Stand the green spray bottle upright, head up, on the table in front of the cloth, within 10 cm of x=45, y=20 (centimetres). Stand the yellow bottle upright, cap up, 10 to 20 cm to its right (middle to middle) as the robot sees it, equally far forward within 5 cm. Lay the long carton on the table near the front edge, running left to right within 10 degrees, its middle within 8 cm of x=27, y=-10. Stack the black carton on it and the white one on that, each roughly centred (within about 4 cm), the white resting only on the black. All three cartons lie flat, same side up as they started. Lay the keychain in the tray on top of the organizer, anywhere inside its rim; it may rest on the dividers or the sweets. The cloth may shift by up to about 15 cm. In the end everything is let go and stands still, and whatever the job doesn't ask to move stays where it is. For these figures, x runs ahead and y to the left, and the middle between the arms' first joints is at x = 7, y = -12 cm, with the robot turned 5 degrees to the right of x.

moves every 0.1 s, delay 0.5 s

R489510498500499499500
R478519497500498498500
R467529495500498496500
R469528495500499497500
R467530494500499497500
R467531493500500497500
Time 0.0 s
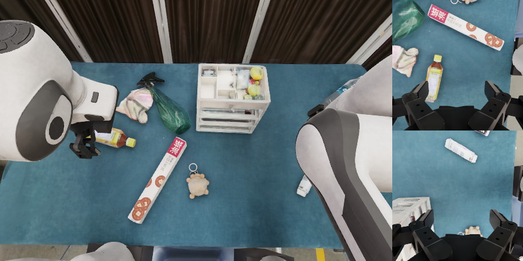C569 R567643292497600501491501400085e558559173 L442644301499600498494498400085e433559184

R464533493501500497500
R470528494
R469529494501500498500
R468530494500500498500
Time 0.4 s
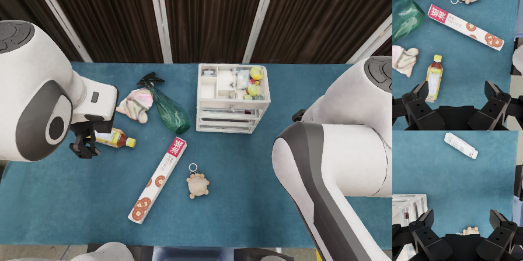C569 R559649291501600500495500400085e558558174 L442644301499600498494498400085e433559184

R464533493500499497500
R470528494
R469530493500500497500
R468531494500500498500
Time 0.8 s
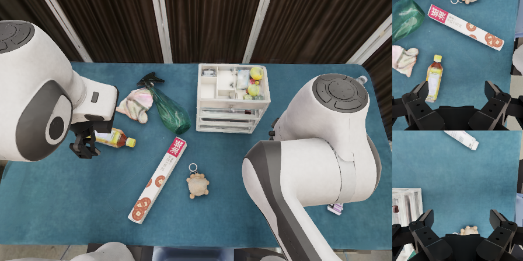C569 R550656290504600500497501400085e558558175 L442644301499600498494498400085e433559184

R464534493500500497500
R470529493
R469530493500500498500
R468531494500500498500
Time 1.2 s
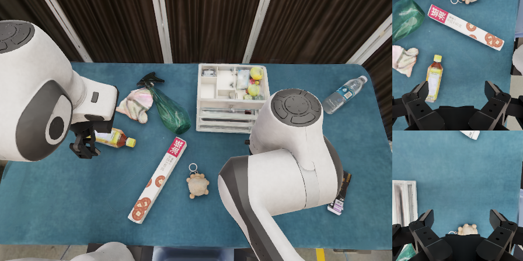C569 R541665288508600500499500400085e558556180 L442644301499600498494498400085e433559184

R464534493500499497500
R471528493
R469529494499499497500
R468529496500499497500
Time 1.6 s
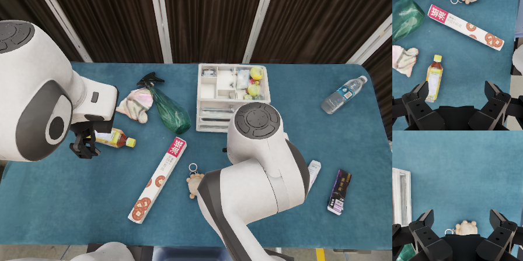C569 R531672287512599501501501400085e556554186 L442644301499600498494498400085e433559184

R465530498500499496500
R470527498499499497500
R473525499499500497500
R478522501
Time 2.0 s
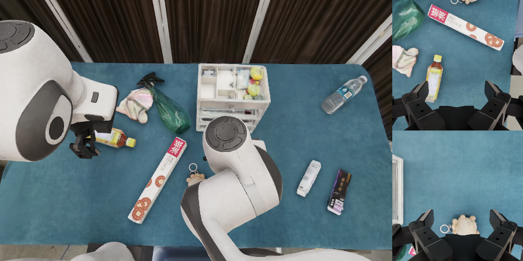C569 R523680285514599501503501400085e553552193 L442644301499600498494498400085e433559184

R481520502500500498500
R483518502
R486515502
R488513501
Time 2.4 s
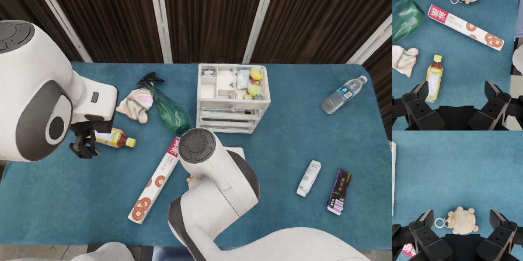C569 R513688282517598501506500400085e550551203 L442644301499600498494498400085e433559184

R490511502500501499500
R491510502
R491509501
R491509501500500499500
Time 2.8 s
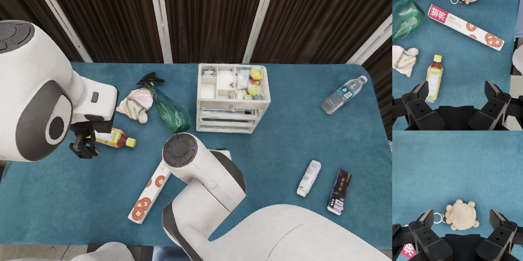C569 R508693282519598501507500400085e548551212 L442644301499600498494498400085e433559184

R493507501
R496506502
R498504502
R500503502
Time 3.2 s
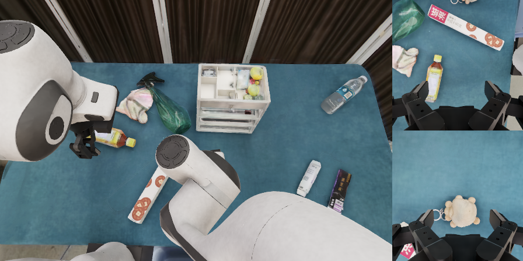C569 R506695282520598501507500400085e548552216 L442644301499600498494498400085e433559184

R500502502
R500502502
R500502501
hold
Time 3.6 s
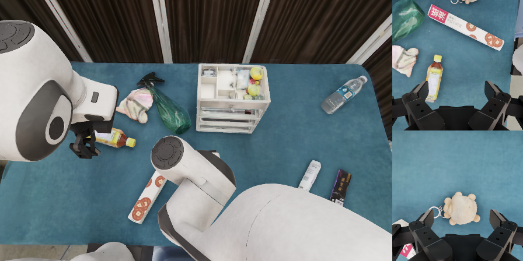C569 R504696282520598501508499400085e547552219 L442644301499600498494498400085e433559184

hold
hold
hold
hold
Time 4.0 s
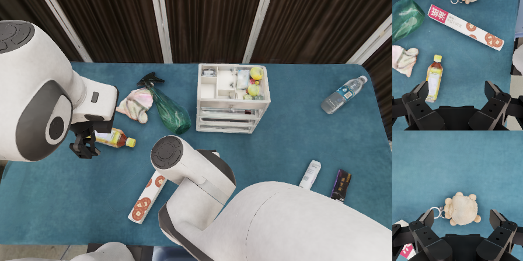C569 R504697282521598501507499400085e547552220 L442644301499600498494498400085e433559184

hold
R499514500
R499527500
R498529499
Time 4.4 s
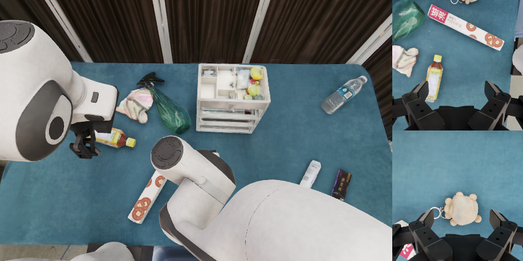C569 R504697282521598501507500400085e547552221 L442644301499600498494498400085e433559184

R498532497
R498530499
R499527501
R500522501
R500519501
R499515501
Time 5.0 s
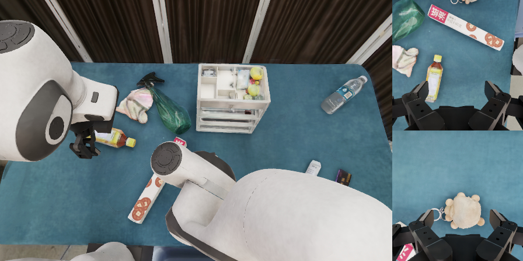C569 R504703282521598503508501400085e547554228 L442644301499600498494498400085e433559184

R499513501
R499512500
R499509500
R500509500
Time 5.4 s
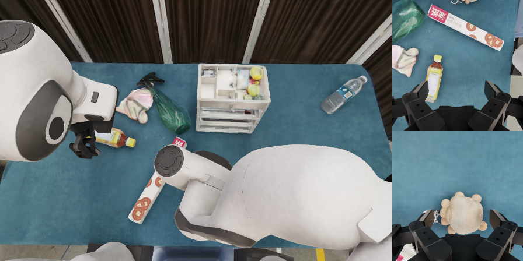C569 R504709282521598502507500400085e548556237 L442644301499600498494498400085e433559184

R500509500
R501508501
R501506500
R501504500
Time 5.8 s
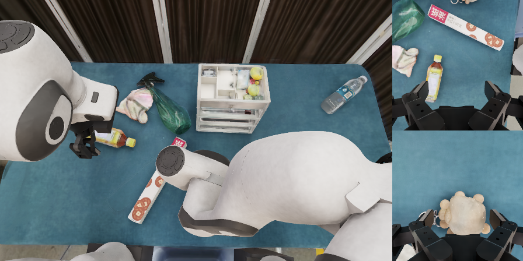C569 R504713282520598501507500400085e548558242 L442644301499600498494498400085e433559184

R501503501
R501502501501500499460
R502502501501500499460
R501502500500500499460
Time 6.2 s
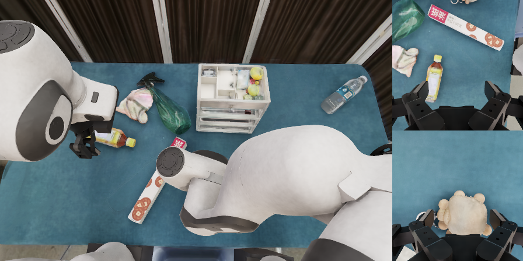C569 R504715282520598501507500400085e548560244 L442644301499600498494498400085e433559184

R501502499500500499460
R501501500500500500460
R501501500500500500460
R501501500500500500460
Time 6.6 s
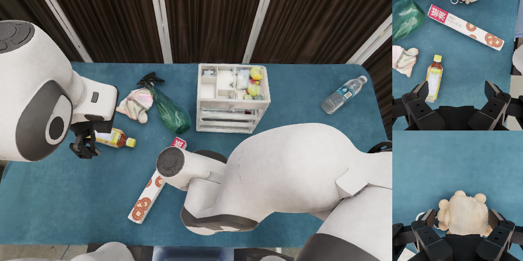C569 R504715282520598501507500400076e547560245 L442644301499600498494498400085e433559184

hold
hold
hold
hold
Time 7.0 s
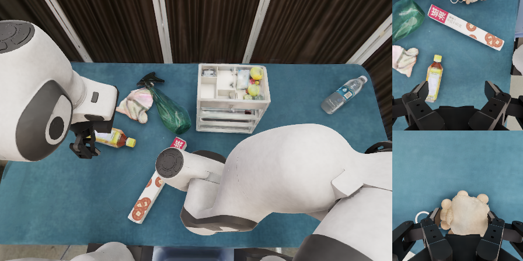C569 R504716282521598502507500400063e547560245 L442644301499600498494498400085e433559184

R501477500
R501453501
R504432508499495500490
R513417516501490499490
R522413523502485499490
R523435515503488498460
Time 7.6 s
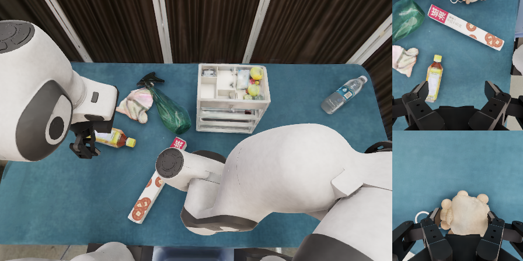C569 R504716282521598502506500400063e547560244 L442644301499600498494498400085e433559184

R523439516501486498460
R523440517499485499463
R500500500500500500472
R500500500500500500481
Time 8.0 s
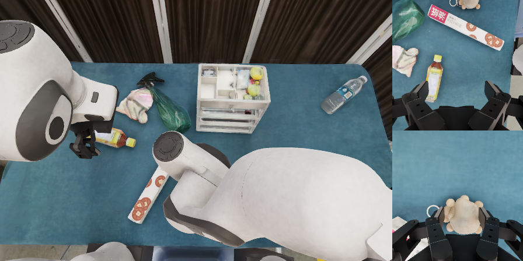C569 R501701286516599499509497400048e548555231 L442644301499600498494498400085e433559184

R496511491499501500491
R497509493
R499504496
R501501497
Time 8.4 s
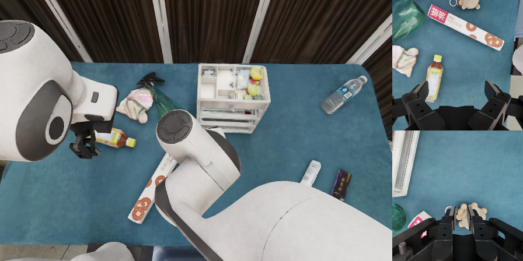C569 R506683295516599505521501402009e549551214 L442644301499600498494498400085e433559184

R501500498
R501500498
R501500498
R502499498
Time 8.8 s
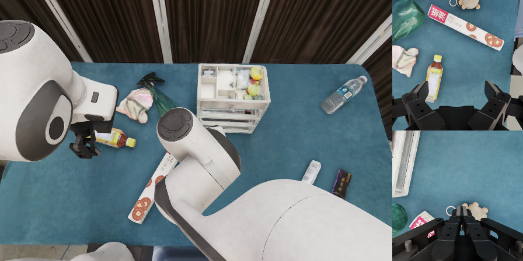C569 R505686294516599503520500402001e549551215 L442644301499600498494498400085e433559184

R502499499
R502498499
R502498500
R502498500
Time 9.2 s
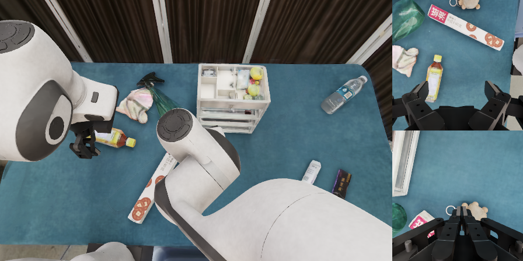C569 R504686293516599503520500402001e548551215 L442644301499600498494498400085e433559184

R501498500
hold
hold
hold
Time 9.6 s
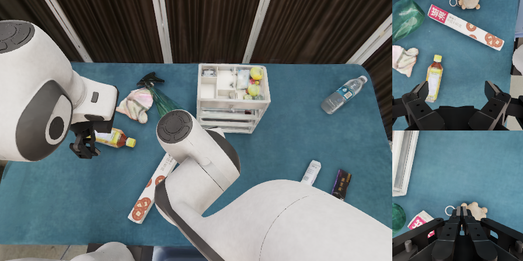C569 R505686293516599503520500402001e548551215 L442644301499600498494498400085e433559184

hold
hold
R494508493499507503540
R489516487499514507540
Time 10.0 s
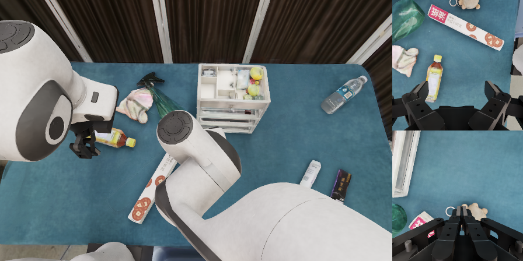C569 R505685293517599504520501402001e548551214 L442644301499600498494498400085e433559184

R489515487498513506540
R488518486498514507540
R486519486498514507540
R485519487498515508540
R487516489497511506540
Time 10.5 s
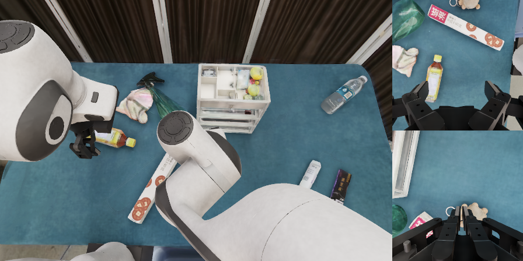C569 R505686293516599504517501402009e548551214 L442644301499600498494498400085e433559184

R488514490497509505537
R487512491498509505528
R487511491498508505519
R487511490498508505511
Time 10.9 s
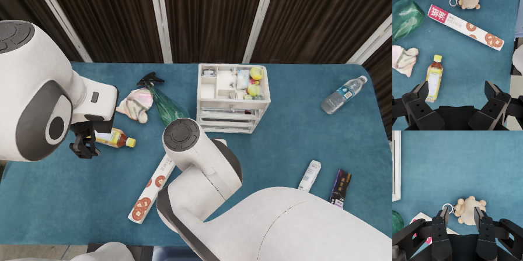C569 R503690289510599503503502400044e548551215 L442644301499600498494498400085e433559184

R488511490498508505500
R488511491498508505500
R489511491498507504500
R490509493498505503500
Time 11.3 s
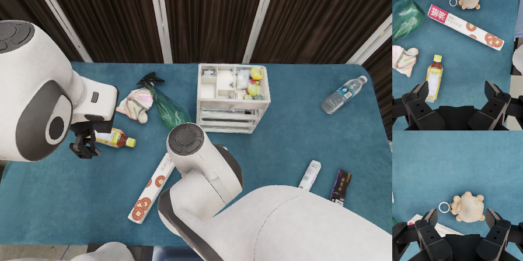C569 R501693287506600501494502400078e548552217 L442644301499600498494498400085e433559184

R491507494498503502500
R491505495498502502500
R492504496498501502500
R492503496
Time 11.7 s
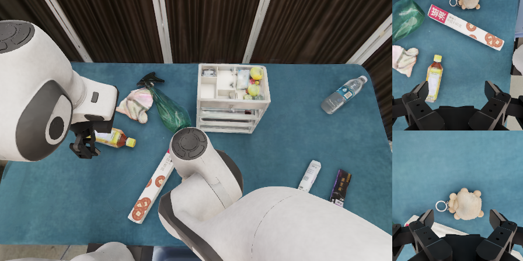C569 R500695286502600501486501401085e548552218 L442644301499600498494498400085e433559184

R492503496
R493503497
R495502499
R497501501
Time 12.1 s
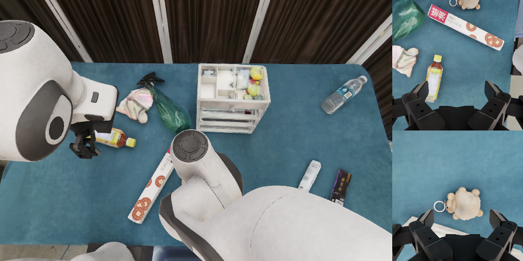C569 R499696285502600501484501401085e547552219 L442644301499600498494498400085e433559184

R499500502
R499499503
R500499502
hold
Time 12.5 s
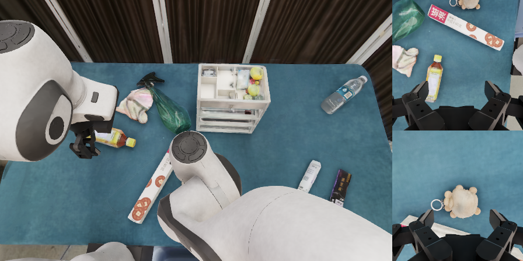C569 R498697283501600500483500401085e547552219 L442644301499600498494498400085e433559184

hold
hold
hold
R501515500
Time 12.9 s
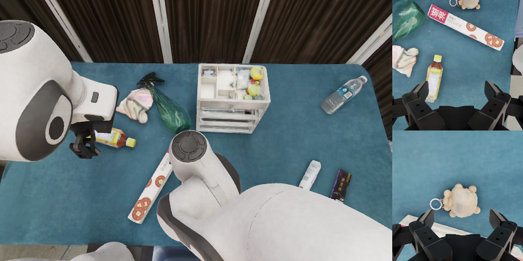C569 R497697284500600499483499401085e547552220 L442644301499600498494498400085e433559184

R502527500
R502528500
R502532499
R501531500
R501528502
R499522502
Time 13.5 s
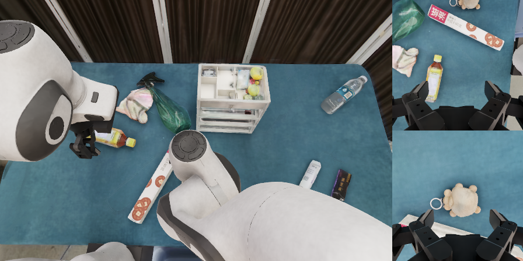C569 R497698284500600500483500401085e547552222 L442644301499600498494498400085e433559184

R497518501
R495514501
R495512501
R496511501
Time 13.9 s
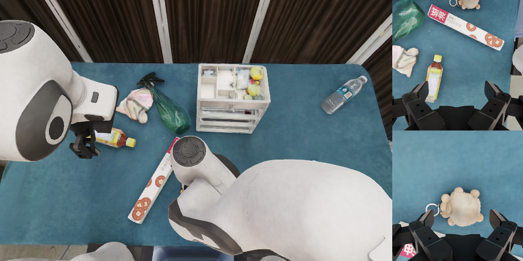C569 R498706283501600499484499401085e548555232 L442644301499600498494498400085e433559184

R497508502
R498508502
R498508502
R498507502
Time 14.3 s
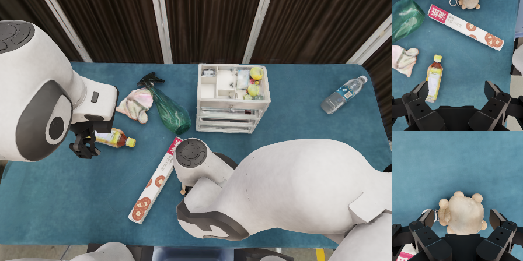C569 R498712283500600498483498401085e548558240 L442644301499600498494498400085e433559184

R497505501
R497503501
R497502501
R498501501501500500460
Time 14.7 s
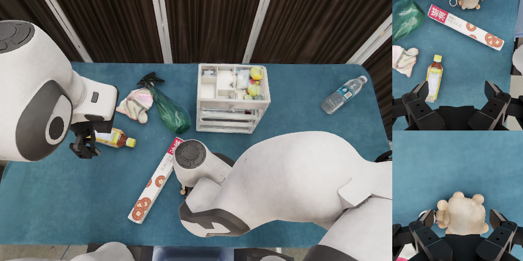C569 R498714283500600498483498401085e547559243 L442644301499600498494498400085e433559184

R498501501501500500460
R499501501501500500460
R499501500500500500460
R500501500500500500460
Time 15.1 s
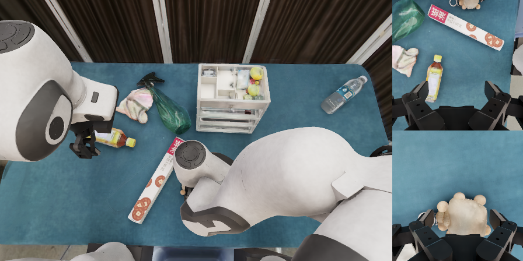C569 R498716283500600498483498401085e547560244 L442644301499600498494498400085e433559184

R500501500500500500460
R500501500500500500460
hold
hold
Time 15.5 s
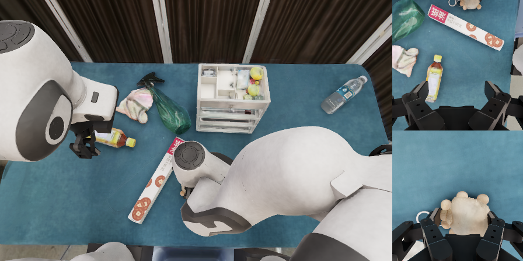C569 R498716284501600499483499401063e546560245 L442644301499600498494498400085e433559184

hold
hold
R500477501
R501453502500499500490
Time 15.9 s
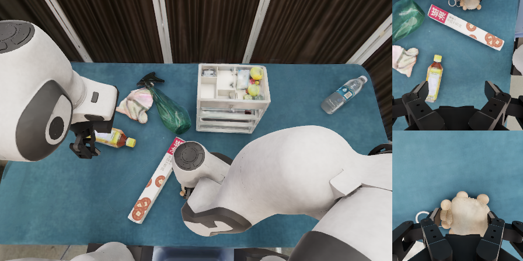C569 R498716284500600499483499401063e547560245 L442644301499600498494498400085e433559184

R506432509500493500490
R516418516502488498490
R525415523503482496490
R529416526503479496490
R528419527502477496490
R527422527501476498490
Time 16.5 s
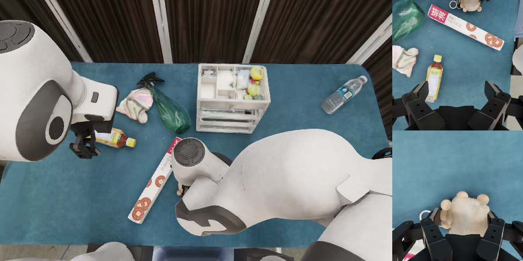C569 R495711284497600497482497402063e547558241 L442644301499600498494498400085e433559184

R524425526499476499490
R521427525498475500490
R519428526498475500490
R518429527498474500490
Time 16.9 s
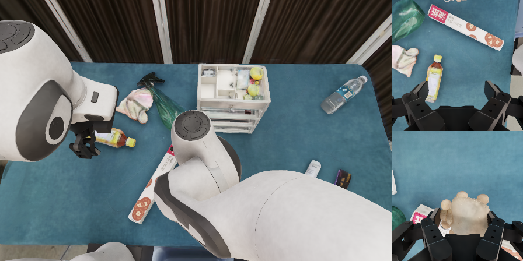C569 R499686294499600500500500400063e549552217 L442644301499600498494498400085e433559184

R519432530497473500490
R521435533497472499490
R523441539497471499490
R524448545497471499490
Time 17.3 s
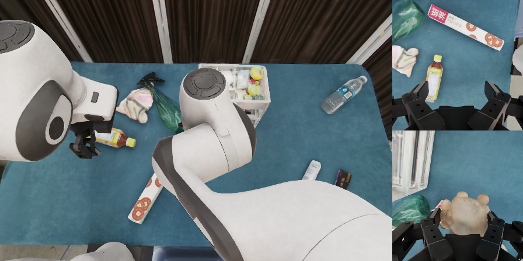C569 R505667304500600501520501402063e550551208 L442644301499600498494498400085e433559184

R522464545496473500490
R519478544495476500490
R517488542495477500490
R510495528495483500490
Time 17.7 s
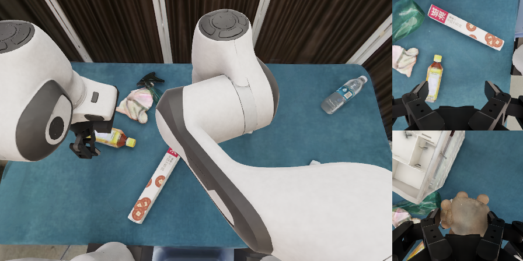C569 R512645317500600502547502412063e552551208 L442644301499600498494498400085e433559184

R509500527496484500490
R510503528496484500490
R513504532496483500490
R511503525496486500490
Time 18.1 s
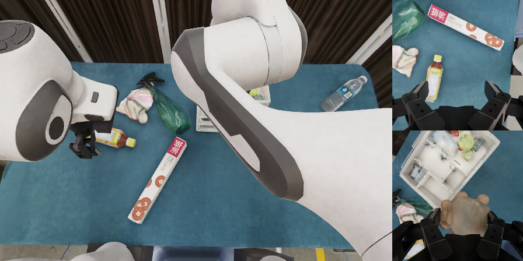C569 R518636331500600503564502423063e554551215 L442644301499600498494498400085e433559184

R512509526496486500490
R511514526497486500490
R512519529497485501490
R508514522498488501490
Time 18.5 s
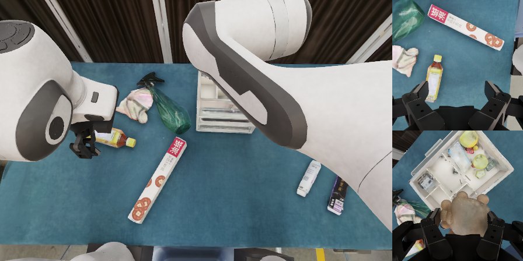C569 R522637341501600502574501432063e555552226 L442644301499600498494498400085e433559184

R504518515498491502490
R499520508499493502490
R497521503500494501490
R497519501500495501490
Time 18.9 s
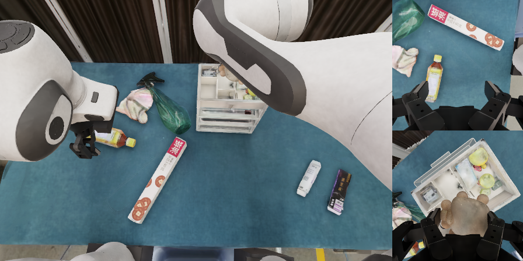C569 R528642351502600500581499442063e556555236 L442644301499600498494498400085e433559184

R497517498500495501490
R497513496500496501490
R497510495500496501490
R497505495501496501490
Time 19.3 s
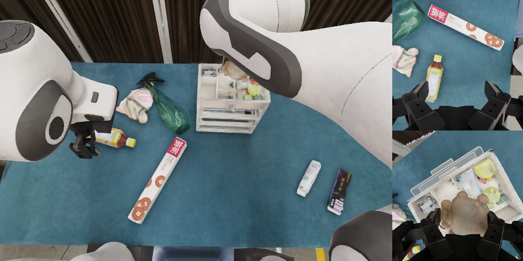C569 R530650356501600499584499446063e557558243 L442644301499600498494498400085e433559184

R498504495501496501490
R498504494501496501490
R498505494500496501490
R498505494500496501490
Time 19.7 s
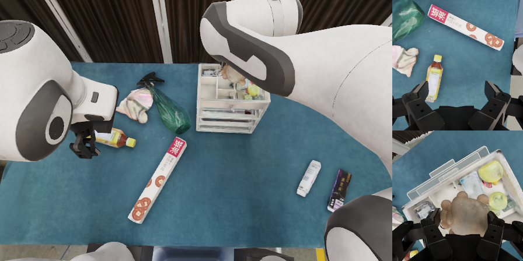C569 R530655357501600499584499446063e557559245 L442644301499600498494498400085e433559184

R498504494500496500490
R498502494500497500490
R498500494500497501490
R497499494500497501514
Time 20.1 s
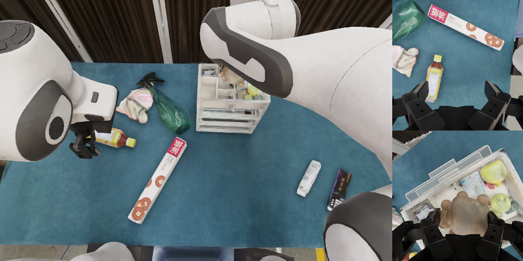C569 R529657357501600499584499447063e558559246 L442644301499600498494498400085e433559184

R497498494500497501505
R498498494500497501511
R498498494500497501505
R498497495500498501515
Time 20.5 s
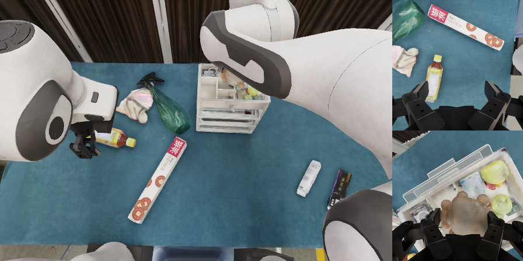C569 R530659357501600499585499447063e558560247 L442644301499600498494498400085e433559184

R498497495500499501511
R499496496500500501507
R500497497
R500498498
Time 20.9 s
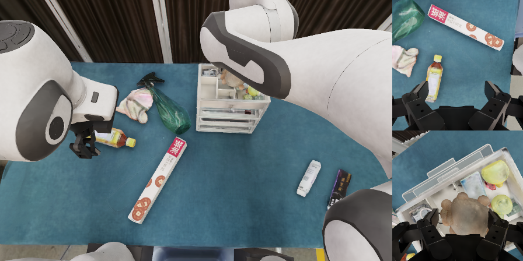C569 R529659357501600499585499448072e558560247 L442644301499600498494498400085e433559184

hold
hold
hold
hold
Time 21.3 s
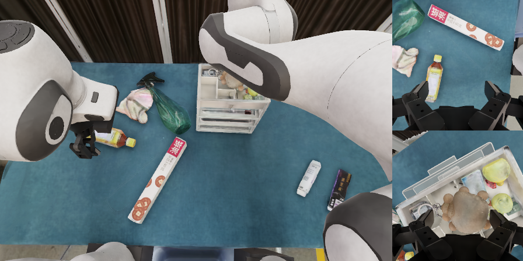C569 R529659356501600499586499449085e557559246 L442644301499600498494498400085e433559184

hold
hold
hold
hold
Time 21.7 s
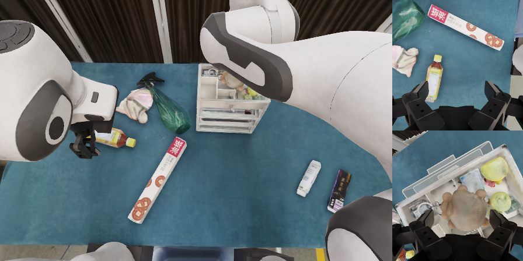C569 R529659355500600499586499449085e558559245 L442644301499600498494498400085e433558184

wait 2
R500486501 L508507504499495501500
R500471501 L517515508499489503500
R501456501 L525522513498485504500
R501461498 L522520513498488503500
R510463487499503499500 L524523514498486503500
R518468477498506499500 L526523517498483503500
R524471471497508499500 L528523519498482503500
R530479463497510499500 L528525517498481503500
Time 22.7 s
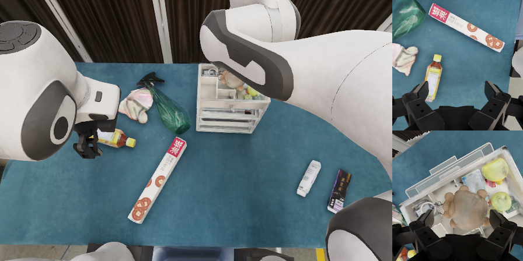C569 R529656356500600500586500449085e558558244 L444645301498600498499498400085e434558185

R534487457498512499500 L527527515498481503500
R536494452498514499500 L526528513498480503500
R528497461498512499500 L519520511498485502500
R527497461499512499500 L517521507498485502495
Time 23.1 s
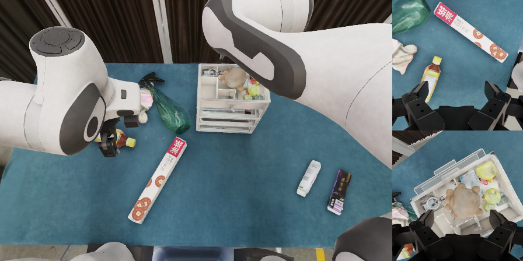C569 R531644354499600501584501446085e558556238 L451652304493600495515496401085e437555193

R527497461500513499500 L516522504498484502495
R531497458500515499500 L518526502499482503500
R524497467500512499500 L515521502499486502500
R526496467501512499500 L514523498499486502500
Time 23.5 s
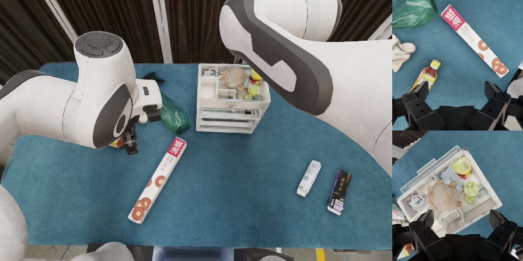C569 R541642345499600499578501438085e558553229 L458660306490599491532495405085e440552202

R526497465501513500500 L513525495499484502500
R530497461501514500500 L513528492499482503500
R524497469501512500500 L511524494499486502500
R525496468502512500500 L509526490499486502500
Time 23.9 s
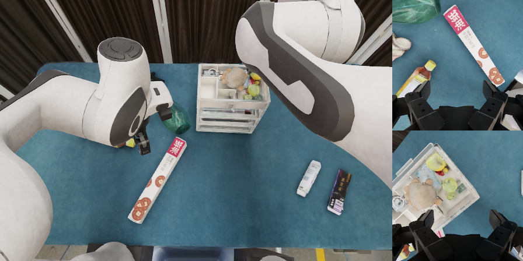C569 R548642335499600498571499430085e557551220 L462666305488598488545495411080e441551208

R525496466502513500500 L508528486499484502500
R529496462502514499500 L508532482499482503500
R522497470501512499500 L507526486499486502500
R523496468501512500500 L507527484499485502500
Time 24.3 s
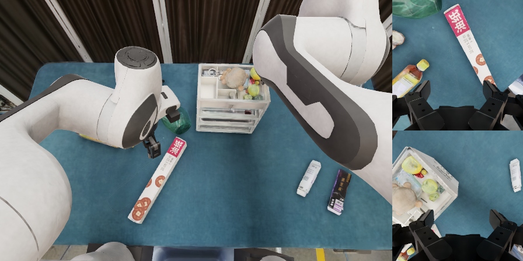C569 R555642328499600498565499424085e557550212 L464671304486598485556495417080e443551213

R525496466501513500500 L507528483499484503500
R527496464501514500500 L507530481500483503500
R522496469501511500500 L506526485500486502500
R519495471501510500500 L506524486500487502495
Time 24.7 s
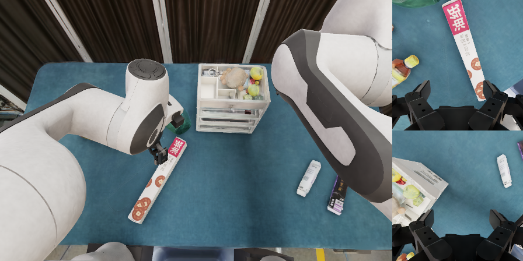C569 R564641318499600498555499417085e555551203 L466679299485597480568496427080e444551217

R515495473500509500500 L505520488500488501495
R514496475500509500500 L505519489500489501500
R512496477499508500500 L505517491500490501500
R511496480499507500500 L504515492500491501500
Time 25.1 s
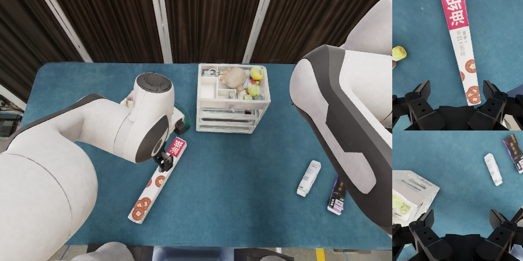C569 R571642311499600499548500412085e554552196 L467685294484596477577498436080e445551220

R509495482499506500500 L505513494500493500500
R508495484499505500500 L504512495500493500500
R507495484499505500500 L504511495501494500500
R507495484498505500500 L504511495501494500500
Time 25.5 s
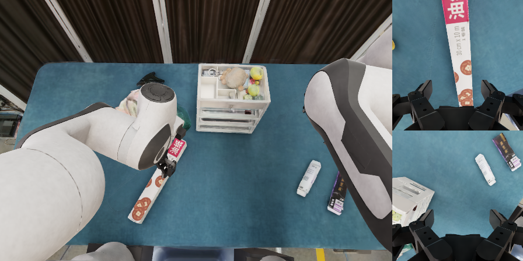C569 R576642305498600500540501409085e552553190 L468690290484595474583499444075e445551223

R507495484498505500500 L504511494501494500500
R505495486498504499500 L504509496500495499500
R504495489498503499500 L504508497500496499500
R502495490498503499500 L503506499501497499500
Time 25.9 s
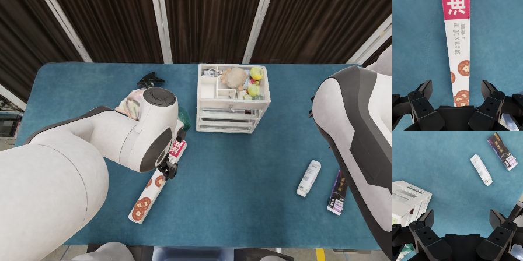C569 R579642302498600501538502407085e552554187 L469693288484595473586500448075e445551225

R502495491498503499500 L503505500
R502495491498503499500 L503505500
R502495491498502499500 L503504499
R502495493 L502504499
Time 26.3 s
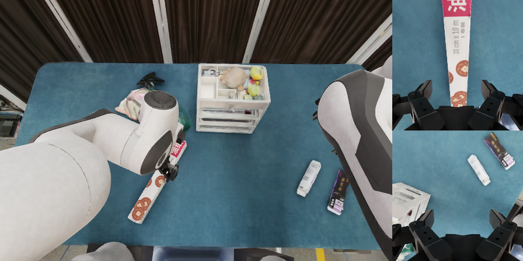C569 R580642300498600501535502407085e551554186 L469694287484595472587500451075e446551226

R502496495 L501503499
R501498498
hold
hold
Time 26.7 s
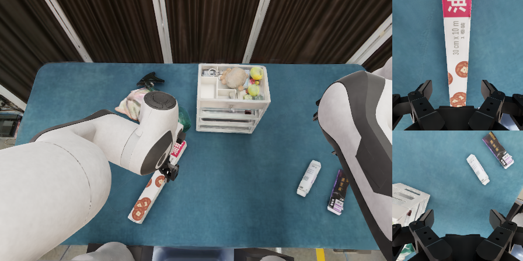C569 R580641299498600500534501406085e551554185 L469695287485595473588500452075e446551227

R498501501
R498501502
hold
hold
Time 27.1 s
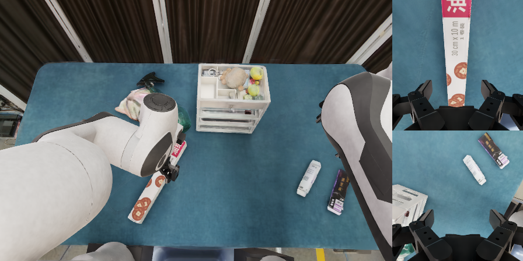C569 R581640298499600500533500406085e551555184 L470696287485595473588500453075e446551227

hold
hold
hold
hold
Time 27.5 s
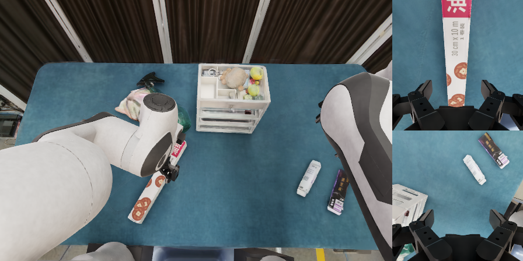C569 R580640298499600500533500406085e551555184 L470696287486595473588500453075e446551227

hold
hold
hold
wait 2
L500514500
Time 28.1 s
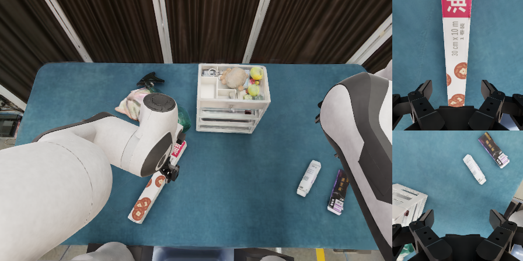C569 R580640298498600499533500406085e551555184 L470696287486595473588500453075e446551227

L500526500
L500528500
L498532499
L498531500
L497528501
L497523501
L497519502
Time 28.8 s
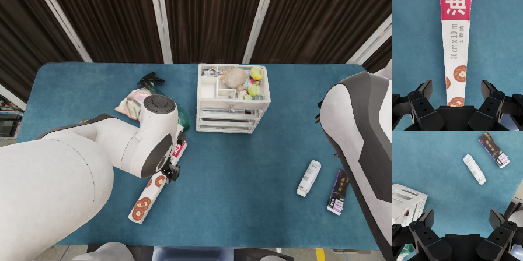C569 R580640298499600499533500406085e551555184 L470700287486596474589500454075e446552231

L497516503
L497514504
L497514505
L496511505
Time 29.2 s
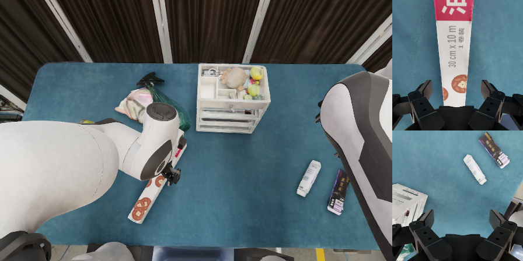C569 R580640298499600499533500406085e551555184 L470707286486595473589499454075e445553240

L496511505
L496510505
L496509506
L497508506
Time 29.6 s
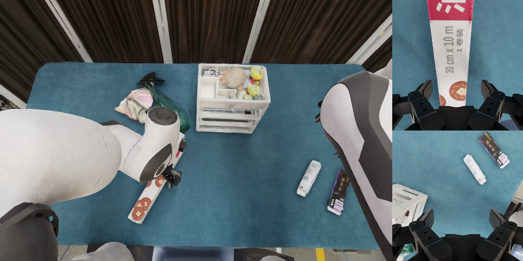C569 R580640298498600499533500406085e551555184 L471711285486595473589499454075e445555244

L497506505
L497505505
L496504505500501501460
L496504505500501501460
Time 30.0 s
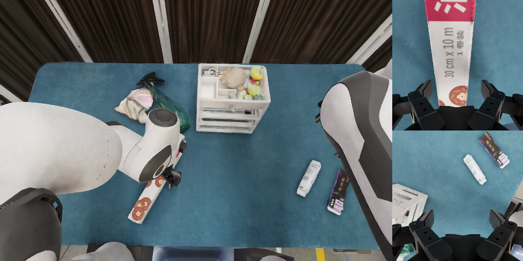C569 R580640298498600499533500406085e551555184 L470713285487595473589499454075e445556247

L496504505500501501460
L497503504500501501460
L499502502500501501460
L501501501500500500460
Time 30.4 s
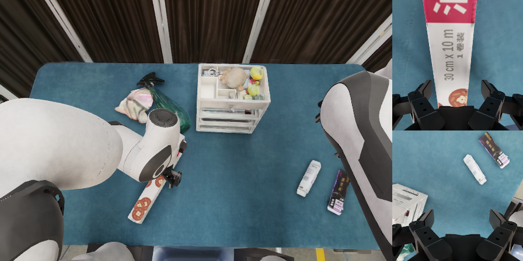C569 R580640298498600499533500406085e551555184 L471714286487595472589499454071e445556249

L501501500500500500464
L501501500500500500465
L501501500500500500466
L501501500500500500466
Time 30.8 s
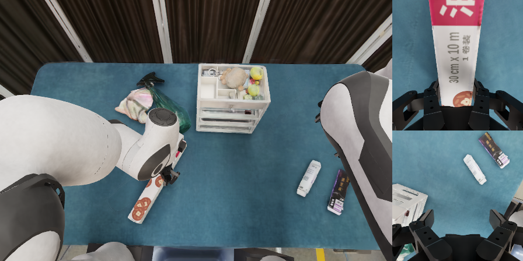C569 R580640298498600499533500406085e551555184 L469714287486595473588500453040e445556250

hold
hold
hold
hold
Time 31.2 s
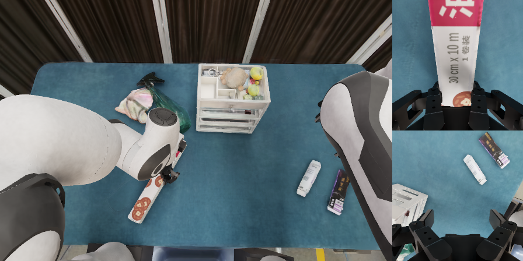C569 R580640298499600500533500406085e551555184 L469714287486595473588500453034e445556249

hold
L502478499500501500490
L503455499500502500490
L510449495500511500490
L515447490500519501490
L520458485501525501490
L523471480500527501490
L522482478499528500490
L519489478498528501490
L516492479497529501490
L514493481498529502490
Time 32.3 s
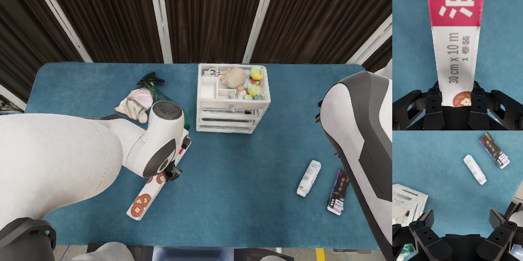C569 R580640298499600500533500406085e551555184 L473705288484595475584500445034e446554240

L515494483499529502490
L516495484499529502490
L517496485499530502490
L519497486499530501490
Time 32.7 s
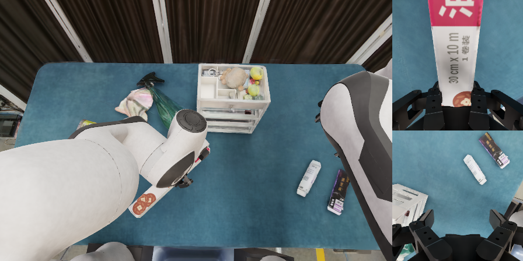C569 R580640298499600500533500406085e551555184 L482701284478596481567500425034e448552233

L521499487499530501490
L521501488499528500490
L516502491499521500490
L511506493499515500490
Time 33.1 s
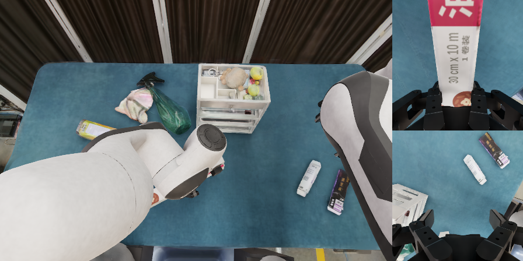C569 R580640298499600500533500406085e551555184 L488701279473595487544500410034e450552231

L507509496499512500490
L505510497499509500490
L504510497499507500490
L504509497499506501490
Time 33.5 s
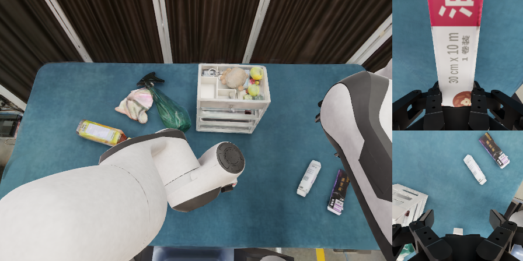C569 R580640298499600500533500406085e551555184 L495701275470595496516501401034e452553231

L504508498499505501490
L504508498500504501490
L504507498500503500490
L503505499
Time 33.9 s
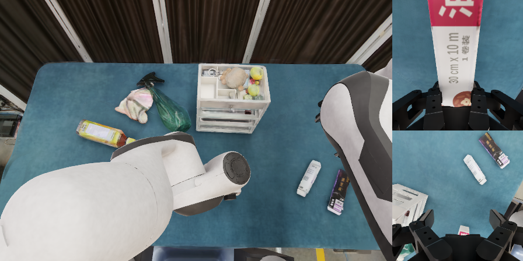C569 R580640298499600500533500406085e551555184 L497704274470595499506501400034e453553234

L501502499
hold
L499498501
L499497502
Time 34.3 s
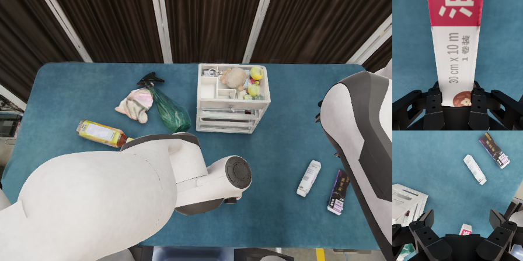C569 R580640298499600500533500406085e551555184 L498707274470595500502500400034e454554238

L499497502
L499497502
L498497501
L498498501
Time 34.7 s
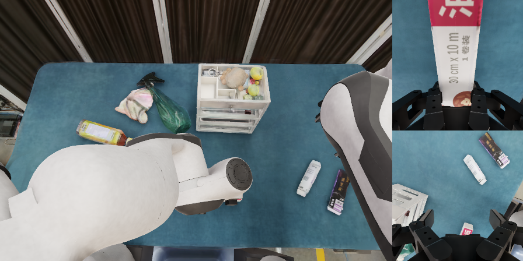C569 R580640298499600500533500406085e551555184 L499708273470595499501499400034e454555240

L498498501
L498498501
L498498501
L498498500
L498498500
L498499499
L498499499
L497500498
L497500498
L497500499
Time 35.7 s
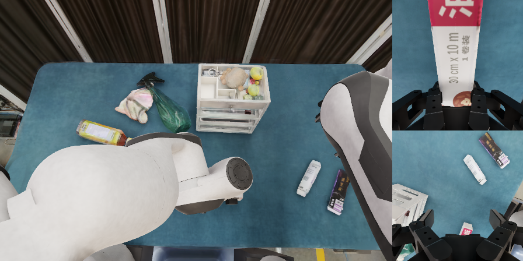C569 R580640298499600500533500406085e551555184 L499708274470595500501500400034e454555240

hold
hold
hold
hold
L500505500
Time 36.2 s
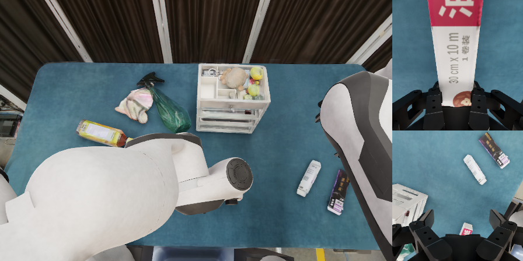C569 R580640298499600500533500406085e551555184 L498708274470595500500500400034e454555240

L500509500
L500512499
L502513498
L504515497
L505516497
L507516498
L508515498498500498490
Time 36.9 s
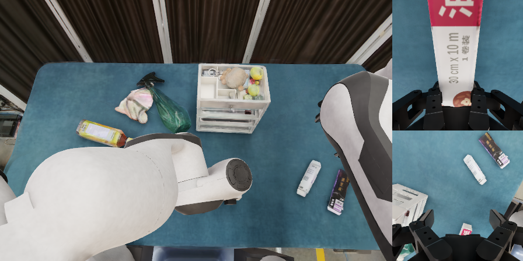C569 R580640298499600500533500406085e551555184 L497708274469595502500502400034e454555240

L510513499498500497490
L511511499498500497490
L512509500498500496490
L512508500498500496514
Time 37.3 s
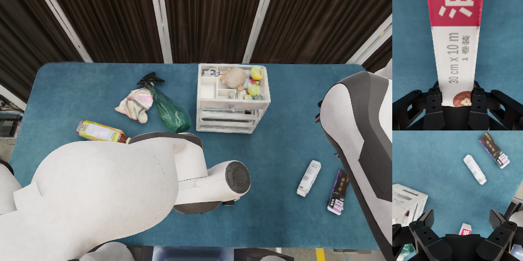C569 R580640298499600500533500406085e551555184 L496710274467594502500502400034e455556242

L511508500498499496505
L511508500499500497511
L509508500499500497505
L507507499499500498534
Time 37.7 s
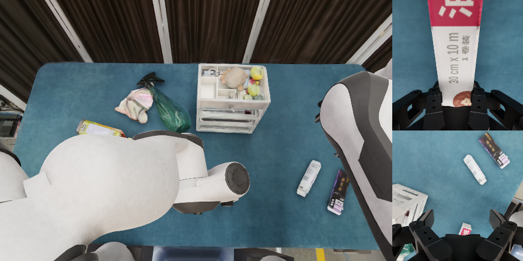C569 R580640298499600500533500406085e551555184 L495712274466594502500502400034e455556244

L504505498498499499530
L501503498499499500530
L500501499500500500524
L499499500500500500515
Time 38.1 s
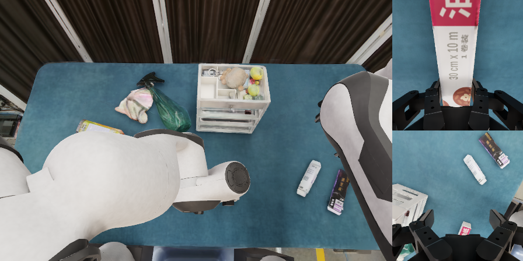C569 R580640298499600500533500406085e551555184 L497713274468595502500502400045e456557246

L499498501501500500507
L498498501
L498498501
L498498501
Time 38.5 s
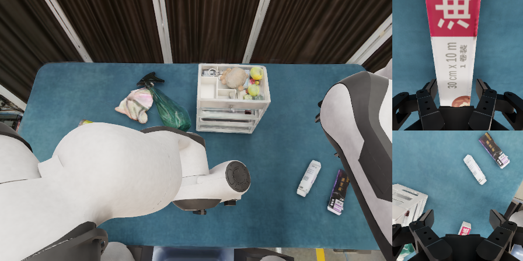C569 R580640298499600500533500406085e551555184 L498714273469595500500500400068e456558248

L498498501
L499498501
L499498500
L499498500
L498498500
L498499499
L498500499
L498500499
hold
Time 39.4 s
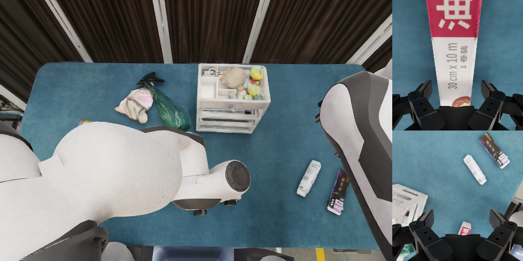C569 R580640298499600500533500406085e551555184 L499714274469595500501500400075e456558248

hold
hold
hold
L499477503
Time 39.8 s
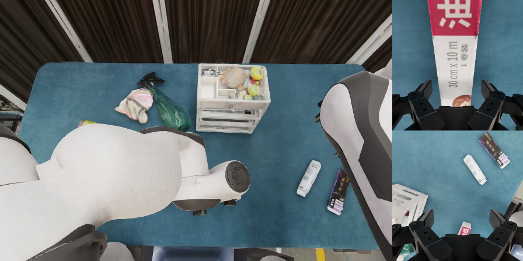C569 R580640298499600500533500406085e551555184 L498714274469595500500501400075e456558248

L497453506
L488449517500503502500
L477452529501505504500
L468463534501506505500
L472478525498504505500
L472487525497504505500
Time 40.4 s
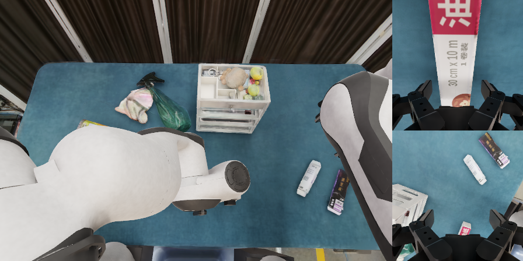C569 R580640298499600500533500406085e551555184 L499712274470595499502500400075e455557245

L472491526496504505500
L471491532496505505500
L475492529496505505500
L475491532496505505500
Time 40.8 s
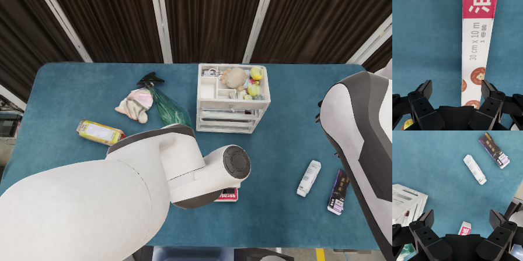C569 R580640298499600500533500406085e551555184 L494698284469595505498505400075e451553231

L473491534497506505500
L471491537497506506500
L475493530496505505500
L472494529496505505505
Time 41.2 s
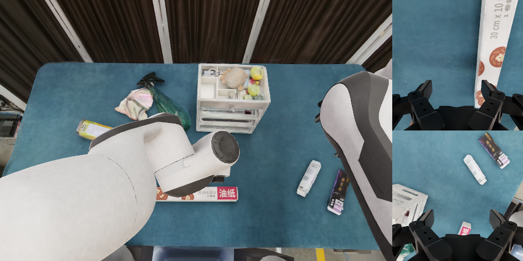C569 R580640298499600500533500406085e551555184 L487696292467594505496504400075e450552230

L469496528496505505505
L464496530496506506500
L469498525495505505500
L467499524495505505500
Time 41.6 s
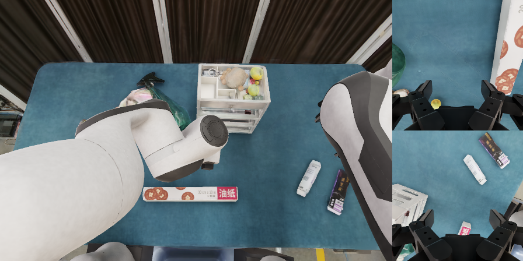C569 R580640298499600500533500406085e551555184 L480694301465593508492505400075e448552232

L464500523495505505500
L459501524496506505500
L465503519496505504500
L463504517496505504500
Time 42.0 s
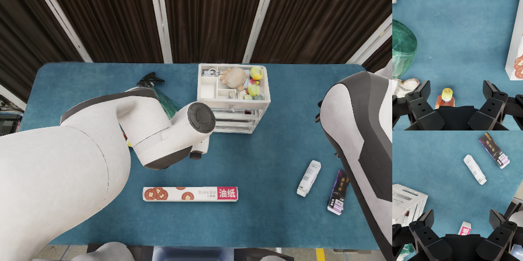C569 R580640298499600500533500406085e551555184 L471692309462592510488505401080e447552233

L462506516496505503500
L458507516497506503500
L465508513497505502500
L462509510496505502500
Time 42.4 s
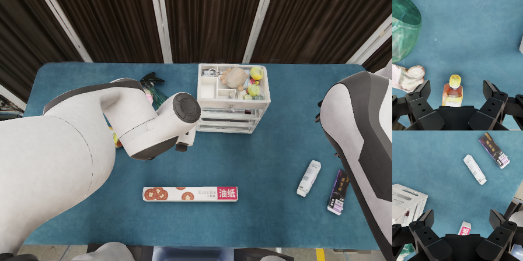C569 R580640298499600500533500406085e551555184 L459690316458590511484504401080e445552234

L460509509496505502500
L456509509497506502500
L462509507497505501500
L465509506497505501505
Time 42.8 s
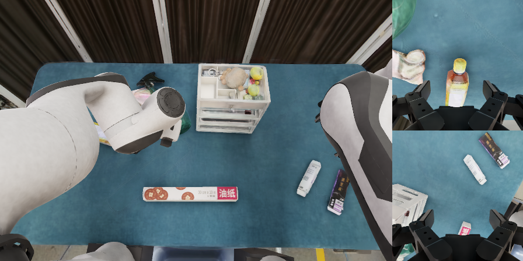C569 R580640298499600500533500406085e551555184 L449690320455589512481504402080e443552235

L470508505497504501505
L473507505497504501500
L476507505497504501500
L479507505497503501500
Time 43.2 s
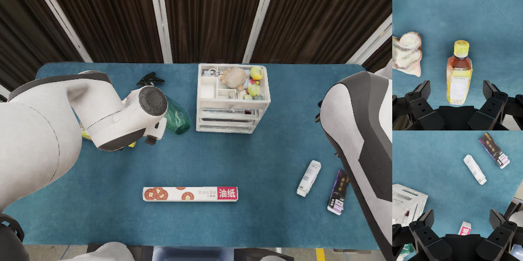C569 R580640298499600500533500406085e551555184 L436691323454587514477503403080e440552236

L482507504497503501500
L485507504497503501500
L486507504497503501500
L486507504497503500500
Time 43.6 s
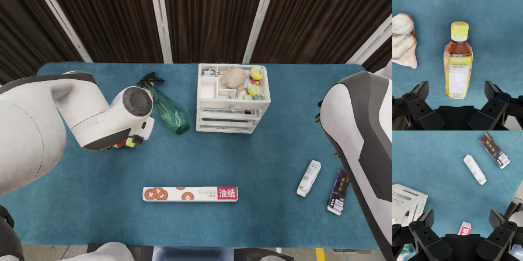C569 R580640298499600500533500406085e551555184 L428691324453587515474503403085e439552237

L486507504497502500500
L487507504496502500500
L489506503496502500500
L492506503497502500500
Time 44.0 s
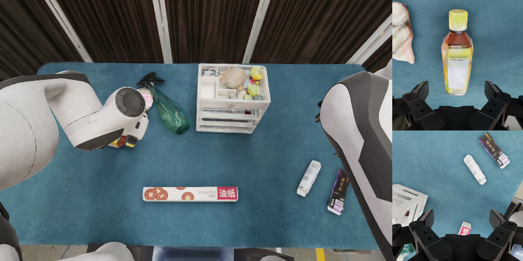C569 R580640298499600500533500406085e551555184 L425691325452586516473503404085e438552238

L494506504497502500500
L495506503497502500500
L495506503497501500500
L495505504
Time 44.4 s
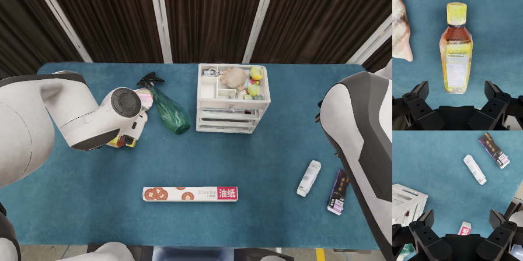C569 R580640298499600500533500406085e551555184 L422692325452586516472503404085e437552238

L497504504
L499502504
L501501502
L502499501
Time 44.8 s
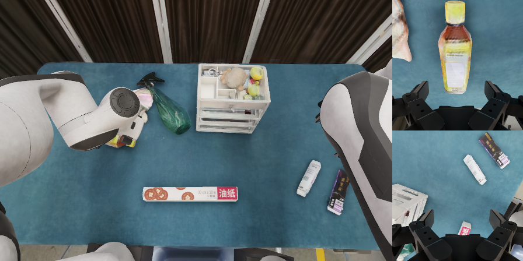C569 R580640298499600500533500406085e551555184 L422692325452586516471501404085e437553239

L501498500
L501498499
L501498499
L500498499
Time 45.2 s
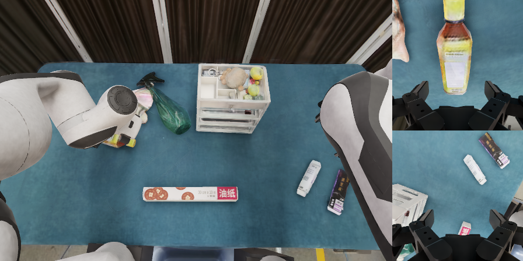C569 R580640298499600500533500406085e551555184 L420693326452587514471500404085e436553241

L499498498
L499498498
L499498498
L499498498
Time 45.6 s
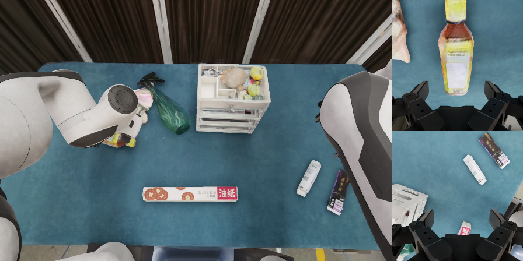C569 R580640298499600500533500406085e551555184 L421694326453587515471500404085e436553241

L499498498
L500513499
L500525499
L501527499
L502534499
L502534502
L502532505
L501528506
L501525507
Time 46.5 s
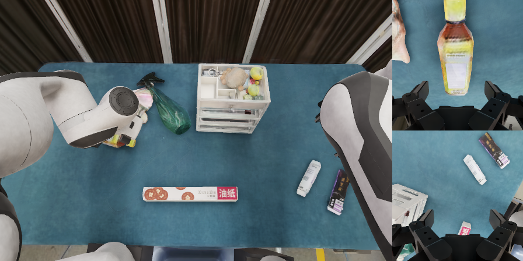C569 R580640298499600500533500406085e551555184 L420695326452586515470500405085e436554243

L500522506
L500520506
L500519505
L500516505
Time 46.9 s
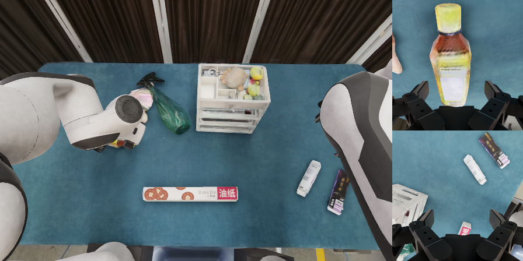C569 R580640298499600500533500406085e551555184 L421702324451586514470499405085e434556249

L501516505
L501516505
L501514504
L501513504
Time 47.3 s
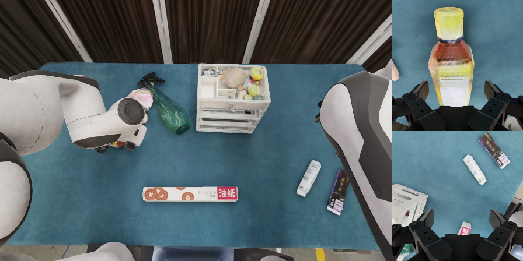C569 R580640298499600500533500406085e551555184 L421706325451586514470499405085e433558253

L501511504
L501510504
L501509504501499499460
L501509504501499499460
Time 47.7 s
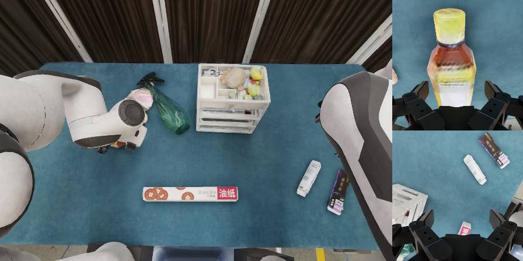C569 R580640298499600500533500406085e551555184 L421709325451586514470499404085e432559256

L501508503501499499460
L502506502501500500460
L501504501500500500460
L501503499500500500460
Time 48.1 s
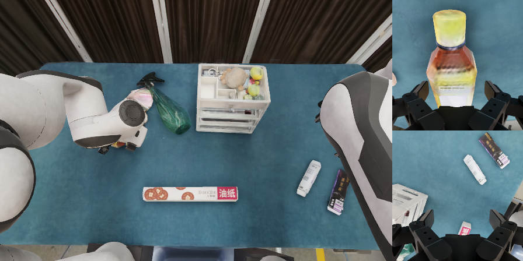C569 R580640298499600500533500406085e551555184 L421710325451586514471499404083e432559257

L500504498500500500460
L500504498500499500460
L500504498499499500460
L500504498
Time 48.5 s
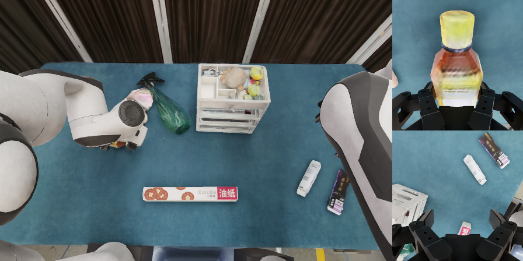C569 R580640298499600500533500406085e551555184 L421711326452586515471500404054e432560258

L500504498
L500504498
L500504498
L500504498
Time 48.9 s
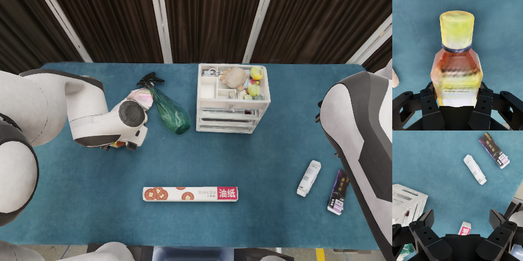C569 R580640298499600500533500406085e551555184 L421711326452586515471501404052e432560258

L500504498
L503480499
L506456500499500499490
L522441509496502495490
L535428518495504493490
L529437515497505495490
L535442516495507493490
L539449512491507491490
L537458506487508487490
L534463501486510484490
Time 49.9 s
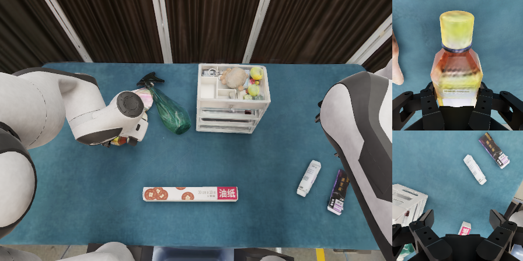C569 R580640298499600500533500406085e551555184 L426704329458590510473498404051e434558253

L526470493485511481490
L520475487484511480490
L516479483484511479490
L514481481485511478490
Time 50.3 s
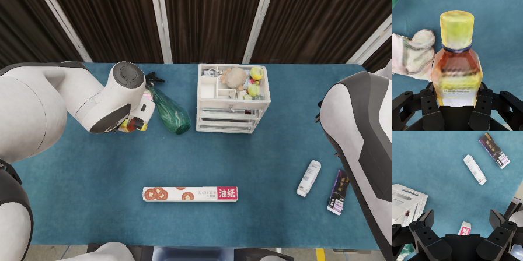C569 R580640298499600500533500406085e551555184 L437692335468594508469498405051e437555246

L512483480485511477490
L511484480485511476490
L511486480485511476490
L512487481485511475490
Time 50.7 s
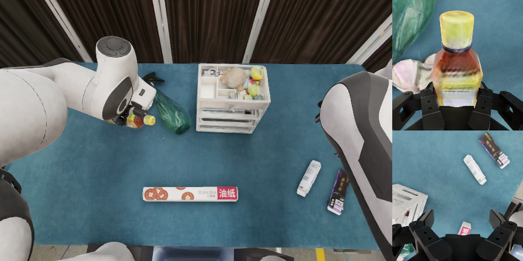C569 R580640298499600500533500406085e551555184 L445688335487599496461491408051e438554244

L513489482485511474490
L514489482485511473490
L515489482485510472490
L516488482485510471490
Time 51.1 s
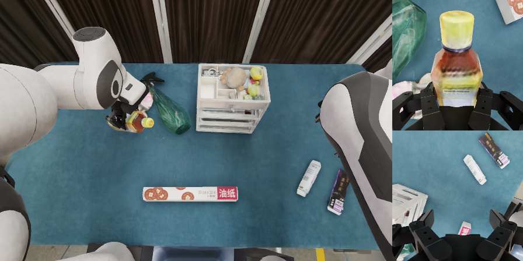C569 R580640298499600500533500406085e551555184 L448686329509597480450487414051e436555246

L516488483486510471490
L516487483486510470490
L517485484486509471490
L517484486488508473490
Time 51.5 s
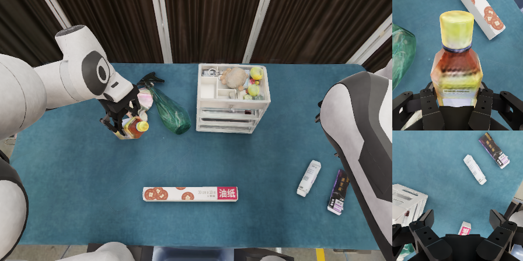C569 R580640298499600500533500406085e551555184 L449686323525591465442485420052e434556250

L516483489490506475490
L515482494494504481490
L514480495494504482490
L514478494494504482490
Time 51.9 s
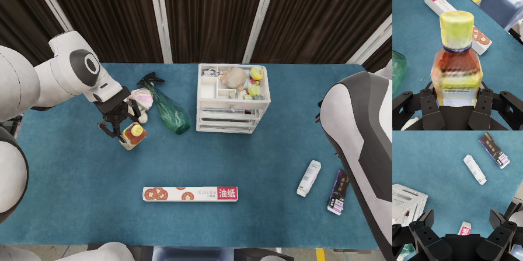C569 R580640298499600500533500406085e551555184 L450688317540577450433487427052e429560258

L515477492494504480490
L515478491493504480490
L513478493495503482490
L512478496497502485490
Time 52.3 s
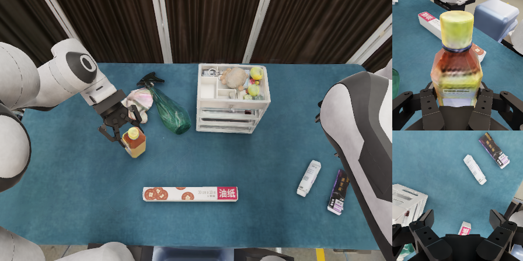C569 R580640298499600500533500406085e551555184 L451689313548564440428490432052e425565265

L512477499499501488490
L512475500499500489490
L512474500500500490490
L512474499500500490490
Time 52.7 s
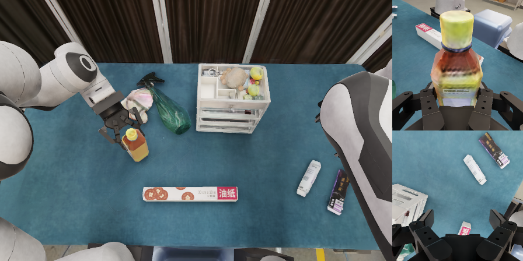C569 R580640298499600500533500406085e551555184 L452689311551556435424493435052e423568269

L510478499500501492490
L507483497500501495490
L504489496
L502495496
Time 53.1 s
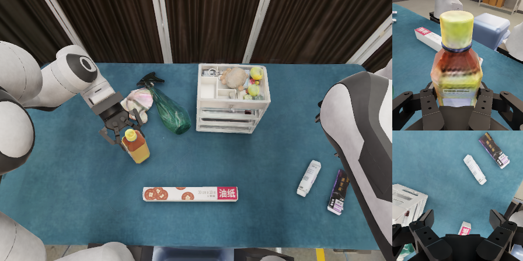C569 R580640298499600500533500406085e551555184 L452690311553552433424494436052e422570271

L501499497
L500501497
L500502497
L500502497
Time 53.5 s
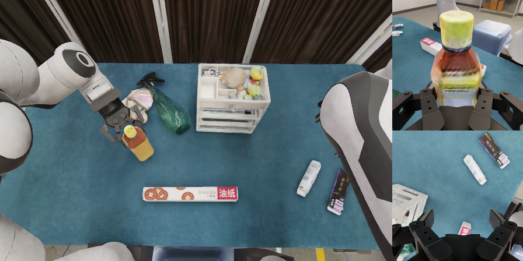C569 R580640298499600500533500406085e551555184 L455684311556548433423500436052e422569270

L500502498
hold
hold
hold
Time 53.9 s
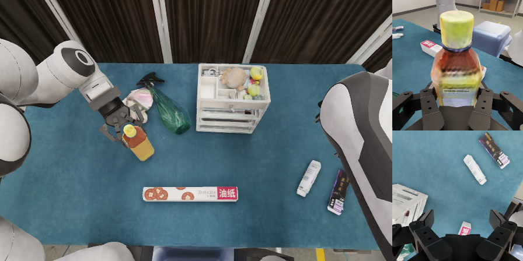C569 R580640298499600500533500406085e551555184 L455683311556548433423501436052e422569269

L500501502
L500501502
L500502501
L500502501
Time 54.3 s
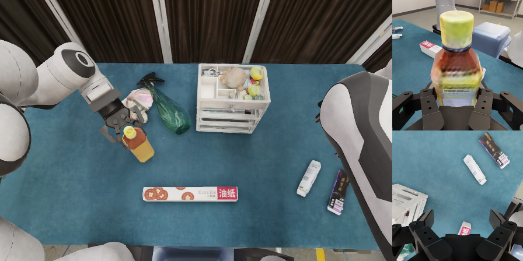C569 R580640298499600500533500406085e551555184 L455683310556548433423500436052e422569269

L500502501
L500502501
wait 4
L501506500
L501511501
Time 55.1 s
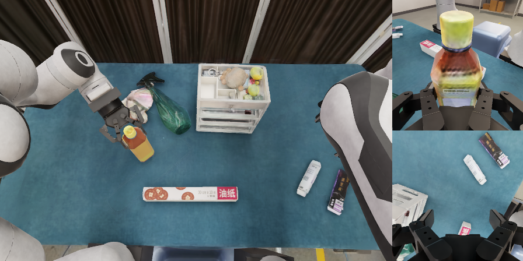C569 R580640298499600500533500406085e551555184 L455683310556548433423500436052e422569269

L501514501
L501515501
L501514501
L501513501
L501513501
L500513501
L500511502
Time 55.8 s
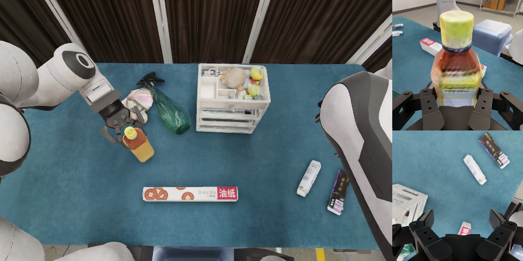C569 R580640298499600500533500406085e551555184 L455685310556549434424500435052e422569269

L500510502
L500508502
L500506502
L500506502499501499514
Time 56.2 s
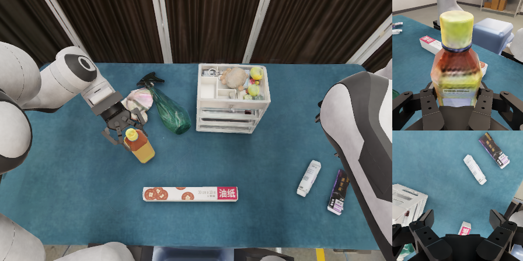C569 R580640298499600500533500406085e551555184 L455688310557549434424500435052e421570271

L499505502499501499505
L499505502499501499511
L499504503500501500506
L499504502500501500526
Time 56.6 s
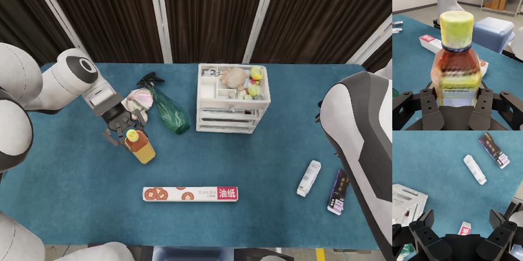C569 R580640298499600500533500406085e551555184 L455690310557549434424500435052e421571271

L499504500499501500522
L498504499499501500518
L497503499499501500510
L497502499
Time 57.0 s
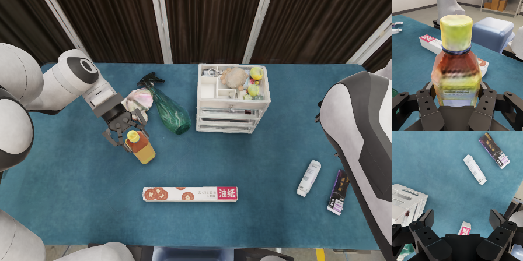C569 R580640298499600500533500406085e551555184 L455690311557548434424501435063e421571272

L497500499
L497499499
L498498499
hold
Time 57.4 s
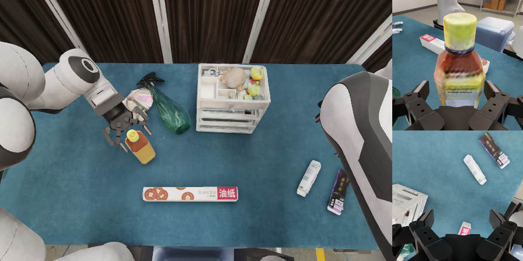C569 R580640298499600500533500406085e551555184 L456691311557548433424501435084e421572273

hold
hold
hold
hold
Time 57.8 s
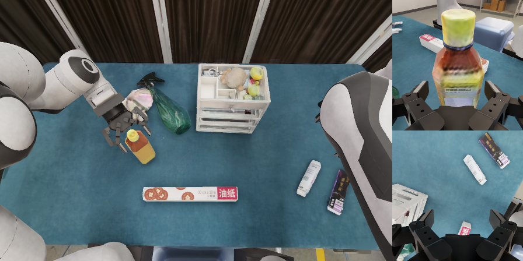C569 R580640298499600500533500406085e551555184 L455691311557548433423501436085e421573273

L491495510
L481491521
L475489530
L475490540502499501500
L479493545502499502500
L484496545502499503500
L497501546504500505500
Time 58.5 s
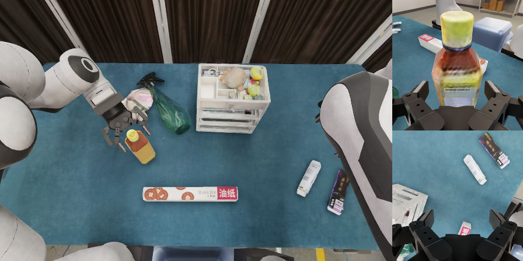C569 R580640298499600500533500406085e551555184 L454690312556548432423501436085e421573274

L509506547507500508500
L518508545508501509500
L525511547510501511500
L527512549512500512500
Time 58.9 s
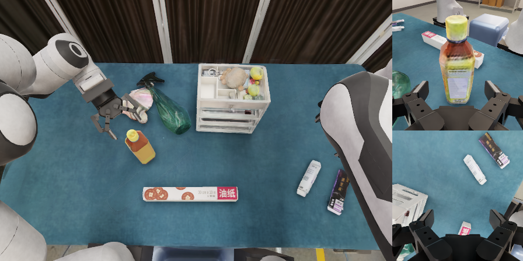C569 R580640298499600500533500406085e551555184 L446686323555552434422502437085e420575276

L526513548513499512500
L525513548513499511495
L524512548513499511495
L522512546512498510500
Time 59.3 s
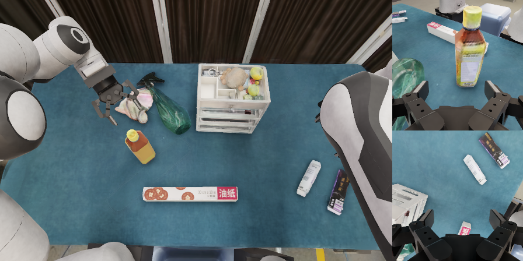C569 R580640298499600500533500406085e551555184 L448686335550560437421502439085e422578279

L517511536509498508500
L515510532508497507500
L513510529507497506500
L511510528507497506500
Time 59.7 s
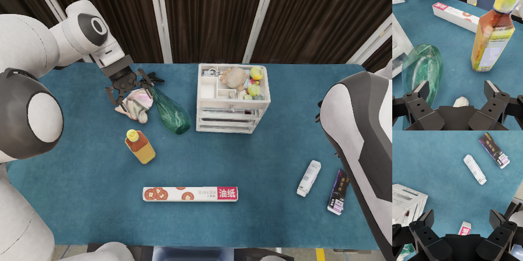C569 R580640298499600500533500406085e551555184 L455688346542571444419501442081e426579280

L511509525507497505500
L510508523506496504500
L509507520505496504500
L508507519505496503500
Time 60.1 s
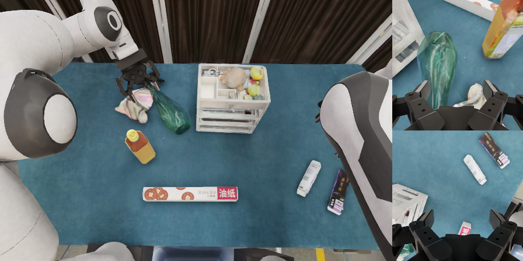C569 R580640298499600500533500406085e551555184 L460689355535579450418500443080e430580282

L508507518505496503500
L508507518504496503500
L507507517504496503500
L506506514503496502500
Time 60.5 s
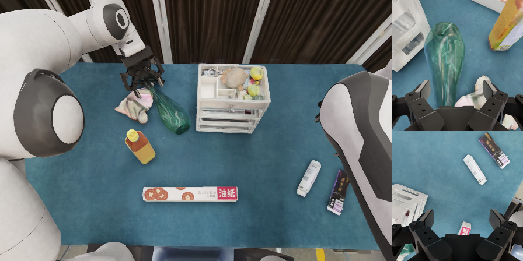C569 R580640298499600500533500406085e551555184 L462690360531583454417500444080e432581283

L505506512503496502500
L503506510502496501500
L503505510502496501500
L503505509502496501500
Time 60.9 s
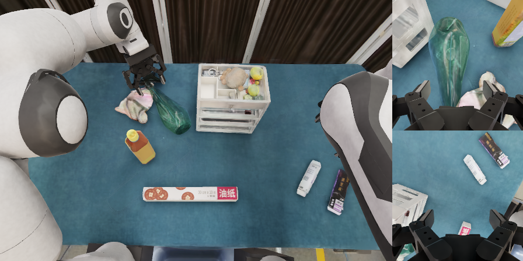C569 R580640298499600500533500406085e551555184 L464690363529585456417500444080e433582284

L503505509502496501500
L503505507502497501500
L503503505
L502501502
hold
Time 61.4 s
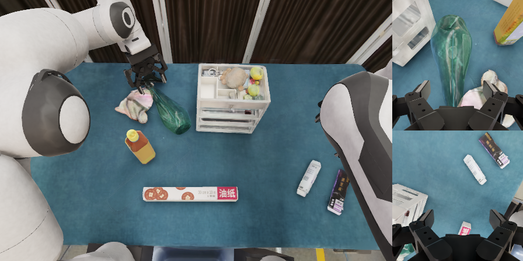C569 R580640298499600500533500406085e551555184 L464691364528586457417500444080e434583284

hold
hold
hold
hold
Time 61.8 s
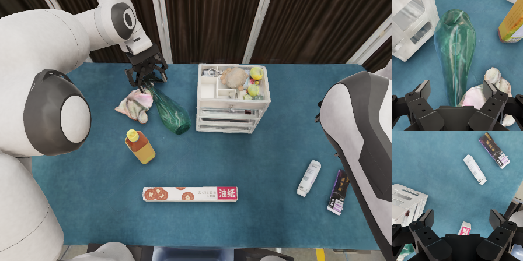C569 R580640298499600500533500406085e551555184 L465692366528587459418499442080e434583285

hold
hold
hold
hold
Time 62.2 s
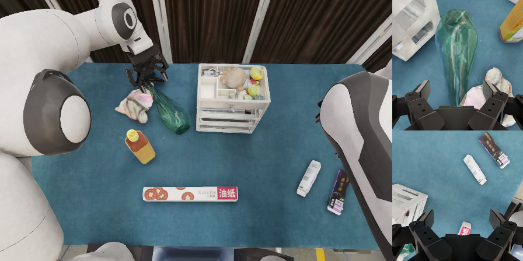C569 R580640298499600500533500406085e551555184 L465692366529587459419500442080e433583285

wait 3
L500514498
L499526498500499500500
L499528498
L499531498
L499529499
L499526501
L499521501
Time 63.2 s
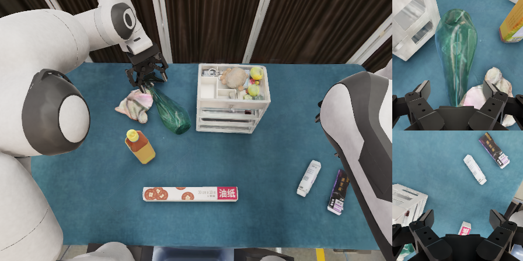C569 R580640298499600500533500406085e551555184 L465693366529587460419500442080e433584285

L498518501
L498515502
L498514502
L498513502
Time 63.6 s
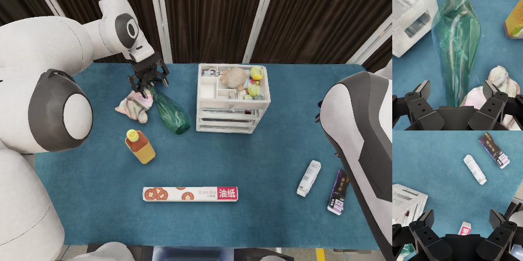C569 R580640298499600500533500406085e551555184 L465702365529587459420499440080e433587287

L499511502
L499510502
L499510502
L498509502
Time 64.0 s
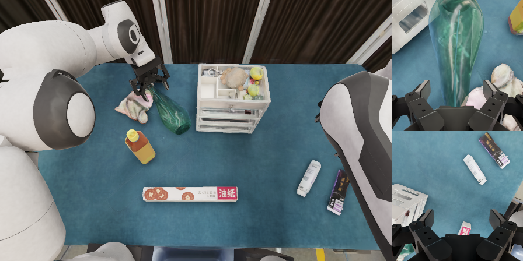C569 R580640298499600500533500406085e551555184 L465706365529587459420499440080e433589289

L498508503
L498507503
L499505503
L499505503501502499460
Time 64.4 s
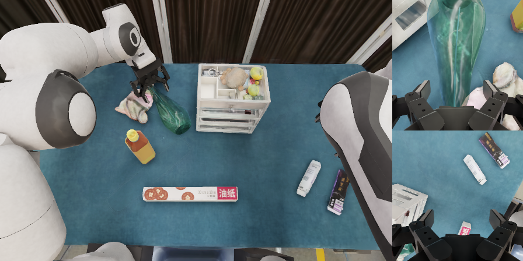C569 R580640298499600500533500406085e551555184 L465708365529587459420499440080e433590289

L499505503501502499460
L499504503501501499460
L499503503500501500460
L499502502500500500460
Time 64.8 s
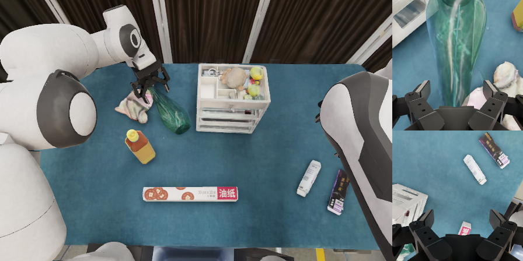C569 R580640298499600500533500406085e551555184 L465709365529586459420499440080e433590290

L500501502500500500460
L500501500499500500460
L500501500499500500460
L500501499499500500460
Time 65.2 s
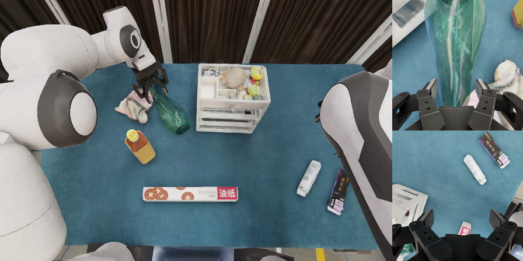C569 R580640298499600500533500406085e551555184 L465710365530587460419500441050e433591290

hold
hold
hold
L499477497499499500490
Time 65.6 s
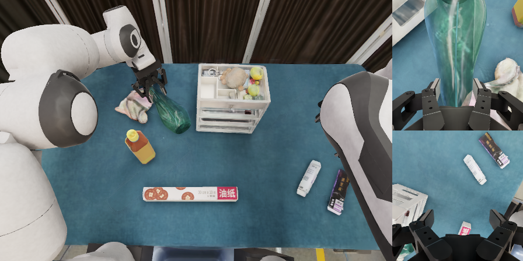C569 R580640298499600500533500406085e551555184 L465710366529587460419500441048e433591290

L498452495499498501490
L491432486496493506490
L484417477494488511490
L487431477495489510490
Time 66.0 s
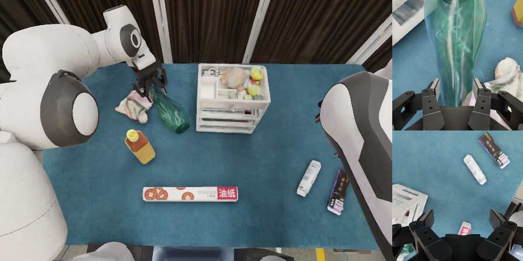C569 R580640298499600500533500406085e551555184 L465710366529587460419500441048e433591290

L484437469494486513490
L481444462492484516490
L478446456490481519490
L475444455489480521490
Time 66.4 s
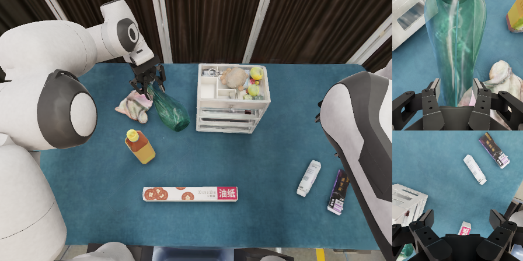C569 R580640298499600500533500406085e551555184 L463703366528587459420497440048e433588288

L474442455489480522490
L474442455490480522490
L474443456490480523490
L475445456490480523490
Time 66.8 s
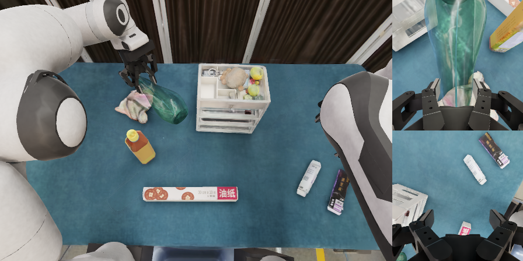C569 R580640298499600500533500406085e551555184 L457684360524587456432482429048e434578280

L475446457490480523490
L476448457490480523490
L475448458490480523490
L476449458490481523490
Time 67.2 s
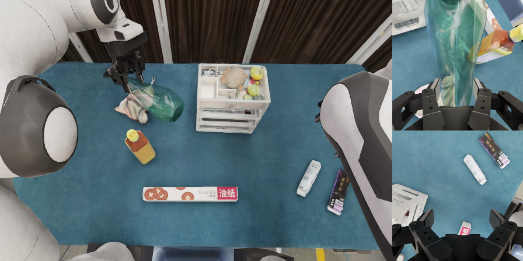C569 R580640298499600500533500406085e551555184 L450669352516585450452463421048e435570273

L476448459490481522490
L476448461490480522490
L476447462490480523490
L475447463490480523490
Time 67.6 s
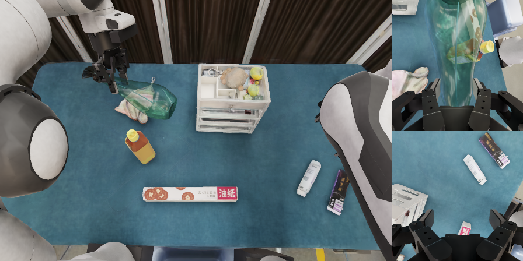C569 R580640298499600500533500406085e551555184 L443655343510582443477447419048e435565267

L476447464490481523490
L476447464490481523490
L477451465490481523490
L478455465490481523490
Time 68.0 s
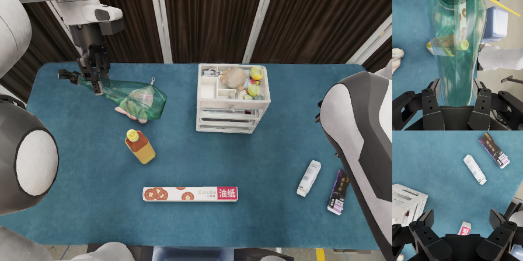C569 R580640298499600500533500406085e551555184 L436641333507577436503436423048e435562262

L479463467490481523490
L480469468490481523490
L482479470490481523490
L483485471490480523490
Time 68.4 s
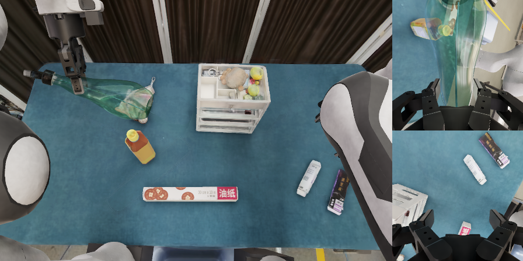C569 R580640298499600500533500406085e551555184 L429628325505570429530431434048e434560259

L486495473489480523490
L487503474489481523490
L489514476488481523490
L491522478487481523490
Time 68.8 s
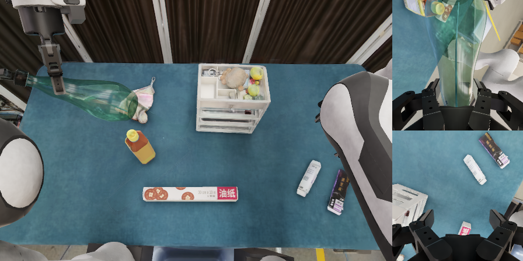C569 R580640298499600500533500406085e551555184 L423619318506564424555434449048e433560257

L493532481487480522490
L495540484487480522490
L498546487489481521490
L502550490491481519490
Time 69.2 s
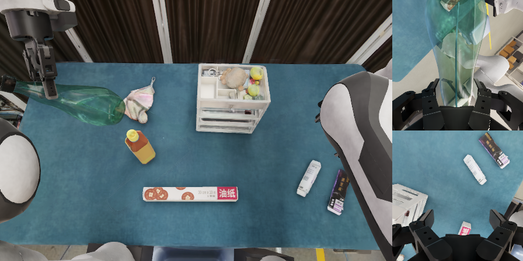C569 R580640298499600500533500406085e551555184 L420619314509560420573441465048e432560258

L504541492493485515490
L504540492494485515490
L504540493494485516490
L504535493495486515490
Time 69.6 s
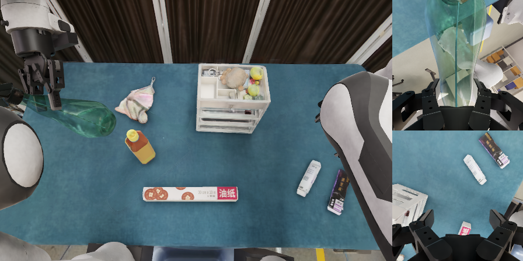C569 R580640298499600500533500406085e551555184 L416630310514550415590457489048e431562262

L504538493494486515490
L505538493494486515490
L505537494494486514490
L505526494496490510490
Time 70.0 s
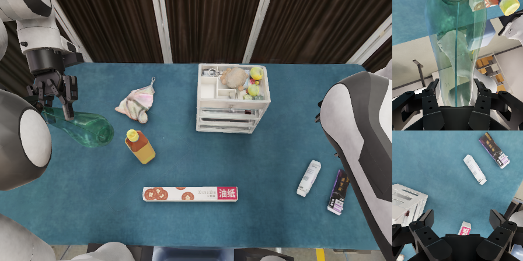C569 R580640298499600500533500406085e551555184 L416643310519545413595470505048e430566267

L505522494497491509490
L505518495498492508490
L505516495498492508490
L505515494498493507490
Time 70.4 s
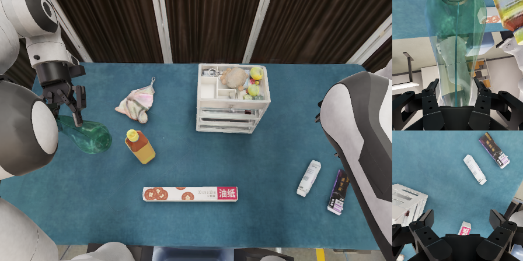C569 R580640298499600500533500406085e551555184 L416655310524543413597484519048e430569271

L505514494498494507490
L505512494499494506490
L505511494499494506490
L505510494499495505490
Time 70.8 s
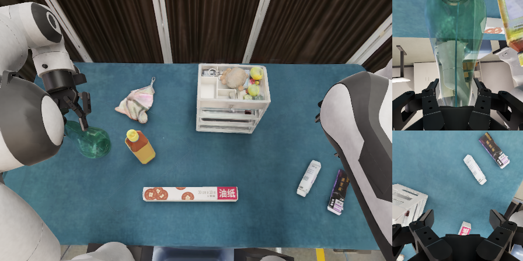C569 R580640298499600500533500406085e551555184 L416661310527541413596490525048e429572274

L505510494499495505490
L506508494499496504490
L506505494500496504490
L506503494500497503490
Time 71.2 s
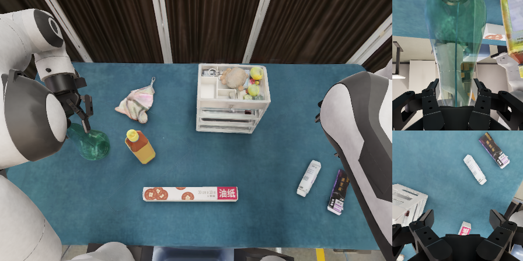C569 R580640298499600500533500406085e551555184 L416665310529541413595496530048e429574276

L505501494500497503490
L505500494500498502490
L505500494500498502490
L505500494
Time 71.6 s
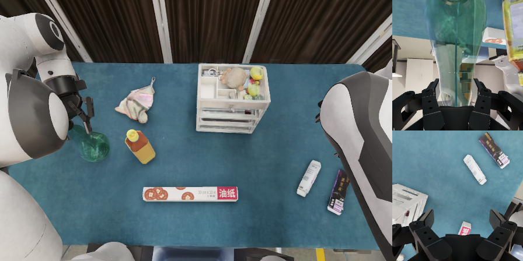C569 R580640298499600500533500406085e551555184 L416667310530540414595498532048e429575277

L504499495
L503497496
L502496498
L501496499
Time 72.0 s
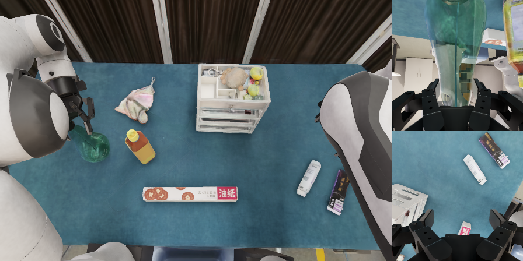C569 R580640298499600500533500406085e551555184 L417668310531540414594499533048e429575277

L500498500
hold
hold
L500502501
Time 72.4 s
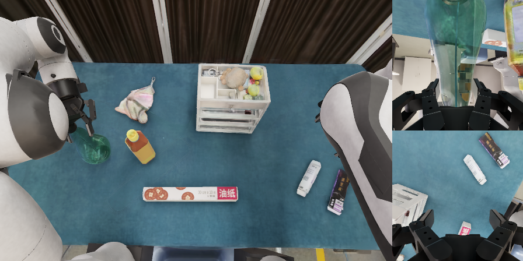C569 R580640298499600500533500406085e551555184 L417668308531540414594501534048e429574276

L500502501
hold
L500501501
L499501501
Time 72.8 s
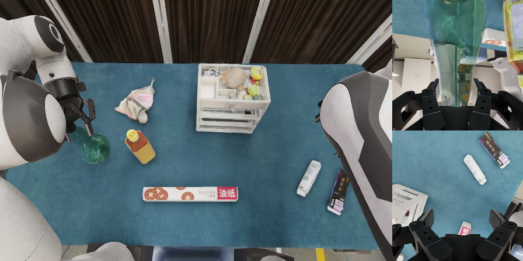C569 R580640298499600500533500406085e551555184 L418667308531541414594500534048e429573276

L499501501
L499501501
L499501501
L499507501
L499511501
L498514502
L499514501
L499510501
L499508501
L499507501
L499507502
L500506502
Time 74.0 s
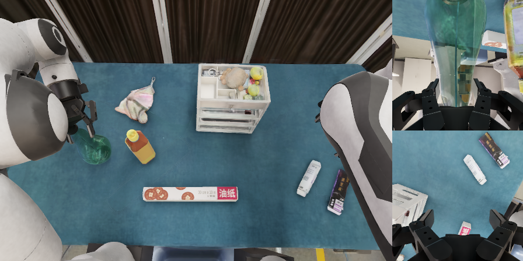C569 R580640298499600500533500406085e551555184 L418671308531541414594501534048e429574277

L500505501
L500503501
L500502501
L500501501501499499514
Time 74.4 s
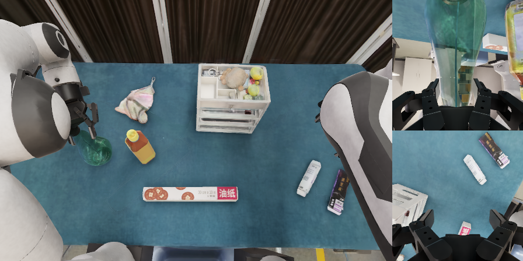C569 R580640298499600500533500406085e551555184 L417673308530541414594501534048e429575278

L500501501501499499505
L499500501501499499511
L499500501501500499505
L499500501501500499530
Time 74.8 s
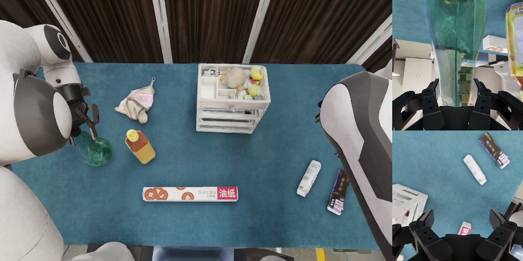C569 R580640298499600500533500406085e551555184 L418675308530540414594502534048e429576278

L500500501501500499526
L500500501501500499522
L500500500500501499514
L500500500500501500505
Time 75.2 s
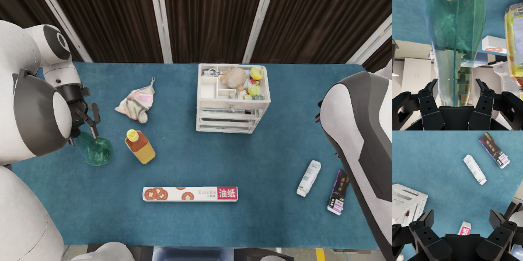C569 R580640298499600500533500406085e551555184 L417675308531541414594501535059e429576278

hold
hold
hold
hold
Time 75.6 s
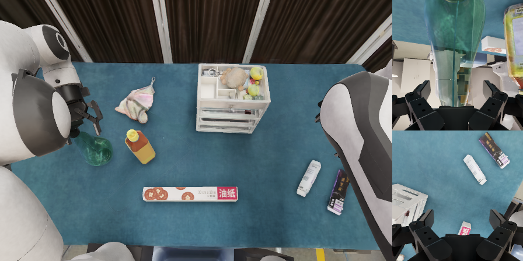C569 R580640298499600500533500406085e551555184 L418675308532541414594500535085e429576278

R513506494500497500500 L494496513
R526512489500493500500 L489493525
R538518484500490500500 L485490537
R534516487500492499500 L487491529
R535519488501491498500 L487490531497500499500
R535522489501489498500 L487488533496500498500
R539526487501487497500 L487485538496500498500
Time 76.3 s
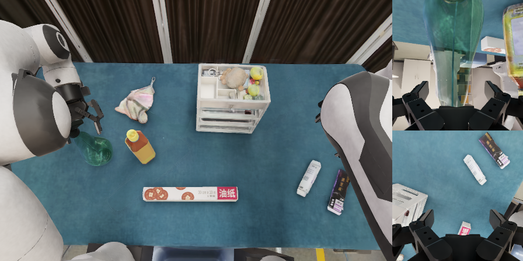C569 R582641298498600499536500407085e551555184 L417675311531543415594500535085e428577279

R541533487501486498494 L490475532496500498500
R540537488501486498494 L493466524496500499500
R538541489500486498500 L496458517496500499500
R528531493500490498500 L498467510497500499500
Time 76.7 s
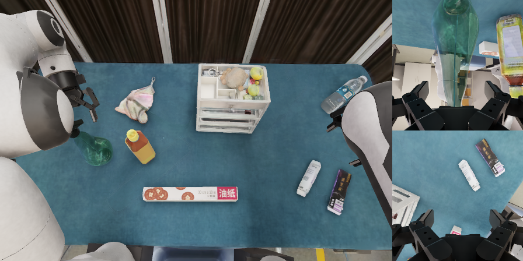C569 R591645293497600499544500410085e553555184 L413672320531544416594500534085e427582283

R526533494500490498500 L500479506
R526535494500488497500 L500490502497499499500
R530541492500487497500 L501495499496499499500
R524533494499490497500 L501497498496499499500
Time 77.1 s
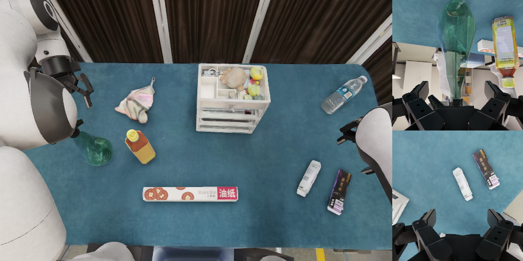C569 R601652289497600500554501416078e554554185 L410666327531543415594500534085e425586286

R524536493499490498495 L502497499496499499500
R524538494500489498495 L502498500
R527543493500487498500 L501498501
R522535494499490498500
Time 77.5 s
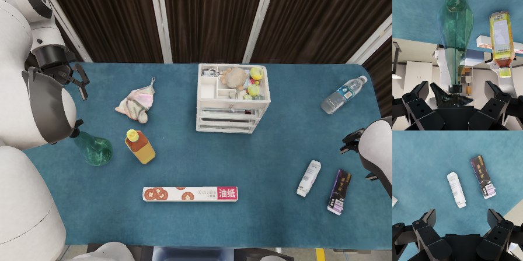C569 R608662286497600500564502423078e558553189 L409660329531544416594500534085e424587287

R522537494499490498500
R523539494499489497500
R525542494500488497500
R521536494499490498500
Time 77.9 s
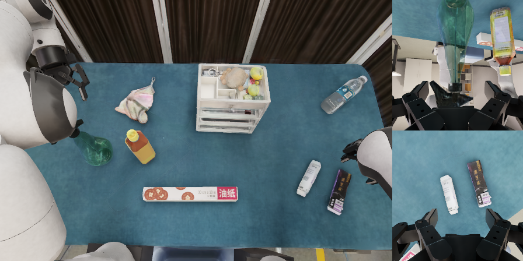C569 R614672284497600500571502430074e561552195 L410659329531541414594500534085e424588287

R519533495499491498500
R516529497499492498500
R515526499500492498500
R512523499500493498500
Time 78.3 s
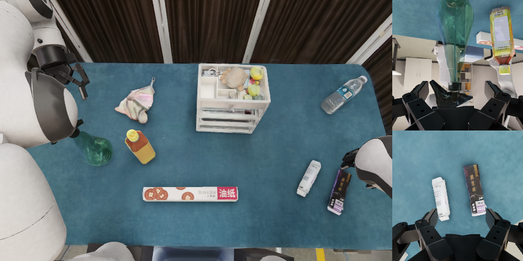C569 R619681282498600501578502437074e565551202 L410659329531541414594500534085e424589288

R510521500500495499500
R508518501500496499500
R507516502500496499500
R508515502500496499500
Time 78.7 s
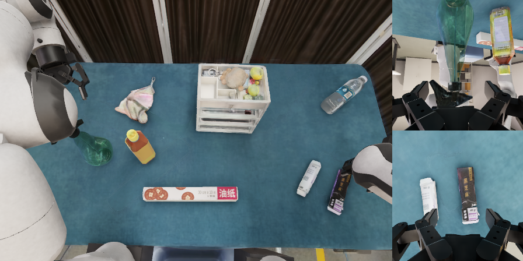C569 R623688280499600500582501443074e569551209 L410659329532541414594500535085e424589288

R508514502500496499500
R508514502500497499500
R507511503
R506508504
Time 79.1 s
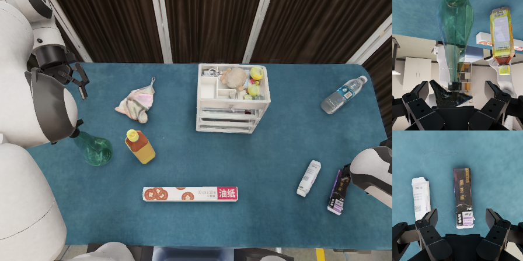C569 R625693279499600499585500447074e571551214 L410659329532541414594500535085e424589288

R505506505
R505505505
R505505505
R505505504
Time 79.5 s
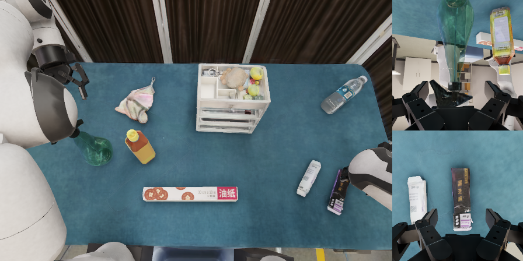C569 R626696278499600499586500449074e573551216 L410659329532541414594500535085e424589288

R504504503
R503503502
R502502501
hold
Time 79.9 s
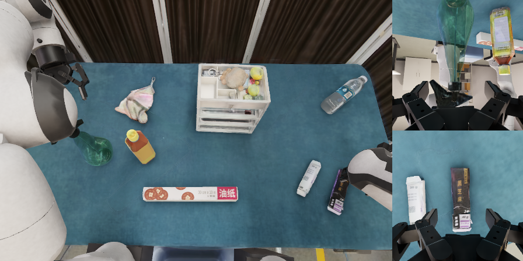C569 R626696278500600499586500449074e573552218 L410659329532541414594500535085e424589288

hold
hold
hold
hold
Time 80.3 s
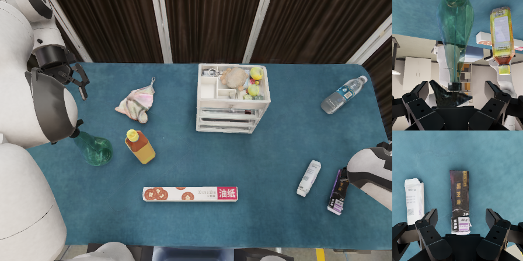C569 R627698279500600499587499450074e574552219 L410659329532540414594500535085e424589288

R498513500501499501500
R497525500
R496526499
R497531497
R498530497
R498528499
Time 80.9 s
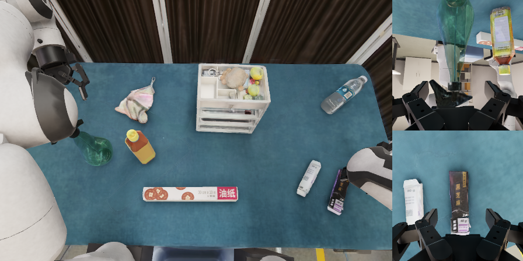C569 R628698279500600500587500450074e574552222 L410659329532540414594500535085e424589288

R498522500
R498519501
R499515502
R500514502
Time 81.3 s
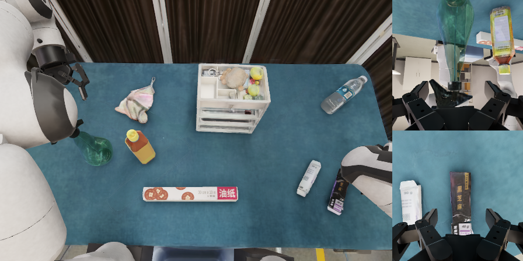C569 R627704279499600501587501450074e576554227 L410659329532540414594500535085e424589288

R501513501
R502510501
R502510500
R501509501
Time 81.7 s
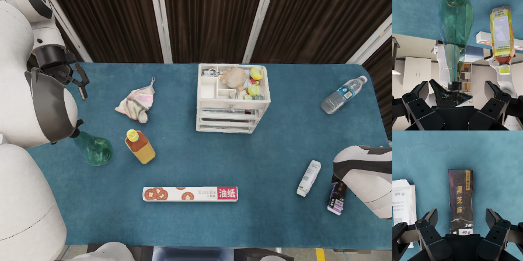C569 R627710279500600500587500450074e577556235 L410659329532540414594500535085e424589288

R500508501
R500507501
R500505501
R500504501
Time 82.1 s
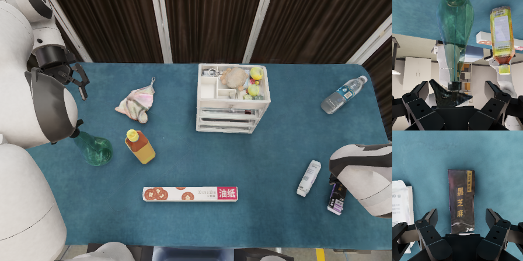C569 R627713279500600500587500451074e578558238 L410659329532540414594500535085e424589288

R500503501500499500460
R500502501500499500460
R500502501500499500460
R500501501500500500460
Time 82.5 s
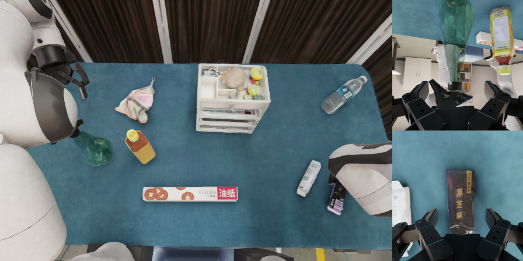C569 R627715279500600500587500451074e579559240 L410659329532541414594500535085e424589288

R500501500500500500460
R500500500500500500460
R500500500500500500467
R499500500500500500468
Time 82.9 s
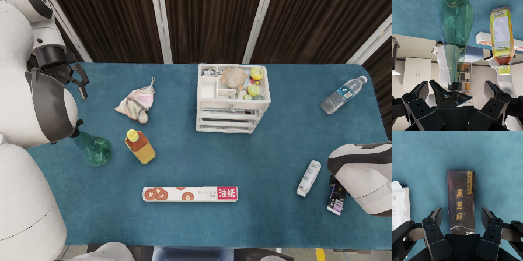C569 R627716279500600500587500451051e580559240 L410659329532541414594500535085e424589288

R499500500500500500468
R499500500
R499500499
R500500499
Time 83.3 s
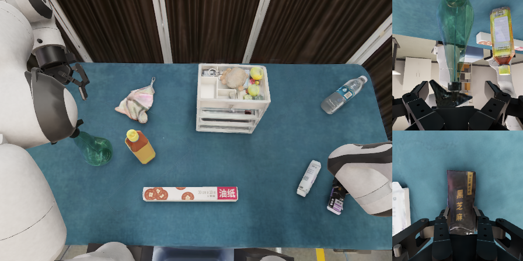C569 R627716279500600500587500451032e580559241 L410659329532541414594500535085e424589288

R500500499
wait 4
R496477500500501500490
R493454501500502500490
R479449505500508501490
R461449509501513502490
R448457510502516503490
R455471505501513503490
R455479504500514503490
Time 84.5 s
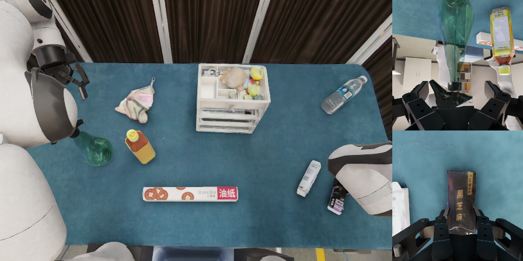C569 R628715279501600499588499452032e579558239 L410659329532541414594500535085e424589288

R454483504500516502490
R451484506499518502490
R447483508499519502490
R445482509499519501490
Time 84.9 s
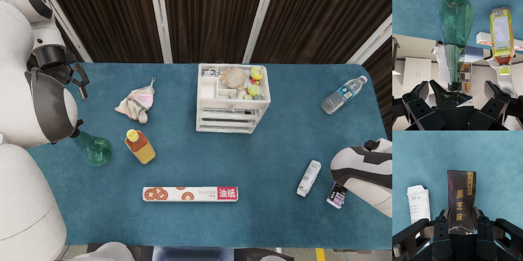C569 R620702284502600500581499442032e574553226 L410659329532541414594500535085e424589288

R448481508499519501490
R448481506499519501490
R448481505499519501490
R448482504499520501490
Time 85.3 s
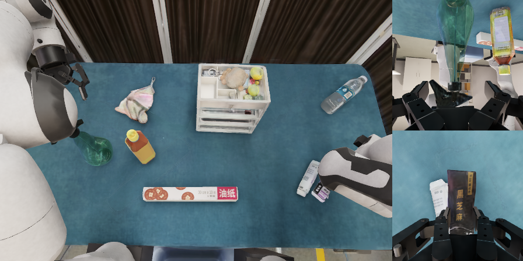C569 R608699287501600501571500430032e570552219 L410659329532541414594500535085e424589288

R447483503499519501490
R446484501499519501490
R445484499499519502490
R457487497499515502490
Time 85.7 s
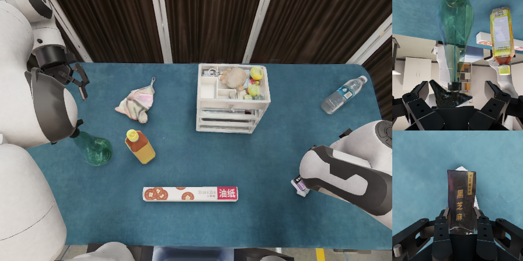C569 R594696291501600501558500418032e566551215 L410659329532541414594500535085e424589288

R458488495499514502490
R456488493499514501490
R451488492498515501490
R459489491498512501490
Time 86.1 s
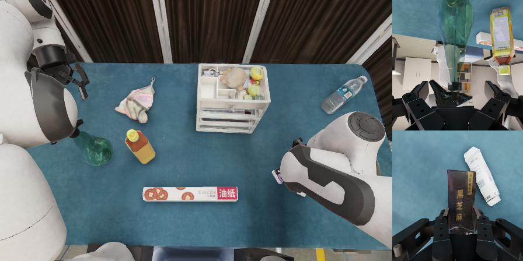C569 R582693294501600501545500411032e563550212 L410659329532541414594500535085e424589288

R458490490499511501490
R457490488499511501490
R452491486499512501490
R460491486498510501490
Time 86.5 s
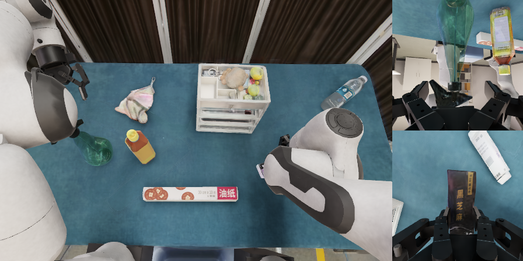C569 R568691295501600501531501405032e561550210 L410659329532541414594500535085e424589288

R459492484498509501490
R459492483498509500490
R454493481499509500490
R463493482499507500490
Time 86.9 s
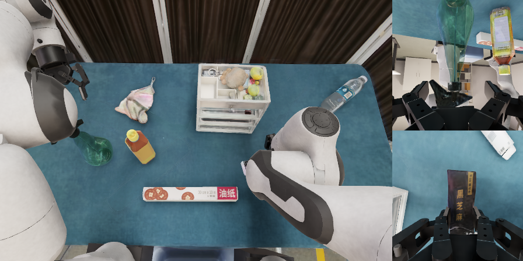C569 R556690295500600501522501403032e559550208 L410659329532541414594500535085e424589288

R462494480499506500490
R462495478499507500490
R457496476499507500490
R465496479499506500490
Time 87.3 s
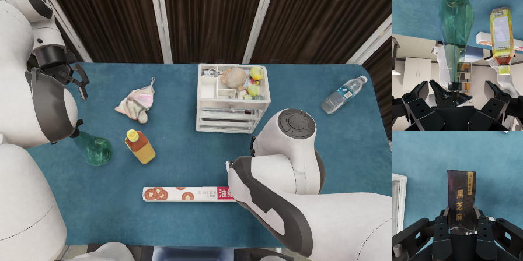C569 R544690293500600501516501401032e557550206 L410659329532541414594500535085e424589288

R464496478499505500490
R463496477499505500490
R458497476499506500490
R466496480499505500490
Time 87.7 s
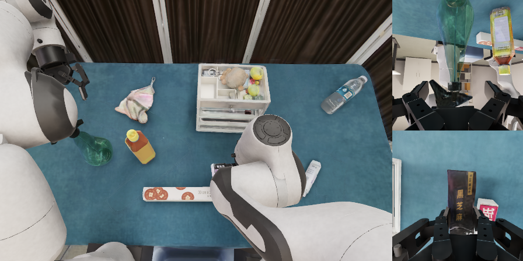C569 R533690289500600501511501401032e555551205 L410659329532541414594500535085e424589288

R464497481499505500490
R462498482499505501490
R459499482499505501490
R462500483499505501490
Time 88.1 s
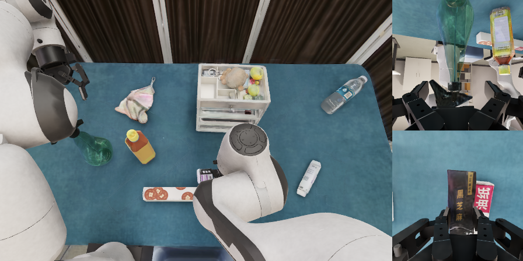C569 R523691285500600500509500400032e554551204 L410659329532541414594500535085e424589288

R468505486499505501490
R474509489499504501490
R479511492499504501490
R482512493499504501490
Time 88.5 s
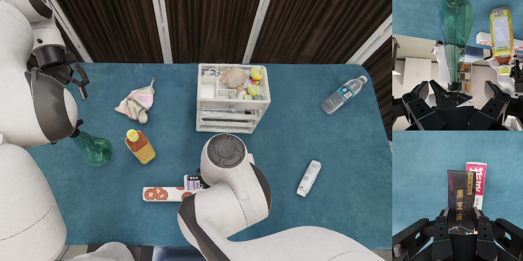C569 R512691279501600501506501400032e553551203 L410659329532541414594500535085e424589288

R484510495499503501490
R486508496
R487507497
R488506497
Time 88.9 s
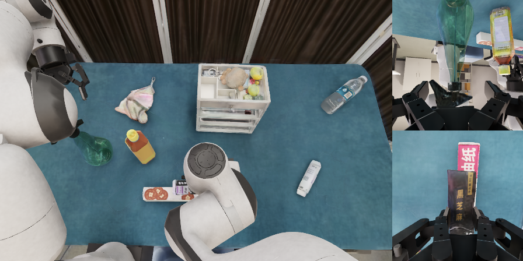C569 R505693276500600501504501400032e551551205 L410659329532541414594500535085e424589288

R488506497500503499490
R490504498
R493502499
R495500501
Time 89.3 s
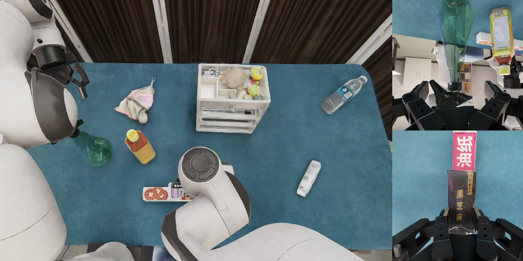C569 R502696274499600500503500400032e550551209 L410659329532541414594500535085e424589288

R497499502
R498499502
R498499502
R499499501
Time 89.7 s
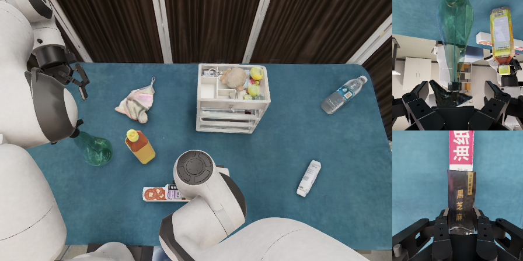C569 R499698273500600499502499400032e549551212 L410659329532541414594500535085e424589288

hold
hold
hold
hold
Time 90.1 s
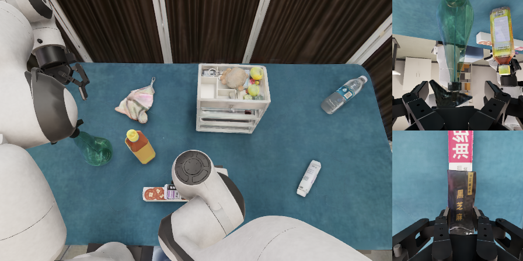C569 R499698273500600499501499400032e548551212 L410659329532541414594500535085e424589288

R500506500
R500510500
R500513500
R500514500
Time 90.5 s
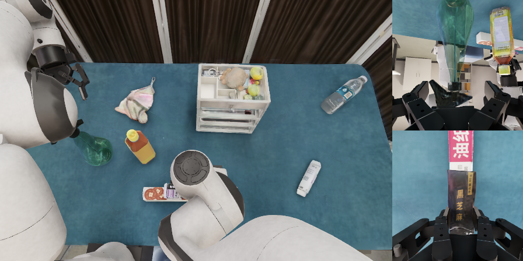C569 R499698274500600500500500400032e548551213 L410659329532541414594500535085e424589288

R499511500
R499510500
R499510500
R499509501
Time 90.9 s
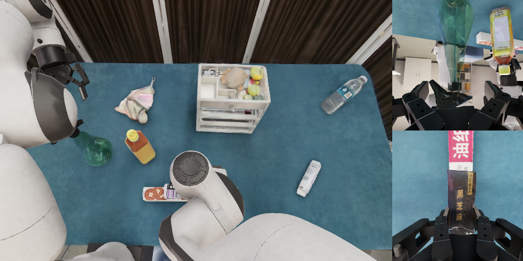C569 R499699274501600500500500400032e548551214 L410659329532541414594500535085e424589288

R499508500
R499506500
R499504500
R499502501
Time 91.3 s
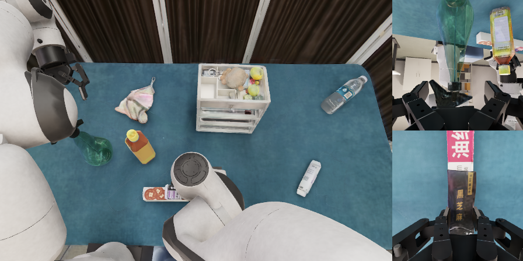C569 R499702273501600500500500400032e547552218 L410659329532541414594500535085e424589288

R499501501500500501514
R499501501500500501505
R499501501500500501511
R499501500500499501505
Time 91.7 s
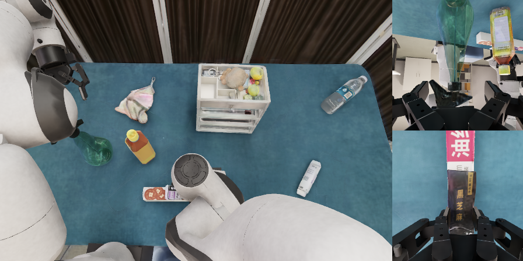C569 R499704273501600499500499400032e547552222 L410659329532541414594500535085e424589288

R500501500500499500530
R500501500500499500526
R500500500500499500523
R501500500500499500514
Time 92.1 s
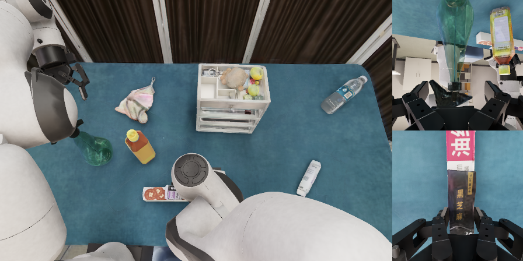C569 R499705274500600499500499400039e547553222 L410659329532541414594500535085e424589288

R501500500500499500505
hold
hold
R504477502
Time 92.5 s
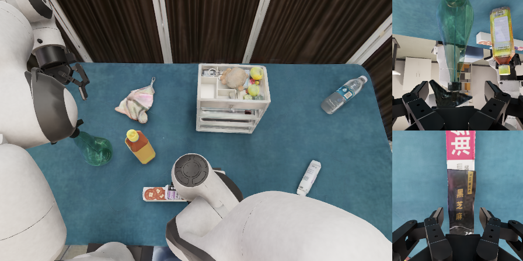C569 R498705274500600499500499400064e547553223 L410659329532541414594500535085e424589288

R507453504500498500500
R520451510500495501500
R530454515501492501500
R540464516500490501500
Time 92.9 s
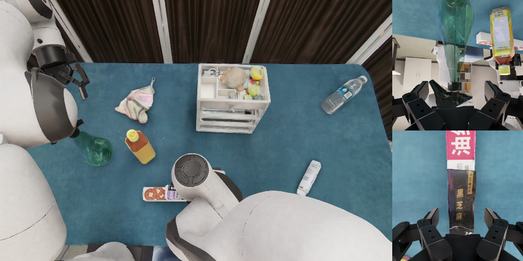C569 R498705274500600499500499400070e547553222 L410659329532541414594500535085e424589288

R534478508499492501500
R536487507498492502500
R537492508497491502500
R541493511497489503500
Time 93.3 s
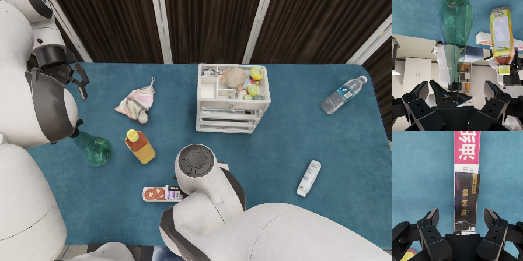C569 R501696278498600499505499400070e549551214 L410659329532541414594500535085e424589288

R534493508497492502500
R535493509497491502500
R536493509497490502500
R540492512496488503500
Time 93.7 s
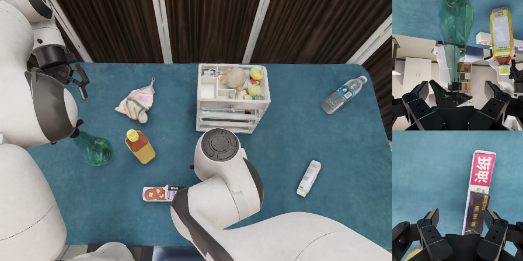C569 R512691284497600500515500401070e552551207 L410659329532541414594500535085e424589288

R534493509497491502500
R536493509497490502500
R537494508496489502500
R541495509496487503500
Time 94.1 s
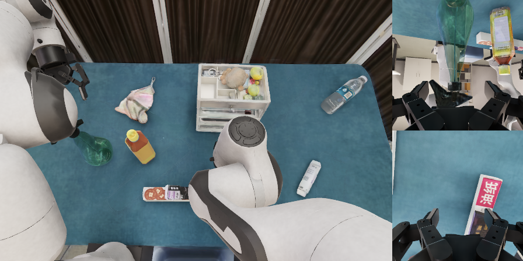C569 R523691289495600498524499403070e555550209 L410659329532541414594500535085e424589288

R533496507496490502500
R535498505496490502500
R537500503495488503500
R541501502495487503500
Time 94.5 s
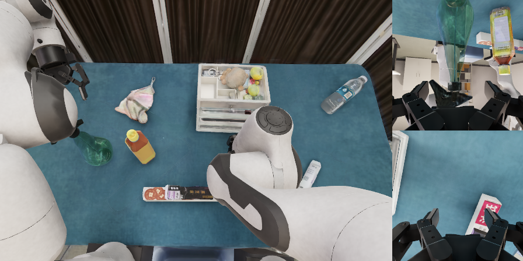C569 R534690293493600497534499406070e557550210 L410659329532541414594500535085e424589288

R534500502495490503500
R536501500495490503500
R537502497495488503500
R542503495496487503500
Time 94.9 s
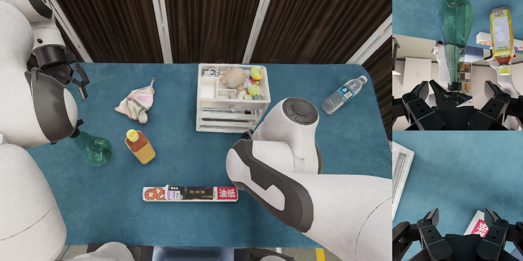C569 R546690296491599495544499410070e559550211 L410659329532541414594500535085e424589288

R535502495496490503500
R536503493496490503500
R537504491495489503500
R541505489495487503500
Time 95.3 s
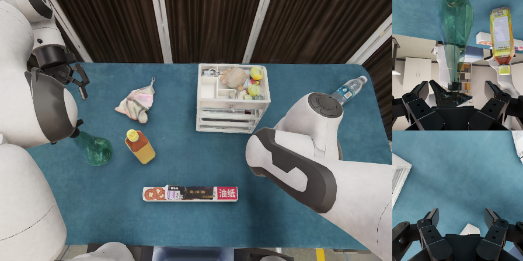C569 R556690297490599492553499415070e561550214 L410659329532541414594500535085e424589288

R533503490496490503500
R535504490496490503500
R536504489496489503500
R539504488495488503500
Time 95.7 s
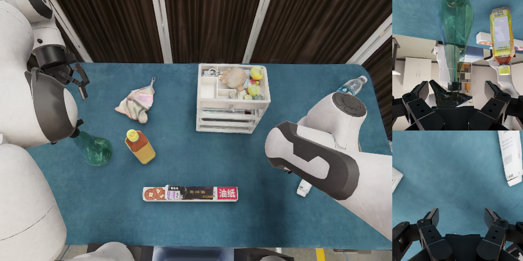C569 R570692296489599490563499422070e563551217 L410659329532541414594500535085e424589288

R533503489495490503500
R530503490496492503500
R526503492496492503500
R522502492496493503500
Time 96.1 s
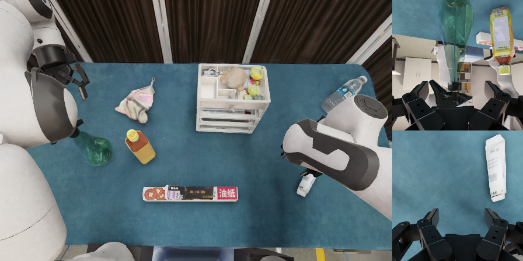C569 R581694294488598487571499430070e566551219 L410659329532541414594500535085e424589288

R519501493496494503500
R516500493496495502500
R513500494496496502500
R511499494497496502500
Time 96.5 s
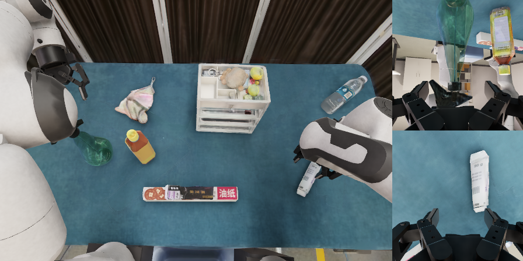C569 R592696291488598485577500436070e568552222 L410659329532541414594500535085e424589288

R510499494497497502500
R509499494497497502500
R509499494497497502500
R507498495497498502500
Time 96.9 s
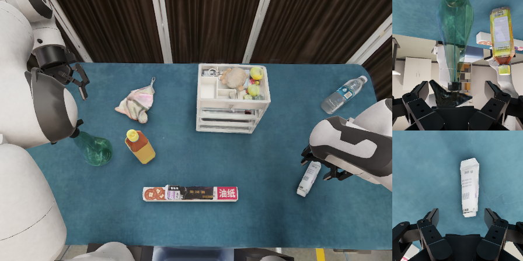C569 R597697290488598483580500440070e569552225 L410659329532541414594500535085e424589288

R504497495497498501500
R502497496497499501500
R500497496497499501500
R500497496497500502500
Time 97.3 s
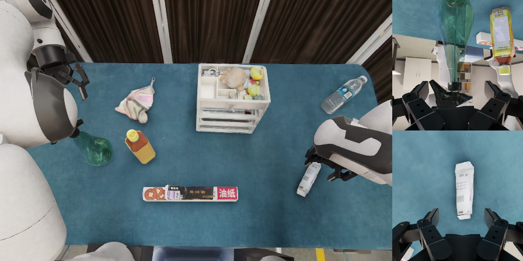C569 R600697290487598483582500443070e570553226 L410659329532541414594500535085e424589288

R500497496497500502500
R500497498
R499498499
hold
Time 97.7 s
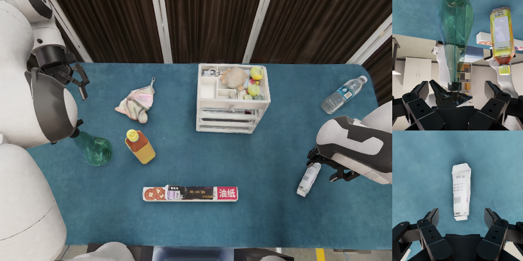C569 R602698289488598482583500444070e570553226 L410659329532541414594500535085e424589288

R498500500
R498500500
hold
hold
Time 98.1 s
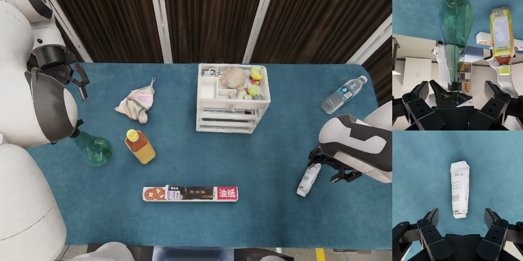C569 R602697288486597480583500444070e570553226 L410659329532541414594500535085e424589288

hold
hold
R499515500
R499527500
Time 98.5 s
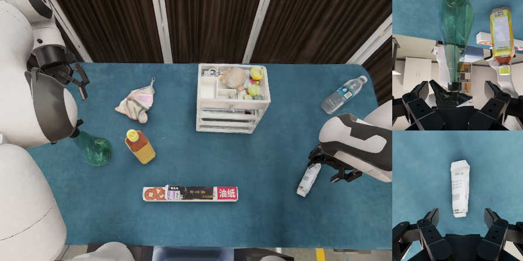C569 R601697288486597480583500444070e570553227 L410659329532541414594500535085e424589288

R499528501
R499533503
R499531504
R499529505
R499523506
R499520507
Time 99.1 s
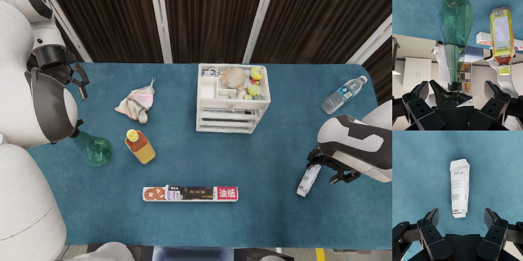C569 R601701287486597478583499444070e571554230 L410659329532541414594500535085e424589288

R499516508503500499500
R499515508503500499500
R499514507503500499500
R498512507503501500500
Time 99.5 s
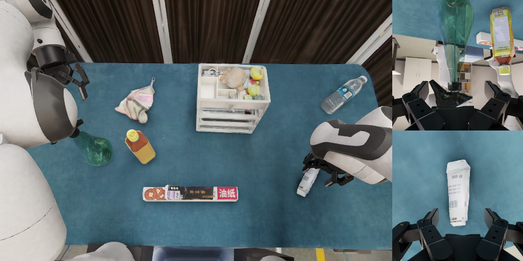C569 R601708286486596477583499444070e572556237 L410659329532541414594500535085e424589288

R498511506503501500500
R499511507503501500500
R499509506503501500500
R499508506503501500500
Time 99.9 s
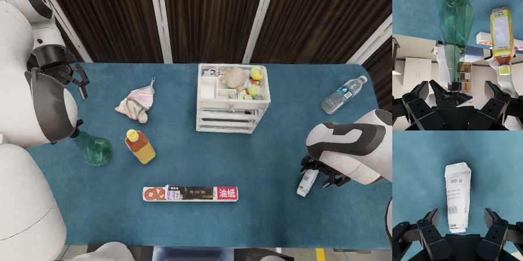C569 R602712287487596477583498445070e572558241 L410659329532541414594500535085e424589288

R499507506504501500500
R499505506504501500500
R499504506504501499460
R499504506503501499460
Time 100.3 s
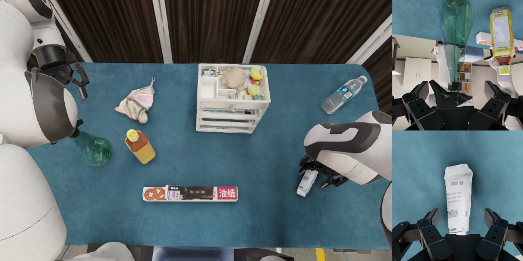C569 R601714287486596476583498445070e573559243 L410659329532541414594500535085e424589288

R499504505503501500460
R499503503502501500460
R500502501502500500460
R501501499501500500462
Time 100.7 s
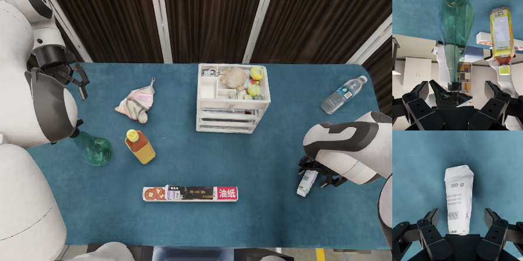C569 R601715287486596477583499445068e573559244 L410659329532541414594500535084e424589288

R501501499501500500471
R500501498500500500471
R500501498500500500471
R500501498
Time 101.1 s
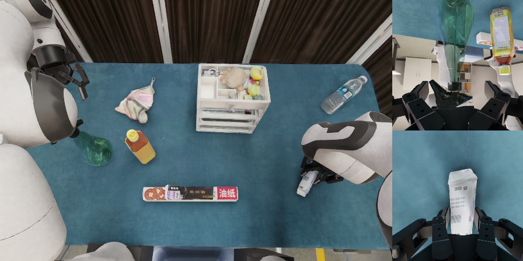C569 R601715288486597479583499444034e573560245 L410659329532541414594500535084e424589288

R500501498
R500501498
R500501498
R500501498
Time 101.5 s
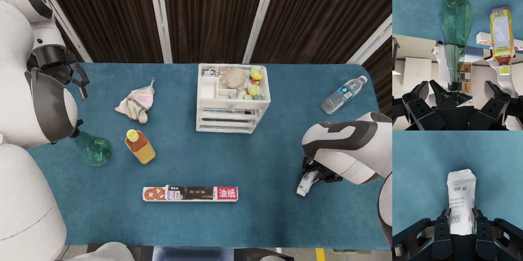C569 R601715289486597479583500444029e573559244 L410659329532541414594500535084e424589288

R500501498
R500501498
R500501498
R500501498
R500501498
R500501498
R500501498
R500501498
R500501498
R500501498
R500501498
R500501498
R497478499
R495456500500501500490
R482449502500505500490
R469447503500508500490
R458452503499511500490
R463466499498508500490
R460474498498509500490
R458479499497510500490
R452480501497512500490
R460482501497510500490
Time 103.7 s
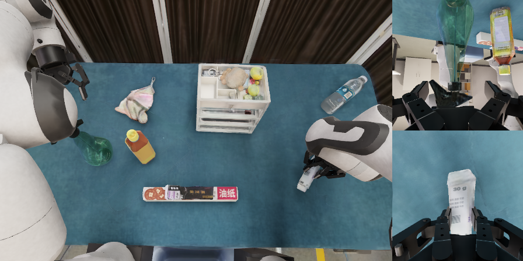C569 R598706292485597482580501441029e571556236 L410659329532541414594500535084e424589288

R458481502498511501490
R456480501498512501490
R451478502498514501490
R460480500498510501490
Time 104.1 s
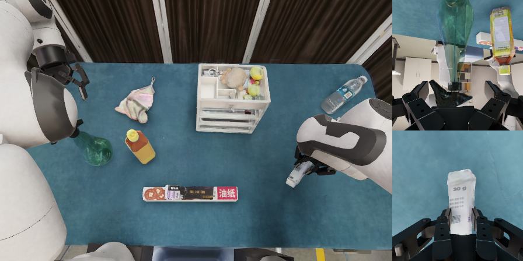C569 R588701293484597484575501434029e568553229 L410659329532541414594500535084e424589288

R458480498498511501490
R455480496498512501490
R450480496497514501490
R459482495498511501490
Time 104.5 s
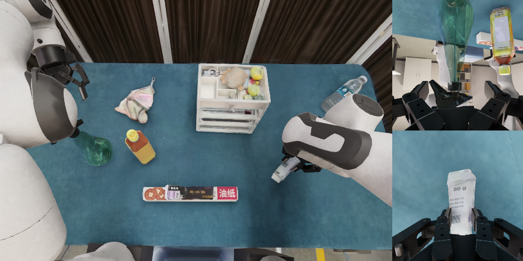C569 R575698296483597485567501426029e565552226 L410659329532541414594500535084e424589288

R458483493498511501490
R456483490498512501490
R451483489498514501490
R461484490499511501490
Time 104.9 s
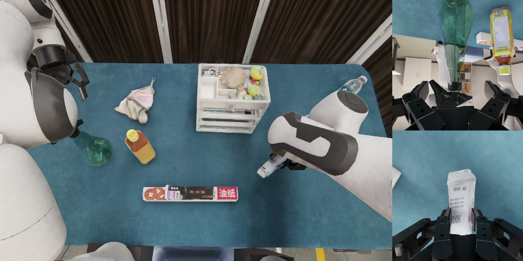C569 R564695298481597487559501420029e563551223 L410659329532541414594500535084e424589288

R460485488499511500490
R459486486500512500490
R453486484500514500490
R462488486500511500490
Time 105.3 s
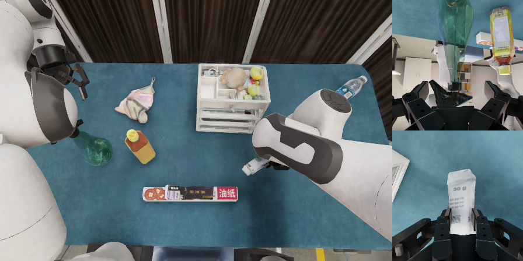C569 R554693298480597488552500415029e561551220 L410659329532541414594500535084e424589288

R462488483500511500490
R461489481500512500490
R457489478500514500490
R465490481501511500490
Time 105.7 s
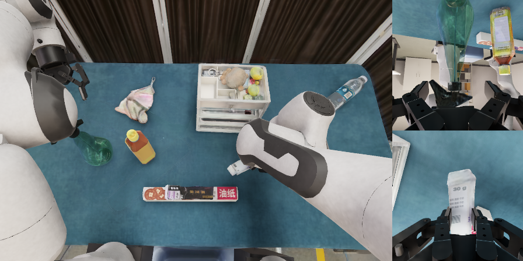C569 R541691295478597489541500409029e559551215 L410659329532541414594500535084e424589288

R464490479501511500490
R463490477501512500490
R458490473500513500490
R467491477500510500490
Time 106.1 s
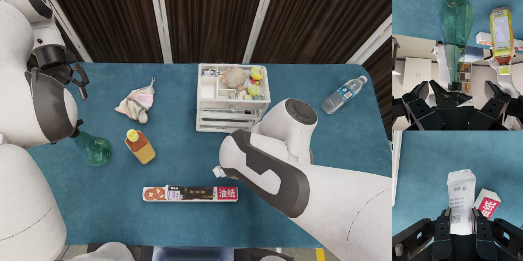C569 R530690292477597491532499405029e558550211 L410659329532541414594500535084e424589288

R466491477501510500490
R465492477501512500490
R463493476500512500490
R466493477500510500490
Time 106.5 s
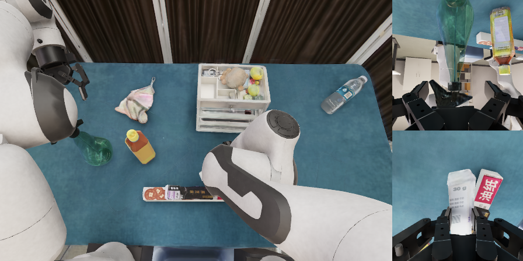C569 R519689287476597494522499402029e557550207 L410659329532541414594500535084e424589288

R473498481500508500490
R479502485500507500490
R484506488500506501490
R485507489500505501490
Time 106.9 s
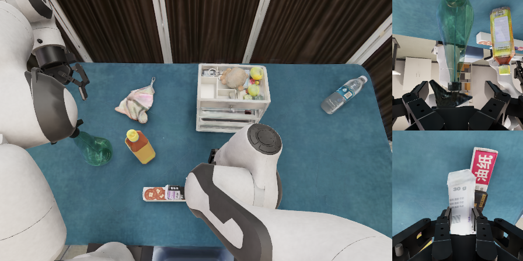C569 R511689282476597496513500401029e556551204 L410659329532541414594500535084e424589288

R486508490499504500490
R486507491499504500490
R486506491498503500490
R485505492498503501490
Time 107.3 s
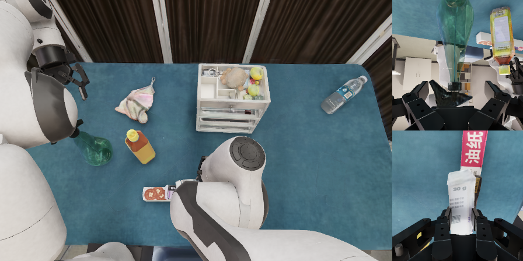C569 R504690278476597499507500400029e555551203 L410659329532541414594500535084e424589288

R485505492499503501490
R486502494499503501490
R487500494
R488498495
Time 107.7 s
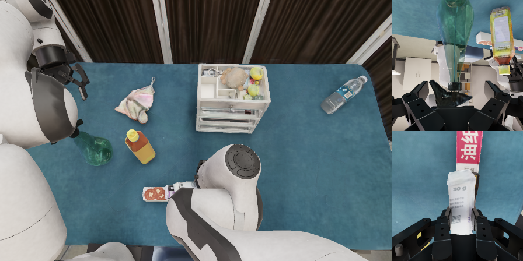C569 R502693276476597500503501400029e554551206 L410659329532541414594500535084e424589288

R489497496
R489496496
R489496496
R490497497
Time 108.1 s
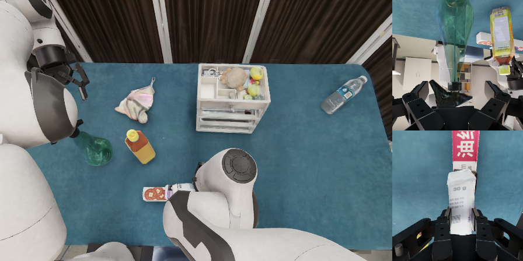C569 R501695275477597501502501400029e553551208 L410659329532541414594500535084e424589288

R493497498
R496498499
hold
hold
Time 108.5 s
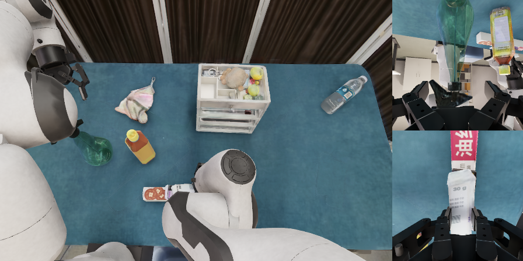C569 R500695274477597500501501400029e553551208 L410659329532541414594500535084e424589288

hold
hold
R502505500
R501509500
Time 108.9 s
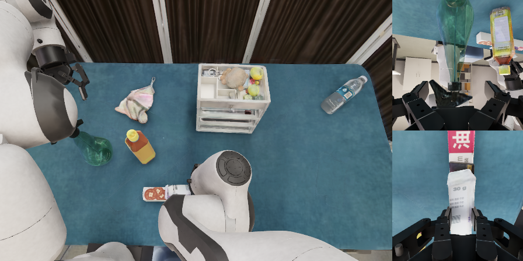C569 R498694274476597500500500400029e553551208 L410659329532541414594500535084e424589288

R501512499
R501512500
R501512502
R500512504
R500512504
R500510504
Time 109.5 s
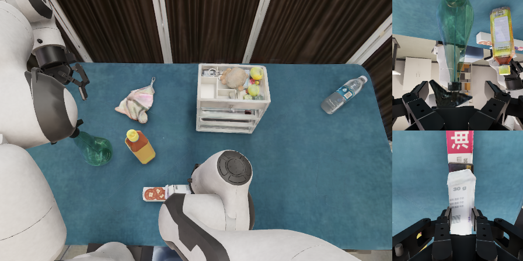C569 R498695273476597500499499400029e552551209 L410659329532541414594500535084e424589288

R500509504
R501506505502498499490
R501505505502498499490
R501503504502498500514
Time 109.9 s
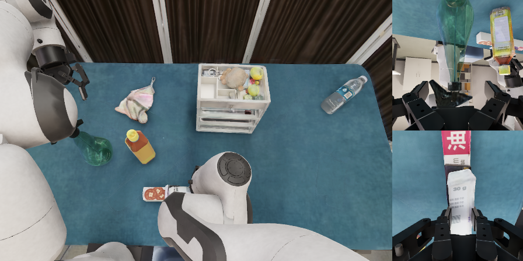C569 R498698273475597499498498400029e551551212 L410659329532541414594500535084e424589288

R501503504502498500505
R501503504502497500511
R501503504502497499500
R501503503502498499532
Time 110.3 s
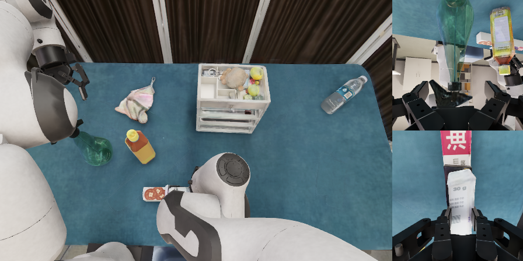C569 R498700273476597499498498400029e550551214 L410659329532541414594500535084e424589288

R501502502501499500528
R500502501500499500524
R500501500500500500516
R500500500500500500507
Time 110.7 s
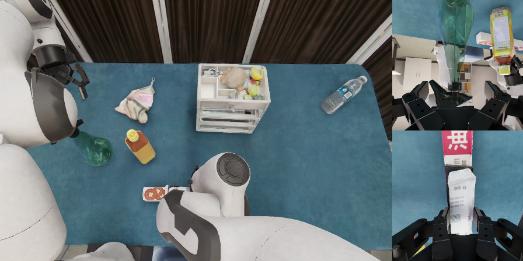C569 R498700273475597499499499400040e549551215 L410659329532541414594500535084e424589288

hold
hold
hold
R501477501
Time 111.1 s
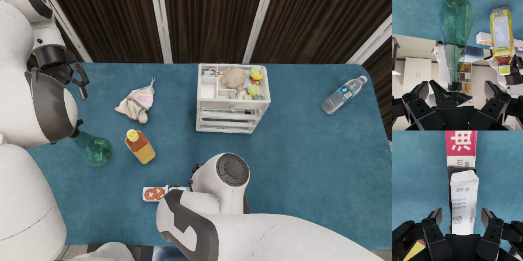C569 R498701274476597500500500400068e549551216 L410659329532541414594500535084e424589288

R502455502
R512440512
R525432521
R540435531
R549443535
R555450533499502498500
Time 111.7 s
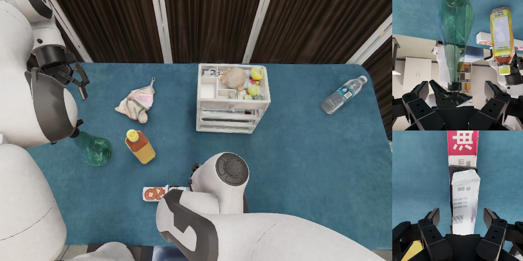C569 R497699274476597499502500400068e551551213 L410659329532541414594500535084e424589288

R557455529498501498500
R556463516498500498500
R554468505498500498500
R551473495498500497500
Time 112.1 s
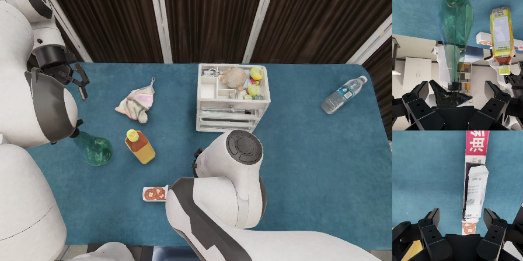C569 R503680284474597501502501400068e558551199 L410659329532541414594500535084e424589288

R549477484498499497500
R549479476499499497500
R547482471499500497500
R538488473
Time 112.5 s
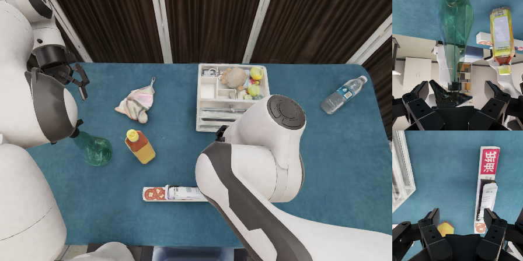C569 R518669294473596501500501400068e561552191 L410659329532541414594500535084e424589288

R534491472
R530494473499500497500
R529495475499500497500
R528496477499500497500e490516468
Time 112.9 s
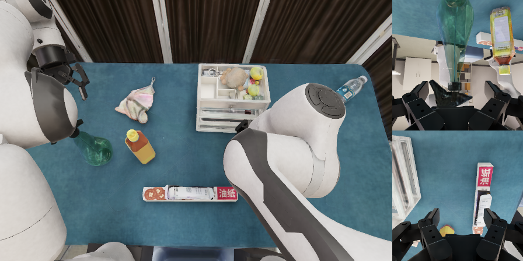C569 R528663292473596500500500400068e562554185 L410659329532541414594500535084e424589288

R525496479499500497500e489515471
R523497480499500497500
R520498481499500497500
R519499482499500496500
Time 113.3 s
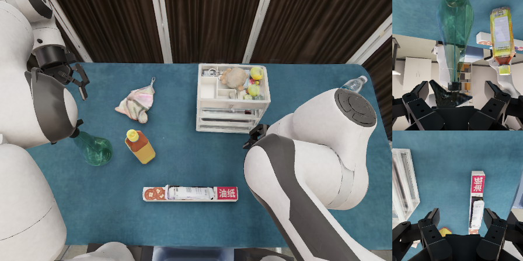C569 R536660288473596501500501400068e563557176 L410659329532541414594500535084e424589288

R519499482498500496500
R519499482498500497500
R517500484498501497500
R515501486499501497500
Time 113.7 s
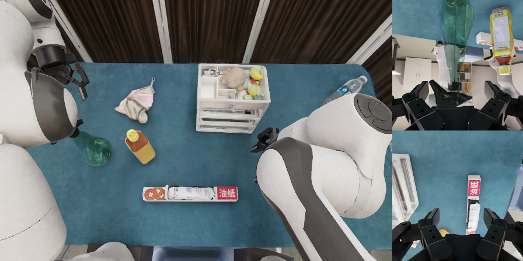C569 R540658285473596501500501400068e561559171 L410659329532541414594500535084e424589288

R513502487499501497500
R512502487498500497500
R512502488498500497500
R512502488498500497500
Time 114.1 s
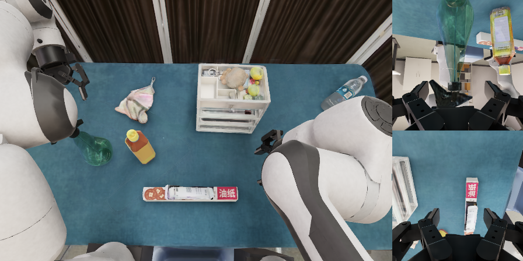C569 R542658284473596501501501400068e561561169 L410659329532541414594500535084e424589288

R510501490
R506500493
R502500496
hold
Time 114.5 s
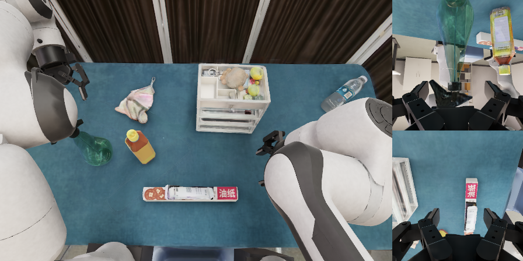C569 R543658283474596500501501400068e560562167 L410659329532541414594500535084e424589288

hold
hold
hold
hold
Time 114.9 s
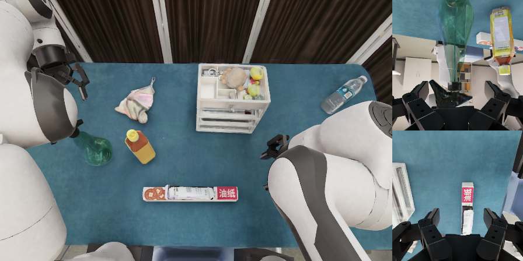C569 R546658280476597500501500400068e560563166 L410659329532541414594500535084e424589288

hold
hold
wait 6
R500499502
R500498502
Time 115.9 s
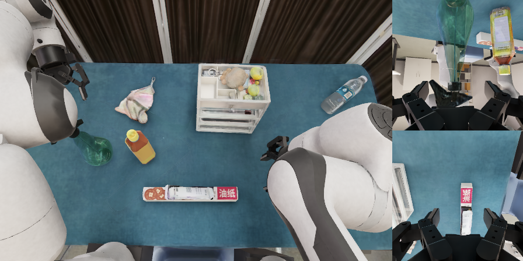C569 R546658280476597499501499400068e560563165 L410659329532541414594500535084e424589288

done
